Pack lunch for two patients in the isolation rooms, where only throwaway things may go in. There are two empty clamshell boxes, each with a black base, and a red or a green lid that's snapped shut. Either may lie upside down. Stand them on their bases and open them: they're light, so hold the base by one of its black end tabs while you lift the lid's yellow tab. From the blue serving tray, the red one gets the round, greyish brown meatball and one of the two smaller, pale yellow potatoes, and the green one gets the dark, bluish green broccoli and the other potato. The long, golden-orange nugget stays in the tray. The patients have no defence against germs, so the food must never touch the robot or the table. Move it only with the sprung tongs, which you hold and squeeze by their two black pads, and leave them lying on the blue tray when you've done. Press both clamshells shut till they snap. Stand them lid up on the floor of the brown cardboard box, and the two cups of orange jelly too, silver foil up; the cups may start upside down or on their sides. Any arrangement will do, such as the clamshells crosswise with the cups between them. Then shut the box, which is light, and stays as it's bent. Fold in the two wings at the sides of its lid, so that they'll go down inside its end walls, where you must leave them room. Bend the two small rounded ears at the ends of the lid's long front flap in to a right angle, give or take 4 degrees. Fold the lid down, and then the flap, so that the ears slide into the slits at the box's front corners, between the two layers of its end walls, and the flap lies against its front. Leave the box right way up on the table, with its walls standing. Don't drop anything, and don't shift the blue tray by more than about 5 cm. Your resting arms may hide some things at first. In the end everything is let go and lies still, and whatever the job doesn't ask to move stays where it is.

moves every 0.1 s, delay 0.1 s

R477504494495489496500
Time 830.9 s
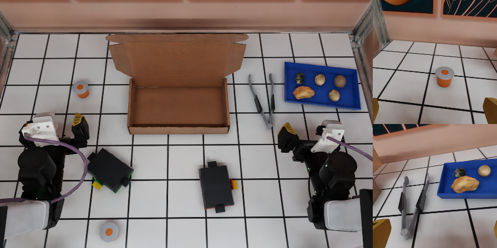C565 R576699343494519598599515504093 L417688345485520597599496516093

R454508487489477493500
R432501479488467489500
R419493473489460488500
R416488472492458488494
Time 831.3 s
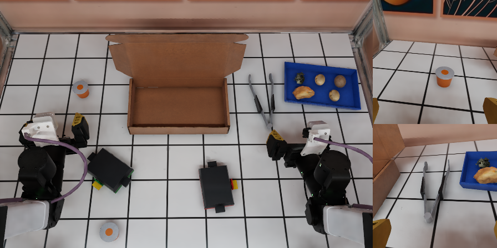C565 R565700338477527593597510521093 L417688345485520597599496516093

R418487473493459488494
R419488470495459489494
R421487467497460490500
R423493463497460491500
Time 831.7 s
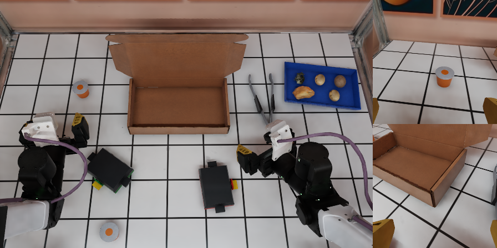C565 R540696330445537575581503559086 L417688345485520597599496516093

R425497460497461492500
R427499457498462493500
R428502455498463493500
R431502451500464494494
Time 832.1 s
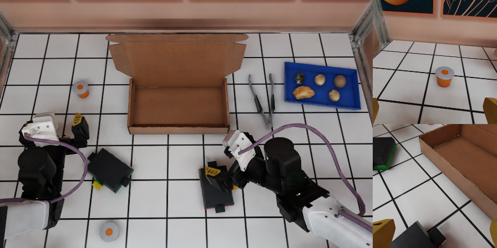C565 R517696318424544547552500585085 L417688345485520597599496516093

R432501450501464496494
R435503447501465497495
R436505446500466497500
R437505444500465497500
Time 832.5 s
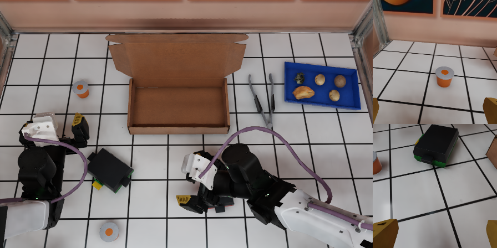C565 R497700302415550517519499598079 L417688345485520597599496516093

R438505442500465497500
R439505446500467498500
R440505448500469499500
R449509463500479500500
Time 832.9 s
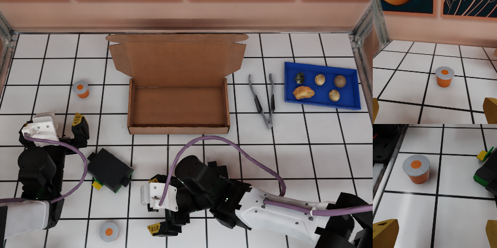C565 R477704286417554488486499599078 L417688345485520597599496516093

R458512475500489501500
R475508486500495501500
R483499494500498503500
R486489501501499505500
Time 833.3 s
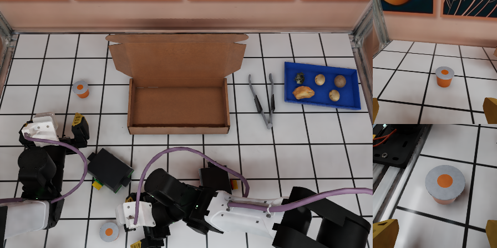C565 R468710278422557476472502596078 L417688345485520597599496516093

R486486504502500505500
R486487503502500505500
R487487503502500505500
R490491502501500504500
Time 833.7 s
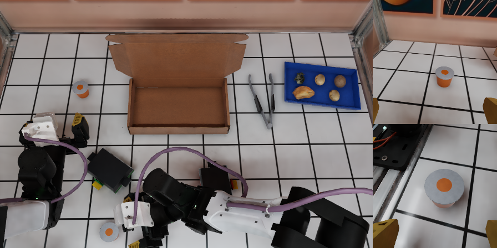C565 R467709278420556477472500596078 L417688345485520597599496516093

R494496500
R497499499
R499501499
hold
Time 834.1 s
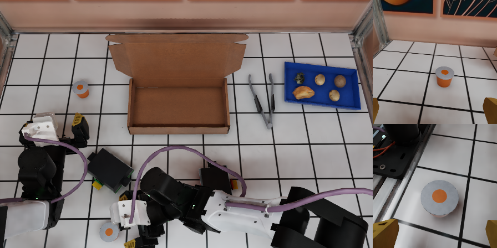C565 R465707278419554477472499596078 L417688345485520597599496516093

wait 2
R491504498
R481508497500501501500
R477512494
R479513494
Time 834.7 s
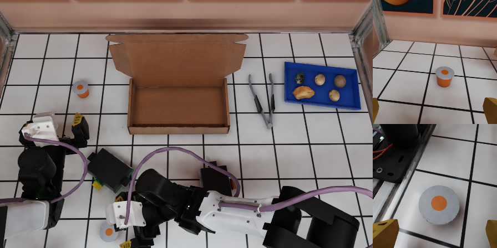C565 R461709278419554477472499596078 L417688345485520597599496516093

R482511495500501500500
R483510497
R489506499
R495504500
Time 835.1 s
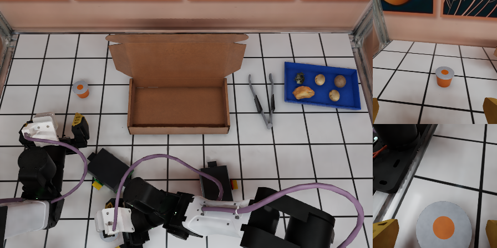C565 R455713275419554476471500596078 L417688345485520597599496516093

R499501502
R499500502
R500500502
R500500502
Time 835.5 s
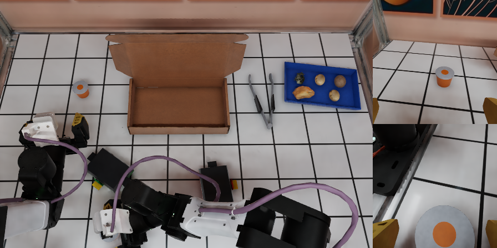C565 R455714275419554476472500596078 L417688345485520597599496516093

hold
hold
hold
R500500501500499500460
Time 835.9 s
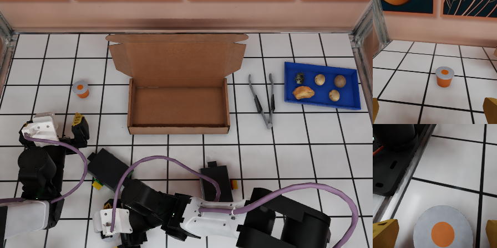C565 R454714275419554477472499596078 L417688345485520597599496516093

R500500500500499500460
R500500500500499500476
R501501500500499500491
R501501500500499500491
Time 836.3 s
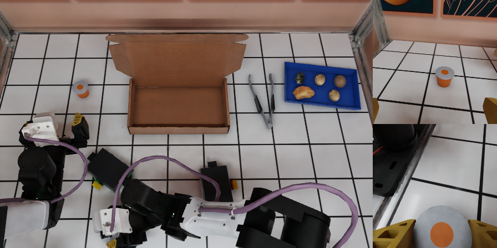C565 R454714275419554477472499596045 L417688345485520597599496516093

R501500500500499500492
R508479504499499499490
R514457509499498499490
R520453534498520492490
R524451559497543488490
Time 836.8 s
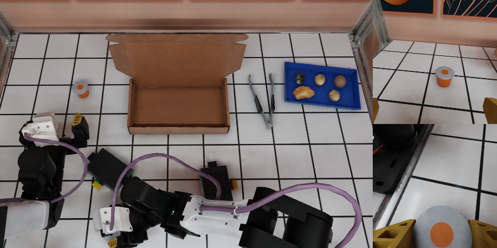C565 R456712277420556478473501596045 L417688345485520597599496516093

R527457576498559487490
R533468584497566487490
R541482586497565489490
R546488586498563491490
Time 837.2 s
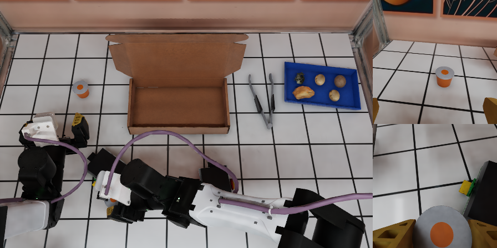C565 R459700296424563515520502598045 L417688345485520597599496516093

R549485585501558496490
R549481583504554499490
R551485581505549500490
R553490580505547500490
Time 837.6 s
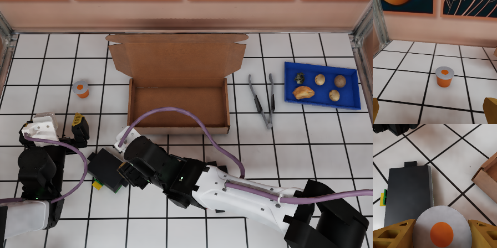C565 R469695320444565551567500574045 L417688345485520597599496516093

R555497578505544499490
R557501575505542498490
R558500573505541499490
R558497572506540499490
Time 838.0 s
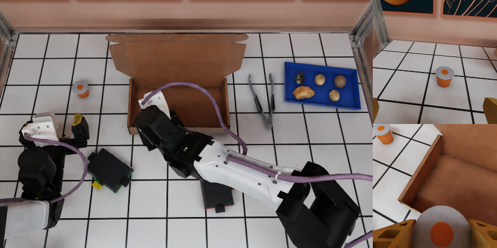C565 R481694345468561572591499541045 L417688345485520597599496516093

R550499567506536500490
R543504563506531500490
R525516547505520499490
R511526533504511499490
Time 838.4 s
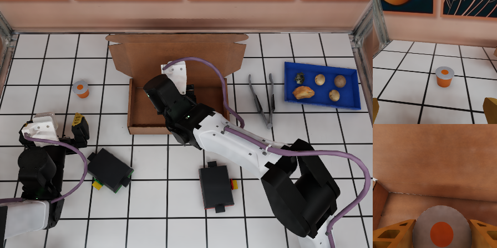C565 R492694368491556582599501511045 L417688345485520597599496516093

R505519517503506499490
R503505510504505500490
R503490508505504501490
R503484508506504502490
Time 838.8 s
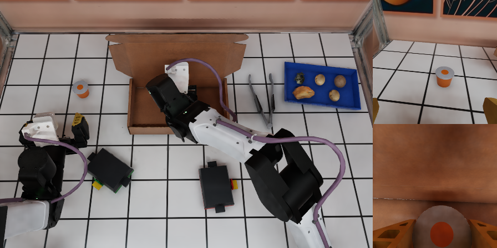C565 R494704372496558581600498506045 L417688345485520597599496516093

R504486507506504501490
R505488505505504501490
R505490504504504500490
R504492503503503500490
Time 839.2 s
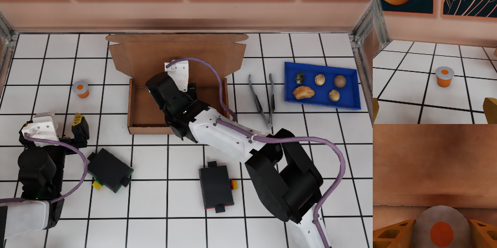C565 R493702373496555583600499505045 L417688345485520597599496516093

R503493501
R501494501
R500495500
R500496500
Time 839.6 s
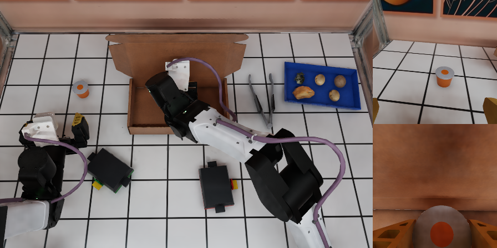C565 R494701374499554584600498503045 L417688345485520597599496516093

R499496500
R499496500
R499496500
R500496500
R500497500
R499497500
R499497499
R499497499
R500497500
R500497500
R500497500
R499498499
R500498500
R499515500498497500490
R498532500497495499490
R496540501497495499490
R499550502496496498490
R502552503496499497490
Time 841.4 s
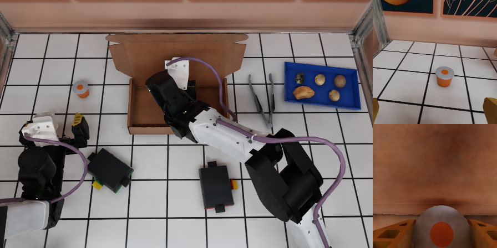C565 R492700375495551586600502504045 L417688345485520597599496516093

R505554504496501496490
R505552500495500495490
R505546498495500495490
R506541498495500495490
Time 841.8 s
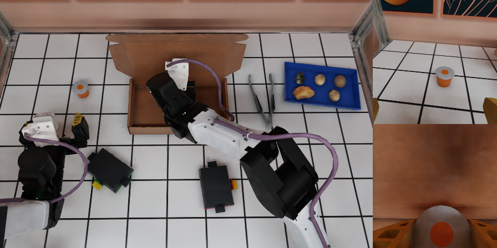C565 R492703377495549587600504504045 L417688345485520597599496516093

R506541497495500494490
R506542497494500494490
R506542497494500494490
R507539496494500494490
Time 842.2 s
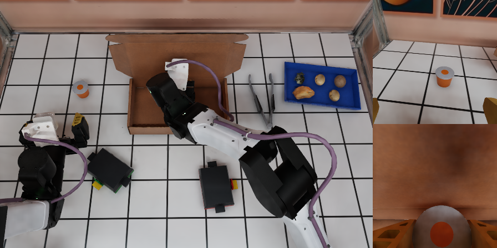C565 R492705377495550587600504504045 L417688345485520597599496516093

R506528496496500496490
R504514497498500498490
R501503499
hold
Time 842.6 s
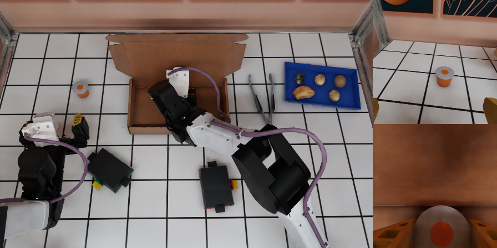C565 R494713376498554584600500503045 L417688345485520597599496516093

hold
hold
hold
hold
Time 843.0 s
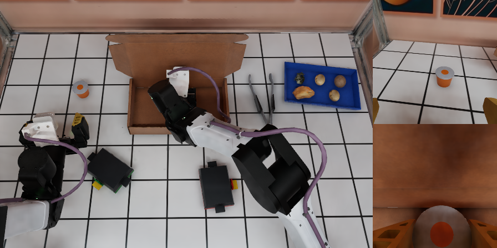C565 R493713377497553585600500503045 L417688345485520597599496516093

R500501499499500499514
R500501499499500499514
R500500499500500499510
hold
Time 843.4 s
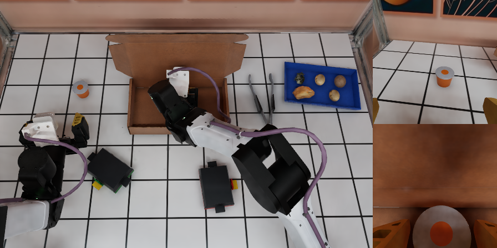C565 R494713377497553585600500503057 L417688345485520597599496516093

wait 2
R498470487
R497440474500501501500
R500429460496499502500
R499421449493497505500
R512444431483496504508
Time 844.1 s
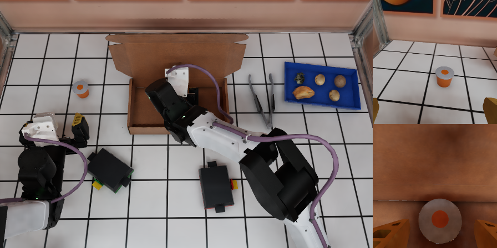C565 R493703371497555583600499504057 L417688345485520597599496516093

R526479415471495500508
R536510401462495496511
R538522395458494494507
R537520393458494494510
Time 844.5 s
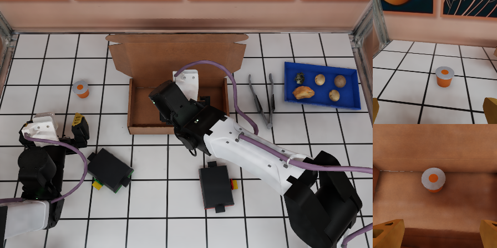C565 R500692351494570571600501507069 L417688345485520597599496516093

R537514393458495495507
R537508393459496496511
R539505392459497496507
R536502397462497497510
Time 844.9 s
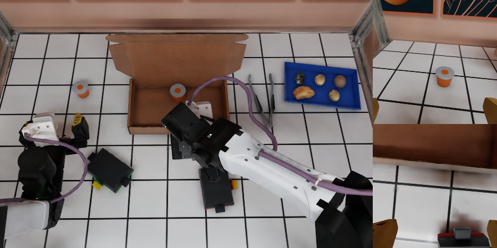C565 R509697324495591542599499513082 L417688345485520597599496516093

R532499404465497499507
R527512428473498498506
R524526450480499497500
R518523467486500497500
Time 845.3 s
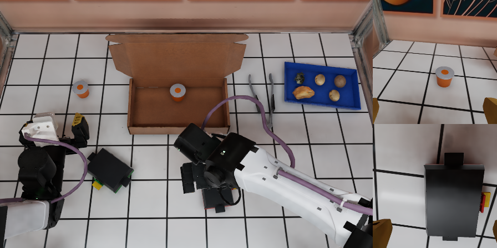C565 R517700303496598517599501517091 L417688345485520597599496516093

R509511479491501499500
R501499488495501501500
R500497490496501502500
R501497489495501501500
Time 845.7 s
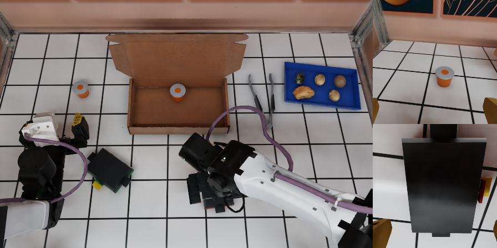C565 R520704299499599511599499517092 L417688345485520597599496516093

R501497489495501501500
R502497490496501501500
R503497491497501500500
R504497493
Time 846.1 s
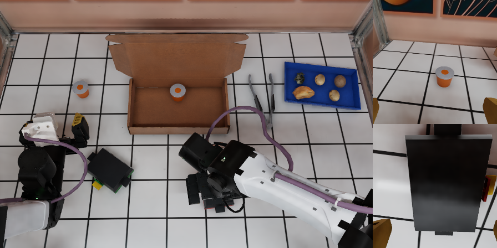C565 R519704298497600510599501516092 L417688345485520597599496516093

R505497494
R505497495
R503498497
R502499498
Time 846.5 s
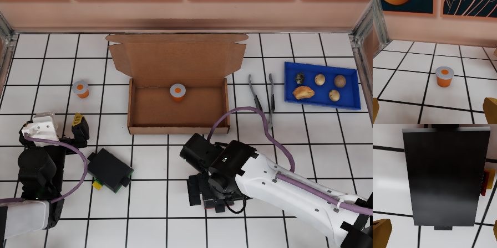C565 R520704297498600508599501516092 L417688345485520597599496516093

hold
hold
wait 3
R498514501
R497527502
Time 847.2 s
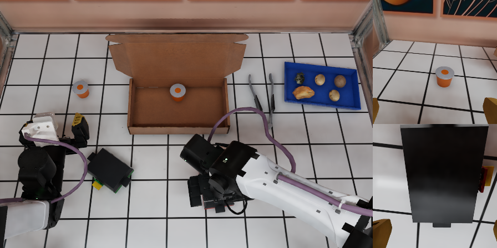C565 R521704296498600507599500516092 L417688345485520597599496516093

R496532503
R492530507
R490525508502500503500
R491521507502500503500
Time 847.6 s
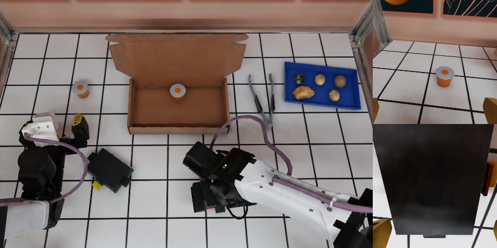C565 R523710294500600506599499516092 L417688345485520597599496516093

R492515507502500503500
R492511507
R492509507
R492508507
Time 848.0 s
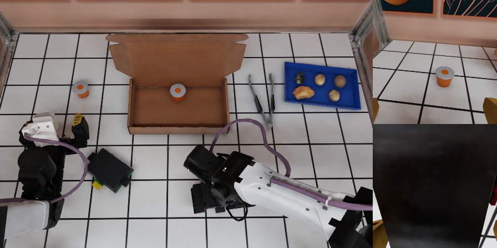C565 R523713294499600507599500516092 L417688345485520597599496516093

R493508507
R493508506
R495507505
R496505504
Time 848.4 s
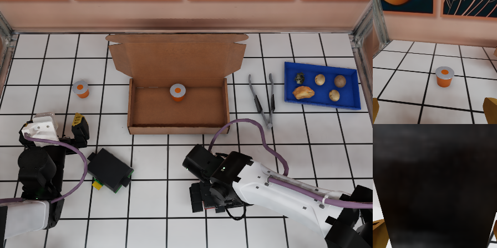C565 R521714295499600507599500516092 L417688345485520597599496516093

R498502503
R499501502
hold
hold
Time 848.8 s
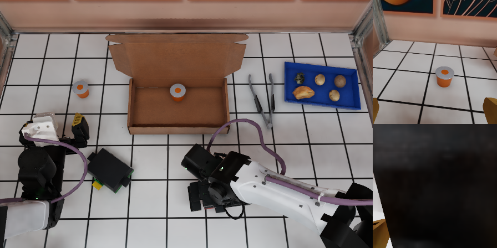C565 R520715296498600508599501516092 L417688345485520597599496516093

hold
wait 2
R501499500499500499470
R500499500500500499470
R500499500500500500483
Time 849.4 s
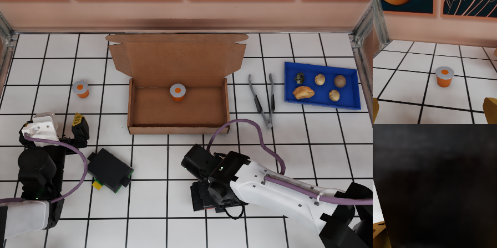C565 R521715296498600508599501516077 L417688345485520597599496516093

R500499500500500500487
R500499500499500500487
R500499500500500500487
R498474502501497501490 L515509491488505490500
R495450504503494503490 L530518482475510481500
R494437520519484499490 L539507472470513472494
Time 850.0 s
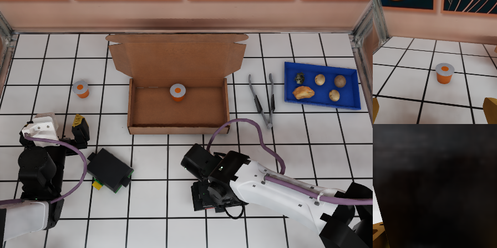C565 R520713296498600508599500517075 L418690344486525596599494516093

R495433532535475495490 L547498467468516467494
R499438532546464489490 L552493458464518462492
R498442530552457485490 L558492450460520459495
R491437532556454486490 L562484446458522456492
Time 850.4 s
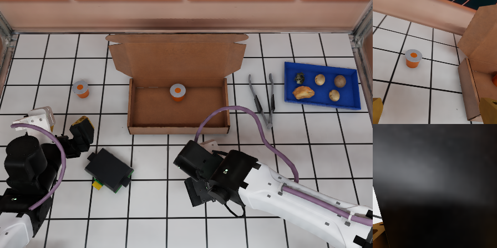C565 R517698301495595532591491541075 L429681338510543590595468505085

R485432534559454488490 L564476444459523455495
R484424540561456490490 L564474446458523454492
R484417544562458493490 L562473448457522454495
R479415536562455496490 L561467451458522454492
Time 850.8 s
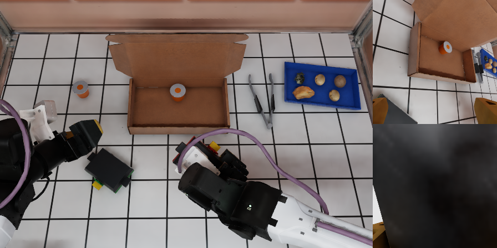C565 R516686308480573565558456568076 L446671328547556568575434503076

R472413526562450499490 L559461453460523454495
R472417520560452500490 L558452454464523453492
R473419515557453500490 L557444457467524453495
R478436513544464503490 L552455461468521457492
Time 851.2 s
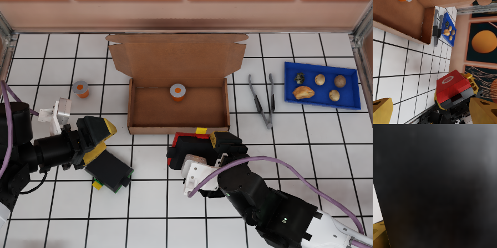C565 R513675317450544575521423560076 L464662318580547538543412519066

R483452510531474505490 L547464467469519462495
R485461502522483507490 L543478475480514475500
R488469498516489508490 L540489480490510486500
R491473497512493508490 L527488488498506493500
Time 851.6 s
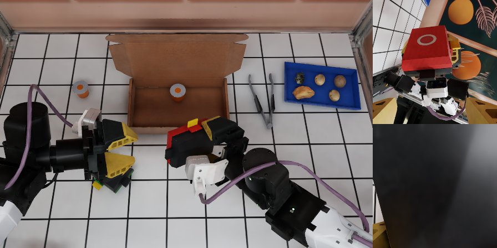C565 R510668322434530569506411545076 L479656308596526515518410539061

R495475499510496508490 L513489496501502496500
R496476500509497508490 L503493502501499497500
R497476501508498508490 L501496502
R498478501507499508490 L500497501
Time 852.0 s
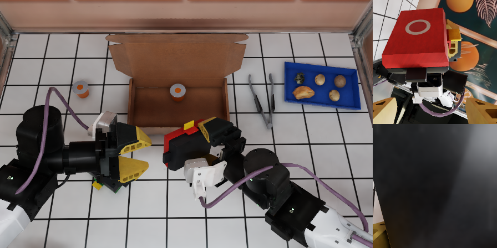C565 R509668321431528567505410542076 L485654306597522510516410540061

R499479501506500507490
R500482501506500506490
R500485501504500505490
R501489500503500504490
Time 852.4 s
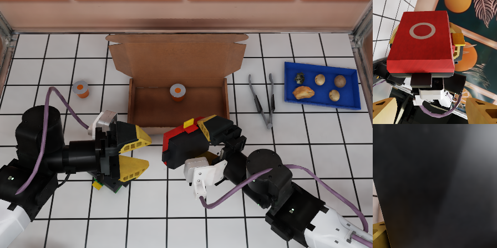C565 R508665321429522567508408539076 L485654306597521510515409540061

R501492500502500502490
R501495499
hold
hold
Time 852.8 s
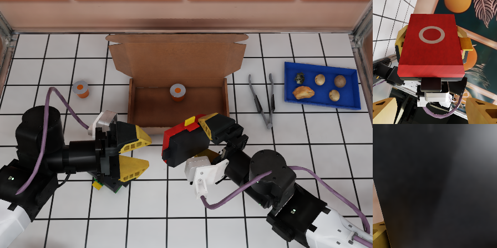C565 R508662322429519567511408537076 L485654306597521511515409540061

hold
hold
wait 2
L506495498502497499500
L513489497504495498500
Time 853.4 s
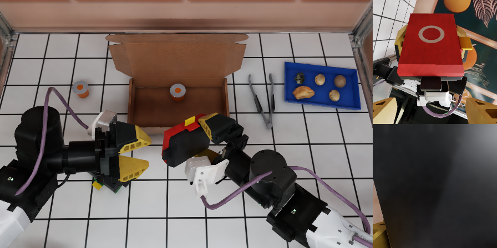C565 R508662322429518568511408537076 L485653306597520511515409539061

L518494499503496498500
L520501504500497499500
L518507508498498500500
L518510507497499501500
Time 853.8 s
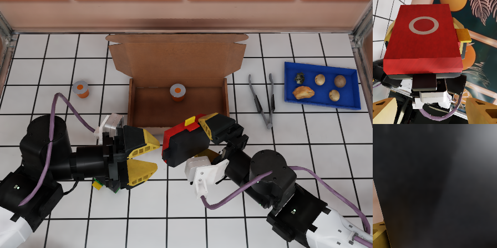C565 R508662322429518568511408537076 L490652304597519513513408537061

L512508506
L507504505
L503503505
L503503504
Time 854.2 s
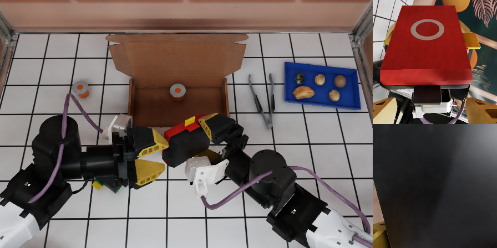C565 R508662321429519567510408537076 L493654305597520513513409538061

L503503503
L503504503
L503503502
L502502501
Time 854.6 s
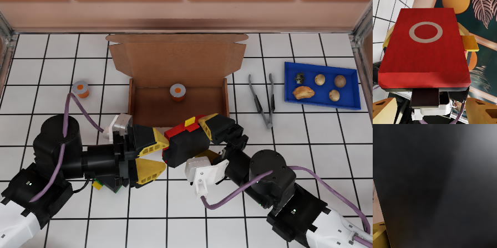C565 R508663321429519567510408537076 L493654306597520513513409539061

hold
hold
L500500500500500500460
L500500500500500500460
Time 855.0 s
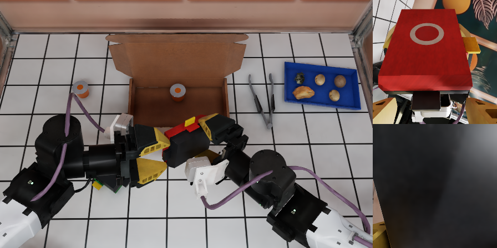C565 R508663321429519567510408537075 L494654306597520513513409539051

L500500500500500500471
L500498501500500500489
L500499501500500500489
L500499501500500500490
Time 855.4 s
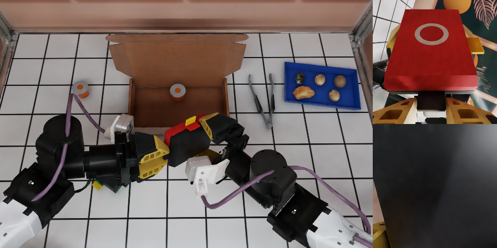C565 R508662322429519568511408537075 L494655306597520513514409540024

hold
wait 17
R499500500500500500518
R500500500500500500518
R500500500500500500514
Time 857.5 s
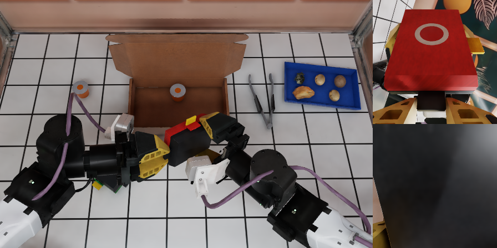C565 R509662322429519568510408537085 L494655306597520513514409539024

hold
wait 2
R512504488496503500500
R524508476492506499500
R536508472489515507500
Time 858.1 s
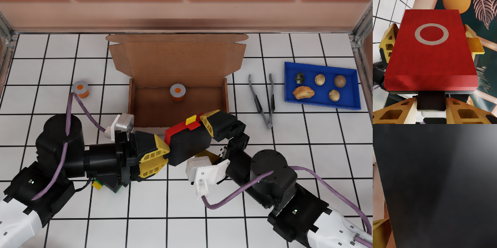C565 R509661320429519568510408537092 L494654306597520513514409539024

R545513475486524513500
R541537483479535521493 L504504497517508500490
R535554489473544527493 L509508495535516500490
R529562487470546528490 L516525498553523502490
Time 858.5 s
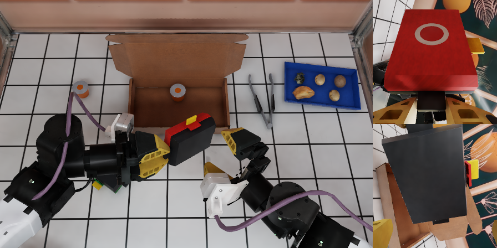C565 R516660310437515577532415542088 L494655306597520512515407534024

R531556486472548528494 L521539500564527503490
R533552486475545526493 L525546505571529504490
R533549486478542523495 L528543508576530503490
R530537487481539523493 L527546510575530505490
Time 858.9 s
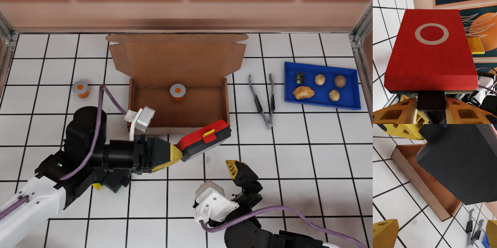C565 R518677301461529587564440548077 L500669310597526500525405483024

R527533487483536521500 L526546513574529506490
R527537484481535520494 L526549512573530506490
R528541482479535518500 L525557511571530508490
R529543479478538519493 L525560510567529509490
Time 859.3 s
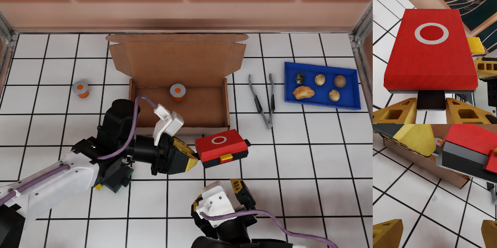C565 R518686295480542588588467535070 L510683316593536493518440422024

R528545477476540519495 L525558510564529509490
R528544482476539516492 L522547510551522506490
R530541488476537513494 L519537510539516503490
R531539501485526507500 L508541502522509502490
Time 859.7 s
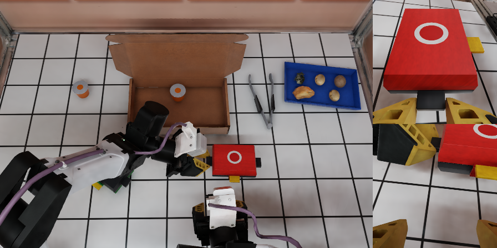C565 R519698290497561579600495508060 L518698319588548493498491400024

R531539512493517501500 L502546496511506501490
R527531510498509496500 L499543492503503501490
R522524505499504494500 L496540488498502502490
R515513501500502494500 L497525490
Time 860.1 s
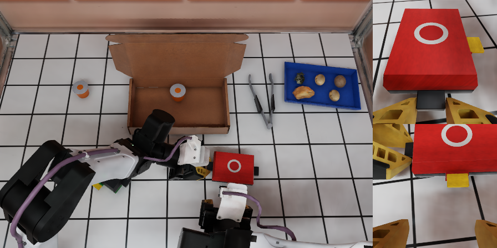C565 R523706292505569573599503490059 L519711319586551494493501400024

R516510500501501494500 L500513492
R518510500501501492500 L500507492
R519510500501501492500 L500508492
R517508500501501492500 L499509491
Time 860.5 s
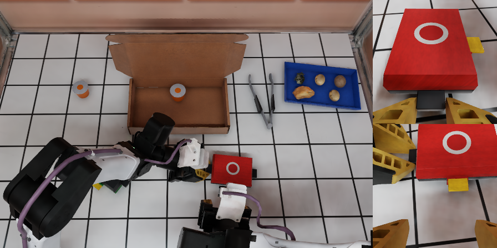C565 R523707292504569572599505490059 L519713319586551494493501400024

R513505501501501494500 L499509491
R509501502501501496500 L499508491
R508499502501501497500 L499506493
R506498502502501497500 L499502496
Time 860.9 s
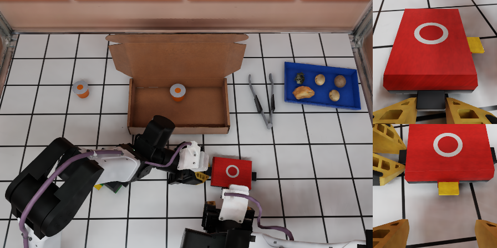C565 R525709292507569572599501489059 L519715317585552494492501400024

R505498501501500497500 L499502497
R504499500 L499502498
R502499500 L499501498
L499501498
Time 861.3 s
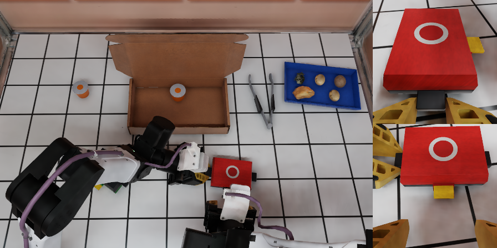C565 R526709292509568572599499489059 L519715317586551494492501400024

L499501498
L499501498
L499501498
L499501498
L499501499
hold
R496504508501497501500
R493508517501494501500
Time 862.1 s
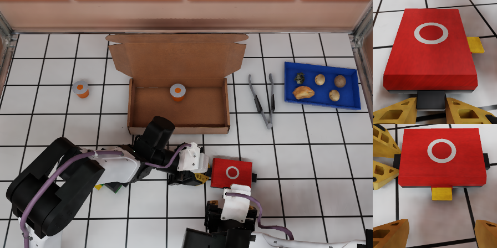C565 R527709292509568572599498489059 L519715317586551493491501400024

R494512521501495502500
R491512521502496504500
R491512517501498505500
R494514514500500504500
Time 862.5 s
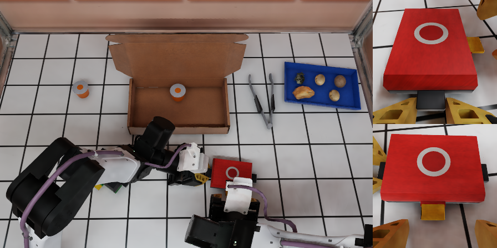C565 R530712297511568573599495490059 L519715317586551493491501400024

R492511509500500505500
R490507505500499505500
R488503502500498506500
R489502501500498505500
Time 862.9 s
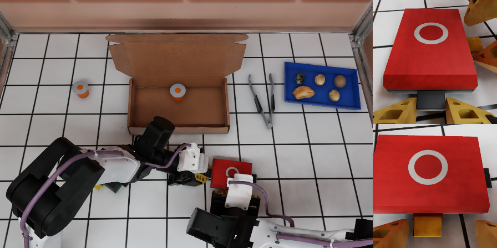C565 R531715300512567573599494488059 L519715316586551492491500400024

R490503501500498505500
R491503501499498504500
R492502501499498504500
R493502500499499503500
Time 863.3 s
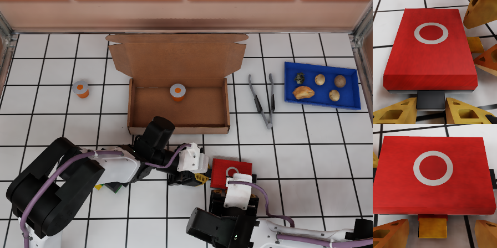C565 R530715300510567574599496489059 L519715316586551492491500400024

R495502499
R498502499
hold
hold
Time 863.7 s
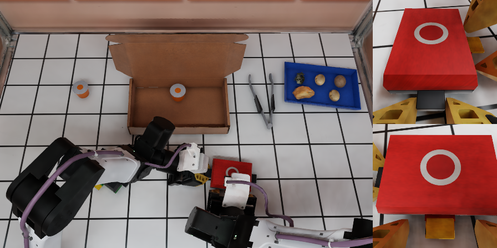C565 R529715301509568573599498490059 L518715316586551492491500400024

R500500499500500500460
R500500500500500500460
R500499500500500500479
R501500500500500500494
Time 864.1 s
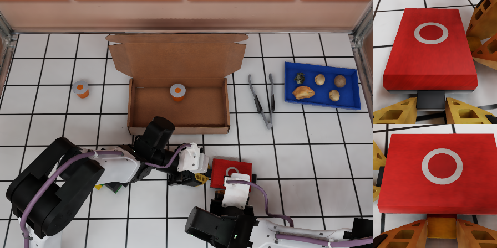C565 R528715300508568573600499490025 L518715316586551492491500400024

R501500500500500500494
R501499500500500500494
R499488500499500500504
R497477501497499501500
R498469502496498501500
R499463504495498500500
R500457509495497500506
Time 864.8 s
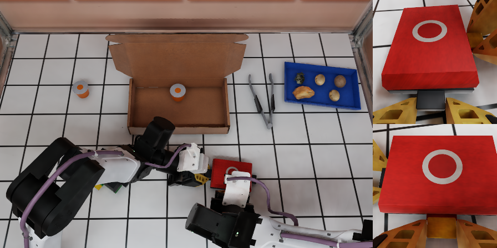C565 R528713300507571570600499491025 L518715316586551492490500400024

R501454514495497499500
R500451521496497500500
R500449526497497501500
R501458532497497500500
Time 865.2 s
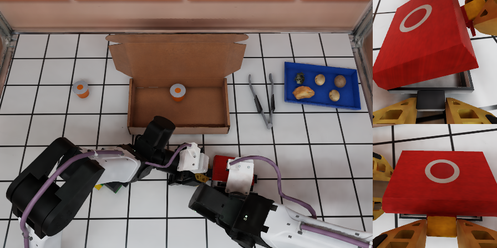C565 R529704303507578562600499491025 L519715316586551492490501400024

R501465536496497500500
R503472540498499500500
R505478544500501500500
R504486532 L500500497
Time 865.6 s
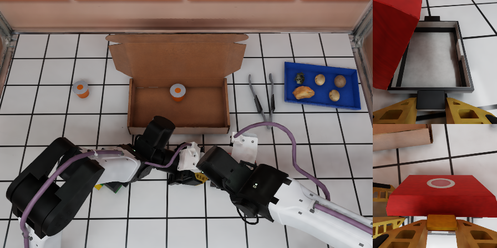C565 R530696313505583556600500492024 L518715317585552494492500400024

R503489523503502499500 L501499496
R503490517505503498500 L501500494500503499490
R503491516506503498500 L501500493500503499490
R503491515506503498500 L501500494500503499490
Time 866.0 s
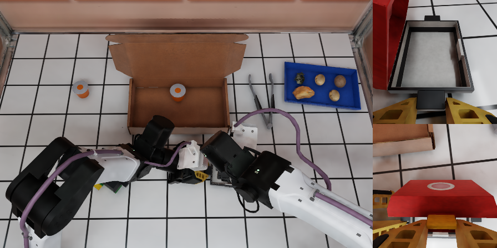C565 R530695316503585553600501493024 L518715318585552495494500400024

R503491515506503498500 L501500494500503499490
R503491515506503498500 L501500494500503499490
R503492514506503498500 L501500494
R503492513505503499500 L501500494
R503492512505503499500 L501500494
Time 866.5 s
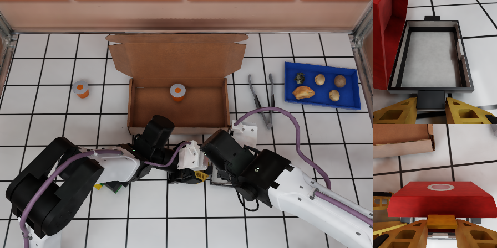C565 R530695316503584554600500493024 L518715318585552495494500400024

R503493511505503499500 L501500495
R503494510505503499500 L501500495
R503495509504502499500 L501500494
R502495508504502499500 L501500495
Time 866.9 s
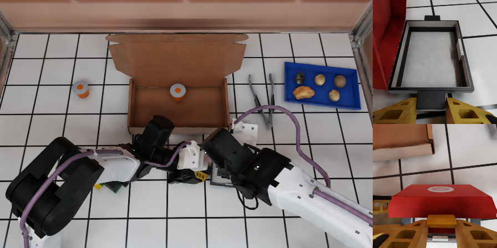C565 R530694317504584554600500492024 L518715318585552495493501400024

R502496507504502499500 L500500495
R502496506504502499500 L501500495
R502496505503502499500 L501500495
R502497504 L500500495
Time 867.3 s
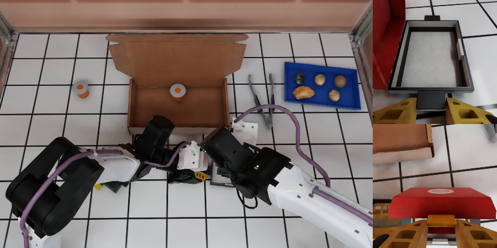C565 R530694318505583556600500492024 L518715318585552495493502400024

R502497503 L500500495
R502498502 L500500496
R501499501 L500499497
hold
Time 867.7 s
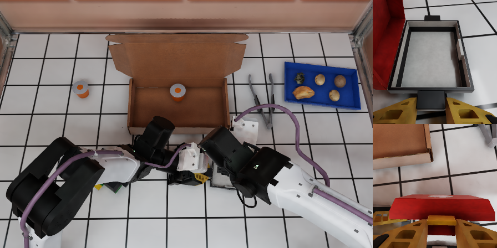C565 R530693320506582557600499491024 L518716317585551493491501400024

L500499503
R499500498 L500499505
R499500497 L500499506
R498500497 L499499507500497500490
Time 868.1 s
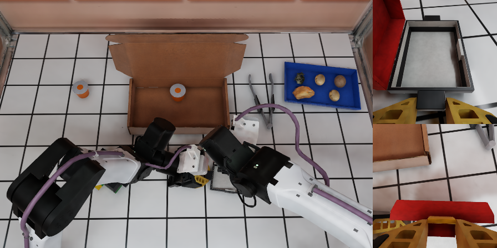C565 R531693320507581558599498490024 L519716315585551490489500401024

R498500497 L499499507500497500490
R498500497499499501530 L500499507501497500531
R498501497499499501530 L500499507501497500531
R497501496498499502518 L500499507501497500520
R496501495498498502500 L500499507
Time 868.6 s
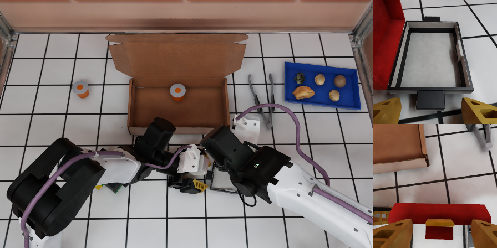C565 R532693321508580559599498489052 L519716315586551490489499401053

R496502495498498502500 L500499506
R496502495498498502500 L500499505
R496501496498498502500 L501499505
R498485487499499502500 L485481509502498498500
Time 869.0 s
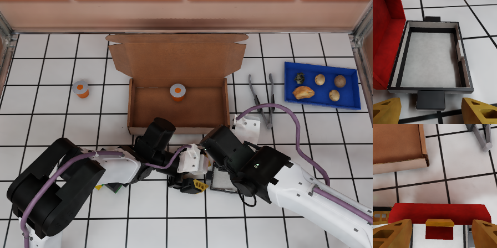C565 R531693321508581559599498489053 L519716315586551490490498401053

R499468478501500501500 L469462512502498497500
R510467472500492499500 L459460518493482501500
R523473470499484498500 L458460520485468505500
R543484474501476497500 L462474501474459510508
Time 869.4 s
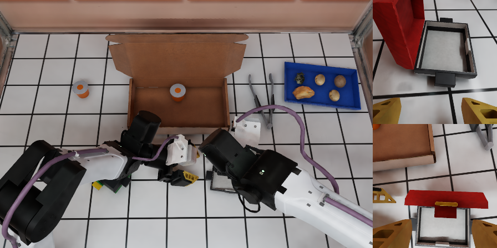C565 R530685316503580560600502493053 L510709320586551499501496400053

R553496474503468495500 L463487488465452514508
R560503471503465494505 L458490485463447515509
R555501471504462495505 L456488488464445515505
R550497481505473496500 L455480497468443513507
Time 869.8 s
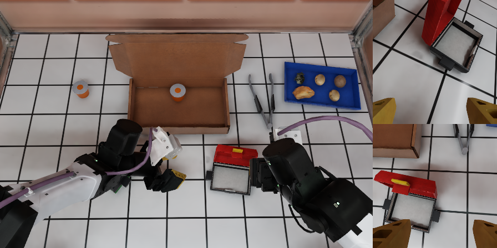C565 R551680309491576564599502512056 L498703318576562518544471415063

R546496488504483496500 L454476501470442512505
R521502492501486497500 L452480497470443513508
R501507493498486499500 L452480496471443513505
R487508494498485500500 L451489493471443514507
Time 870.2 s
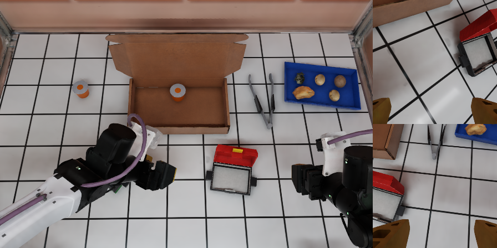C565 R568676307489572568599499517058 L485697318555577532582459460072

R489507495499490501500 L449499488469444516505
R492506496499493500500 L444502489469442516508
R493506497499494500500 L441501491470441516505
R495507498499496500500 L443501490470442516507
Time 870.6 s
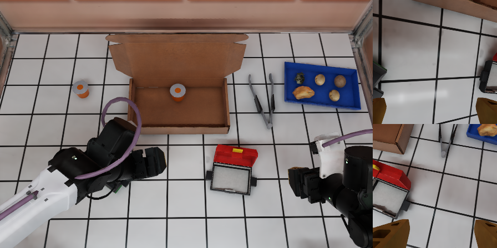C565 R566677306484573567597499525058 L473696315529591529592465519081

R497505498 L444500487470443516505
R498502499 L456502489471448513508
L466502492473452510505
L471516490481469510500
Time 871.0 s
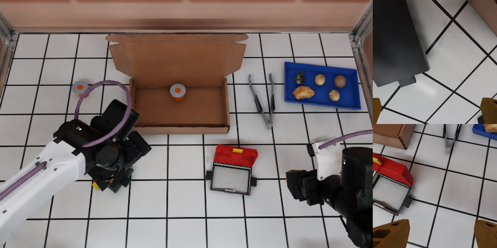C565 R566678305482574565596499528058 L462698315509599511570485570090

L473528487487485511500
L478522484492495509500
L483514488495499508500
L488502497499499505500
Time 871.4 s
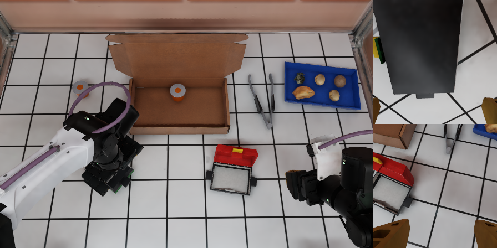C565 R565678305482574565596499528058 L457705311502600498557500582091

L490498500500499505500
L489498499500499505500
L489498499500499505500
L490498498499499504500
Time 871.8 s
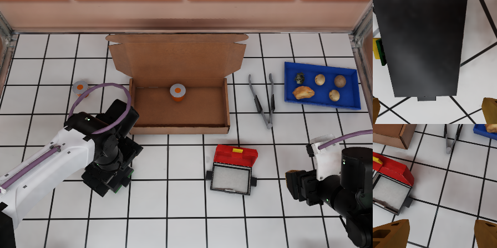C565 R565678305481574565596499528058 L456706312501600499556500583091

L492498497499500504500
L495498496498500503500
L496498495
L498499496
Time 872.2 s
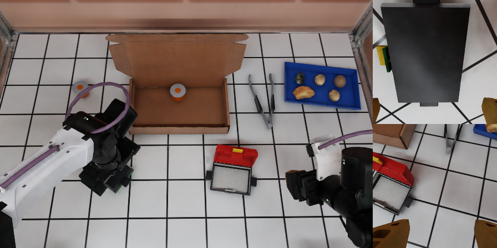C565 R565678305481574565596499528058 L454706312498600499556502583091

L500499498
hold
L501499501
L502499501
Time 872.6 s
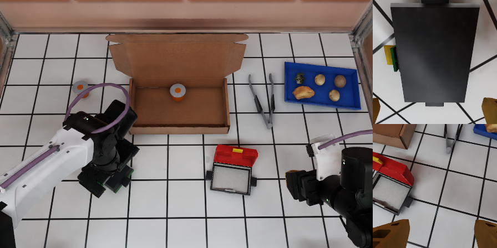C565 R565678305481574565596499528058 L453705311497600497556504583091

L502499502
L502499502
hold
hold
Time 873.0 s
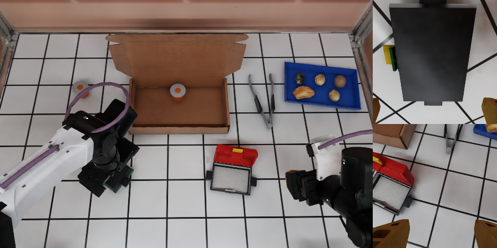C565 R565678305481574565596499528058 L454705311497600498556503583091

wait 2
L503510503502500498500
L505519506503500497500
L504525506503499498500
L503530504502499498500
L502528502501500498500
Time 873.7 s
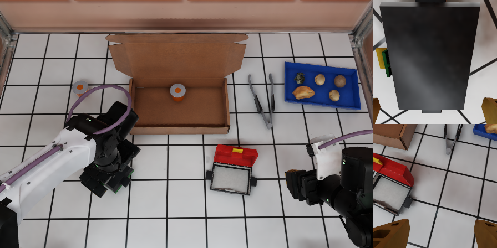C565 R565678305481574565596499528058 L454709311497600498556503583091

L501526500501500499500
L502519501
L502512501
L503507502502500498500
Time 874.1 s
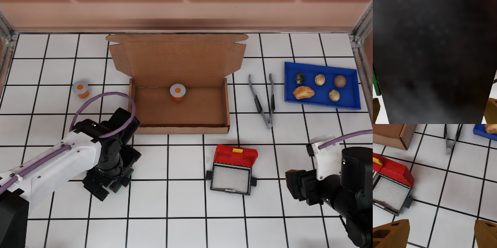C565 R565678305481574565596499528058 L453715311497600496555505583091

L502506502502500498500
L502506501
L502506501
L501505500
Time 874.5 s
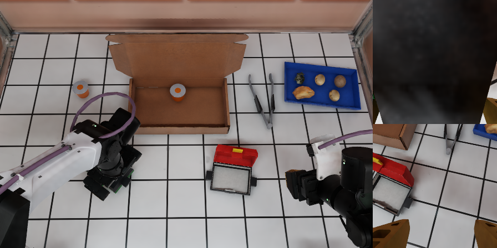C565 R565678305481574565596499528058 L454716311497600497556504583091

L501503500
L502501501
hold
hold
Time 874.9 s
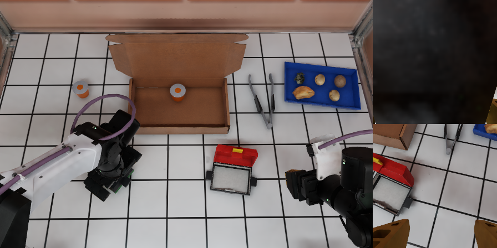C565 R565678305481574565596499528058 L454717311498600498556503583091

hold
hold
L500499499500500500470
L500499499500500500470
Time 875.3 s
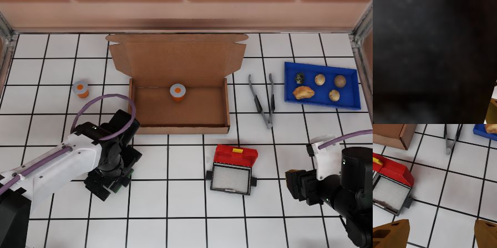C565 R565678305481574565596499528058 L454717311498600498556502583084

L500499499500500500484
L500499499500500500486
L500499499500500500486
L500499499500499500486
R491497500491504510500 L504474501503501501490
R482493499482508520500 L509450504506503501490
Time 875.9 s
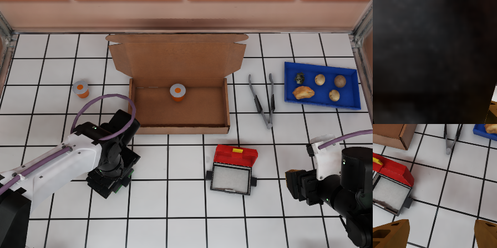C565 R565678305481574565596500528058 L454717311498600498555503583076

R472486499472511530500 L516447510516520507490
R465482496465512536500 L520453515527538512490
R463481493461513540500 L526464513534551520490
R463480490459514541500 L532468517539556524490
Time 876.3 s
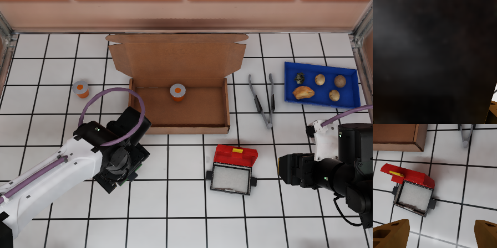C565 R558675309468581550595528515058 L461705313496599514572493569076

R462478489458514542500 L542465522544558523490
R461474489459513542500 L549458527548559521490
R461473491458513543500 L552453527550560519490
R462471494458514543500 L556448526551560517490
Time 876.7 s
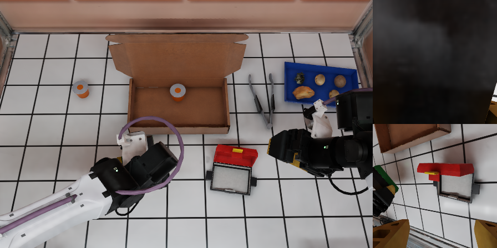C565 R548670311444578527578561486058 L474699314497588548599497510076

R460474493457512543500 L561444521552562515490
R457477491456510543500 L566441516553563512490
R464481495459511539500 L561445517553563513490
R471485500461513535500 L558450518552562513490
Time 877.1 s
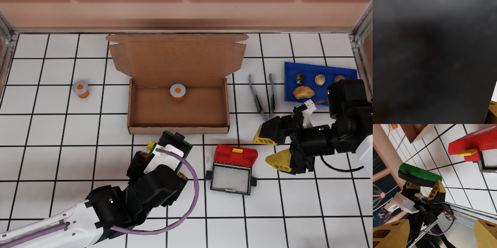C565 R538666313421560511549573453058 L489693317524567570584522451076

R470489494473508525500 L554451515550559511490
R467490489485503517500 L551451513548557508490
R473488489493500511500 L540458514537542504490
R485482493497500509500 L529465514527528501490
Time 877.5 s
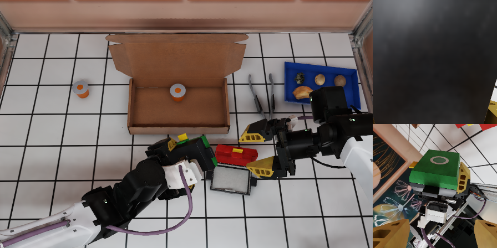C565 R529667311411546504531567432058 L502689319554550568542554427076

R495483499498501508500 L521469510519517497490
R498489497497500506500 L517469509515510494490
R498490496497499505500 L515468509512506492490
R499491494497499505500 L513468509511504491490
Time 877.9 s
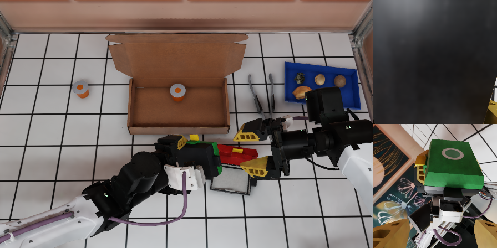C565 R527664311410543506528568433058 L506688320563547562525563427076

R499492495497499504500 L512469510510502491490
R500494495498500503500 L511470510509502491490
R500496496 L510472510508501492490
R501497497 L509475508507501493490
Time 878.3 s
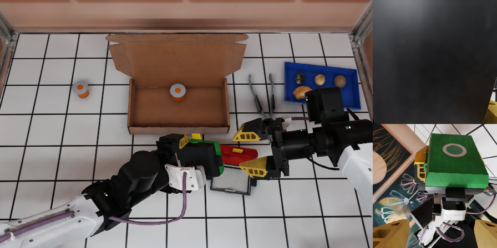C565 R526663311408540504526568432058 L507686320565543562525565428076

R501500498 L507481506505500494490
R501502499 L504489503503500496490
R501502499 L501496501
R501502499
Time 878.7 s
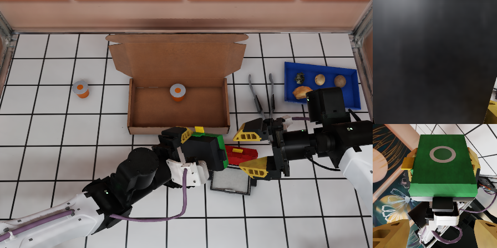C565 R526662310408539505526569432058 L509680322568536564528567432076

R501502499
R500502500
R500502500 L499502500
R500502500 L499502500
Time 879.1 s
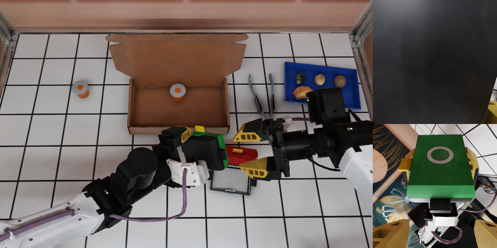C565 R526662310408539504526568432058 L509680322568535564529567432076

R500502500 L499502500
hold
hold
L499502499
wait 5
R494502506501503498500
R488503511503506496500
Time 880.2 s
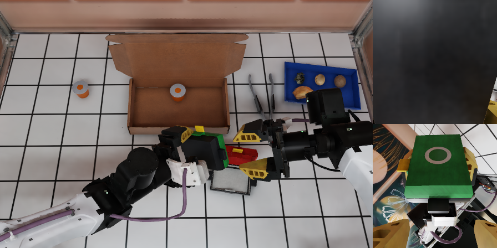C565 R526662310408539504526567431058 L509680322568535564529567432076

R483503510504505497500
R481501509505503499500
R483500506504501501500
R483501502503499502500
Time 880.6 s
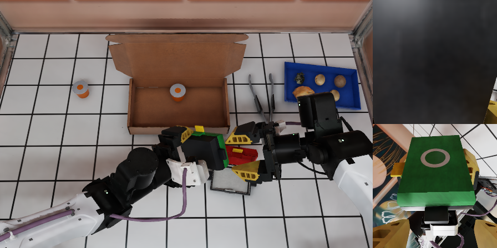C565 R522664309409541506526566429058 L509680322568535564529567432076

R488499502503499502500
R492497504504500501500
R496496507505500501500
R497496506505500500500
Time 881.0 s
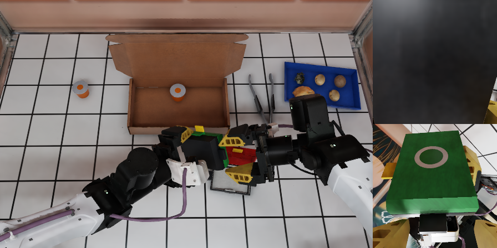C565 R519665309409540504525565428058 L509680322568536564529567432076

R497497505505500500500
R497497505505500500500
R497497505505500500500
R498498504503500500500
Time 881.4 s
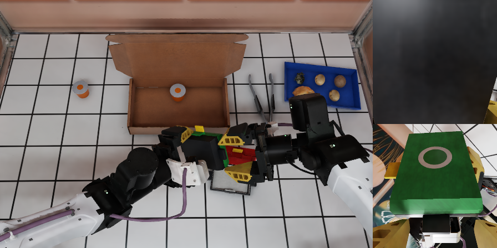C565 R519665309409540505525567430058 L509680322568536564529567432076

R499498503
R500499502
R500499501
hold
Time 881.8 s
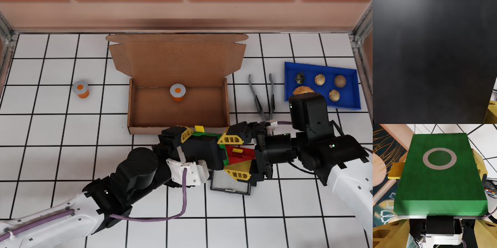C565 R519664310409540506525568431058 L509680322568536564529567432076

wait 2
R500499501500500500460
R500499501501500500460
R500499501501500500473
R499499501501500500490
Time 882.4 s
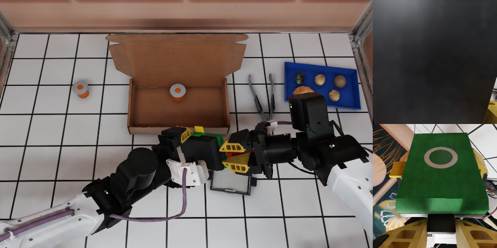C565 R519664310409540506525568431023 L509680322568536564529567432076

R500499501500500500490
R500499501500500500490
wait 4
L500500500500500500517
L500500500500500500517
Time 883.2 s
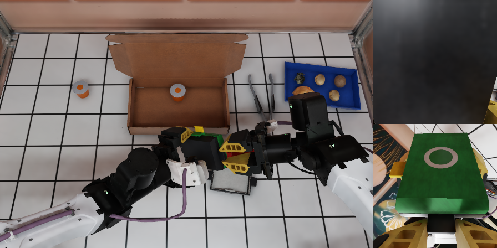C565 R519664310409540506525568431023 L509680322568536564529567432077

L500500500500500500514
R500502499
R500503498
R500503498
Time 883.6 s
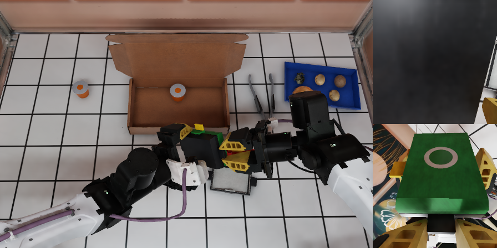C565 R518663310409540507525569432023 L509680322568536564529567432092

R500503498 L483504486497497502500
R500503498 L466508470493494504500
R500503498 L450510466488482500500
R500502499 L446513468484471495500
R494510503514495499490 L444526470479458489490
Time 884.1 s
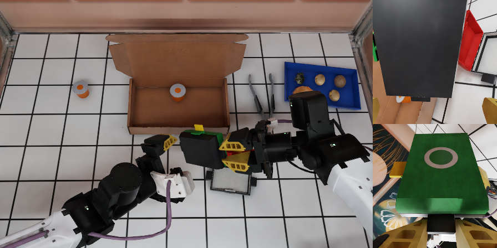C565 R518663310409540507525569432023 L499679314564538567535563431092

R489518507527490498490 L439538469475448485490
R479527506545483497490 L443535468475446482487
R474532504557478496490 L446525470477447480492
R469533501566475496490 L449523473480450483490
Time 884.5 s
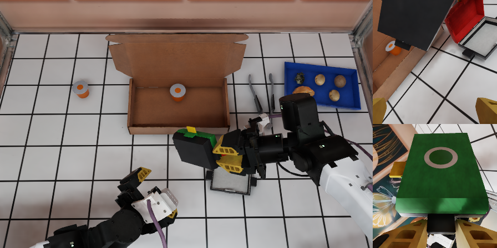C565 R515669310409541505534581452023 L486688300544548576567539437078

R467532502571474496490 L451523475482453487494
R466532502573473497490 L455518477484456487492
R465532503573473497490 L455518476486458488494
R465531504574473497490 L462519474484462491491
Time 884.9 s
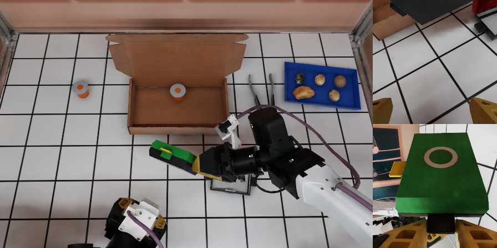C565 R504682305410543502543589515023 L476696290522561576591515462067

R465531505575474498490 L470521471481467494493
R466530505574474498490 L476523489486474496495
R466529505574474499490 L478526505491479497500
R466526504570475500490 L482519510497487501500
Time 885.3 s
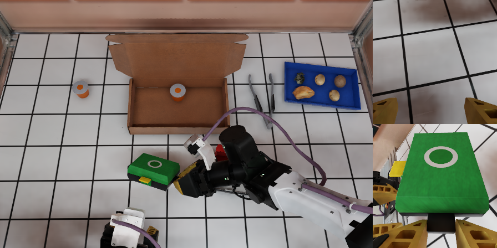C565 R494696301411546501531558575023 L471703282509572569599499487059

R468525503566476500490 L486513508499493503500
R474522503550483502490 L494506503500498503500
R480520504536489503490 L494503502501498503500
R489520506523495504490 L493503503501498505500
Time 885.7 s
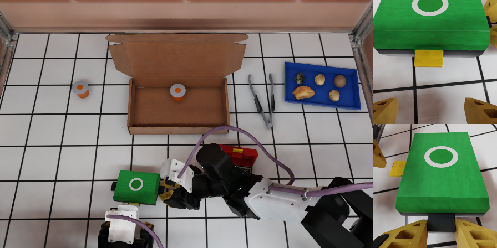C565 R486709299412548501508512599023 L468707284505574567600497495058

R494522506515498504490 L491503503501499505500
R497517505509500504490 L493502503501499505500
R498510504505502504490 L494501502501499504500
R501506502503502502490 L496500501501500503500
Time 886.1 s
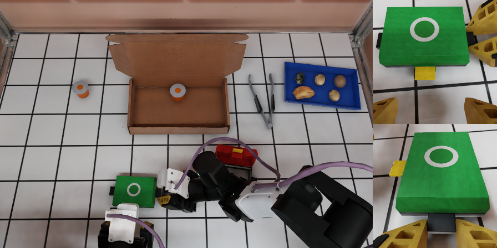C565 R484716300411546503503501600024 L467707284504574567600498496058

R502505501 L496499501
R502504501 L497499501
R502504500 L497499501
R502504500 L497499501
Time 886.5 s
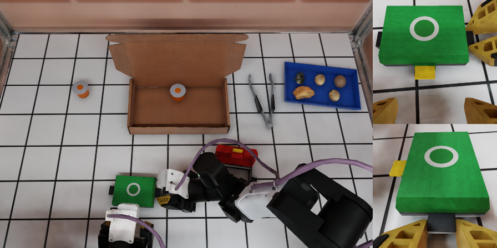C565 R484717300411545503503500600024 L467708284503574567600499496058

R502504500 L497499501
R502503501 L498498501
R502503501 L499499501
R502503501
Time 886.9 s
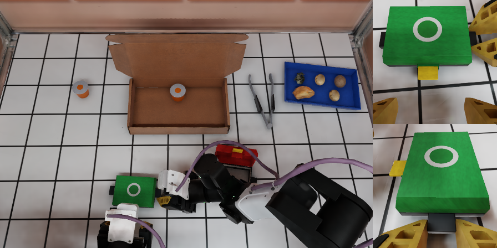C565 R484717300410544504504498600024 L467708284502574567600501497058

R501502500
R501502500
R501502500
R501502500
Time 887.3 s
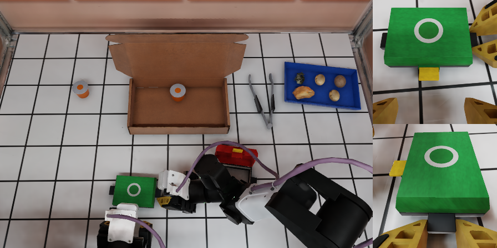C565 R484717300410544505504498600024 L466707284502574568600501497058

R501502500
R501502500
R501502500
R501502500
R501502500
R501502500
R501502500
R501502500
R501502500
R501502500
R501502500
R501502500
R501502500 L504504507501501499500
L508509514501503497500
L508513517501502497500
L510513516501503497500
L509512513500502497500
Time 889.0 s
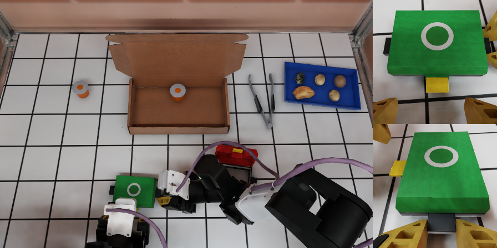C565 R484717300410544505504498600024 L464710289499573568600503498058

L506515512499501499500
L506512507
L508508502498502498500
L511504499498503496500
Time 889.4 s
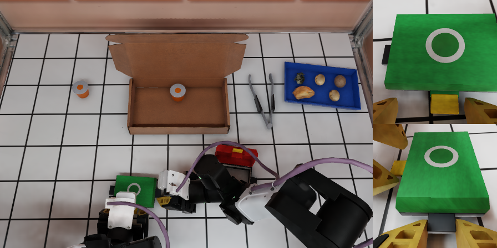C565 R484717300410544505504498600024 L463713293497572569600505499058

L509504498498502496500
L508504498498502497500
L507504497498502497500
L506504497498502498500
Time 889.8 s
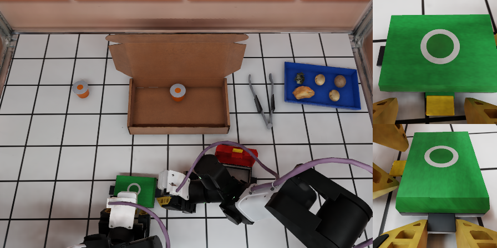C565 R484717300410544505504498600024 L464713293499572569600503498058

L504503498
L503502498
L502501499
hold
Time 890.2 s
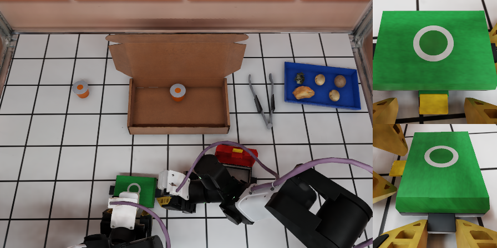C565 R484717300410544505504498600024 L465714292501573568600502497058

hold
hold
L500499500500500500461
L500499500500499500461
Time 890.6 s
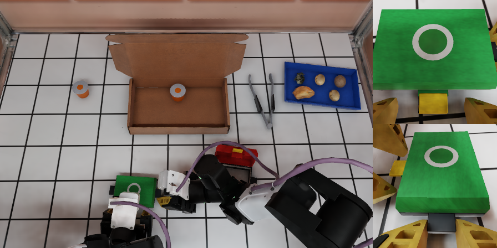C565 R484717300410544505504498600024 L465714292501573568600502497049

L500499500500500500479
hold
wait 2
L501489500497500500506
L503479499495501500500
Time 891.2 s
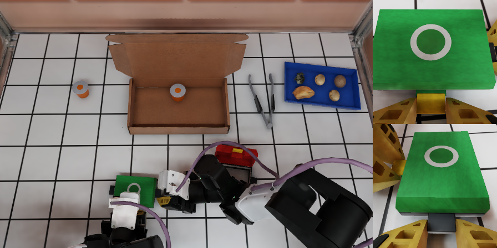C565 R484717300410544505505498600024 L466714292502573568600501497024

L502472500492503501500
L501468501490504502500
L501466505488505502500
L502463508487506502500
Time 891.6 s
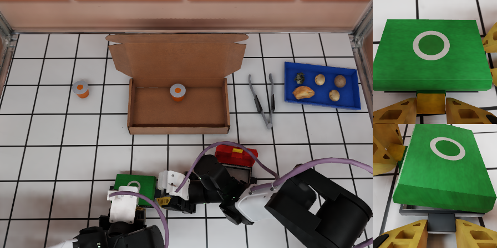C565 R484717300410544505504498600024 L466708293501579562600501497024

L503466513485506502507
L503468517485506503500
L504472522485506503500
L504476524485507502500
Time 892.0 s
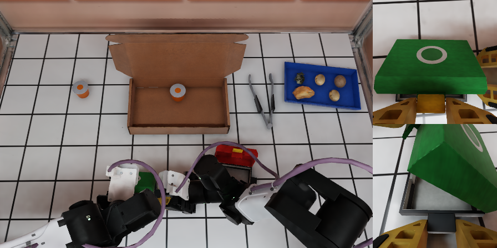C565 R484717300410544505504498600024 L466699299500587550600501498024

L503483531487504501500
L501487537491500500500
L501492528495500500500
L500496515
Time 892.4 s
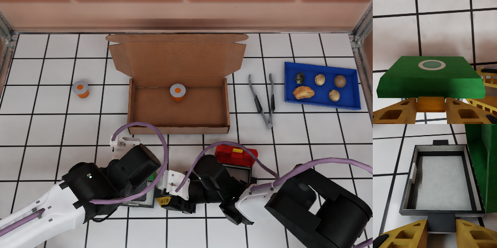C565 R484717300410544505505499600024 L467694309500593538600502497024

L500498505
L500499503
L500499503
L500499503
L500499503
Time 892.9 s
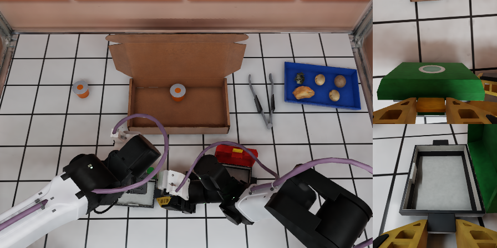C565 R484717300410544505505499600024 L467694311500593537600501497024

L500499502
hold
hold
hold
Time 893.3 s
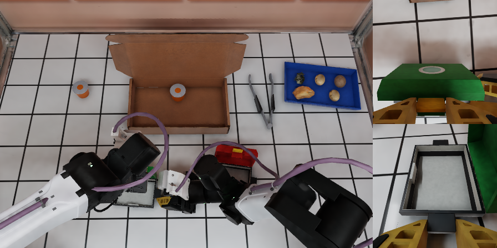C565 R484717300410544505505499600024 L467694311500593536600501496024

R500500500500500500531 L500499501500500500530
R500500500500500500531 L499499501500500500530
R498496500500499502520 L500499500500500500517
R498495499
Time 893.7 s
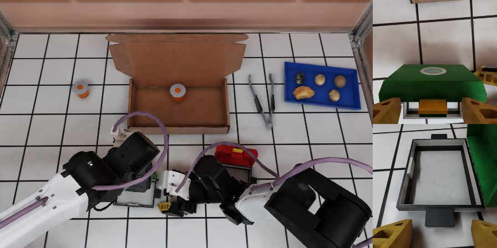C565 R485719300411546506506498600052 L467694312500593536600502496053

R498495499 L501499499
R497496498
R515487497496499500500 L499481491502499500500
R532479496493499499500 L497464483503499501500
R545467504491509495500 L480464481504504501500
R547456512491518493500 L463472480504510500500
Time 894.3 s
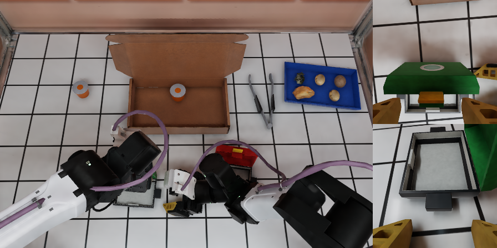C565 R491718300413550506508503600053 L467689310500593537600502495053

R537430522496524496500 L443485483508515500500
R534414532499529497500 L435496486510519500500
R535408537500533498500 L436500485512523500500
R536405539502534500500 L442498487515526499500
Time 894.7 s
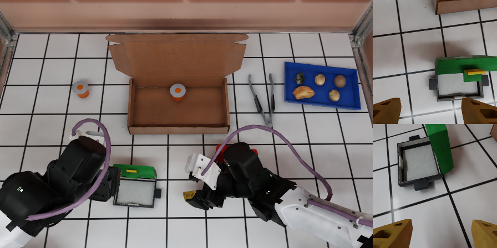C565 R504700305420556521530506595053 L448681306505588547599500489053

R544413539502536501500 L449498488514526499506
R550420541503538502500 L456499488512526499506
R556440551503541502505 L458497492509517499500
R558454558504542503505 L457498496507509498500
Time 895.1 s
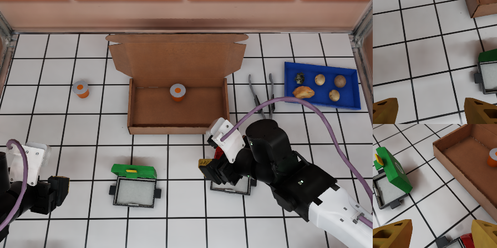C565 R515678317433558547559504581054 L423678303506582557599503486058

R560477562507540505500 L480497500506509497500
R558490565510538506500 L500495504506512497500
R554501565513534507500 L515492506507514498500
R550507564515531507500 L513492505507510498500
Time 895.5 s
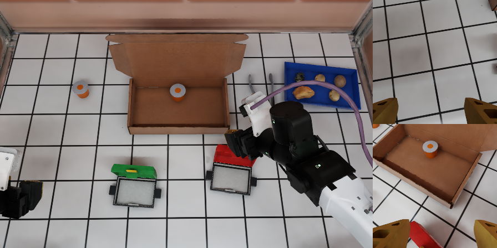C565 R534680333458562567586502552057 L412680301507582557599502485058

R549508563516530507500 L510492504506507498500
R549504565518530506500 L509493504505505497500
R544497569520527506500 L507494503504503498500
R541492572522525505500 L505495502503502498500
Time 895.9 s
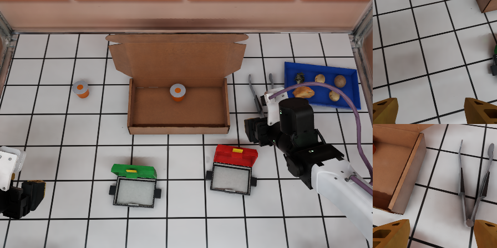C565 R550697346481564574597500525057 L414679302511580559598501479058

R525502558518517503500 L502497501
R512510545514509501500
R501491536515505502500
R499473532517503503500
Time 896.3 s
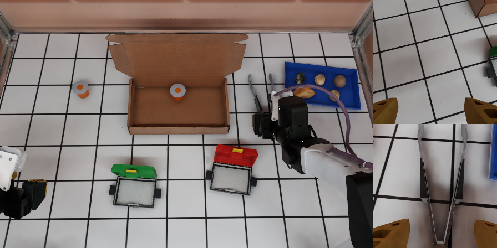C565 R559714355493568573599498511057 L415678303514578560597500478058

R499459531519503504500
R499457529519503504500
R499460527517503503500
R499461526516503503500
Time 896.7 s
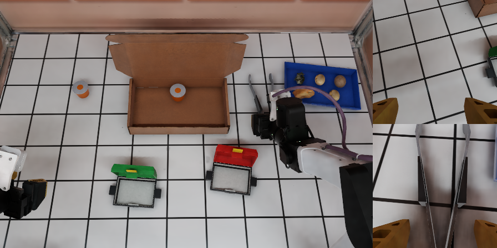C565 R559715356493566575599498511057 L415677303514578560597500478058

R499464524515503503500
R499468520513502503500
R499475514510501503500
R500483508507501502500
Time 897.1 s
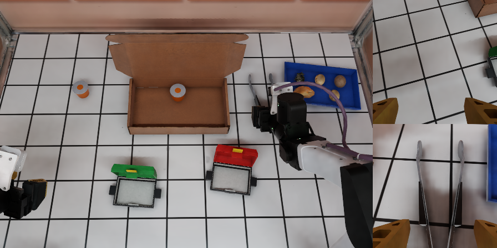C565 R558710361494559580600498509057 L415677303514578560597500478058

R500487505505500501500
R499492502
R500497500
R500501499
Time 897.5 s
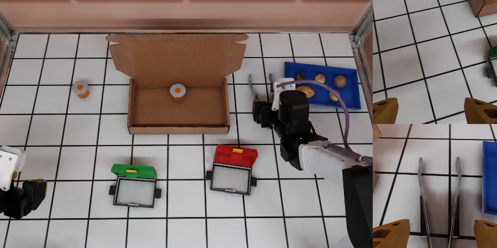C565 R558706363494555584600499508057 L415677303514578560597500478058

R500502498
R500503498
R500503498
R500503498
R500503498
R500503498
R500502498
R500503498
R500502498
R500502498
R500503498
R498509505500500500500
R497516512501500501500
R494524516501498501500
R491532517499497502500
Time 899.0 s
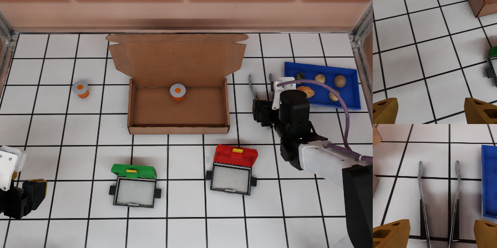C565 R558706364494553584600499508057 L415677303514578560597500478058

R494533517499498501500
R497528518499500500500
R498518515
R497512511
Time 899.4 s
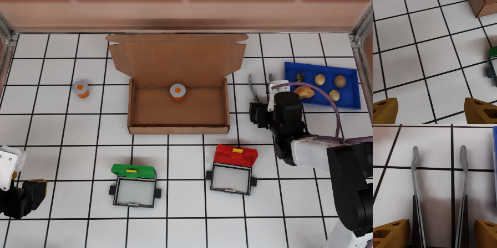C565 R558715367494556583600499508057 L415678303514578560597500478058

R497507507
R497508507
R497508506
R498509506
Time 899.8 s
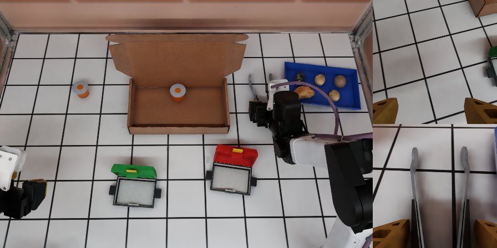C565 R558715368494555583600499508057 L415678303514579560597500478058

R498508504
R498506501
R499502501
hold
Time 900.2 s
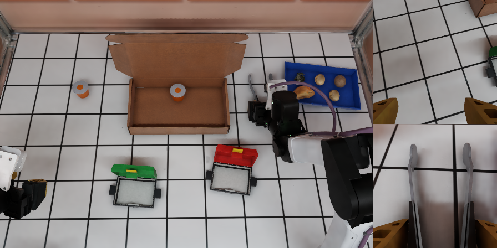C565 R558718369494556583600499508057 L415678303514579560597500478058

hold
hold
R500502499
R500502499
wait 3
R500500499500499500487
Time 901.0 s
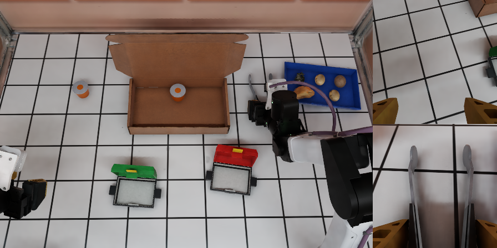C565 R558717370494555583600499508057 L415678303514579560597500478058

R500501499500499500487
R500501499500499500493
hold
hold
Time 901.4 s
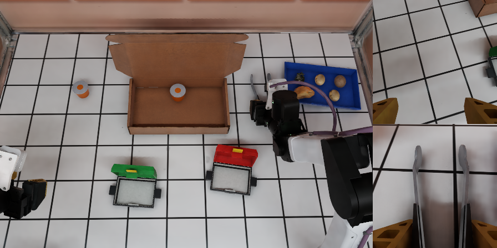C565 R558717370493555583600499508046 L415678303514579560597500478058

hold
R501484493497500499500
R502469488494500499500
R503454483492500499500
R504440482492500499500
R518445475483504501500
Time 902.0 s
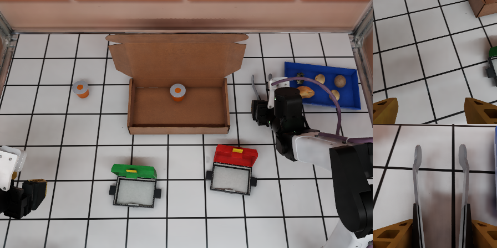C565 R558711367493559581600499509046 L415678303514579560597500478058

R534461464471508502500
R554482452458511502500
R564496441449512501500
R566496433447512502500
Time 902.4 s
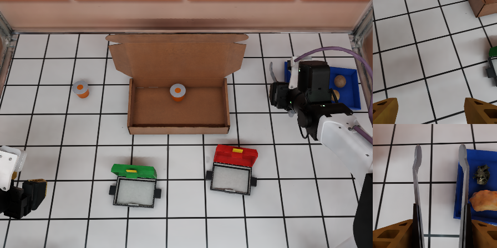C565 R570694366499571570600501501046 L415678303514579560597500478058

R563493430446512504500
R565492446452513503500
R568488463460514501500
R546503474470510503500
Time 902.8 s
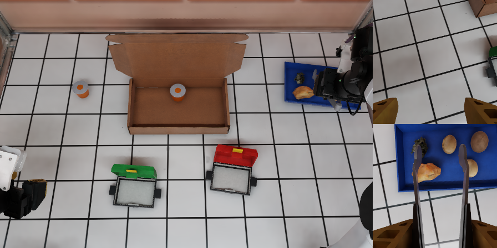C565 R595685361507591542598501482046 L415678303514579560597500478058

R523520476477506505500
R502524471481502505500
R492516474485500503500
R492505479489499502500
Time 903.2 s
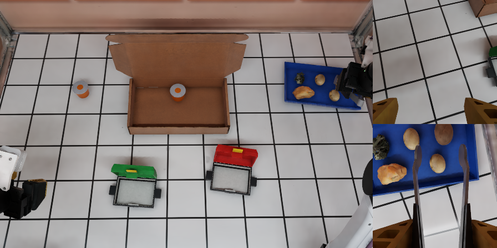C565 R607688360507596528597500474046 L415678303514579560597500478058

R492501480491499502500
R493501481491499501500
R493501481492500501500
R494500483492500501500
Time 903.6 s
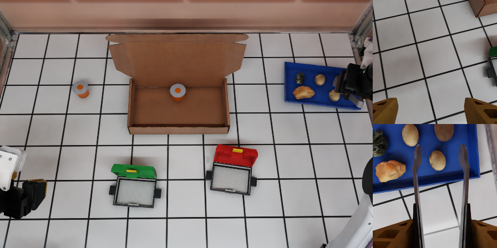C565 R606688359507596526597500474046 L415678303514579560597500478058

R494500486494500501500
R495499489495500501500
R496498493
R498498496
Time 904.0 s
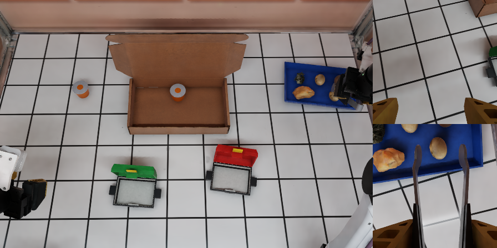C565 R605689356505598521597500475046 L415678303514579560597500478058

R500498499
R501498501
R501498501
R501498501
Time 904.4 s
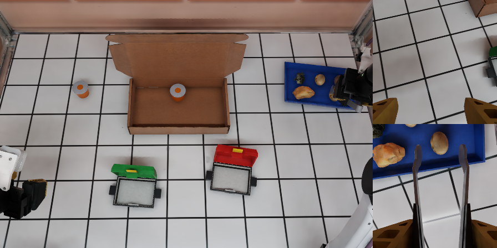C565 R604689355505598520597500475046 L415678303514579560597500478058

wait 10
R502511507
R503524513502500499500
R503531513
R503538513
R502537510
R502535509
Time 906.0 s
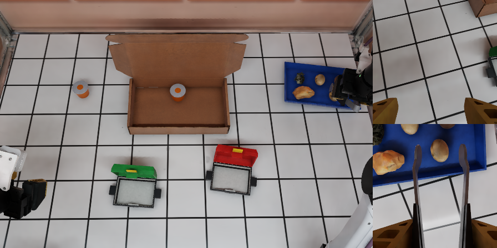C565 R605692358506597523597500475045 L415678303514579560597500478058

R501531506497500501500
R501527504496500501500
R501524503496500501500
R501521502496500501500
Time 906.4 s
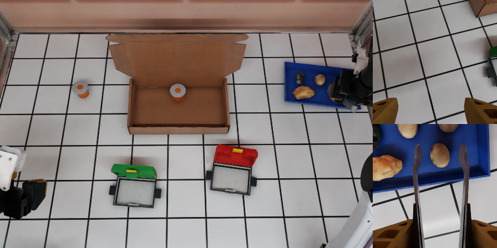C565 R605695359506597523597500475045 L415678303514579560597500478058

R501519502497500501500
R501517502
R500517502
R500515502
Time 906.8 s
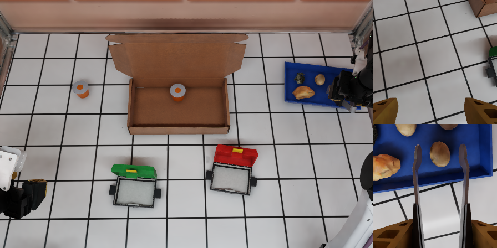C565 R605697359505598521597500475045 L415678303514579560597500478058

R500510502
R500504501
hold
hold
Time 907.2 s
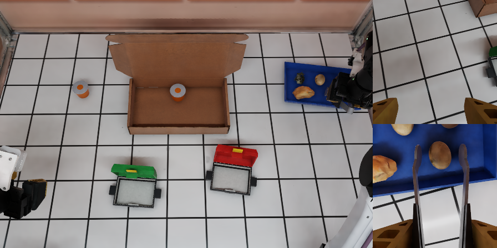C565 R606700360505598520597500475045 L415678303514579560597500478058

hold
R499501498
R500501498
hold
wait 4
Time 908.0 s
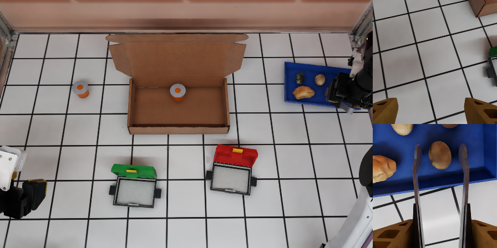C565 R606700360505598520597500475045 L415678303514579560597500478058

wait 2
R500500500500500500495
R500500500500500500495
R500499500500500500492
R500499500500500500492
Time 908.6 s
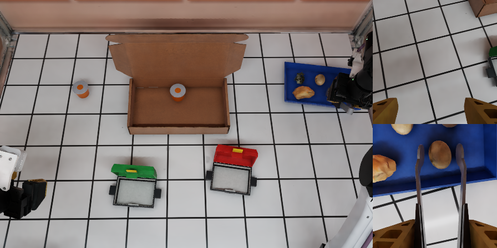C565 R606700360505598520597500475041 L415678303514579560597500478058

R500500500500500500492
R500500500500500500492
R500499500500500500492
R500499500500500500495
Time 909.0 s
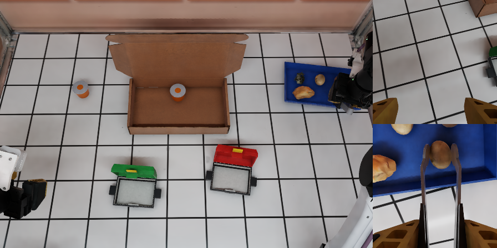C565 R606700360505598520597500475035 L415678303514579560597500478058

R500500500500500500495
R500487500503500499506
R500474501506500498500
R500470501507500498500
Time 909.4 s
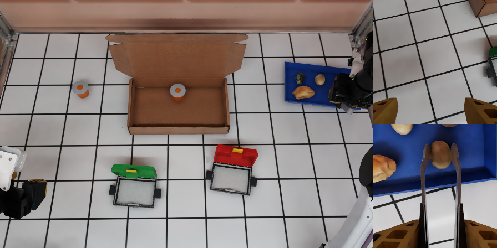C565 R606700360505598520597500475035 L415678303514579560597500478058

R500466501508500498500
R500467501508500498500
R500470501507500498500
R500474501506500498500
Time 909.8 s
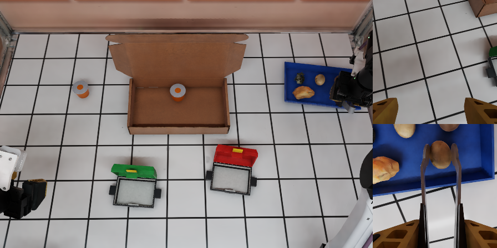C565 R606697360506597522597500475035 L415678303514579560597500478058

R500478501506500499500
R500478501505500499500
R500478501505500499500
R500480501505500499500
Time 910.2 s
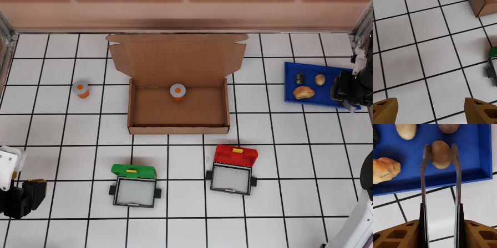C565 R606696360506597524597500475035 L415678303514579560597500478058

R500485500504500499500
R500492500
hold
R500504500
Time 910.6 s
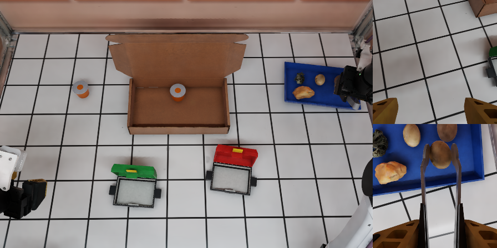C565 R606691360507596528597500475035 L415678303514579560597500478058

R500504500
R500504500
R500504500
R500504500
R500504500
R500504500
R500504500
R500504500
R500504500
R500504500
R500503500
R500503500
R500503501
R500503501
R500502501
R500502501
R491476493500498500500
R481450485501496500500
R475449462499496500500
R471453441497496500500
R470461423496500500500
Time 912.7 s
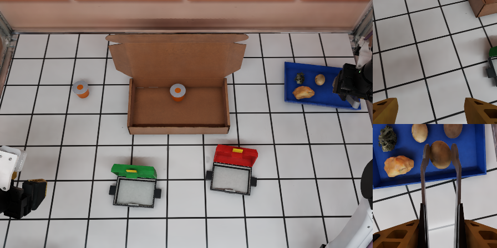C565 R602685357506596528597500477035 L415678303514579560597500478058

R471468419494504499500
R464476425496505499500
R458480429497504499500
R452485431498504499500
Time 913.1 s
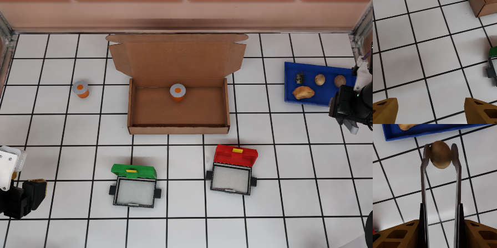C565 R591677335505597525597500477035 L415678303514579560597500478058

R451487434499504499500
R451491436499505499500
R453494437498507499500
R454495438499508498500
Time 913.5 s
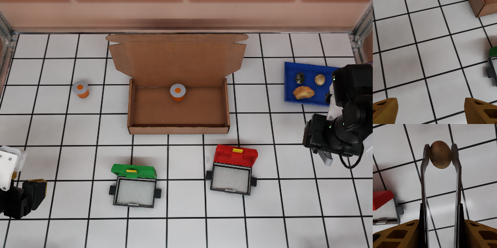C565 R572674317503597525598502479035 L415678303514579560597500478058

R456495439499509498500
R458495440500509498500
R461495443501510498500
R456494448502509499500
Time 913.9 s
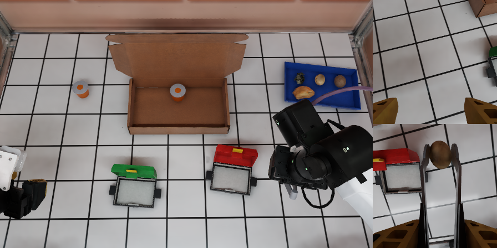C565 R551674300501597525598503483035 L415678303514579560597500478058

R452494453502507499500
R442502468503503501500
R432510483504500502500
R447529511502500500500
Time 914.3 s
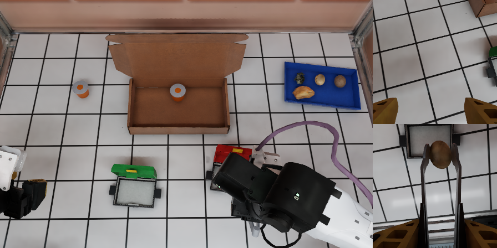C565 R531676284500597523599503488035 L415678303514579560597500478058

R461541532500499500500
R486538540501502500500
R504533535501502499500
R506517519
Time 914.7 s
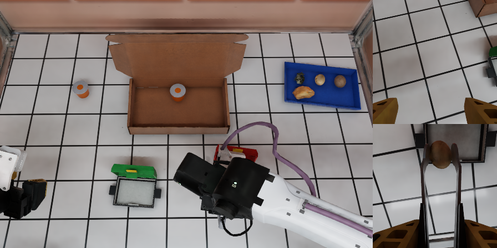C565 R521689291503598521599499486035 L415678303514579560597500478058

R502505510
R499500504501497500500
R501499502
R502499500
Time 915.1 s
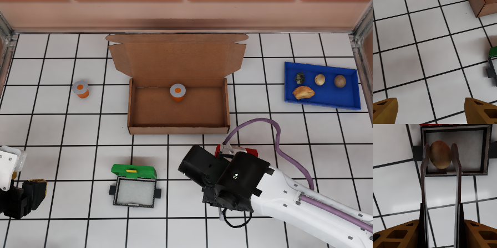C565 R521692294502597522599501486035 L415678303514579560597500478058

R502499500
R502500500
R502500500
R502499500
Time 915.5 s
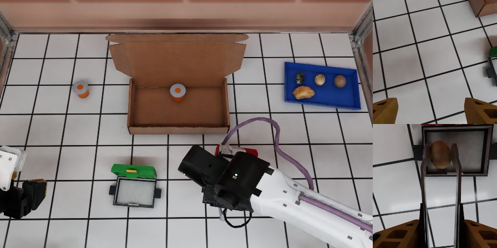C565 R521692294502597522599500487035 L415678303514579560597500478058

R502499500
R502499500
R502499500
R502499500
R502499500
R502499500
R502499500
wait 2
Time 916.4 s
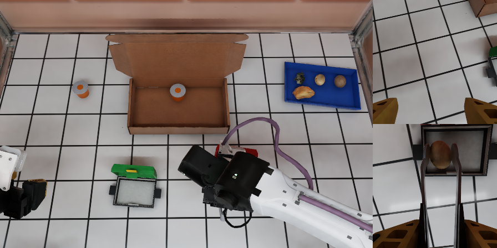C565 R521692294503598522599500488035 L415678303514579560597500478058

hold
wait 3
R498506504501500502500
R496513506502500503500
R496519506
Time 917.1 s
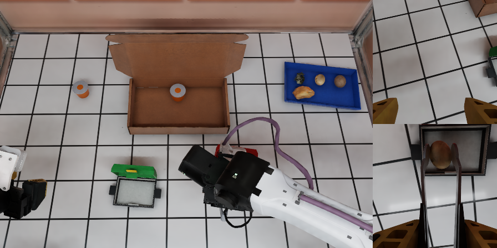C565 R522692294503598522599499487035 L415678303514579560597500478058

R497524505501500502500
R497522503501500501500
R498520502500500501500
R497515502
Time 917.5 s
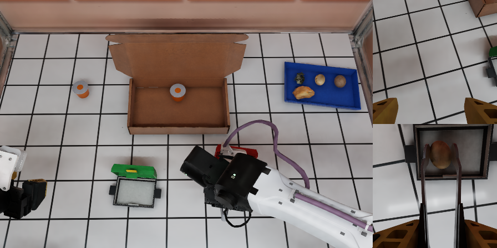C565 R523697295504598521599499487035 L415678303514579560597500478058

R497511502
R496509502
R497508501
R497508500
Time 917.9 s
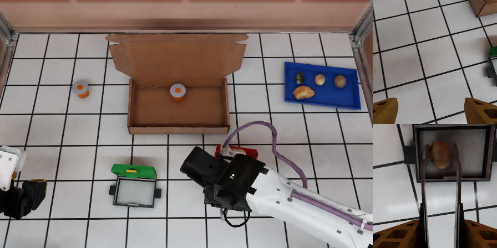C565 R523699295504598521599499486035 L415678303514579560597500478058

R498506500
R497503501
R497502500
R498501500
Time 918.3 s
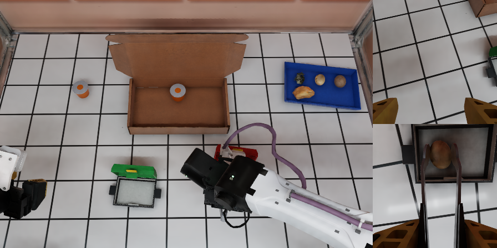C565 R523700295504598522599499487035 L415678303514579560597500478058

R499501500
R499501500
R499501500
R498501500
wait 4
R500501499500499500514
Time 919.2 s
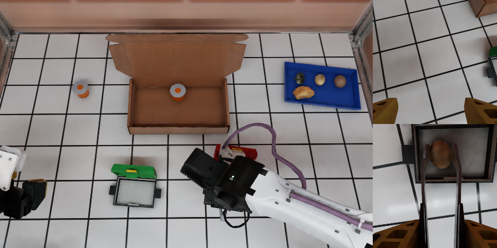C565 R522700295503598522599500487035 L415678303514579560597500478058

R500501499500499500505
hold
R501497498500500499495
R501497498
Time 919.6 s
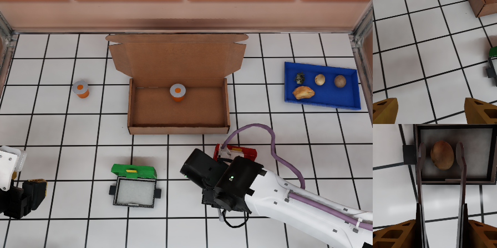C565 R522701296502597523599500488041 L415678303514579560597500478058

R501497499
R501497499
R502477491499502500500
R503456483
R505444478502503499500
R509440475504504498500
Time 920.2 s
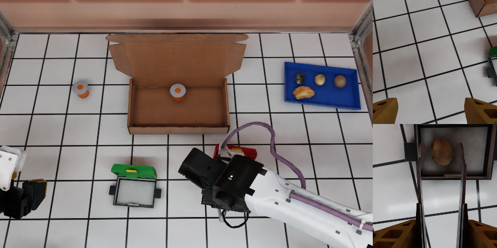C565 R521696294503598522599500487041 L415678303514579560597500478058

R522440467505503500500
R532440463506502501500
R547443477506497505500
R555446495506494507500
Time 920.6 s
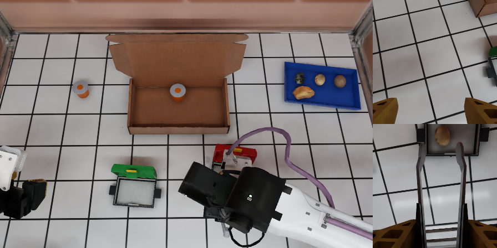C565 R522680284498597525599505489041 L415678303514579560597500478058

R560461525507494504500
R557474543506492501500
R553489554503492496500
R550497558501490495500
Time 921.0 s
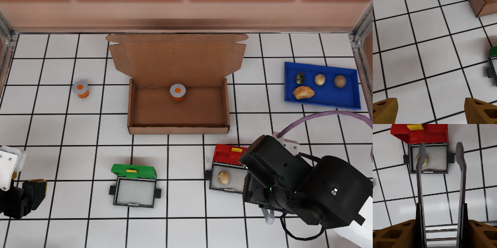C565 R542669293494595531598511486041 L415678303514579560597500478058

R547497559502490495500
R547495561503490497500
R546491563505491498500
R547489566507492498500
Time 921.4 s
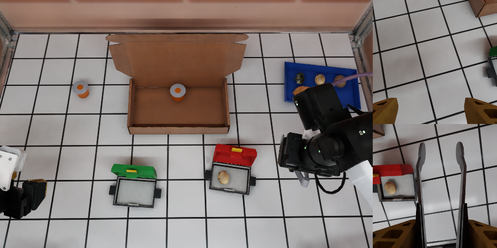C565 R562671310502597525598503483041 L415678303514579560597500478058

R548490566507493498500
R549491567506494498500
R547494569507495498500
R544498572507496498500
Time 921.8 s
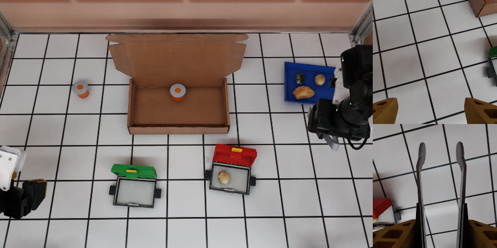C565 R580671329505597525598500482041 L415678303514579560597500478058

R537506574507496499500
R532511577507497500500
R525519577507498500500
R521524577508499500500
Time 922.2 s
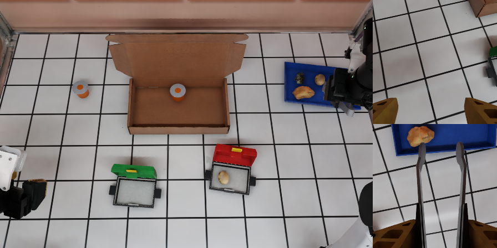C565 R593676350506597525598498482041 L415678303514579560597500478058

R513533557505499501500
R509539538502499501500
R505526520
R503510514504499501500
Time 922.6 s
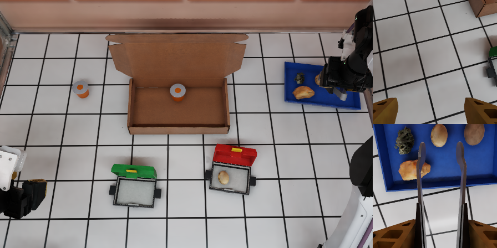C565 R597688365506597524598498483041 L415678303514579560597500478058

R502502511504499501500
R502501508504499501500
R502501507503500501500
R502502507503500501500
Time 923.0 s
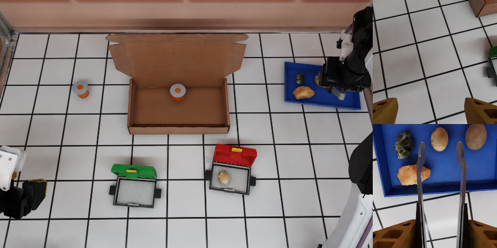C565 R597689366506597525599498483041 L415678303514579560597500478058

R501502506
R500502504
R500502502
R500503500
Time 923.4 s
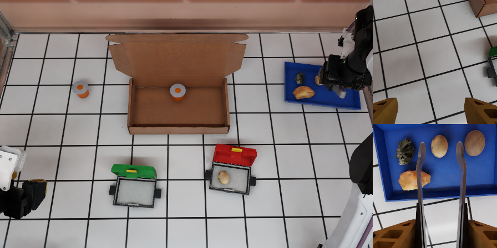C565 R597689368505596527599499483041 L415678303514579560597500478058

R500503499
R500503499
hold
hold
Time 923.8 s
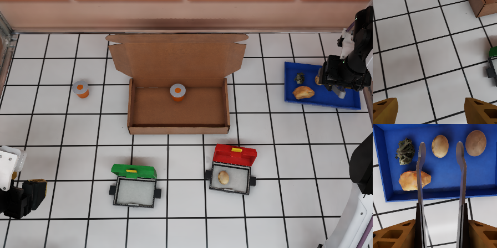C565 R597690368505596527599500483041 L415678303514579560597500478058

hold
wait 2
R500508500496499501504
R501516501493499502500
R502526505494499502500
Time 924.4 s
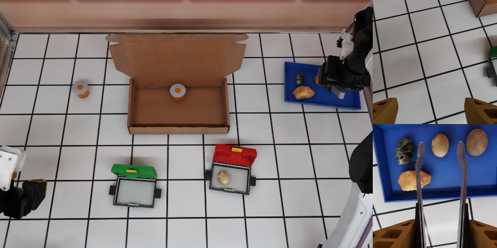C565 R597692368505596526599500483043 L415678303514579560597500478058

R502528506496500501500
R501518505
R500512506
R501506508503500500500
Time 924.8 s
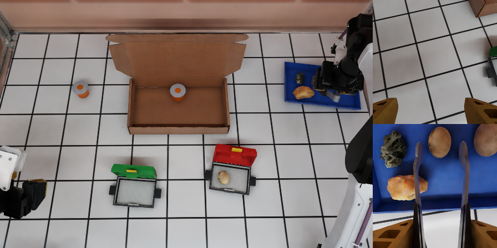C565 R598700370503598521599500484044 L415678303514579560597500478058

R501502510503500500500
R501499508
R500498506
R500495506
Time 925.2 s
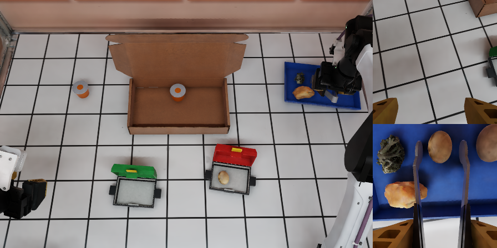C565 R598703371503598521599500484044 L415678303514579560597500478058

R501493506503500500500
R500493506503500500500
R500493506503500500500
R501493505503500499500
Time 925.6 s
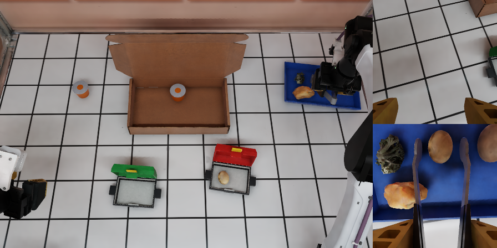C565 R598703371503598521599501484044 L415678303514579560597500478058

R501494504
R500496503
R500496502
R500496501
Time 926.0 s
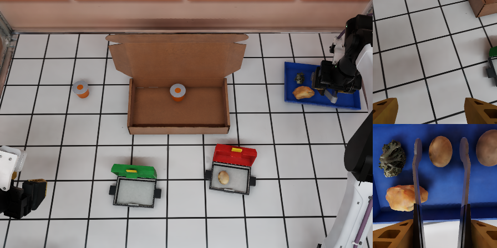C565 R598702372503597523599501484044 L415678303514579560597500478058

R500498500
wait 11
R500499499500500500495
R500499499500500500495
R500499499500500500492
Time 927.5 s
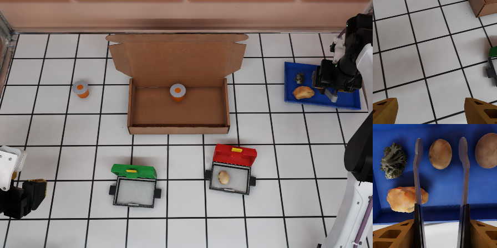C565 R598702373503597524599501484042 L415678303514579560597500478058

R500499499500500500492
R500499499500500500492
R500499499500500501492
R500499499500500500492
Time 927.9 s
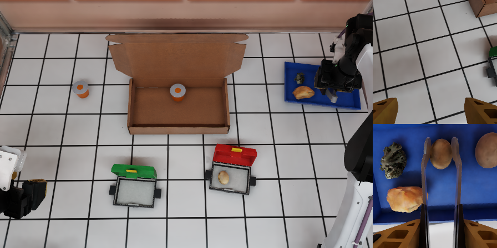C565 R598702373503597524599501484033 L415678303514579560597500478058

R499499500500500500495
R500499499500500500495
R500485500503500500506
R500471501506500499500
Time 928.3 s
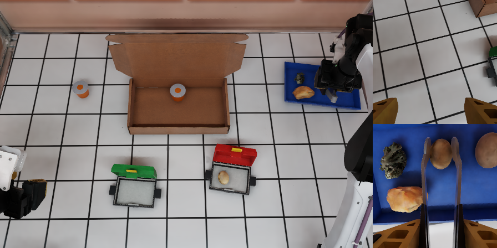C565 R598702373503597524599501484033 L415678303514579560597500478058

R500468501507500499500
R500468501507500499500
R500478500505500499500
R500490500
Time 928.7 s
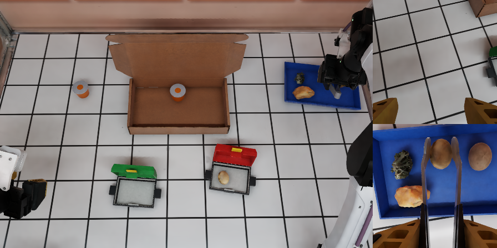C565 R598695373504595530599500484033 L415678303514579560597500478058

R500496500
R500498500
R500497501
R500498501
R500497501
R500497501
R500498501
R500497501
R500497500
R500498501
R500498500
R500498500
R500498500
R500498500
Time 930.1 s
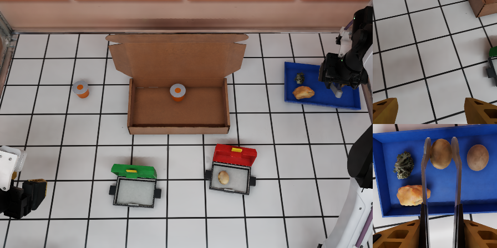C565 R598693373505595530599500484033 L415678303514579560597500478058

hold
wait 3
R491474493500498500500
R481448486501496500500
R478436468501496500500
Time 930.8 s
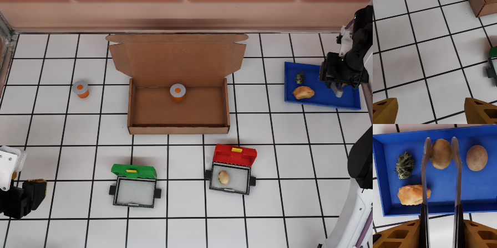C565 R598691373505595531599500484033 L415678303514579560597500478058

R474436451500495500500
R476449437497498499500
R481466433493502498500
R474484438491502499500
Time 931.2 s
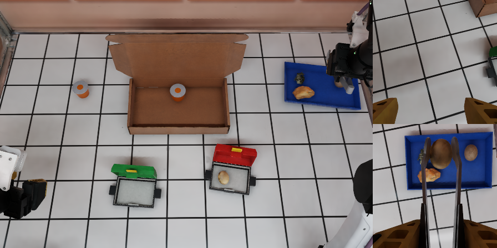C565 R592667361505592539599500487033 L415678303514579560597500478058

R467494442490502500500
R457501445491501502500
R452502447492501503500
R448504448493502503500
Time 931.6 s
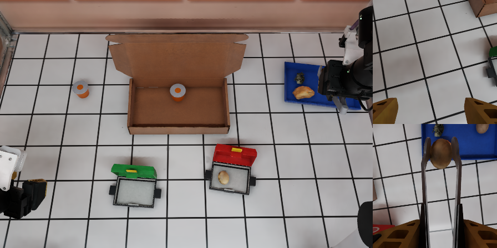C565 R579661344503593537599502489033 L415678303514579560597500478058

R447507450494502502500
R447510451494503502500
R449510452494504502500
R450509453494505501500
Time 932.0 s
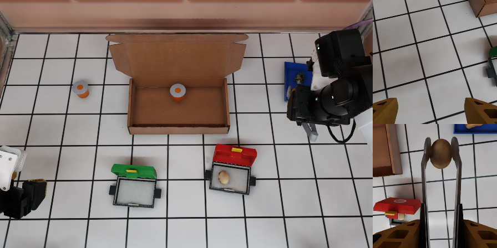C565 R560660328496593536600506494033 L415678303514579560597500478058

R450510454495505501500
R451510454495505500500
R452510455495505500500
R449508460496505500500
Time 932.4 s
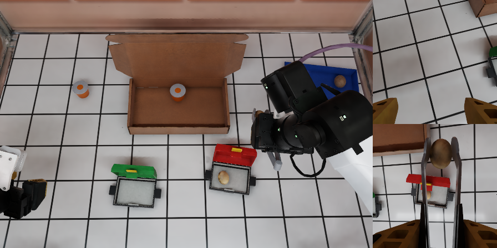C565 R539659314489593535599512499033 L415678303514579560597500478058

R445507464497505500500
R445508463497505499500
R444508464498505498500
R443509464499505498500
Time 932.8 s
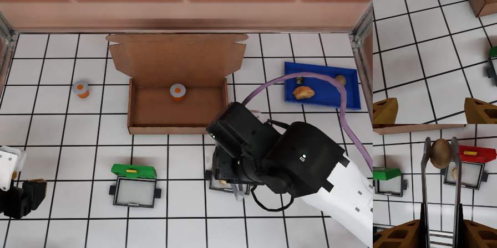C565 R519659299482593533598518503033 L415678303514579560597500478058

R444509463499504498500
R444508463500504498500
R443508464500503498500
R442511464501502498500
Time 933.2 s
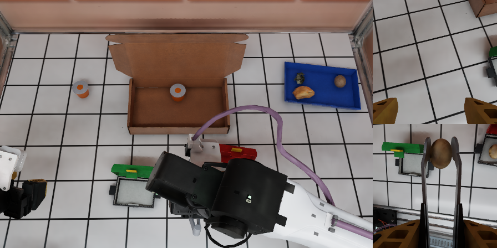C565 R499658284476592531597522507033 L415678303514579560597500478058

R442515463501501498500
R444528467498499493500
R445540470496497489500
R457559497496496481500
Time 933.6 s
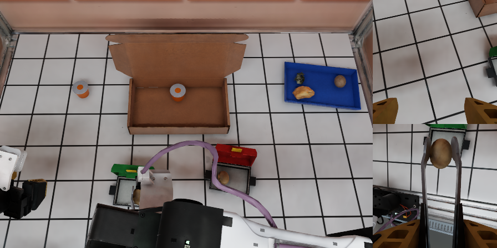C565 R479660271471592528596526512033 L415678303514579560597500478058

R471573518496495474500
R482578529497495473500
R487576534497495475500
R497564531498497482500
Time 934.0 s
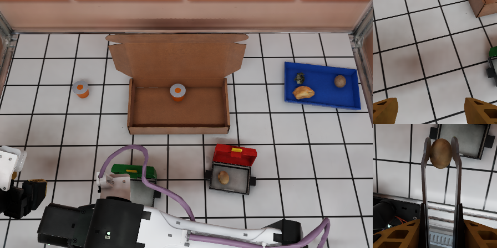C565 R465678275485596525598512514033 L415678303514579560597500478058

R502553526498498488500
R505537516499498492500
R503528509499498494500
R500519503499498496500
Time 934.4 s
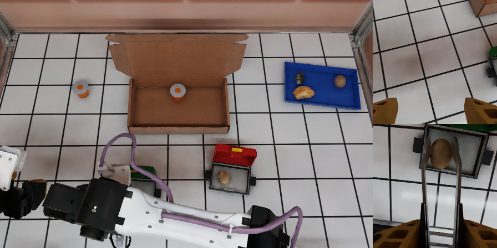C565 R465689283494597523599503514033 L415678303514579560597500478058

R501517501499498496500
R503517500499499495500
R505517499499499494500
R504515499499499495500
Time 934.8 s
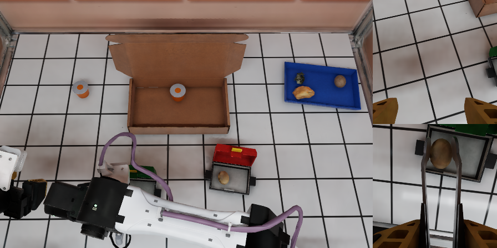C565 R464690283493597524599504514033 L415678303513579560597500478058

R503514500499499495500
R502513500499500496500
R501510500499500497500
R501506500
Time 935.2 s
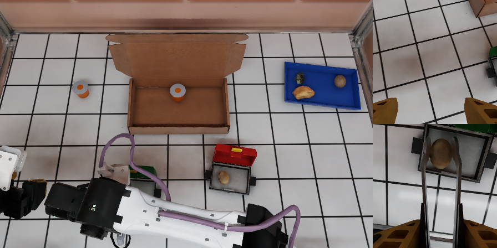C565 R465693283495597523599501515033 L415678303513579560597500478058

hold
hold
hold
R497500501501500503500
R493500502502499506500
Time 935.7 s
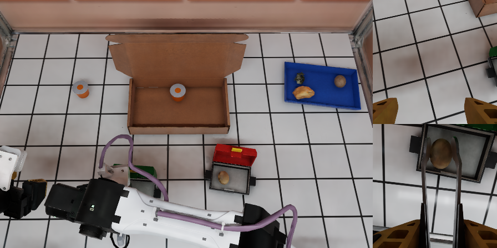C565 R465694283496597523599501515033 L415678303513579560597500478058

R494505503501499505500
R493504503502499505500
R495506503501500504500
R499511502501500501500
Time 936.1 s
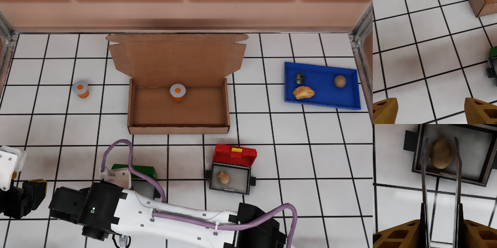C565 R465700283497597522599499516033 L415678303513579560597500478058

R499506502
R499501502
R499498502
R500498502
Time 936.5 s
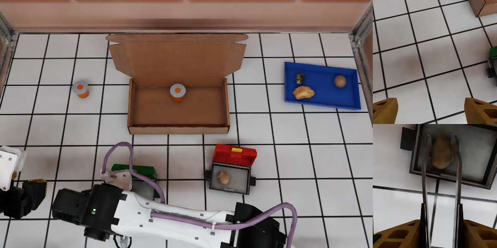C565 R465703283497597522599499516033 L415678303513579560597500478058

R500498502
R500498502
R500497502
R500496502
R500496502
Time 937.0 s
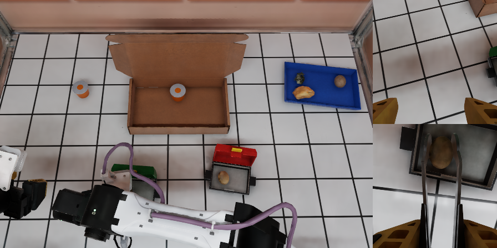C565 R465703283497597522599499516033 L415678303513579560597500478058

R500496502
R500495502
R500495502
R500495502
R500495502
R500495501
R500495501
R500496501
R499496501
R499496500
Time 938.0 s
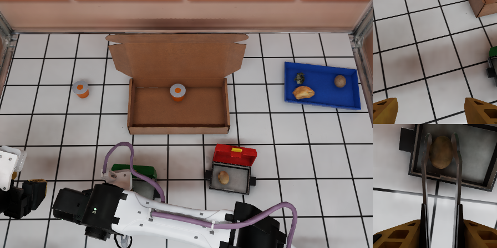C565 R465703284497597522599499516033 L415678303513579560597500478058

R499496500
R499496500
R499497500
hold
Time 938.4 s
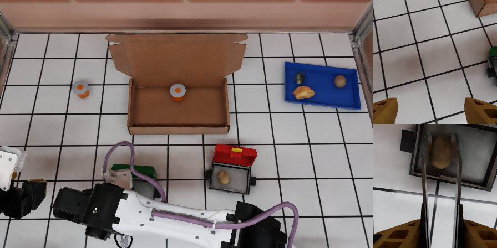C565 R465703284496597522599500516033 L415678303513579560597500478058

hold
hold
R499499499500500500514
R499499499500500500507
hold
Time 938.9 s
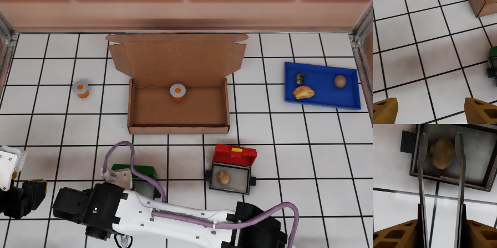C565 R465703284496597523599500516040 L415678303513579560597500478058

hold
hold
hold
hold
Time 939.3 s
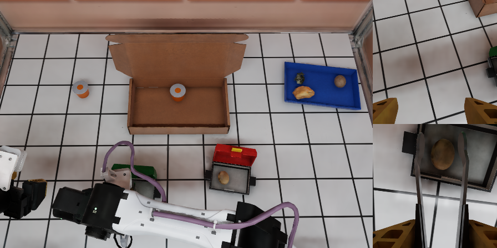C565 R465702284496597523599500516041 L415678303513579560597500478058

R506491489498501496500
R511482479498502492500
R505470472498501494500
R501469466499500496500
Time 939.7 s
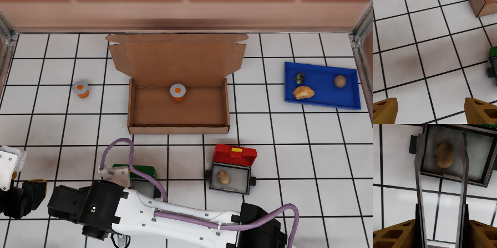C565 R464695283494597523599503515041 L415678303513579560597500478058

R511454482500502504500
R524440501501505511500
R539437518503504513500
R546431526505501516500
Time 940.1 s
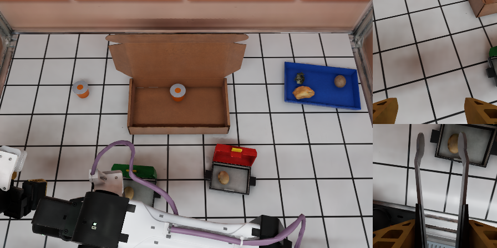C565 R464677277484596525598512516041 L415678303513579560597500478058

R551451536505500510500
R549476541505498503500
R548502548504498496500
R549515550502497493500
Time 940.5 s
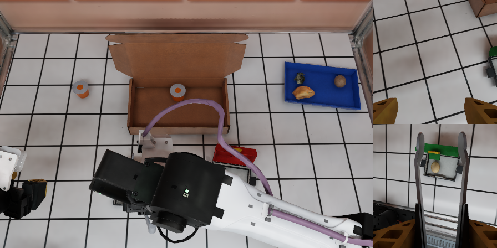C565 R484657289475592531597523512041 L415678303513579560597500478058

R551515549502496494500
R552509548502495497500
R552506546501495498500
R552505546501494499500
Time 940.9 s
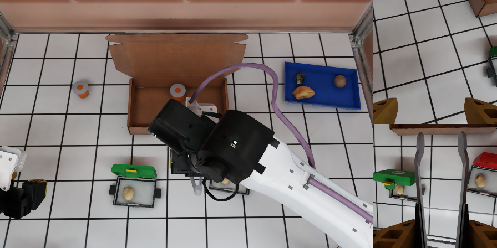C565 R506659306485593534599513507041 L415678303513579560597500478058

R551507546501494498500
R551509546500494498500
R548508551500494499500
R547507556501494499500
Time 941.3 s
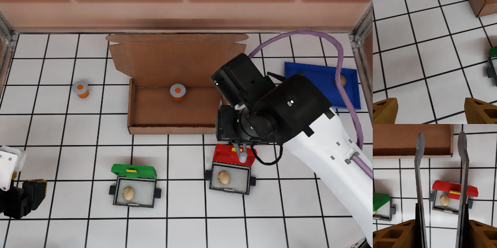C565 R528659322492593536600508503041 L415678303513579560597500478058

R549509553499494499500
R549511552497494498500
R550514553497494498500
R551515553497494498500
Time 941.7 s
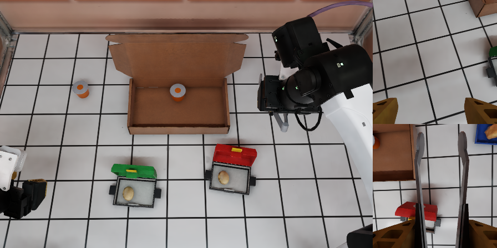C565 R550658337497593538600503499041 L415678303513579560597500478058

R552519556499495499504
R552522560501496499500
R546540556497497500500
R541554555494498502500
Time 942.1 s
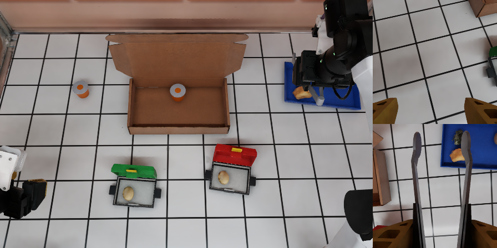C565 R572660353504593538600498495044 L415678303513579560597500478058

R529575546490498503500
R522589539488499505500
R510579529492498505500
R502567521495498506500
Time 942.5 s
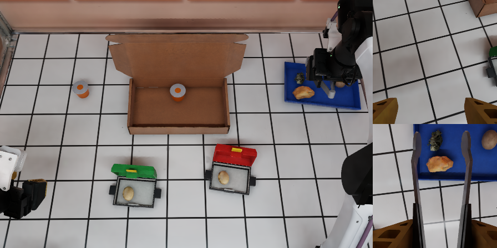C565 R585678363506596527600496492044 L415678303513579560597500478058

R496546515498497505500
R493531515501497505500
R493525513501497505500
R493526509499498505500
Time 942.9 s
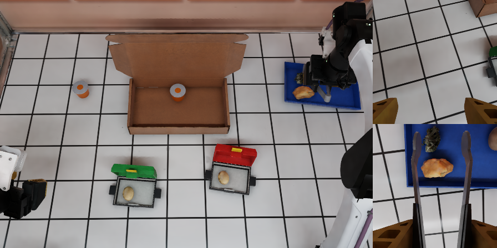C565 R586686365506597525600496492044 L415678303513579560597500478058

R493525507498498505500
R493525507498498505500
R494523506498498505500
R496517504498499504500
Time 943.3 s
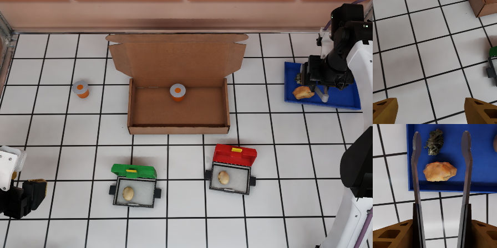C565 R585689367504597525600498493044 L415678303513579560597500478058

R498508502
hold
R501498500
R501498499
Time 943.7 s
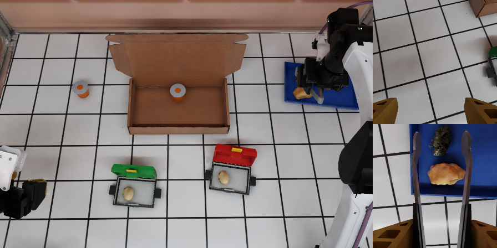C565 R584692368501597524600501494044 L415678303513579560597500478058

R501498499
R501498499
R501498499
R501498499
R500498499
R500498499
R500498499
R500498499
hold
R500498499
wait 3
R499502502495502500500
R499505505491505501500
R499518509492504501500
R499535505492503501500
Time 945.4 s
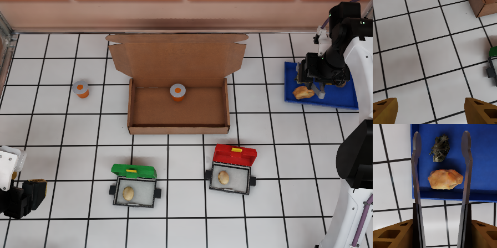C565 R585691371501597525600501493044 L415678303513579560597500478059

R498537496491502501500
R498532497493501501500
R498527498495500500500
R498525498495499500500
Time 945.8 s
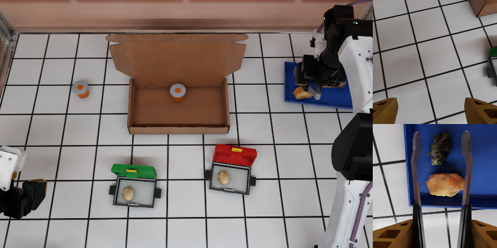C565 R585697372500598519600501492044 L415678303513579560597500478059

R498522500496499500500
R499519501
R498516502
R498514502
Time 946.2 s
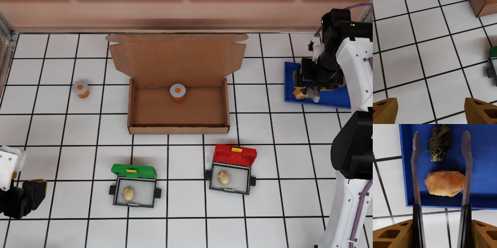C565 R585699371500599517600501492044 L415678303513579560597500478059

R498513502
R499513502
R499512501
R499508501
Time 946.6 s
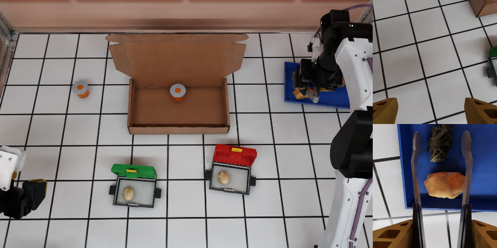C565 R585701371500599516600501492044 L415678303513579560597500478059

R499504500
hold
hold
hold
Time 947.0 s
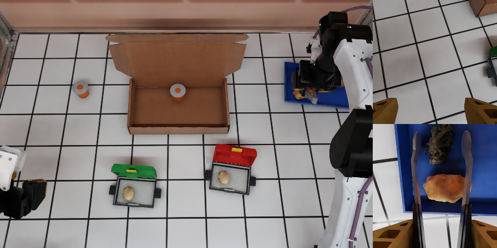C565 R585703372500599516600501492044 L415678303513579560597500478059

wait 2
R500499500500500500495
R500499500500500500495
R500499500500500500492
R500499500500500500492
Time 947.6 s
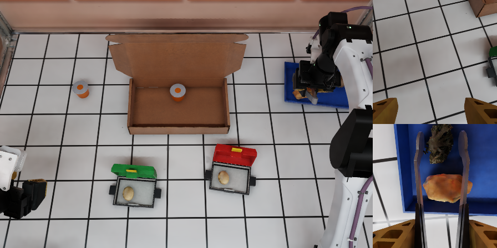C565 R585703371500599515600501492040 L415678303513579560597500478059

R500499500500500500492
R500499500500500500492
R500499500500500500492
R500499500500500500492
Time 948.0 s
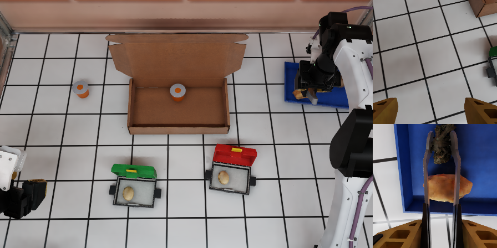C565 R585703371500599515600501492030 L415678303513579560597500478059

R500500500500500500493
R500499500500500500495
R500499500500500500495
R500486501504500500506
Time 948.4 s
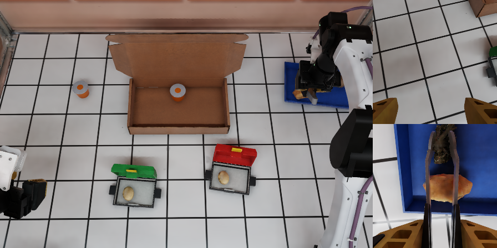C565 R585703371500599515600501492029 L415678303513579560597500478059

R500473502507500499500
R500469501508500499500
R500465501509500499500
R500466502508500499500
R500468503508500499500
R500472503507500499500
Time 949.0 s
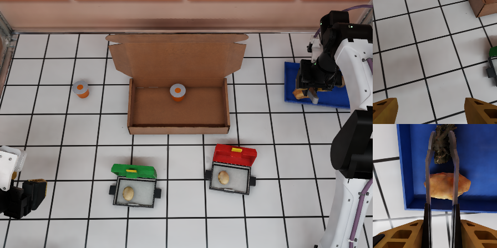C565 R585701371500599517600501492029 L415678303513579560597500478059

R500472503507500500500
R500472503507500499500
R500472503507500499500
R500474503507500500500
R500479502506500500500
R500488502503500500500
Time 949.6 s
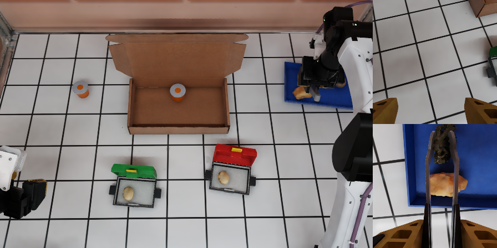C565 R585696372500598521600501492029 L415678303513579560597500478059

hold
R500506501
R500508499
R500508499
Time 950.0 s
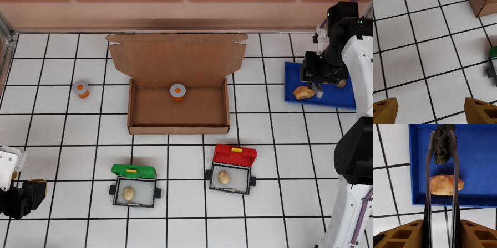C565 R585692372501597524600501492029 L415678303513579560597500478059

R500508499
R500508499
R500508499
R500508499
R500507499
R500507499
R500507499
R500506499
R500504499
hold
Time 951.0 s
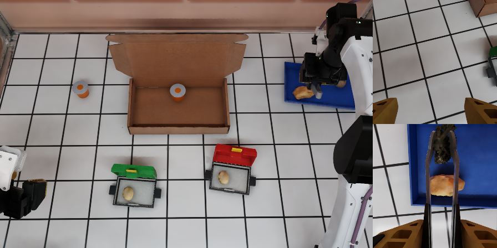C565 R585694372500597523600501492029 L415678303513579560597500478059

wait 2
R492470494503498500500
R483440488506497500500
R482429472508498498500
R483426457510499496500
R482432436507501496500
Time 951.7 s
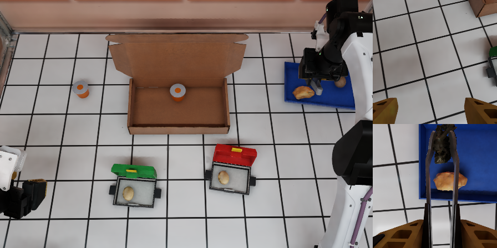C565 R581685370500597525600501495029 L415678303513579560597500478059

R483438429505504497500
R475451432504505498500
R467465434502506500500
R458476436501506502500
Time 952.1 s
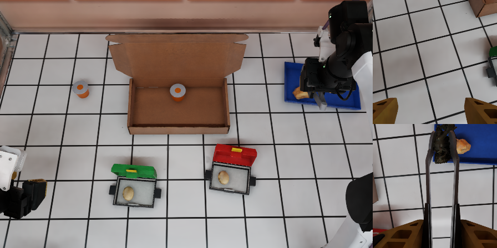C565 R573669350501596530600500496029 L415678303513579560597500478059

R454481438501506503500
R452484440502507504500
R451486441502508504500
R452489442503509504500
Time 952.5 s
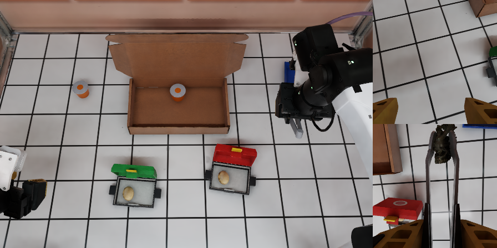C565 R555666332497596528600504497029 L415678303513579560597500478059

R453490443503510504500
R454491444503510504500
R455491446503511505500
R452490450503511505500
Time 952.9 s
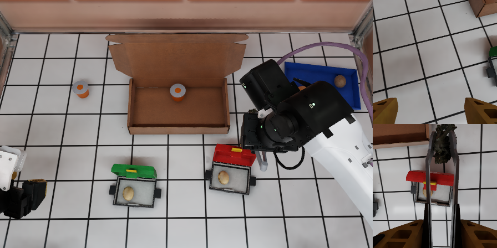C565 R535665314493596527600508498029 L415678303513579560597500478059

R450490454504511506500
R450490454504510506500
R449490454504510506500
R447490455503509506500
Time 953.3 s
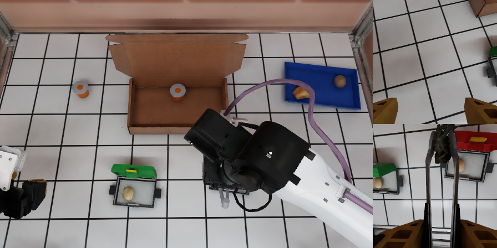C565 R515665297488595527599513499029 L415678303513579560597500478059

R447491455503509506500
R449492455503509506500
R449493455503508507500
R444501461503505507500
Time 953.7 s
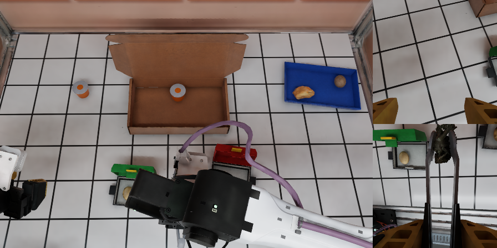C565 R495665279483595527598518499029 L415678303513579560597500478059

R439508466503503507500
R452530489500502495500
R465546509497502485500
R476554525497503482500
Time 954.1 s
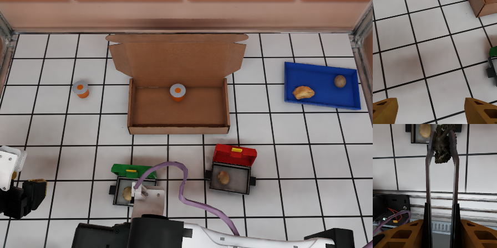C565 R477673267485596525599515502029 L415678303513579560597500478059

R485556532497503482500
R497543531498503489500
R501530529500503497500
R503512519501502502500
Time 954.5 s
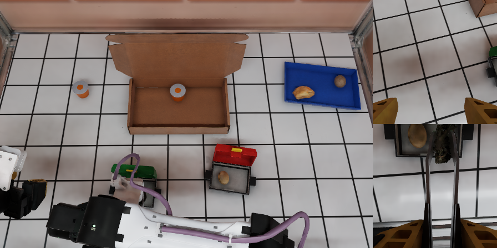C565 R470693277503597522600498497029 L415678303513579560597500478059

R500503511501501504500
R497492505501500505500
R497488503501500505500
R499488501501500504500
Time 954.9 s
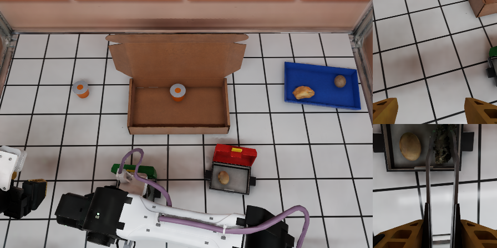C565 R471698281504597522600497495029 L415678303513579560597500478059

R500488501501500503500
R501489501501500503500
R501489501
R501490500
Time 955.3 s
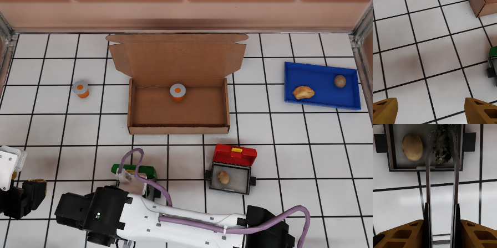C565 R471697281503597523600498495029 L415678303513579560597500478059

R500493500
R501498500
hold
R501502500
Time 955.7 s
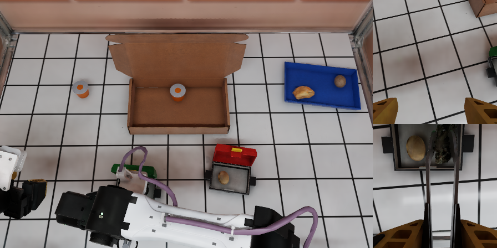C565 R471695281501597523600501495029 L415678303513579560597500478059

hold
hold
R497508503500500501500
R494515504501500502500
R495519504
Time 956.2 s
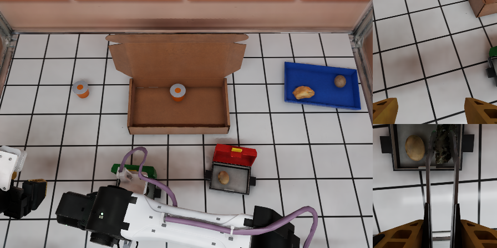C565 R471696281501597523600500495029 L415678303513579560597500478059

R495519504
R497515504500500501500
R498512503
R498507503
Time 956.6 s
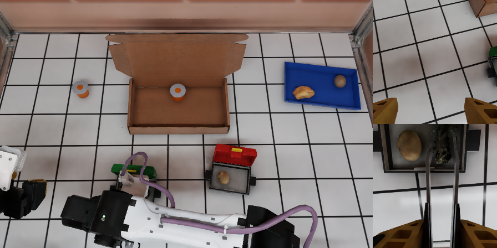C565 R471702281501597523600500496029 L415678303513579560597500478059

R499505503
R498501503
R498501502
R499501502
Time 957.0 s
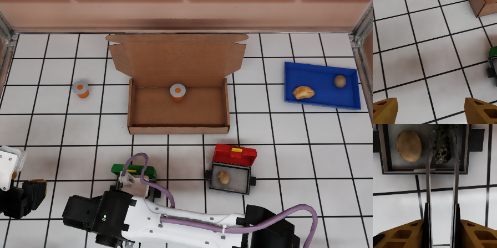C565 R471703281501597523600500496029 L415678303513579560597500478059

hold
hold
hold
hold
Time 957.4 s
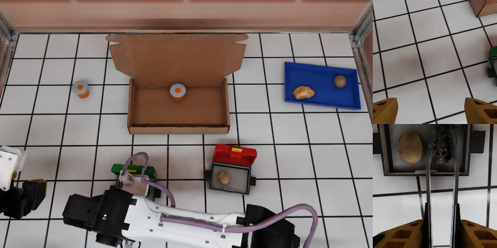C565 R471703282500597523600501495029 L415678303513579560597500478059

hold
hold
R500501499500500499514
R500501499500500499506
hold
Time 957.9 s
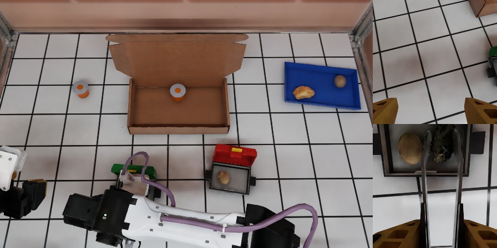C565 R471703282500597523600501495036 L415678303513579560597500478059

R500500499500500499495
hold
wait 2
R504484490500501497500
R507467481499501496500
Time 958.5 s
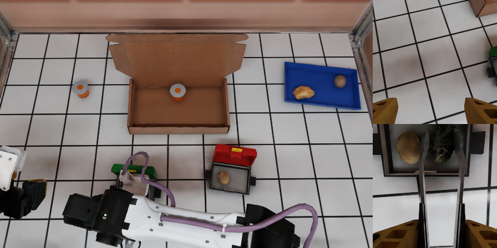C565 R471703282500597523600501495035 L415678303513579560597500478059

R503456474499501498500
R501456468500500499500
R523450485501500504500
R545444505502501509500
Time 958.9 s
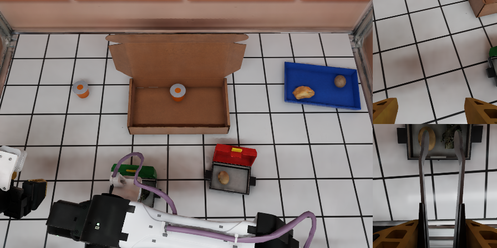C565 R468689276495597524600506497035 L415678303513579560597500478059

R567446523505503508500
R569444535509504510500
R564454535511502510500
R561465532511501506500
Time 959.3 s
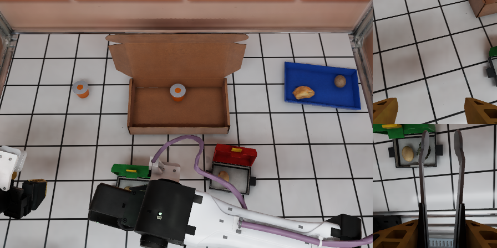C565 R488671280489596527599513493035 L415678303513579560597500478059

R564469528511500504500
R568465526511500503500
R568464523511498504500
R565465522510497505500
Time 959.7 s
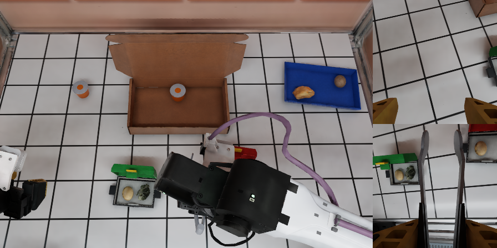C565 R509659289482592535597522491035 L415678303513579560597500478059

R561470528514496504504
R556475533516496505500
R556485536514495500500
R554490539513495498500
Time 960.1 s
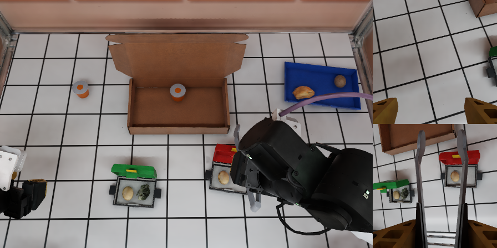C565 R532649298479586547595529490039 L415678303513579560597500478059

R550499546506495493500
R548506550500495489500
R545512560499495489500
R543513567501495490500
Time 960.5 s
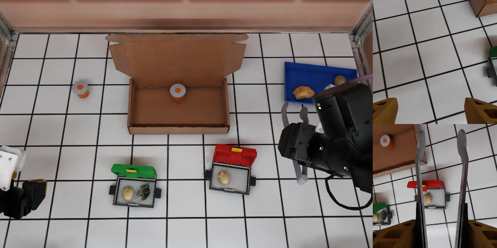C565 R554649311490586550596520483039 L415678303513579560597500478059

R543520567501495492500
R544520567503495493500
R545523567502496494500
R547526567500497494500
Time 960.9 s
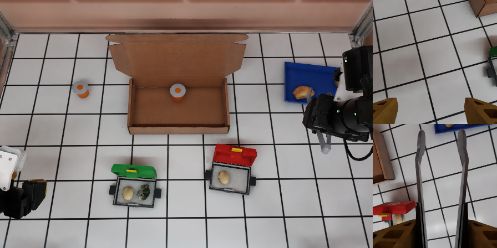C565 R572659326501592540597508478039 L415678303513579560597500478059

R548528566499497496500
R550529565499498497500
R549531558496498498505
R548534551492499500505
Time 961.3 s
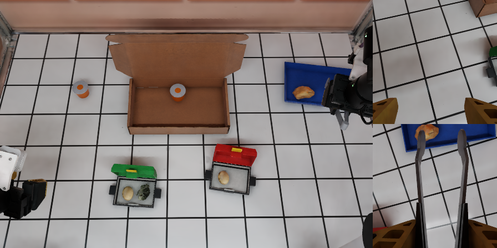C565 R589670343506595531597502475040 L415678303513579560597500478059

R547536553493499501500
R548539552493500502500
R534546540495500502500
R521551529496500503500
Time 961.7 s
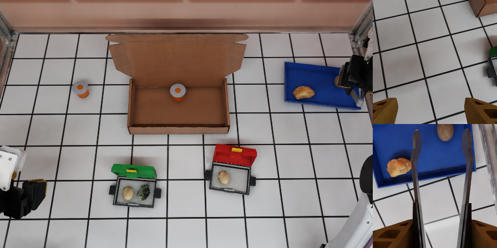C565 R606681361508596525596499473044 L415678303513579560597500478059

R506538514497498503500
R501522512
R499513512503498501500
R498510512503499501500
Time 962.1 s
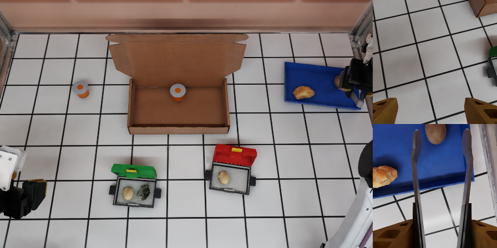C565 R610690363507598519596499472044 L415678303513579560597500478059

R498510511503499501500
R499510509
R499510507
R499509505
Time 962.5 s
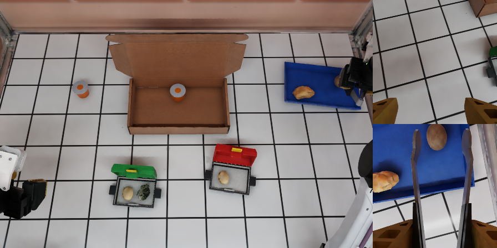C565 R610690364507597522596499472044 L415678303513579560597500478059

R499508503
R499506501
R499503499
hold
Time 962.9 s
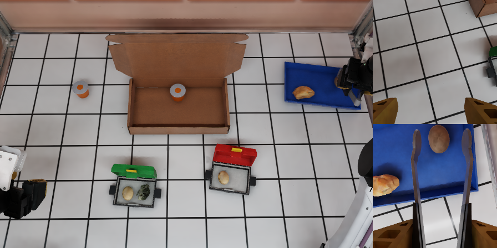C565 R610692366506597522596500473044 L415678303513579560597500478059

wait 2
R499513499497500501500
R498527499495499502500
R498533502495499502500
R499533504497500501500
R500521507
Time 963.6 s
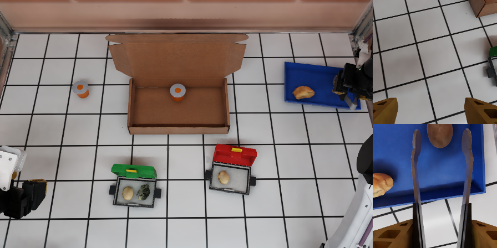C565 R610700365504598517596501473044 L415678303513579560597500478059

R501510508
R502502512504500499500
R502499512504500499500
R501498510
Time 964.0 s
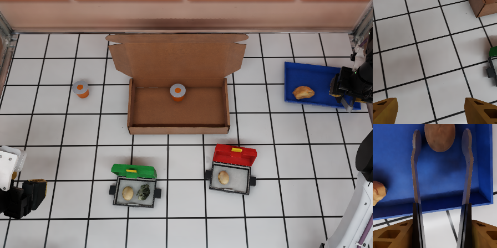C565 R610704367504598518596501473044 L415678303513579560597500478059

R500497508
R500495507
R500493507
R500493506
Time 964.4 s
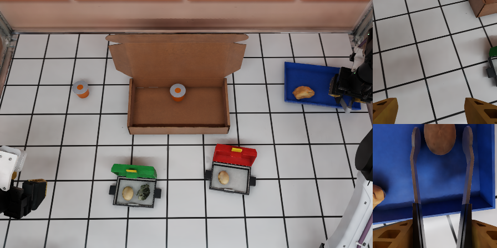C565 R610705367504598518596501473044 L415678303513579560597500478059

R500493506
R500494506
R500495505
R499497502
hold
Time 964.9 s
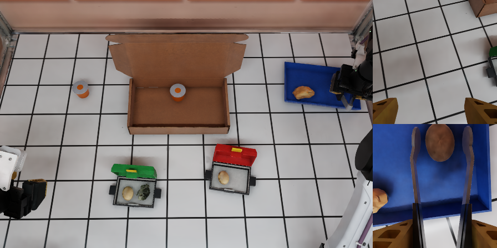C565 R611703369505598521596501473044 L415678303513579560597500478059

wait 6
R500501499500500500495
R500501500500500500495
R500501499500500500492
R500501499499500500492
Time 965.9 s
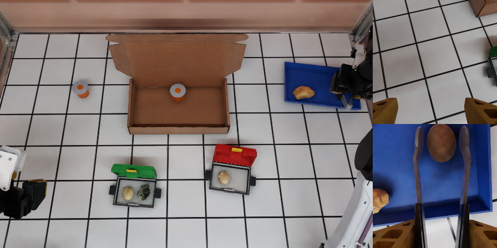C565 R610703369505598521596501473040 L415678303513579560597500478059

R500501500500500500492
R500501500500500500492
R500501500500500500492
R500501499499500500492
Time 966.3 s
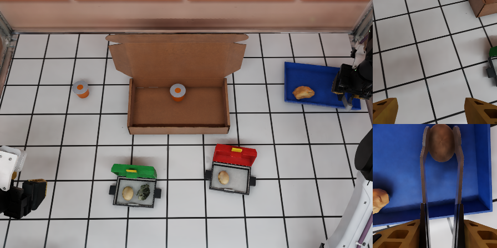C565 R610703369505598521596501473033 L415678303513579560597500478059

R500500499500500500495
R500500500500500500495
R500487500503500499506
R500473501506500498500
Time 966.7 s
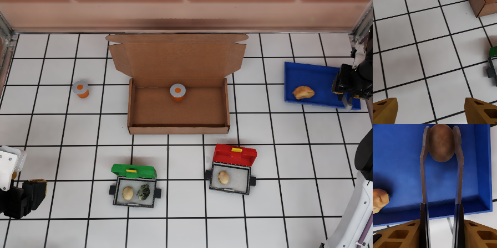C565 R610703369505598521596501473033 L415678303513579560597500478059

R501470501507500498500
R501466501508500498500
R501466501507500498500
R501467502507500498500
R500470501507500498500
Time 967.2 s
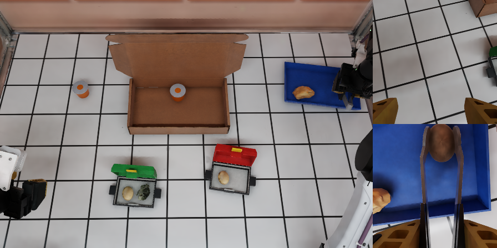C565 R610702369505598521596501473033 L415678303513579560597500478059

R501471501506500498500
R500471501506500498500
R501471501506500498500
R500473501506500498500
R500479501505500499500
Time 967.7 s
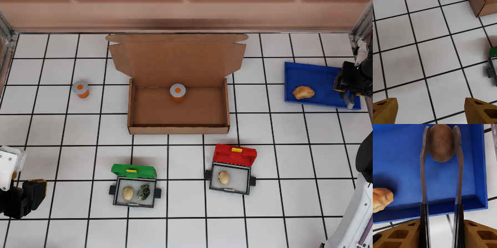C565 R611699369506597524596501473033 L415678303513579560597500478059

R500490500
hold
R500506500
R500507500
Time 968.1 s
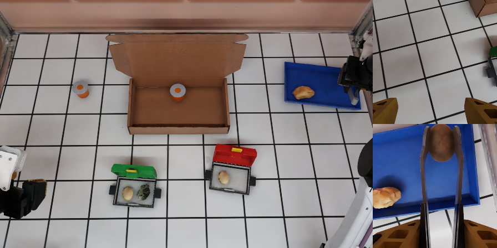C565 R611693370507596529596501474033 L415678303513579560597500478059

R500506500
R500506500
R500506500
R501506500
R501506499
R501506500
R501506500
R501505500
R501506500
R501505499
R501505499
R501505499
R500504500
R500503500
hold
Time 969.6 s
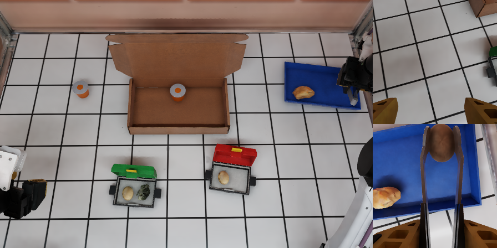C565 R610694370507596528596501474033 L415678303513579560597500478059

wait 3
R497478489
R493456477501499499500
R489456461503499498500
R485456447507499497500
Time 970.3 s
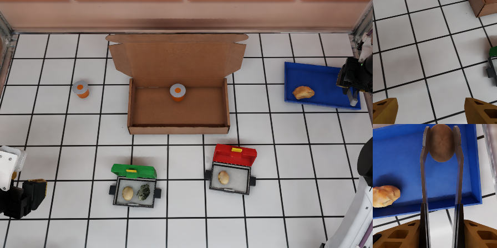C565 R610694368506596526596501474033 L415678303513579560597500478059

R474465435505500496500
R468473439505500495500
R462483444504500495500
R458490443502500496500
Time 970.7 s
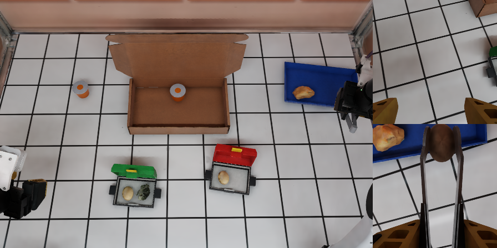C565 R600689345505597523597501475033 L415678303513579560597500478059

R459489439501502496500
R459486437501503496500
R459485437502504495500
R459486436501505495500
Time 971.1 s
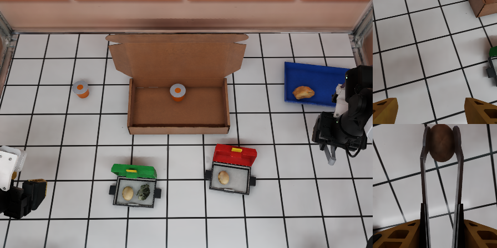C565 R584690325504598521598501478033 L415678303513579560597500478059

R460489435500506495500
R463491433499508495500
R465493433500509495500
R468494434500510495500
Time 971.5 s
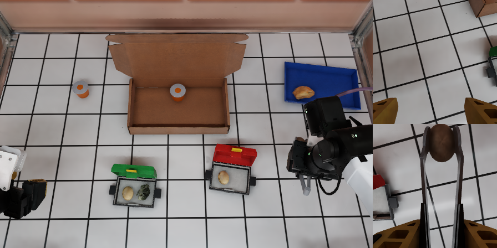C565 R566688308504597523598500481033 L415678303513579560597500478059

R468494437501510496500
R469494440502511496500
R461493447503505496500
R454492453503499496500
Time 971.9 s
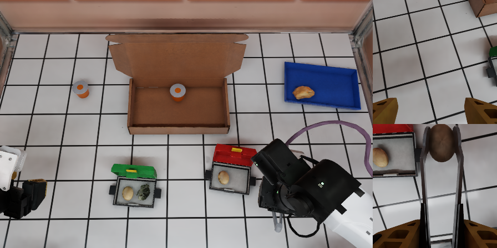C565 R548687289502597522599501486033 L415678303513579560597500478059

R450499488503499500500
R445503522504501505500
R471513538504506505500
R492519535504505503500
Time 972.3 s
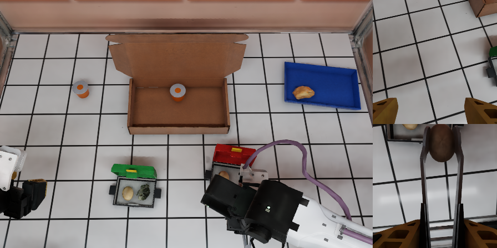C565 R532691282504598520600498491033 L415678303513579560597500478059

R503511522504503502500
R506506510
R502500505502498500500
R502497503
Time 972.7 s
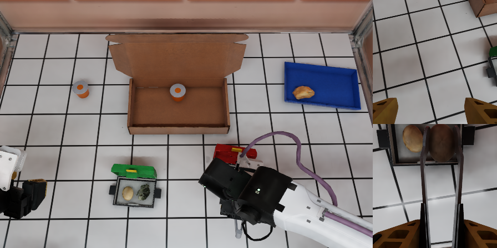C565 R530696289503598521599500486033 L415678303513579560597500478059

R503497502
R504498501
R504498501
R504498501
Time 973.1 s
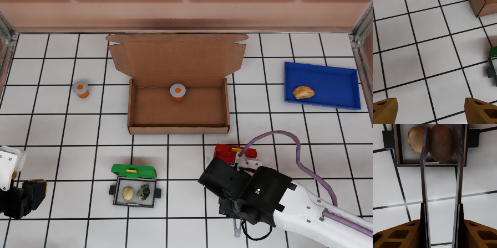C565 R530696289501598522599501488033 L415678303513579560597500478059

R504498501
R504498501
R504498501
R503498500
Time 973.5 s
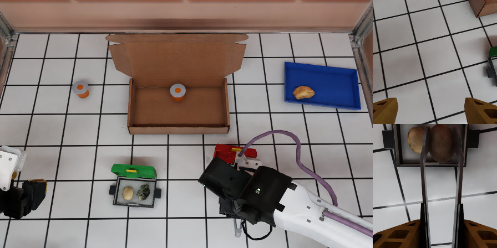C565 R530696289502598522599501488033 L415678303513579560597500478059

R503498500
R503498500
R502498500
R502499500
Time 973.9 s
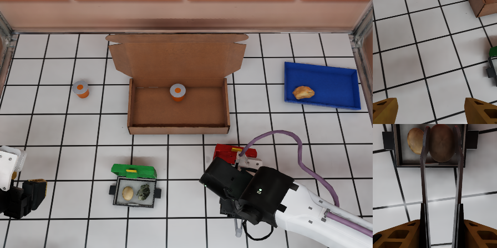C565 R530695289501597522599501488033 L415678303513579560597500478059

hold
hold
hold
R499507502501500500500
R497514506501500502500
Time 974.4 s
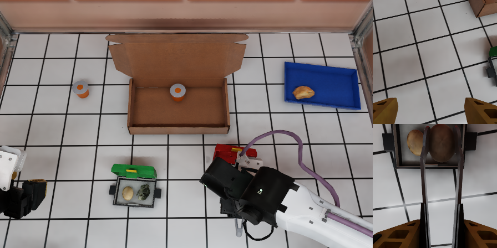C565 R531695290502597523599501488033 L415678303513579560597500478059

R498519506
R495520508502500503500
R492517507502499503500
R492515506501499502500
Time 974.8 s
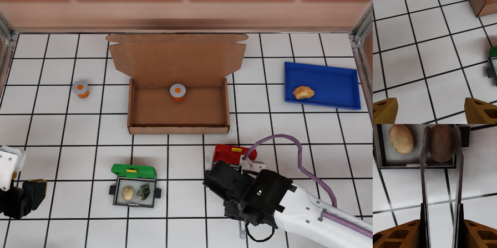C565 R533701289505598521599498487033 L415678303513579560597500478059

R492510506
R492508506
R493507506
R493507505
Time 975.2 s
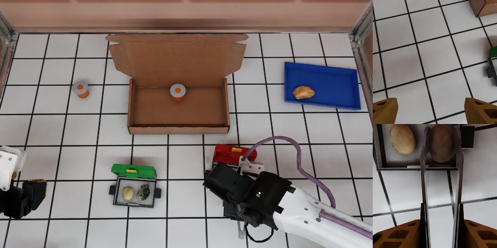C565 R533702289504597522599499488033 L415678303513579560597500478059

R494507505
R493507504
R495506504
R496503503
R497501501
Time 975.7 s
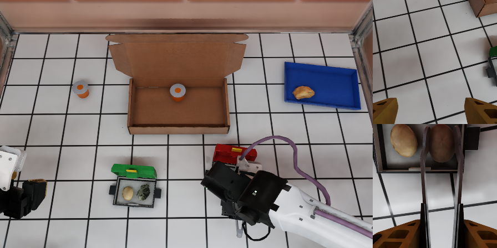C565 R532704290504597522599499488033 L415678303513579560597500478059

hold
hold
hold
hold
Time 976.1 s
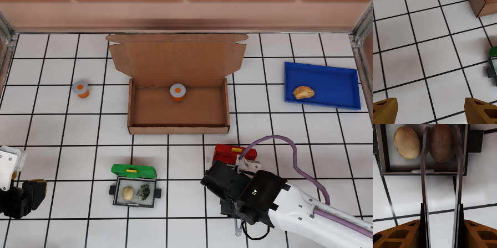C565 R532704291503597523599500488033 L415678303513579560597500478059

R500500499500500500514
R500500499500500500507
hold
hold
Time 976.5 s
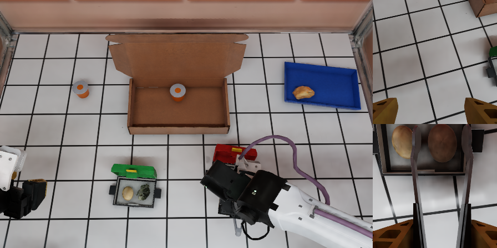C565 R532704291503597523599500488042 L415678303513579560597500478059

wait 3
R503479495501502499500
R506458490503503498500
R507445482504503498500
R507438476505504499500
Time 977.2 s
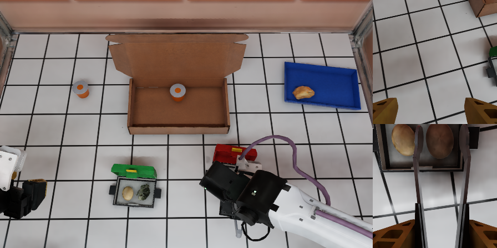C565 R531700289504597523599499487041 L415678303513579560597500478059

R526453467506502498500
R543470462506500496500
R559481493509494495500
R568488526511489493500
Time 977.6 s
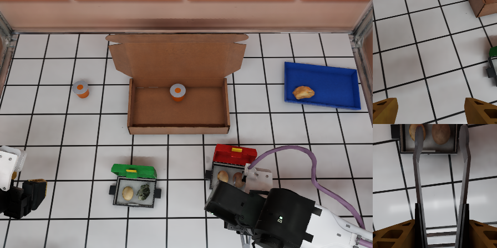C565 R534687281498595530599505491041 L415678303513579560597500478059

R565492552511490494500
R555494558510487496500
R546490565510485498500
R540486573512485500500
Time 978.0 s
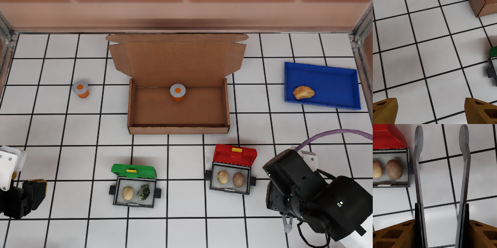C565 R558686294505593536599500486041 L415678303513579560597500478059

R540485576513486500500
R540482578514486500500
R541479580516488500500
R544476581518489500500
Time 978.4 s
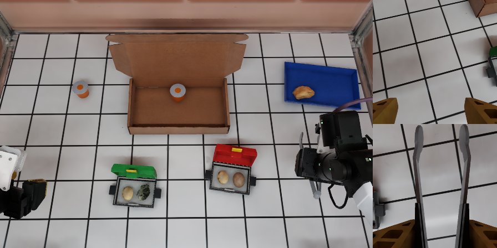C565 R576688312507593537599498486041 L415678303513579560597500478059

R545476582519490499500
R547478583518492499500
R545482585518493499500
R544484587518494499500
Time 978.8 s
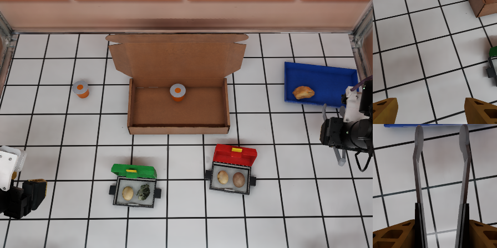C565 R593688332508590543599498486041 L415678303513579560597500478059

R537491589518494499500
R531497591517495499500
R523504588516495499500
R519507585516496499500
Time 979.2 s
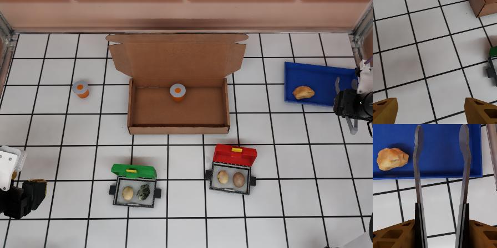C565 R606693355508587548599498487041 L415678303513579560597500478059

R512519562512497500500
R506529544509497501500
R501527529507497501500
R499523524507497501500
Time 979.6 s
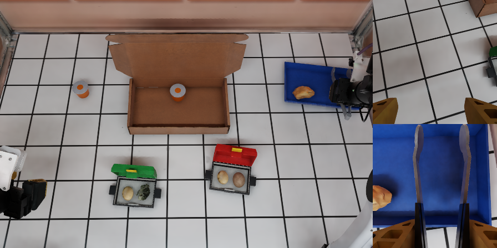C565 R610705369508586550599498488041 L415678303513579560597500478059

R496518517506497502500
R495517512505497502500
R495509511505497502500
R496503512505497502500
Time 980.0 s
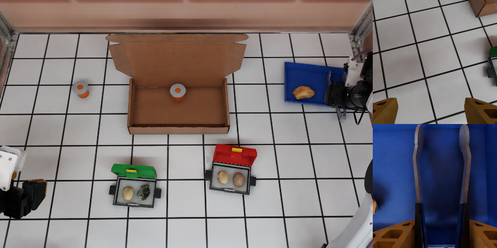C565 R611713370508586551599498488041 L415678303513579560597500478059

R496501512505497502500
R495501511505497502500
R495501511504497502500
R495501510504497502500
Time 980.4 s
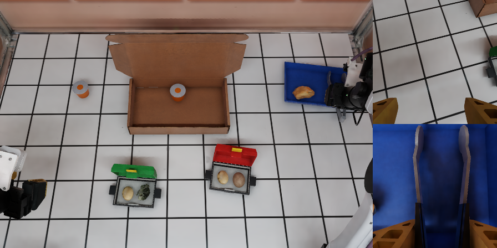C565 R611713371508585552599498488041 L415678303513579560597500478059

R496500508503497502500
R496500506502498502500
R497499504
R498499502
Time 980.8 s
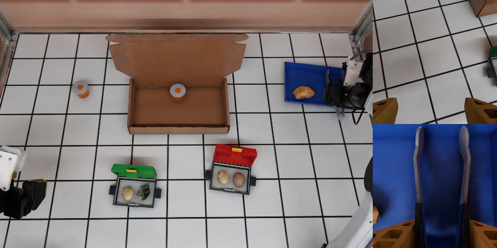C565 R610713372506584554599500489041 L415678303513579560597500478059

hold
hold
hold
R500499501500500500525
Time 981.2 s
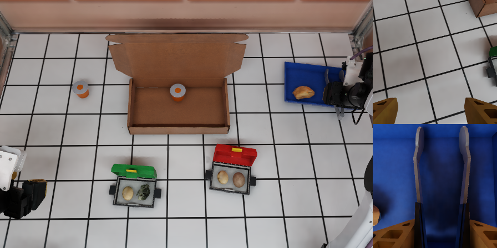C565 R610713373506584554599500490041 L415678303513579560597500478059

R500499501500500500525
R500499501500500499514
R501496501
R501495501
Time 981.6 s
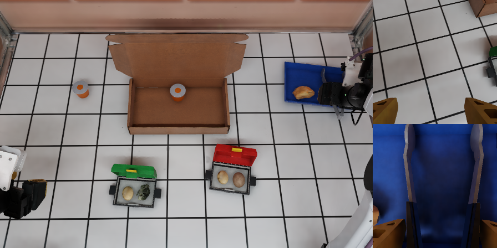C565 R610715373505584554600501490065 L415678303513579560597500478059

R501495501
R498472490 L510501508499510507494
R496449479500499499500 L519502516498519514494
R484439471499492498500 L540503523496535519483
R474433468500486497500 L550503528495543521486
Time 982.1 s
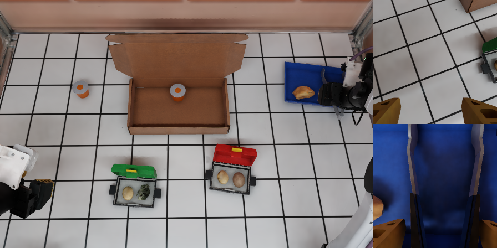C565 R609711370504585552600501491065 L422679304518581556593504463050

R454445462497474496488 L556504527492549521479
R437462454492464496488 L558506522491551520486
R428467452490458495483 L557506520491552520480
R428465451491456495489 L557507515490554520487
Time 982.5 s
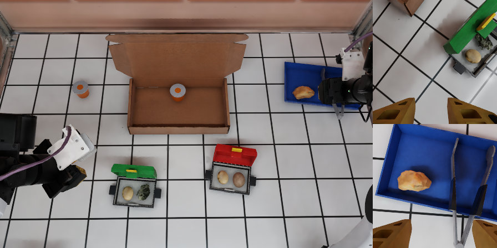C565 R596693363496585553599495516052 L445682312529590531558509419024

R429468448491456494484 L556505518491552519484
R431468448492455494489 L554506520492551517491
R429473447492454494484 L536518512492534511491
R429478446492454495489 L519528502492519507500
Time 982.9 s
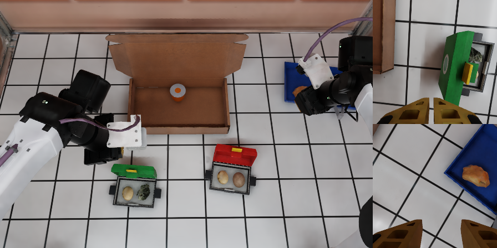C565 R574685352480589540581492559031 L468684322527596511507509401001

R430490446490454495483 L502525492493508505500
R431500445488454494489 L499516492495504504500
R433503450490456494488 L497511493496502503500
R434506455490457494493 L498510494496502503500
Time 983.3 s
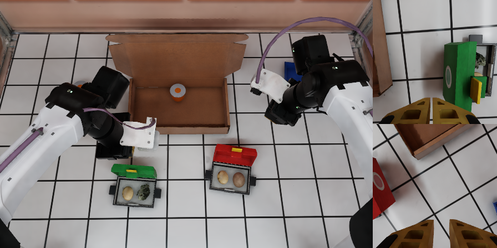C565 R550681341470593522542492590010 L471688322525597505497506400000

R456524466490471496492 L498510494496502503500
R477539474490484497500 L498510494496501503500
R497534481491495498500 L498509494496501503500
R504525488494499498500 L498506495497501502500
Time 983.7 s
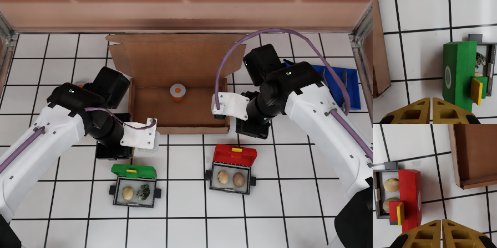C565 R535686333470595507512497599000 L471689322524597503496504400000

R503513495497500500500 L498503496
R503509495 L498501496
R504510493496500500500 L498501497
R504510492496501500500 L498500497
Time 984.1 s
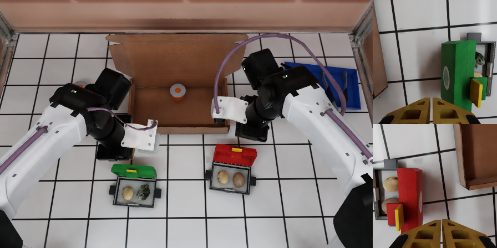C565 R535688332470595506511498599000 L471690321524597502495503400000

R504508492496501500500 L498500497
R502504495 L499500498
R501500498
hold
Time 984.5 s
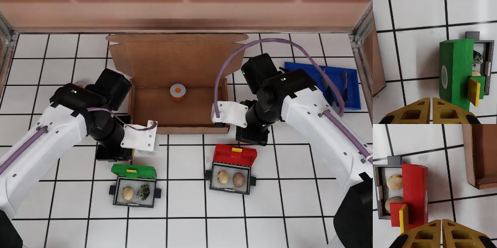C565 R535691330470595503511501599000 L470691321523597501495502400000

hold
hold
hold
hold
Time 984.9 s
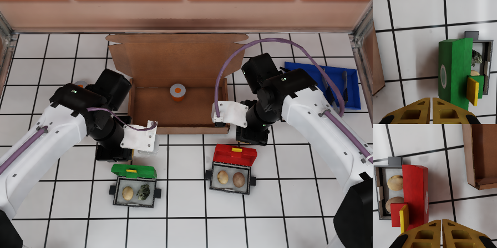C565 R535691331470595503511501599000 L470691321523597501495502400000

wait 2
R500502502503502501500 L501504502503498499500
R500505505506504502500 L502509503506495497500
R502512499506505500500 L502516497505495497500
R503512496508505499500 L503515495507495497500
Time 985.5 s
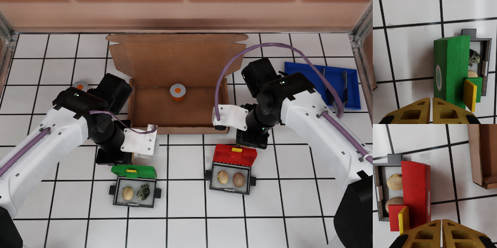C565 R536695329471596501512503599000 L469695318521598498496499400000

R500505487508504499500 L505506492509496496500
R498500481507504499500 L505501487509497495500
R494499477507502499500 L504499485508497495500
R492500476507502499500 L504500485508497495500
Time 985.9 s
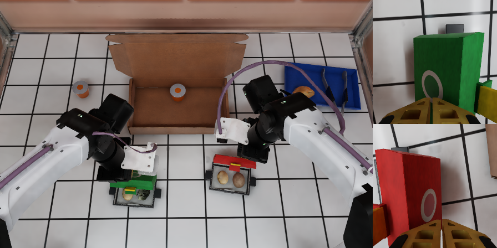C565 R537700322470595503516502599000 L469701310521598498497498400000

R493503478507502499500 L505503486508497495500
R493506480507502499500 L506507487508497495500
R493510482507502500500 L506509489508497495500
R493513483507501500500 L506510492507497495500
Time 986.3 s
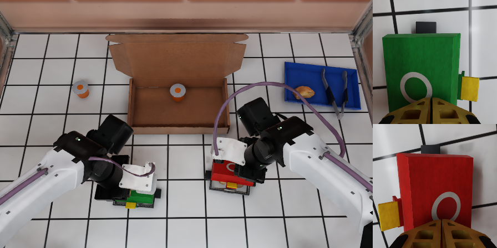C565 R535703311470595503516501599000 L468706301521598498496499400000

R495515490505500499500 L506511499506497496500
R496516498503500498500 L506511505505498497500
R496512503503499499500 L505509508505499497500
R496513501502497500500 L504513506504500498500
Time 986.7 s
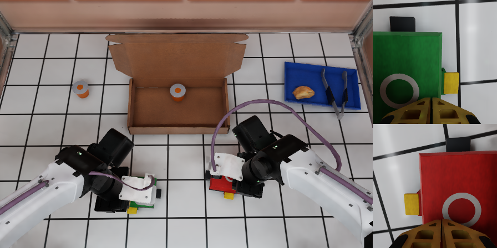C565 R534708306470595502515502599000 L468710297521598497496498400000

R496513501502497499500 L504512506504500498500
R496513501 L504512506504500498500
R496513501 L504512506504500498500
R496513502 L504512506504500498500
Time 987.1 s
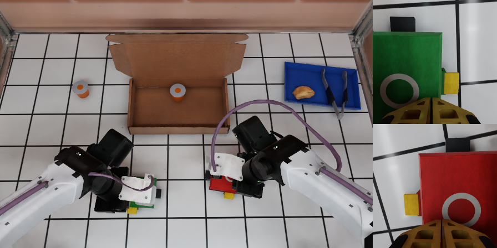C565 R534708306470595503515502599000 L468710297521598498496498400000

R496513502 L504512506503500499500
R496513501 L504512506503500499500
R496513501 L504512506503500499500
R496513501 L504512506503500499500
R496513502 L504512506503500499500
R496513502 L504512506503500499500
R500491506504498500500 L503492506505502497500
R503470510506498501500 L503472507508504496500
R506469512518497499540 L498470513519503496540
R508468514530497497540 L493470520531501495540
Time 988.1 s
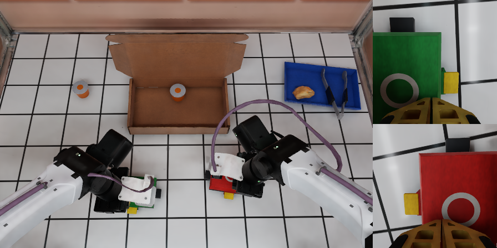C565 R534707306470595504514500599007 L467708297521598500495501400007

R511479506531498496540 L489480515531499495540
R513494499526500495540 L488493510527498496540
R509498505518501496540 L495496513519498496540
R504495511513502497527 L503492517515499496528
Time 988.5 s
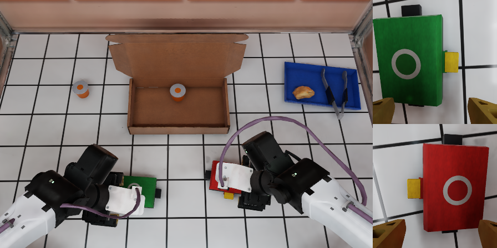C565 R538704303471593522511480597073 L462705296522595519494521402073

R499490516511502499511 L507488519512499495512
R498490514510502499500 L508488517510500495500
R498491512508501499500 L507489515509500495500
R498491510508501500500 L507489514509500495500
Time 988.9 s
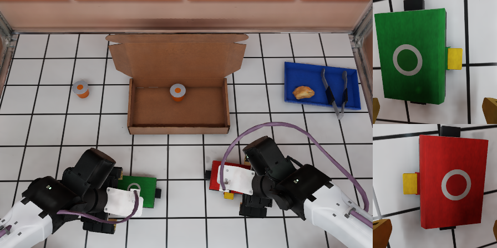C565 R539704304472592527511476596091 L462705297522595523495525403092

R498492509506501500500 L506490513508499496500
R498493507505501501500 L505492510506499497500
R499496504 L502496506503499498500
R499497502 L501499503
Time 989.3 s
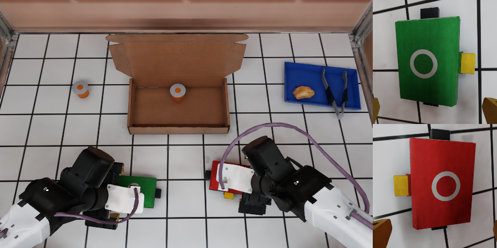C565 R539703306473591532511470595091 L463702300525592530495532405092

R499498501
hold
hold
hold
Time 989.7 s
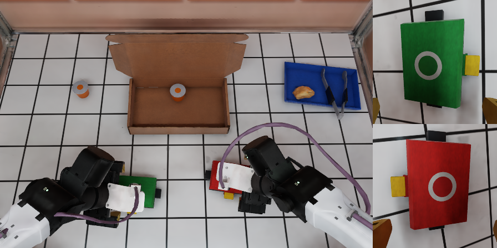C565 R539702307473590533512469594091 L464702301526591531496533406092

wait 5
R501512507 L502511506499499498500
R502524514500501499500 L503522513498498497500
R500531513499500500500 L503528514498499497500
R499536506497499500500 L504527514
R500529502 L505520510502501498500
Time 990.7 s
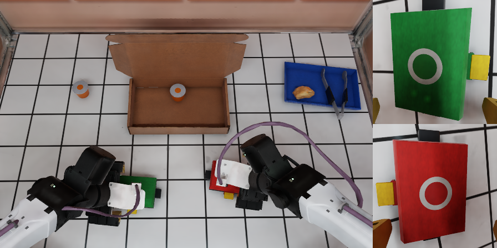C565 R538707310473590534513469594091 L463709302525592529498530405092

R501523501499499500500 L504516508503502499500
R501517500 L503510506
R502514499 L503506505
R503512498 L503503504
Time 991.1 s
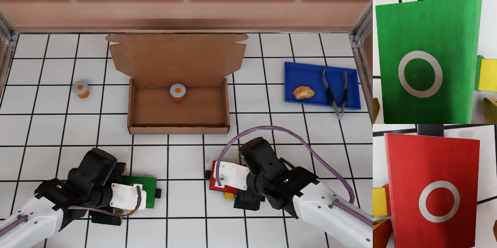C565 R538711311472590535514468594091 L463713304526592530498532405092

R504512496498499499500 L502503503
R504512496497499498500 L501503501
R504512496497499498500 L500504501
R503509497497499498500 L500503500
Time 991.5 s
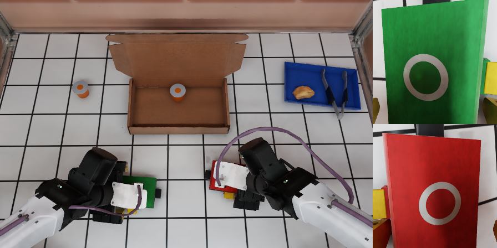C565 R538712311472590535514468594091 L464713304526591531498533406092

R503506497
R502503498
R501501498
hold
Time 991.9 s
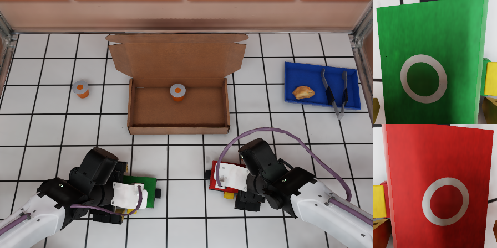C565 R539714310474591533513469594091 L464714304526592531497533406092

hold
hold
L500500500500500500470
L500500500500500500470
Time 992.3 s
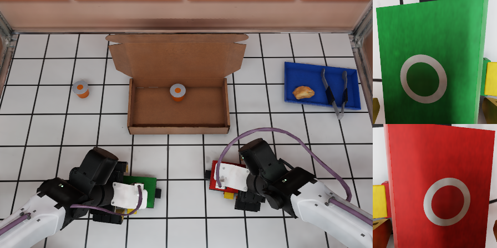C565 R539714310473591533512469594091 L464714304526592531497533406085

L500500500500500500483
L500500500500500500485
L500500500500500500485
L500500500500500500485
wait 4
L499477499
L498455497499500500490
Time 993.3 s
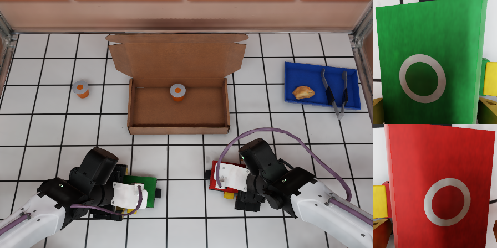C565 R538714310473591533512469594092 L463714304526592531497532405077

L501448511500485501490
L503450525502470502490
L505468537500452502490
L505481543498441501490
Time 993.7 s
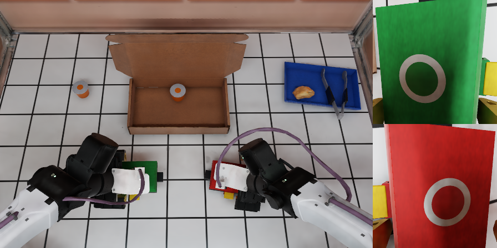C565 R538714310473591533512469594092 L466700311523590537510535407077

L505485549499436501490
L506482551502434501490
L506480550503434502490
L504480546503435503490
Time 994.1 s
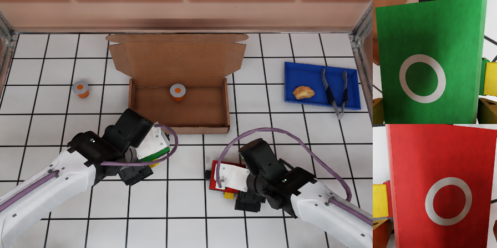C565 R539714310473591532512470595092 L470697327500592539557532424077

L496481544502434505490
L487481543500433507490
L490484540500440506490
L493487536501446505490
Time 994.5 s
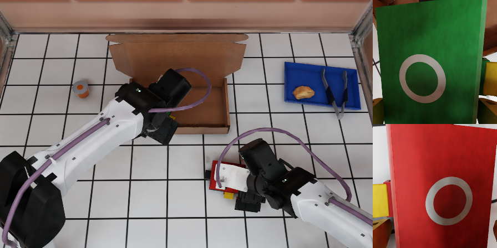C565 R539714310474591532512470595092 L477693347480592534590531470077

L491505528499464505490
L492521522498481505490
L486521506496491507490
L486511500497495507490
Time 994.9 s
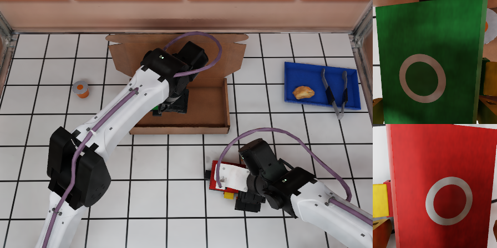C565 R539714310474591532512470595092 L480696359473592527596528500077

L489499498499496505490
L490493498500496504490
L490493498500497505490
L489494497500497505490
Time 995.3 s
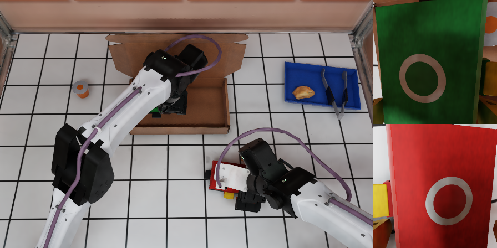C565 R539714310474591532512470595092 L479698360472592526596529501077

L490497497499497505490
L491500497499498505490
L493500499500499504490
L495500500
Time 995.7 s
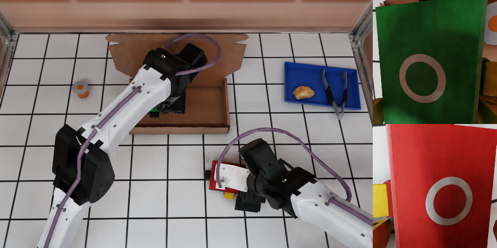C565 R539714310474591532512470595092 L477697359469592524595532503077

L498501500
hold
hold
hold
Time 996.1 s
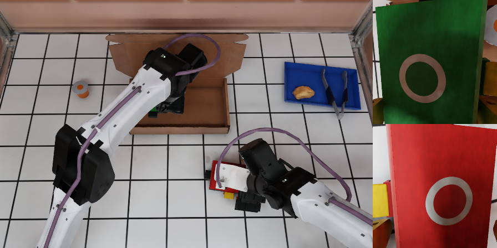C565 R539714310474591532512470595092 L477696359467591525594533504077

hold
hold
hold
hold
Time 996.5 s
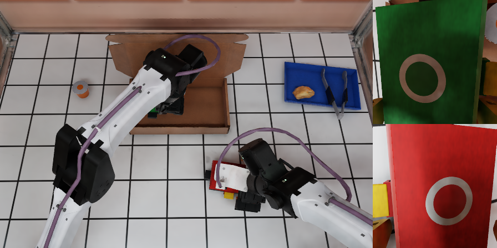C565 R539714310474591532512470595092 L476697359466591524594534503077

hold
L501499501
L501499501
L501498501
L501498502
L501498502
L501498502
L503505506503502497490
L505511510505503496490
L503519510505503496490
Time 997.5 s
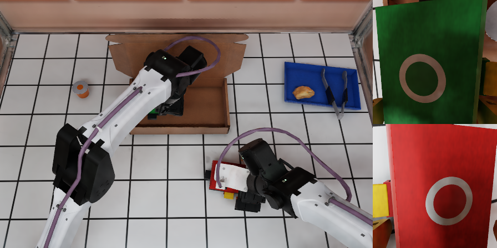C565 R539714310474591532512470595092 L476700358466591523594535503077

L504514511506503495490
L504515511505502496490
L504517509504501497490
L504510507503500497490
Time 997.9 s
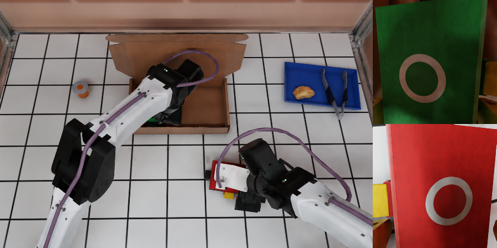C565 R539714310474591532512470595092 L475711359465591523593536501077

L502507504502498498490
L501502503
L501502502
L500502502
L500502502
L500502502
L501502501
L501502501
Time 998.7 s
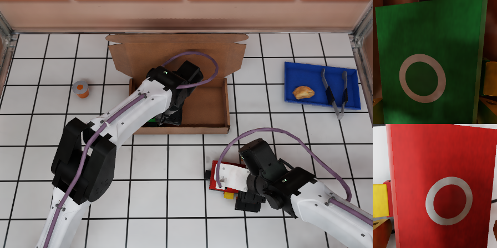C565 R539714310474591532512470595092 L475713359466591524594534502077

hold
hold
hold
hold
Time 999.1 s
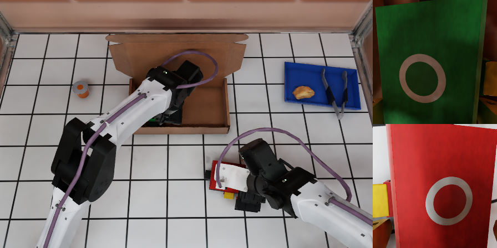C565 R539714310474591532512470595092 L475713360466591524594534503077

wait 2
R499500500500500501470 L500501499499501500514
R499500500500500501470 L500501499499501500505
R499500500500500501484
R499500500500500500486
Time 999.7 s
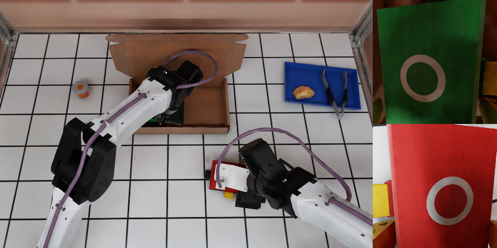C565 R539714310474591532512470595077 L475713360466591524594534504084

R499500500500500500486
R499500501500500500486
R500500501
L506486491498501501500
L512470483496502502500
L517454485497501501500
L518445488499500500500
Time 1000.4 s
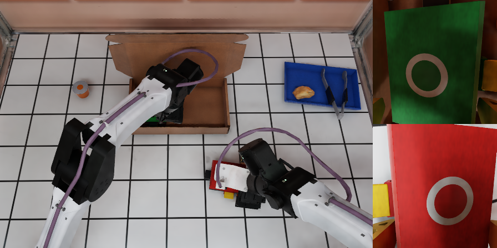C565 R539714310474591532512470595077 L476709360467591525594534503082

R501477499 L496440483500490493500
R502453497 L470439477500481488500
R497446511502517501490 L447447477502474484500
R493453524503534500490 L434442486509468480500
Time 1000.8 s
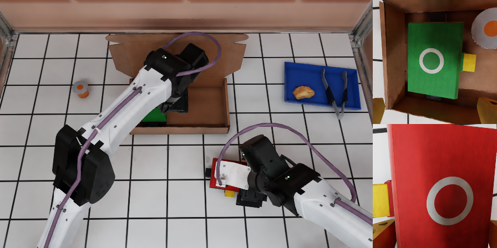C565 R538706311473590533514469594077 L476696358471593524596527511082

R488475536501551500490 L428460501510466481495
R485490544500562500490 L433483515509467483495
R485495548501567499490 L441503535508470485500
R486491549503568499490 L445512546508472486500
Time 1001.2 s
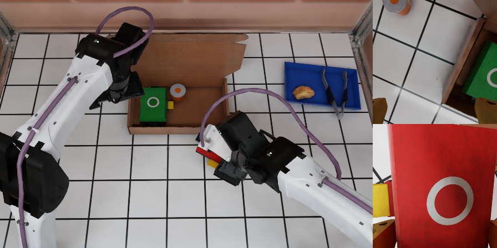C565 R529695323486589543551469580077 L449686357476595519588513545078

R487487547505567497490 L448514553510475488500
R489487543505566495490 L449516557511476489500
R495492542504560495490 L460524541507484495500
R502498541503555495490 L470531526503491499500
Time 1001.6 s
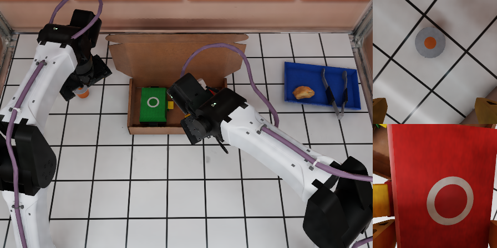C565 R515690342509588547589472535077 L427695370479596517572504569078

R505516534500537494490 L488521512501497500500
R505533528498521494490 L500511508
R515534512496511491490 L504502506
R515524503497506491490 L505499505
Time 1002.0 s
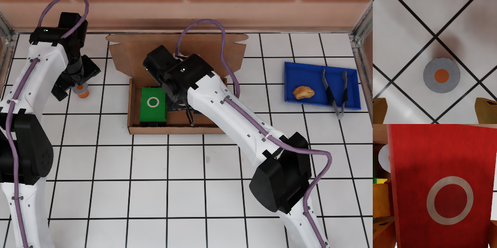C565 R508693356520588543597476503077 L420702373478596515568504574078

R513511499499503492490 L505498504
R510504499500502493490 L505499503
R510505499500502493490 L504499503
R510504499500502493490 L504499502
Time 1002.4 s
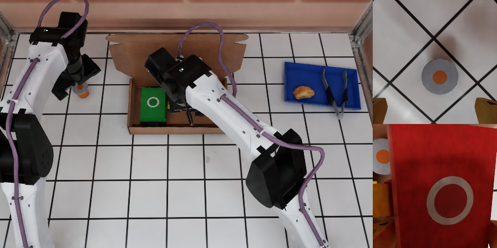C565 R509696356522588541597475502077 L420701374478596516568503574078

R509504500501502493490 L504499501
R507504500501501494490 L503499501
R505505500500501496490 L502499501
R503504500
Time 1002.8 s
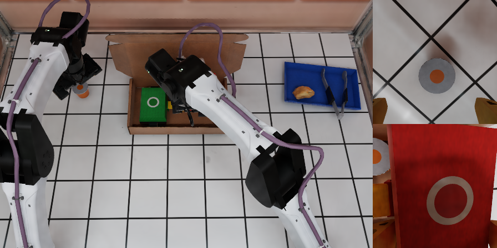C565 R511696356527587541596471500077 L421701374479596517568502573078

R502503500
hold
hold
R499498500
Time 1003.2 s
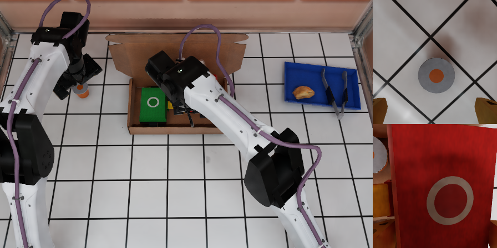C565 R512697356529587541595468500077 L421701375479596517568502573078

hold
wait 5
R496515499496498502490 L499511504500501500500
R494531498492496503490 L498521508500502501500
R494541498490496503490 L497527510
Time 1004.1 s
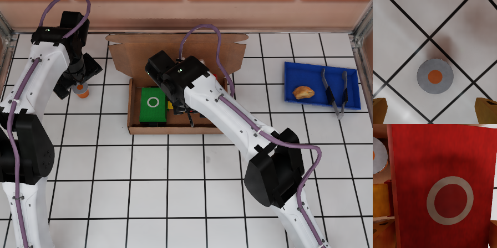C565 R512697356529587540595469500077 L421702375479596517568502573078

R496548498488496503490 L495529510
R497547502490498502490 L493526507501500500500
R498542503492499502490 L492524504500498500500
R499530503495500501490 L494518501
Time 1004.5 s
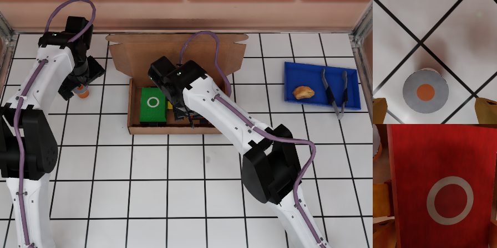C565 R512707356529590533595468504077 L422709378479596518569502572078

R500520503498501501490 L495513501
R499513502 L495509499
R498511502 L494507498
R499511502 L494507498
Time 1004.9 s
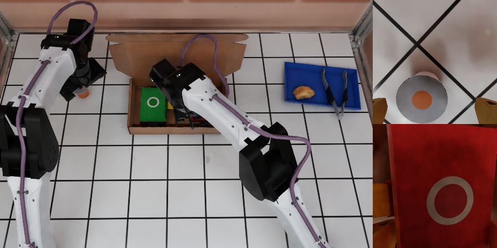C565 R512711356529590532595468503077 L422711379479596518569502572078

R499511501 L494507498
R499511501 L495506498
R499511501 L495504498
R500510500 L497503499
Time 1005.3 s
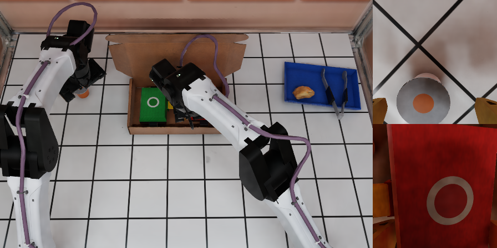C565 R512711357529590532595468503077 L421712379479596518569502573078

R500509499 L498502499
R499507499
R498504499
R498501499
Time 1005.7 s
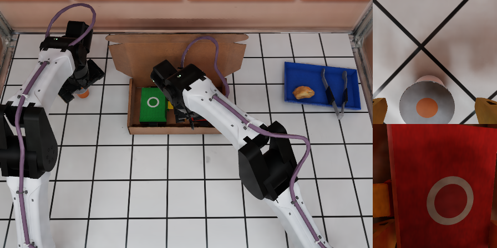C565 R512713357529590532595469503077 L420713378479596517568502573078

hold
hold
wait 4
R499499499500499501514 L500500500500500500460
R499499499500499501506 L500499500500500500460
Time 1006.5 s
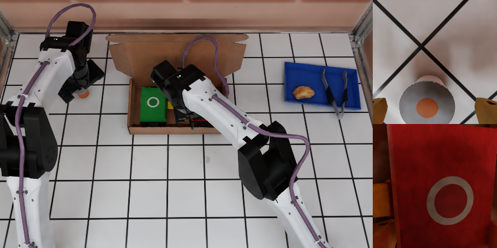C565 R512713357529590531595469503078 L420713378478596517568502573069

L500499500500500500476
L501500500500500500491
L501500500500500500491
R501498500 L500500500500500500491
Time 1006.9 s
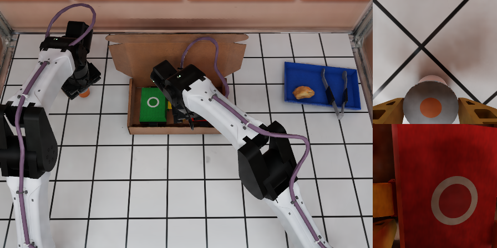C565 R512714357528591531595470503083 L420713378478596517568502573046

R501497500
R497479496502500497500 L509466496502502500490
R494462492504501495500 L518432493505504499490
R490428495512501499500 L531422479505509499490
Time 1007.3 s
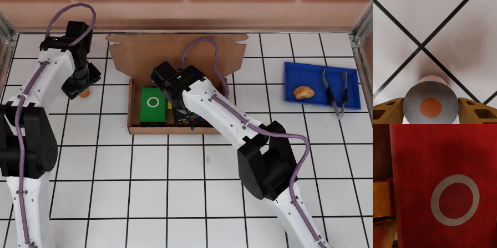C565 R512713357528591531595470504083 L420712378478596517568503573046

R487408496519501503500 L542416466505514499490
R495422505521496505500 L554421451504518499490
R501427520526492510500 L558433443501520500490
R504436520527482517495 L557450442498520500490
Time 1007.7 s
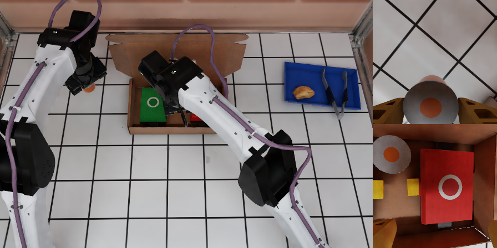C565 R506696356522588543596473504083 L432693371481595524576499565046

R497444519528473524495 L555461443496520501490
R500449514530464529494 L560463452497522500490
R499446512533457532500 L567460459500524499490
R503448511536452533493 L575472471500527499490
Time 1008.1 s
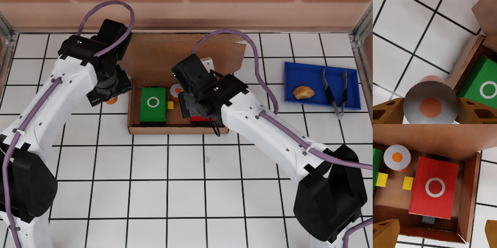C565 R515689353497582557596488523076 L451685357484596524587502548046

R504446514538449534495 L580482480501528499490
R505454521538448535493 L583494494502529498490
R507462524538447534500 L583511504502528498490
R510459532539447535493 L573520508501525498490
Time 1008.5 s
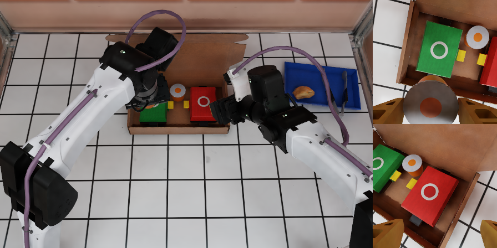C565 R528687356452561563583507556067 L477682354492595530597501523045

R513457538541447535500 L563517508502521497490
R517470541537449533494 L543515507503514497490
R522474542535451531500 L528516505502509497490
R519485536530461524495 L511518503501505498490
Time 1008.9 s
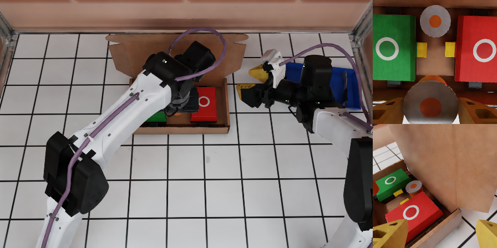C565 R539688372416524549553514583060 L493693356495596528600503506045

R518500528523470518500 L500523501499502499490
R507498510515479510500 L500517500
R500490499511485505500 L505503502501502497490
R496481493509490502500 L508492505503503496490
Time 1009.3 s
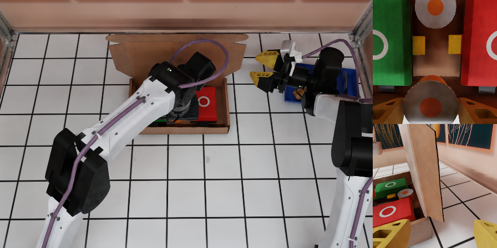C565 R546693384405500532532508594056 L493701355493596525600506505045

R496480496509493501500 L507492504502503496490
R497484499507495501500 L506492503502502497490
R498487500505496500500 L506492502501502497490
R498491501504497500500 L505493502501502497490
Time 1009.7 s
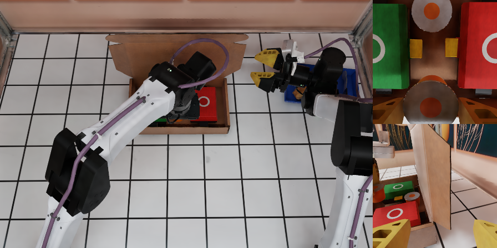C565 R546690383404497526526503596056 L493701355494596526600505504045

R499498500 L504493502501502497490
L503493502
R499503500 L502493502
R499504501 L501493502
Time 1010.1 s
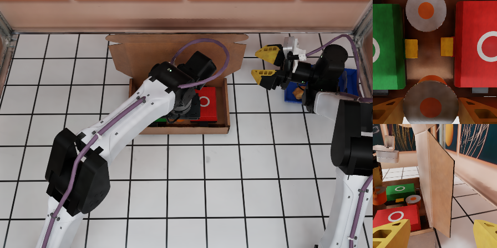C565 R546687382403496524524500597056 L494701355496596526600503502045

R499504501 L500493502
R499504501 L500493502
R500503501 L500494501
R500503501 L500495500
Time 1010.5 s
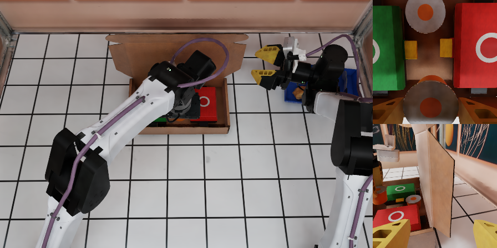C565 R546688382403496524524500597056 L494701356497596526600503502045

R499502501 L500496500
L500496500
L500496500
L500496500
L500496500
L500496500
L500497500
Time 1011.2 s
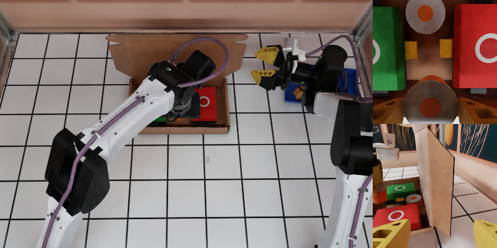C565 R545688382403496524524500597056 L494700356497596527600502502045

hold
hold
hold
hold
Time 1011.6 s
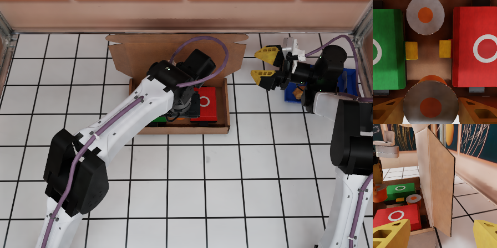C565 R545688382403496524524500597056 L495700356498596527600502502045

L502506503503500499490
L503510507505500497490
L500521504504500498490
L498530502501500500490
L494535500499499502490
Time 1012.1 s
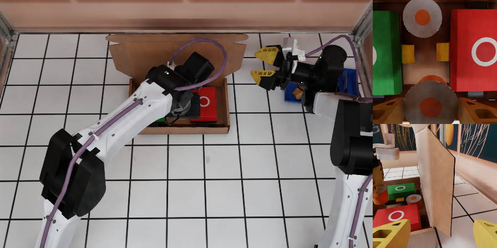C565 R545688382403496524524500597056 L495702356500595530600499502045

L492536499497499503490
L492530499497499503490
L494523499497499503490
L496520499497500503490
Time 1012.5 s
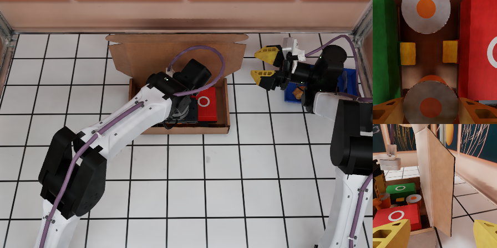C565 R545688382403496524524501597056 L494707357500595530600499503045

L496520498497500503490
L496520497497500503490
L496520497497500503490
L495519497497500503490
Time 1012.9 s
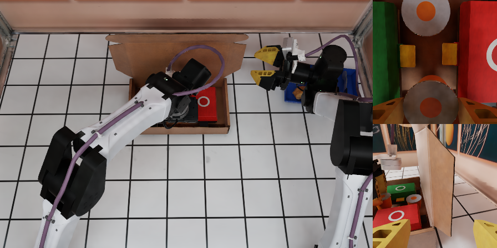C565 R545688382403496524524501597056 L494707357500595530600499503045

L496517497497500503490
L497514498497500503490
L497511499498500502490
L498506499
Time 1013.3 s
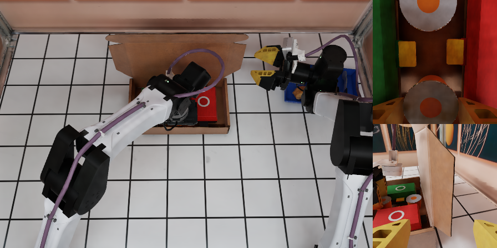C565 R545688382403496524524501597056 L493711356498596528600501503045

hold
L498501499
L498500499
L498500499
L498500499
L498500499
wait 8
L499500499500500501514
L499500499499500501507
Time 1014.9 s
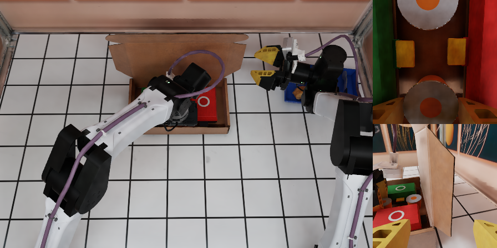C565 R545688382403496524524501597056 L493712356498596528600501503046

hold
hold
hold
hold
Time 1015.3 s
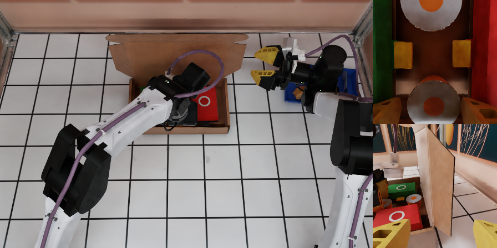C565 R545688382403496524524501597056 L493712357498596528600501504052

hold
L504470491
L506441482500500499500
L509417481504500496500
L509401482509500492500
L507411473515507487500
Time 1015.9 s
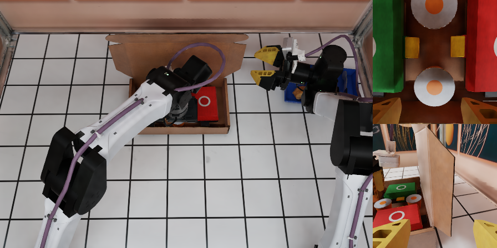C565 R545688382403496524524501597056 L493702355497596527600503503052

L503427466519515484500
L489449483529526480500
L487459512540535474500
L486463530547543469500
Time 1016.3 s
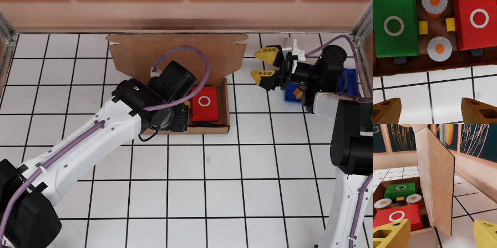C565 R545688382403496524524501597056 L486686342509592537599495489052

L484456539553547466500
L483454538555551465500
L483454533557554465500
L478444533560554465500
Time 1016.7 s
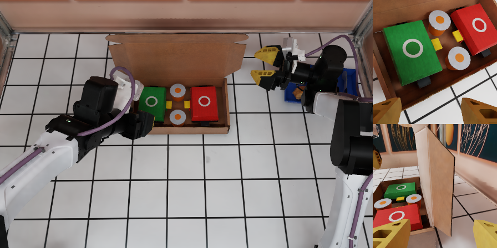C565 R545688382403496524524501597056 L469691350544573553588478457052

L475437531562553466500
L478451523556550470500
L479465514549547474500
L480469526539537481500
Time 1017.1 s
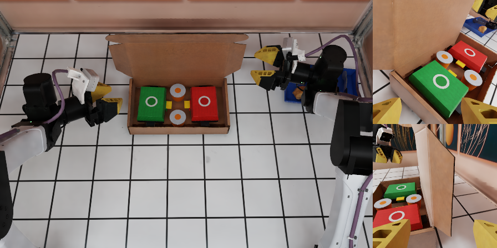C565 R545688382403496524524501597056 L454689364579531553561476424052

L477473539529526488500
L484476542523519494500
L492484539518514497500
L501490519513512499500
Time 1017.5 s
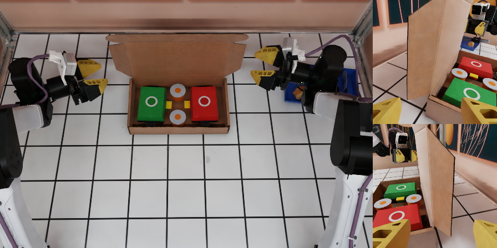C565 R545688382403496524524501597056 L446687381590508543543488411052

L505493503508510500500
L506490492506508500500
L506487492506507500500
L506487493506507500500
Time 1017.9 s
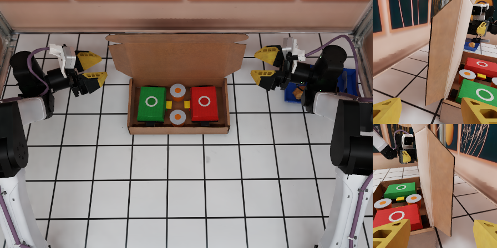C565 R545688382403496524524501597056 L445688385592506540540491409052

L505487493506506500500
L505489495506505500500
L503492497505504501500
L502495499503502501500
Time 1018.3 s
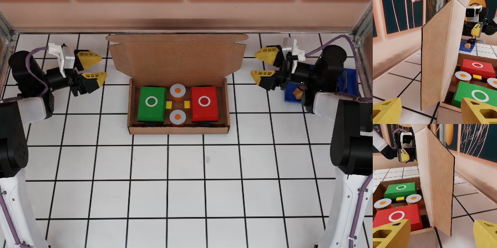C565 R545688382403496524524501597056 L446686384593504536536494407052

L501498500
hold
hold
R485500505500501500495 L515501505
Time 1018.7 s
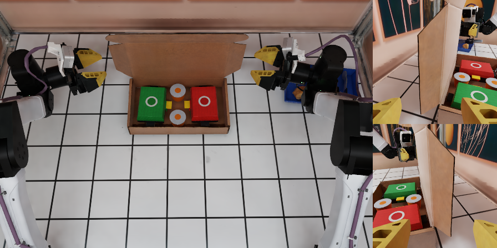C565 R545688382403496524524501597056 L446685383594503535535497406052

R470500509501502500495 L530500510500500499500
R463500510501502500492 L536500513500501499494
R464501509501501500495 L536501515500501499494
R476502508500500500493 L525505514500500499492
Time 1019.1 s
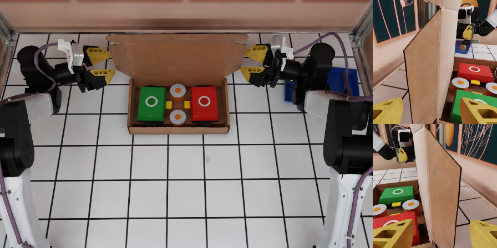C565 R537688384403496524524500597048 L454683384595503530530499405048

R486502508501500500495 L515508513499500499495
R494502506 L507508510
R497502503 L503507508
R498501501 L503506505498497499500
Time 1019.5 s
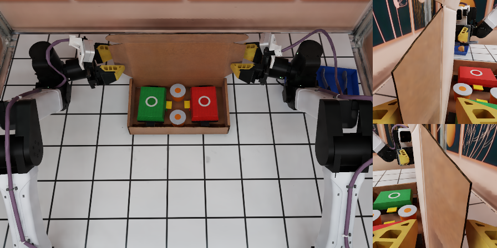C565 R532688386403495523523499597042 L459683386596502528528501404043

L503506505498497500500
L503506505498497500500
L503506505498498500500
L502506504498498499500
L501506503
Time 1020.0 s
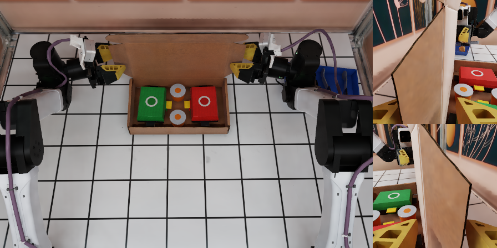C565 R531688386403495523523499597042 L460683387596502528528501404043

L500505502
hold
L500497500
L500497500
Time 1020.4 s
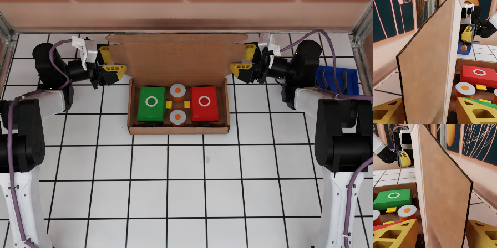C565 R531688386403496523523499597042 L460685388595503530530498405043

L500498499
hold
hold
hold
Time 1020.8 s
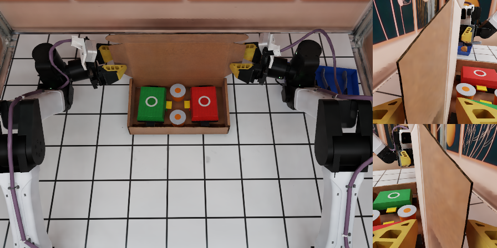C565 R531688386403496523523499597042 L460685388595502530530499405043

hold
hold
R509488498502502500493 L491488498502498501493
R517476496504503500493 L482477496504496501493
R519477493504504500491 L481478493503496501491
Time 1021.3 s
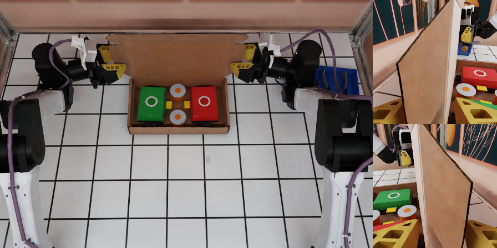C565 R531688386403496523523499597038 L460685388595502530530499405038

R518478490504504500495 L483478490503496501494
R517477488505505500491 L484477490504495501491
R514475487507505500493 L487479488505495501493
R504473485508505500490 L489481489505493501490
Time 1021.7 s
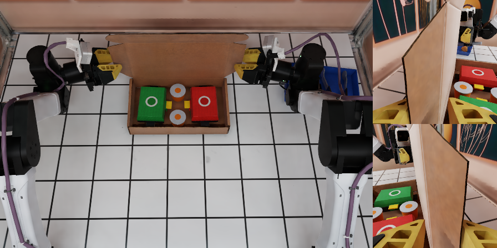C565 R534690385404497526526503596027 L457684385595503532532497405027

R496472484509506501494 L489480491506491501493
R495470486509510501493 L498478492507488501492
R496470489510515501495 L507476492508485500495
R497469491510519501500 L508475493509481500500
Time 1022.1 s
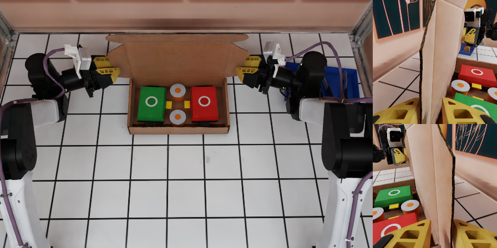C565 R534690381406497533533503594017 L456685382592503539539495408016

R499467493510522501500 L505475496509478500500
R501467494510526501500 L503474497509474500500
R502466495511529502500 L498473499509470500500
R503466496511531502500 L496473499509468500500
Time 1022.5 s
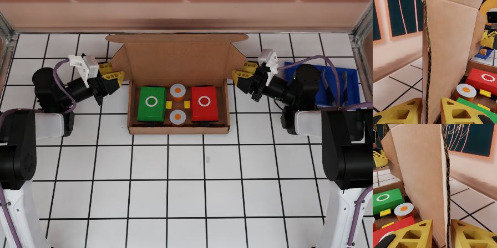C565 R532691379414499552552504586015 L458686380583504556557494418015

R504465496512532502500 L495472500509467500500
R506464497512533502500 L494472500509467500500
R508463497512533503500 L492472501509466500500
R509462498512533503500 L491472501509466500500
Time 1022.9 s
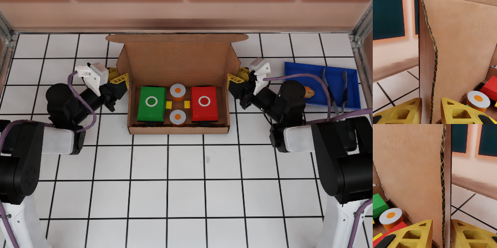C565 R529692377432502573573503568015 L460686378564505577577494437015

R511462497512534504500 L490472500509465500500
R512461497511534504500 L488471499509466500500
R513460496511533504500 L487471498509466499500
R512471499510532504500 L488481502507467500500
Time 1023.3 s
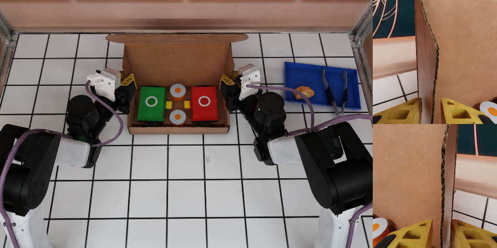C565 R526692377455503589589500545015 L462686378539506592592495461015

R511484502507532503500 L489492505505467501500
R511486502507530503500 L489493504504469501500
R510486502507529503500 L489493504504470501500
R509485501507526503500 L490491503504473500500
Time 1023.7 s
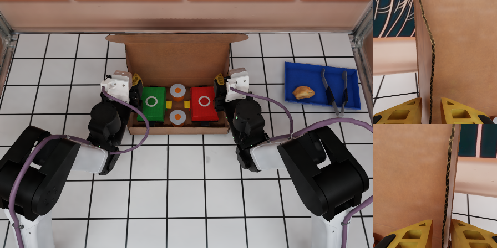C565 R525692377480502598598497520015 L463687377514506599599497486015

R507484500507525504500 L492490503504475500500
R508484500506518504500 L491491502503481501500
R509486500505512503500 L490493501502487501500
R511488500504507503500 L489495500502492502500
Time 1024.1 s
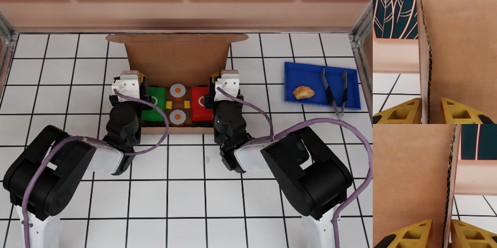C565 R524691378499499600600496501015 L463686378494503600600496506015

R509489501504504503500 L492495501501495502500
R506489501504503503500 L495495501501497502500
R505489501504502503500 L496494501502498502500
R504489501504501503500 L497494501
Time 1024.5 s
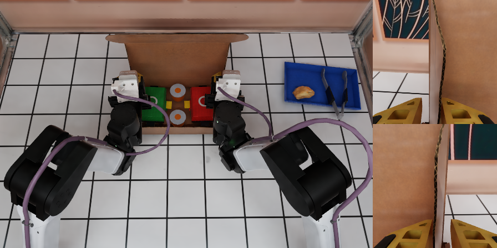C565 R525691377503499600600496497015 L461686377490503599599497510015

R503490500504501503500 L499495501
R501490500504500502500 L499495501
R500491500503500502500 L499495501
R501494500 L499496500
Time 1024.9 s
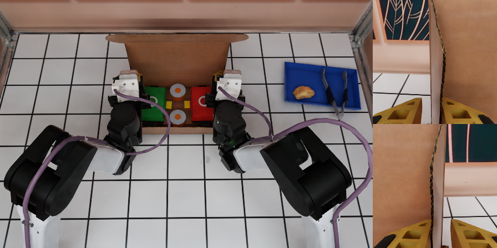C565 R526689378504497600600498496015 L461685378489503599599499511015

R500496500 L500497500
R500497500
R500498500
hold
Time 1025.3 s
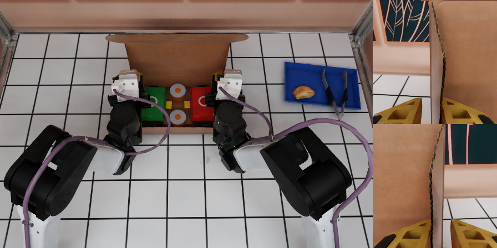C565 R526689378504496600600498496015 L461684378489502599599499511015

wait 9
R503502495500501500494 L498496494501499499494
R505505490501502500494 L495491489502498498494
R506496486502502501500 L495491485503498498500
R506489483503503502500 L495491482502498498500
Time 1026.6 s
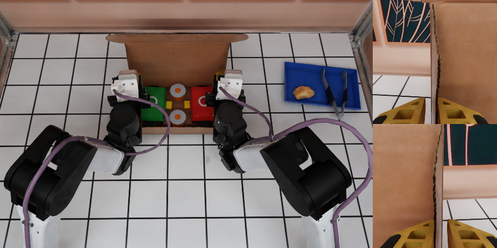C565 R526688377505495600600499495009 L461684377488501599599498512009

R505489479503502502500 L498488479503498497500
R502487475504502502500 L500485476504498497500
R499491467502500500500 L501485468503499497500
R497496463501499497500 L500487463502500498500
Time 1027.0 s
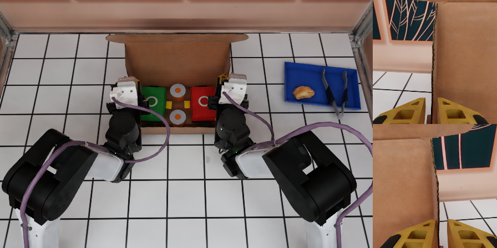C565 R527685373507492599600501493009 L461685372488501599599498512009

R495491467502478494507 L502480467504523501509
R493485474503458493507 L505472476506545503509
R500481479502446492516 L499471482504556504517
R504480482501441493513 L495471483502558504512
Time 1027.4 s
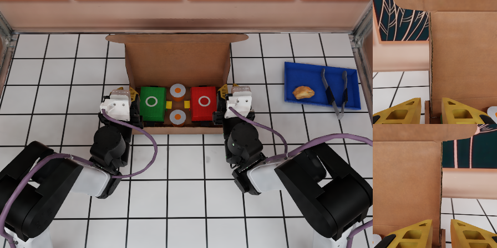C565 R529683364488492599599497511018 L459681364507501600600499493019

R501481486502438492520 L501473486502561504520
R496488488502436490514 L504480489500563505514
R499491496502435489524 L499481499502563507524
R506484504504435491517 L491478505504562508517
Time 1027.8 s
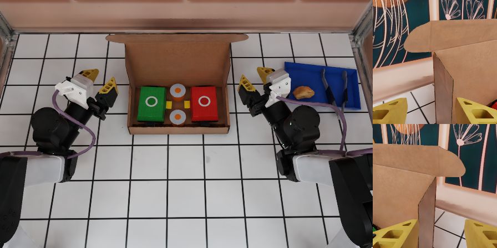C565 R539671367447485583585491552044 L450667367550492586586505450045

R506493510503442490517 L492489508503555510517
R505509512498449489509 L495498508501547511508
R496518513497459489508 L510505510500538510507
R491518517500468490500 L519507515501531509500
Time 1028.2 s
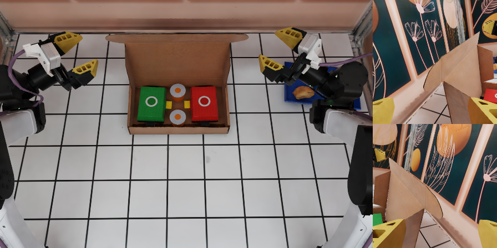C565 R547658376414481548551471581065 L444657376584489553554523419066

R475522517495478494494 L526511517497520506495
R461526516490486496493 L531514519493511502493
R454524510487489498488 L536512513490507500488
R451522509486490499492 L537511513490506500492
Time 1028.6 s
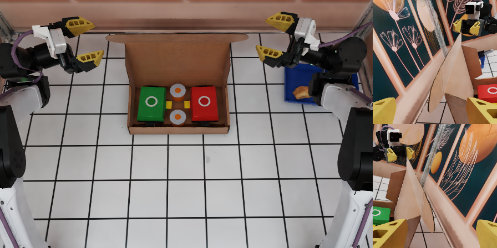C565 R542656382405485528532462587060 L452654381594492534535533412060

R468526509486493499500 L524513511489503500500
R486530510486497499500 L511516511489501500500
R496532510486499499500 L502519510488499499500
R498531509487500499500 L500517509489499499500
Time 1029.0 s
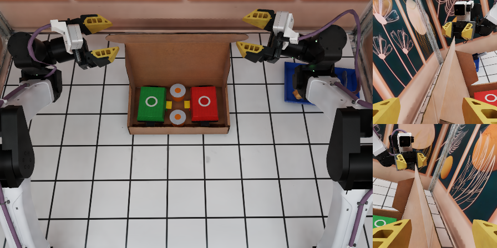C565 R531655382403486521525463589054 L460654381596493529529534411054

R499529509488500500500 L499516509490498499500
R499528508489500500500 L499515509490498499500
R499525507490500500500 L499514508491498499500
R499516504492500500500 L499510506493499499500
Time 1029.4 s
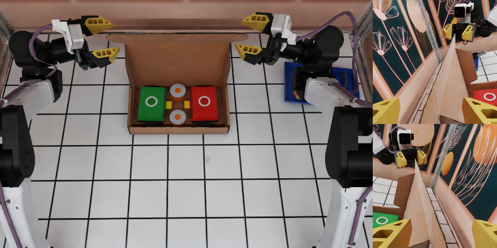C565 R531660383403487522525467591054 L460656382595494529530530409054

R500506502496500500500 L499506504495499499500
L499501502
hold
L500498500
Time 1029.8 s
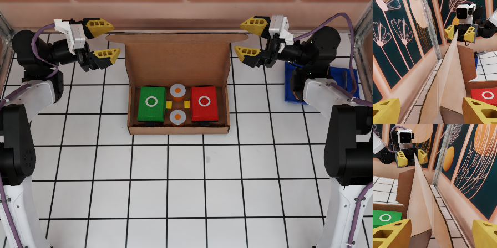C565 R531663384403488522525472593054 L460658384595495530531525408054

L500498499
L500498499
L500498499
L501498499
L501498499
L500498499
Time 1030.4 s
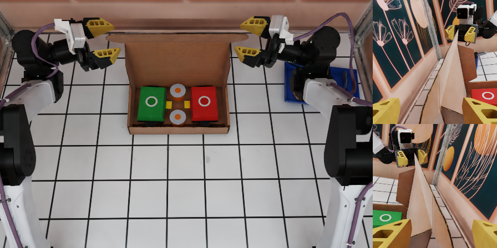C565 R531663384403488522525472593054 L460658384595495531531524408054

hold
hold
hold
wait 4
R500499500500500500475 L500498499501500500474
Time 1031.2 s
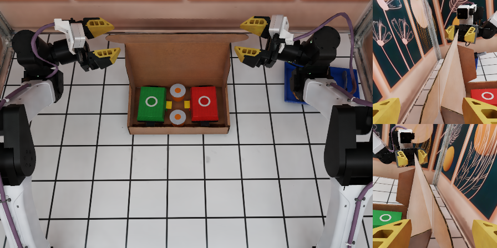C565 R531663384403488522525472593054 L460658384595495531531524408054

R500499500500500500475 L500499499501500500474
R500499500500500500486 L500499499501500500486
hold
hold
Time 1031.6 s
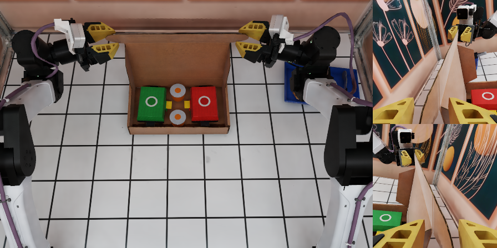C565 R531663384403488522525472593029 L460658384595495531531525408029

hold
R502488496501503501493 L499489497501497499493
R504476493502506502493 L497478495501493498493
R505477492502509503490 L496479493501490497490
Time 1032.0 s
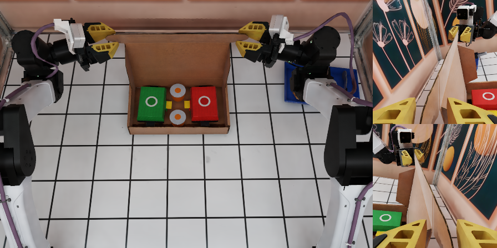C565 R531663384403488523525473593024 L460658384595494531532525408025

R505477490502512504493 L496479491502489497493
R504477490504516505494 L496483493503485496494
R504478492505519506500 L497489496503482495500
R503478493506523507500 L497491497503478494500
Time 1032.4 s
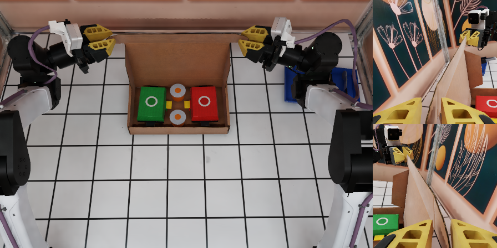C565 R533662383407487533535477591015 L458655382590492542543521412015

R501477493507525507500 L499488497505476494500
R500475492508527508500 L500485496507474494500
R502473493509529508500 L499482496508471493500
R505473493510531509500 L496482496508470493500
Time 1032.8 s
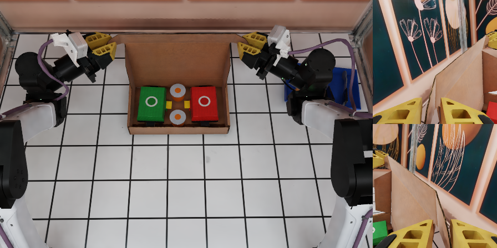C565 R532663381417484553556483581014 L458657381578488561562515423015

R507473493510532509500 L494482496508469493500
R509472493510533509500 L493480497508468493500
R510471493510533509500 L492480497508468492500
R511470492510533509500 L491479496507468492500
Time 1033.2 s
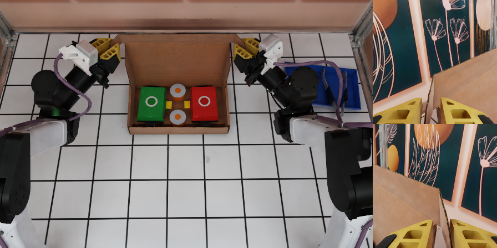C565 R530664381436480574576487563014 L458658381558484580582510443015

R513470491509533509500 L490480494507469492500
R512487493505532507500 L489496497503469494500
R512503496502532506500 L490512501500470496500
R512497497504530506500 L491506502502471496500
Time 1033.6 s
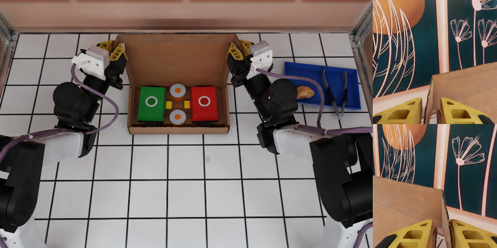C565 R529665381459477588591491540014 L458658381533482593594504467015

R511490498506528507500 L492498502504473495500
R510491498505525506500 L493498501503476496500
R509489497506523506500 L494494500504478496500
R505486496506519505500 L498492500505482497500
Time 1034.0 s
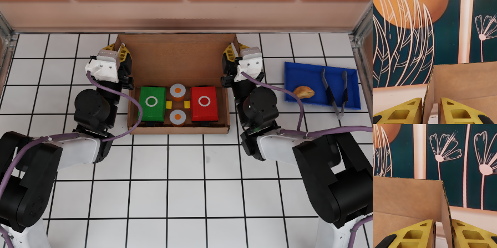C565 R529666382482476596598495517014 L458661381510482598600499490015

R501487495506515504500 L502494499505486498500
R501488495506510503500 L502496499504491499500
R502488495505506502500 L500496499503495500500
R504488496505504501500 L499494499503497501500
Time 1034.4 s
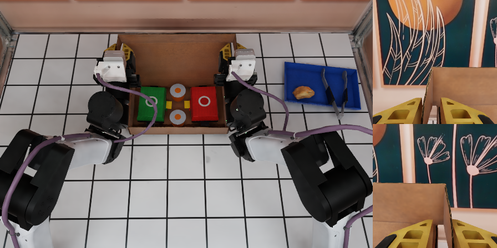C565 R528666382495475597600498505014 L458660380497480598600497503015

R503488496505503501500 L501494499503498501500
R501488496505502501500 L502493499503499502500
R500488496505501501500 L503493499503500502500
R499489496505500500500 L504494499503501501500
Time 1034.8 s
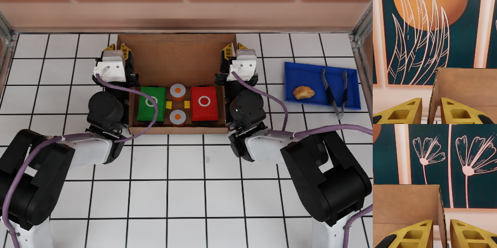C565 R529665382498474596600498502014 L457660380494480598600497506015

R498492497503500500500 L504497500
R498496498 L503499500
R499498499 L502501500
L501502500
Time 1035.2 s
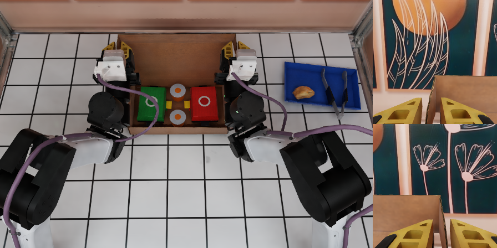C565 R529663381498470595600498502014 L458658380494477597600497505015

hold
L501502500
L501502500
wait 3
R500501501498500500500 L502502500498500500500
R499502501 L503503500497500500500
R499502501 L502503500497500500500
R499502501 L500503501497500500500
R499502501497500500486 L499503501497500500485
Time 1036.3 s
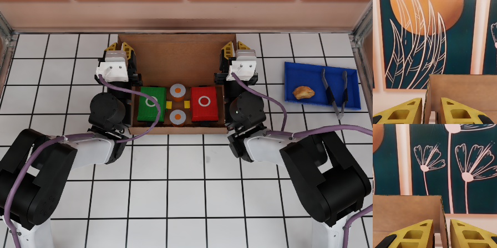C565 R528663381498470595600498502014 L459659380495477597600497504015

R499502501497500500486 L498503501497499500485
L498503501497499500500
L499502501
L499502501
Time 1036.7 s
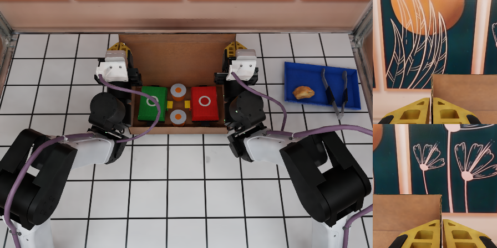C565 R529663381498471596600498501000 L459659380494478597600497505001

L500503501
R501511488493500499500 L498513488492500501499
R504521476488501497500 L496523476486499502499
R504523464486501497500 L496526464484499502499
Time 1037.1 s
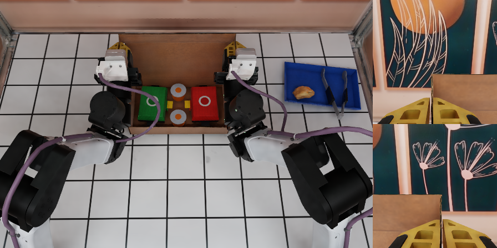C565 R529663380499474596600498501000 L459659379495480598600498505001

R505525460485501497500 L496528461484498501499
R504525462486501498500 L496529463485497501499
R504525464487501498500 L496529464485497501499
R501519468490500499500 L499522469488499500499
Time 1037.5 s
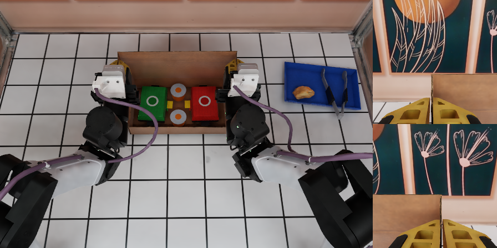C565 R529665368498485599600498501000 L459661367496491599600498504001

R499511471493499500500 L501515472492500499500
R499507481497499500500 L501510482495500499500
R500503489 L500506490
R500501494 L501503495
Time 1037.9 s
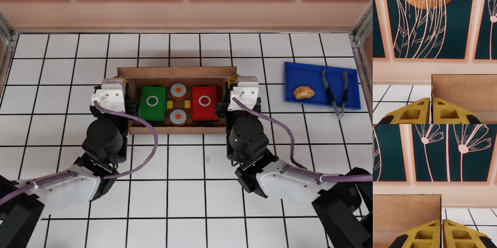C565 R529669360499493600600498501000 L459665360495499600600498505001

R500500495 L500502496
R500500495 L500502496
R500500495 L500502496
R500499496 L500502496
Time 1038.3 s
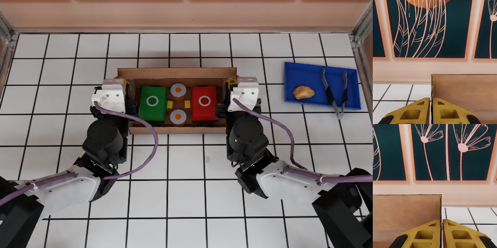C565 R529669360499494600600498501000 L459665359495500600600498505001

R499497497 L500500498
R499496499
R499496499
R499495500
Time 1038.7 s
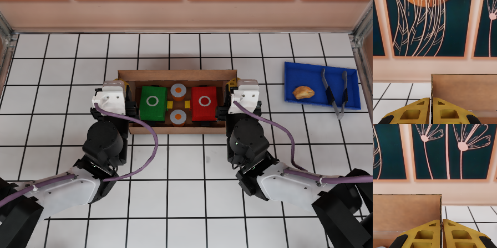C565 R529670359499494600600498501000 L459665359495500600600499505001

R499495500
R499496501
R499496501
R499496501
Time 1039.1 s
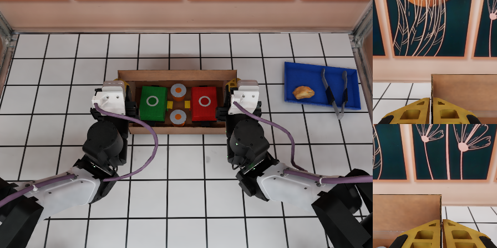C565 R529670359499493600600498501000 L459665359495500600600498505001

R500496501
R500497501
R500497500
R500498500
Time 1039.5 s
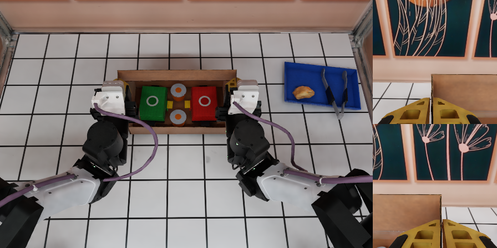C565 R529669359498493600600497502000 L459665359494500600600498506001

R500498501
hold
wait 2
R501510490496501502500 L499511490496499500499
R503522480492502502500 L498522479492498500499
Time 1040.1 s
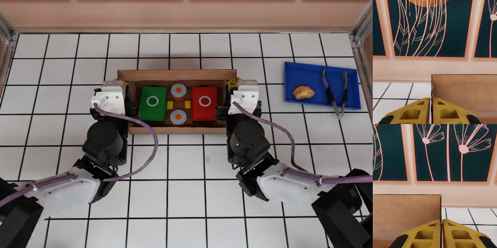C565 R529669359498492600600497502000 L459665358494500600600498506001

R503533472488502502500 L499532472489499499499
R503537468487502502500 L499538471487498499499
R502546472485501501500 L500546476485498500499
R501555476483501500500 L501554480484499501499
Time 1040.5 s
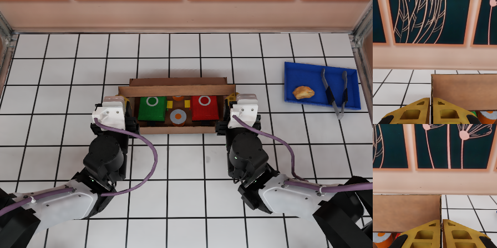C565 R529677351498500600600497502000 L459673350495507600600498505001

R501551482484501499500 L501550485485499501499
R500547486486501499500 L501546489487500501499
R497546489486500500500 L504543492487502501499
R495547489486498500500 L508544493487504501499
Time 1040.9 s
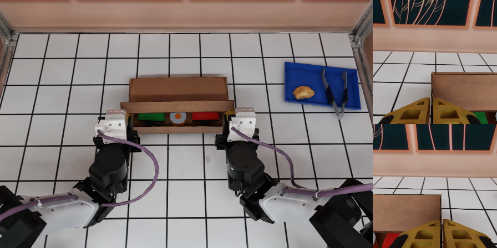C565 R529686346497509600600497503000 L459683346495516598600498506001

R495545491487498501500 L508539495489504500499
R496543491487499501500 L508535496491504499499
R499537493489500501500 L505532497491502500499
R501531495491502501500 L502529498491501501499
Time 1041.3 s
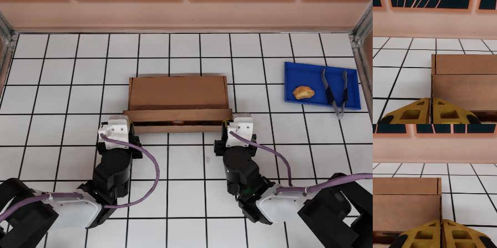C565 R529694345497516599600497504000 L459692345495524597600498506001

R501525495492502501500 L502522498493501501499
R501521496493502501500 L502519498494501501499
R501518496494501501500 L502516499495501501499
R501518496494501501500 L502516499495501501499
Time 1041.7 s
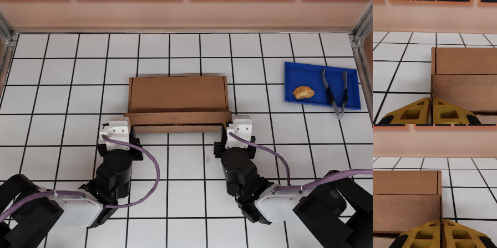C565 R529697344497518598600497503000 L459694345495526596600498506001

R501518496494501501500 L502515499495501501499
R501517496494501501500 L502515499495501501499
R501515496495501501500 L502512499496501501499
R501510497496501501500 L502508499497501501499
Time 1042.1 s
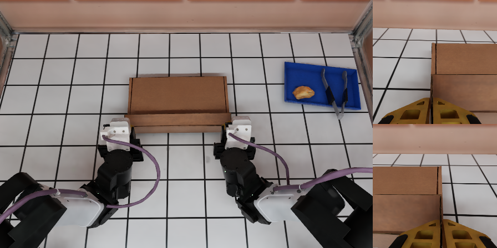C565 R529699344497521598600497503000 L459697345495528596600498506001

R501507498 L502504500
R501503499 L501502500
hold
hold
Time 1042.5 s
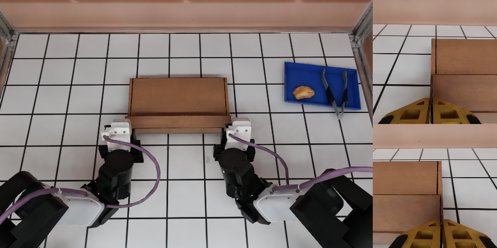C565 R529701343498523597600498503000 L459698344495530595600499506001

hold
hold
R500500500501500500522 L501500500500500500522
R500500500501500500522 L501500500500500500522
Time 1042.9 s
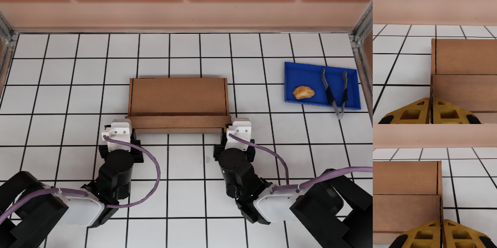C565 R529701343498524597600499503003 L459698344495530595600499505003

R501500500501500498515 L500499501500500501515
R503501500500501496500 L497494502
R503502500500501496500 L497492503503498500500
R503502500500501496500 L497491503503498500500
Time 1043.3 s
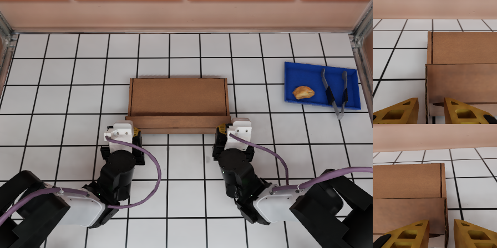C565 R528701343496523597600502503021 L461701344497533594600499503021

R508496491500503496500 L492488493503495501500
R512489482501506497500 L488485484502493502500
R508490475501504497500 L493484477502495501500
R504490473500501498500 L497489472502499500500
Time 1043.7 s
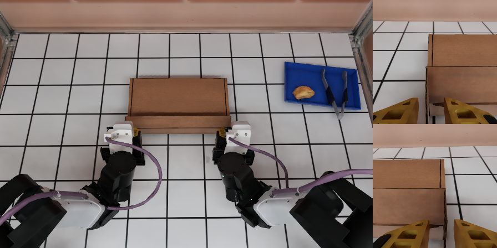C565 R528701340496523597600500504021 L461698342496531595600499504021

R504494482 L495499479
R507499490498503498500 L492504486
R509499497499504499500 L490501494500496500500
R509498498499504499500 L492499495500496500500
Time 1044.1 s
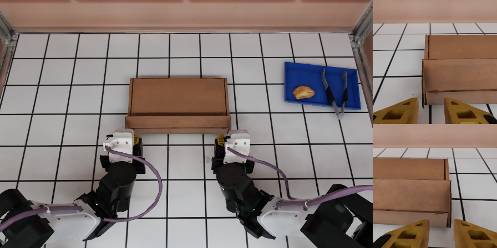C565 R527699335494523597600499506021 L462696337498530595600499502021

R508497498499504499500 L492499495500497500500
R508497498499504499500 L492499495
R507497499500503500500 L493499496
R505498499 L495500497
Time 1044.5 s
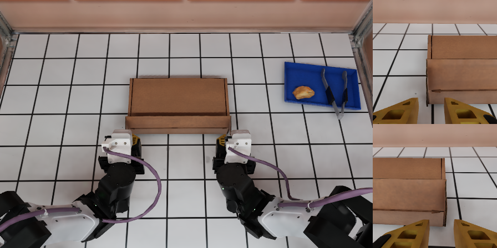C565 R528699335496523597600499504021 L461696336497530595600499504021

R503500500 L498501499
hold
hold
hold
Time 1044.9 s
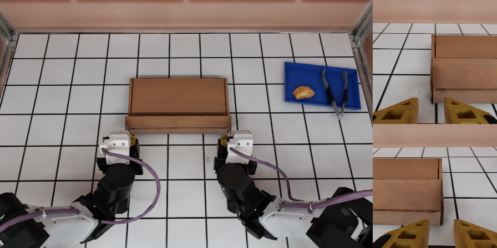C565 R529699334498523597600498503021 L460696336495530595600499505021

R491502492486494495500 L500513493489513508500
R482505483472489490500 L500527485479526516500
R473493477465485490494 L497526474474540517509
R468488471461484490494 L494524467472548515509
R474502475452486486491 L494509468479550508511
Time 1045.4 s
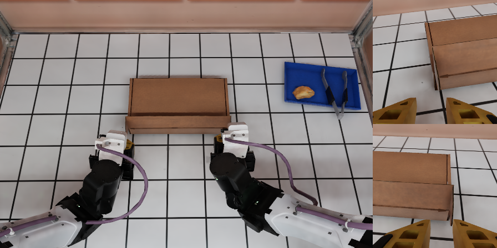C565 R524692332493539592599496510017 L456697333508543590599507487027

R479513482445488483494 L499496472486551502506
R477520503442490485494 L493504477489539498507
R477528518441492486500 L487508482492527495505
R480533527446495491500 L497504487496520494500
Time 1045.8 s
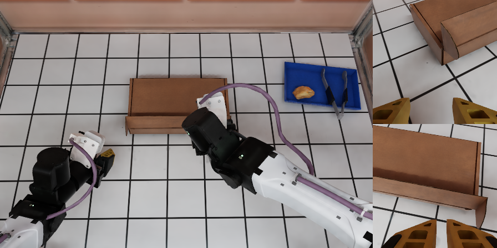C565 R512684336489572568598495521006 L447698329532556577591506458038

R480531527451497496500 L506498492499516495500
R482532526463497500494 L514496494501514497500
R481534528473498503494 L512495497501510497500
R489549514479497500500 L510495499502508498500
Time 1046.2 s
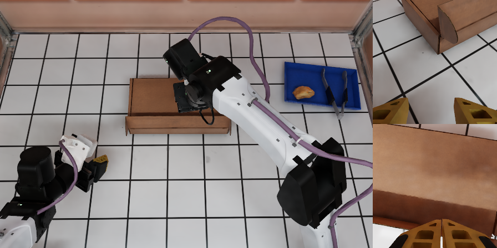C565 R504687354490591540598502520000 L445700326540557571587501450039

R493561505483497498500 L508495500502506498500
R494538483492498498500 L506495500501505498500
R489508471501500500500 L504496501501504499500
R487491465508500504500 L502496502
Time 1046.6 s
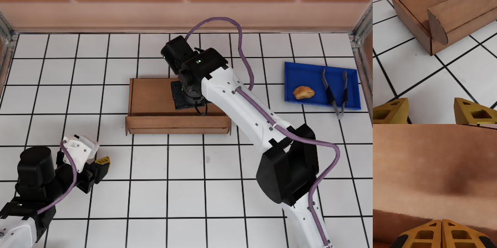C565 R504700356494596528598501518000 L447699326545556570584500446039

R479469470518500509500 L500497503
R480475477523501512500 L498497503
R484490484525502512500 L498499502
R489509491523502509500 L498500501
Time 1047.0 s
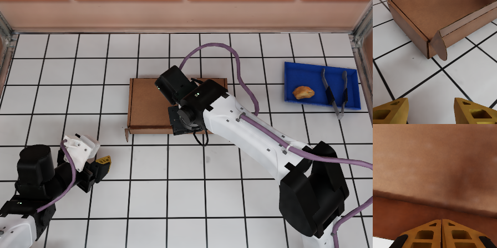C565 R502697340491592538598501521000 L448698326547555569583500444039

R489516497521502508500
R488512505519500507500
R489505509517499506500
R492503508514500505500
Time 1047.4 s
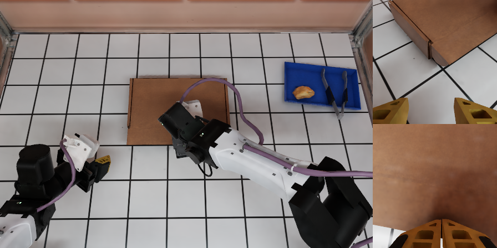C565 R503707334490586550598499521000 L448698326546555569583500444039

R497507503510501503500
R496504502507500503500
R494499504506500503500
R492493507505500504500
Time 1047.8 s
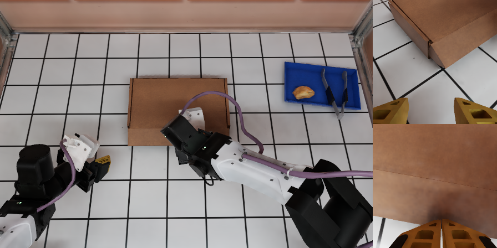C565 R505711333491583555598497520000 L448698326546555569583500444039

R491492507505500504500
R492493505504500503500
R493494504503499503500
R494495503503499502500
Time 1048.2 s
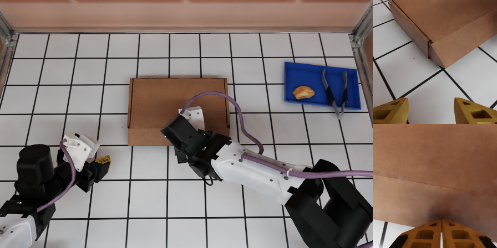C565 R504710334490581557598498520000 L448698326546555569583500444039

R496496502
R498497501
hold
hold
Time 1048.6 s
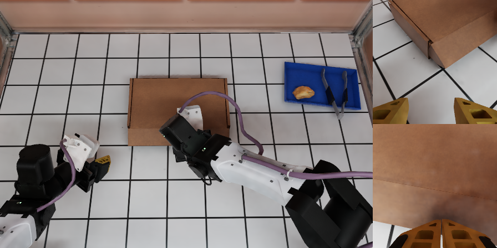C565 R502709335488580559598500520000 L448698326546555569583500444039

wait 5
R497506508507499501500
R493511516514498502500
R493512520520499503500
R492509523523499505500
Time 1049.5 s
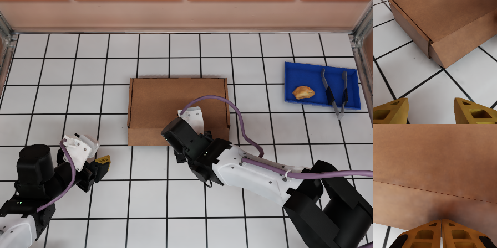C565 R503711336487576564598499521000 L448698326546556569583500444039

R496508522519501505500
R500509520514502504500
R500509516508502503500
R500510511504502501500
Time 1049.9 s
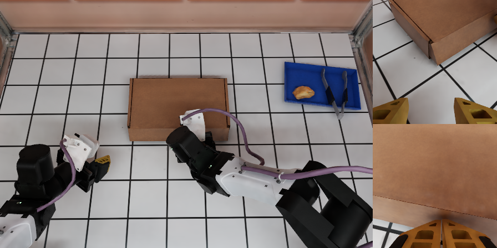C565 R502712340483563576598500522000 L448698326546556569583500444039

R500512508
R502514506
R502515505
R502516505
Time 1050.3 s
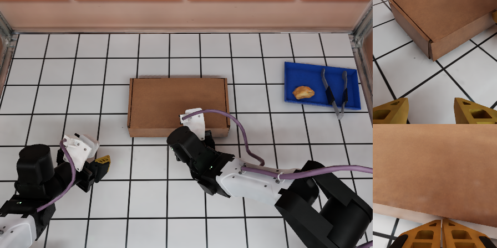C565 R502711341482560578598501521000 L448698326546556569583500444039

R502514504
R502507503
R501500503
R500497503
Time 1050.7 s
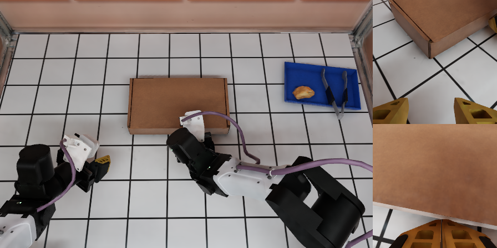C565 R502715342484562577598499521000 L448698326546556569583500444039

R500498502
R499498502
R500498502
R500498502
R499498502
R499498502
R499498501
R499498501
R499498501
R499498501
R499498501
R499498501
R499498501
R499498501
R499498501
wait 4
R496488481500499502500
R494477463500498503500
R507469460503487504514
R522467459506475505509
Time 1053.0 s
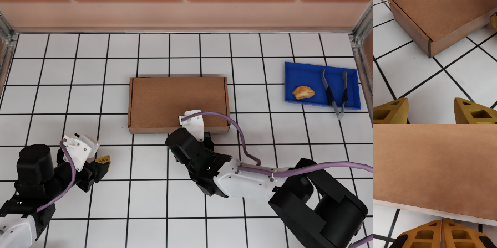C565 R501711339482559578598501522001 L448698326546556569583500444039

R547480462506468502518
R558488465506464500510
R560491462506462500519
R557491459506461501512
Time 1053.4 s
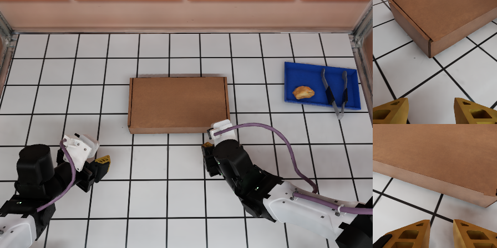C565 R521704330466555576591501541022 L448698326546556569583500444039

R553490471506472501514
R551494481505482501508
R525505480500485500505
R503516476496485500500
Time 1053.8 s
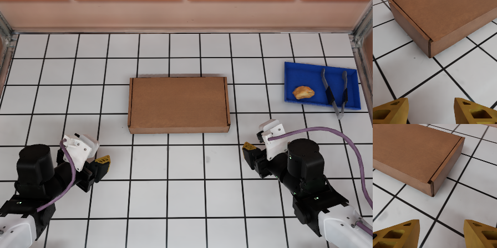C565 R545696330457546578587496550039 L448698326546556569583500444039

R485519473494485500500
R485518475493488501500
R488517477493491501500
R489517478493491501500
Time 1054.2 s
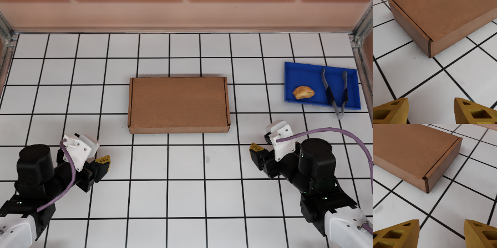C565 R547697329453546576584495555039 L448698326546556569583500444039

R491513481494493501500
R493507488497495502500
R495502494499497501500
R498500498
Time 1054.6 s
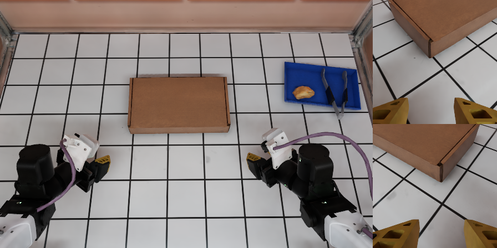C565 R544700324448549570580499560039 L448698326546556569583500444039

hold
hold
R501499501
R501499502
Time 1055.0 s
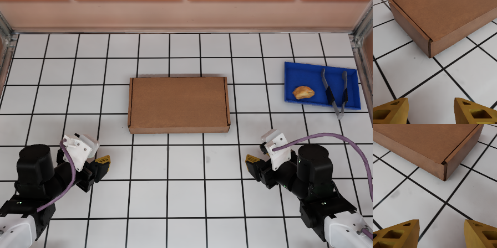C565 R544701323447549569579499561039 L448698326546556569583500444039

R501499501
R501499501
hold
hold
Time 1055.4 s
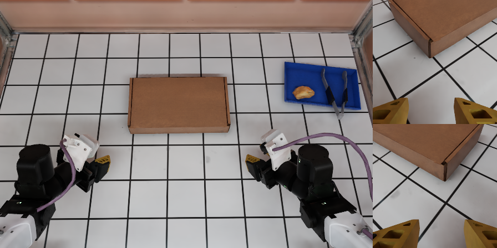C565 R544700323447549569579499561039 L448698326546556569583500444039

hold
hold
hold
hold
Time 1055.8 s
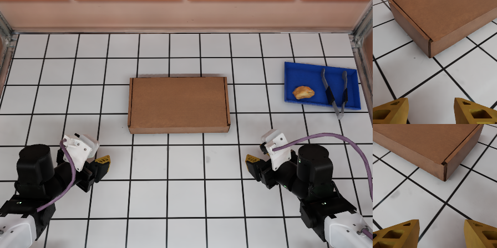C565 R544700323447549569579499561039 L448698326546556569583500444039

hold
hold
hold
hold
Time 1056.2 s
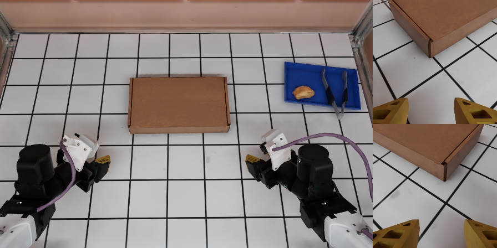C565 R544700323447549569579499561039 L448698326546556569583500444039

done
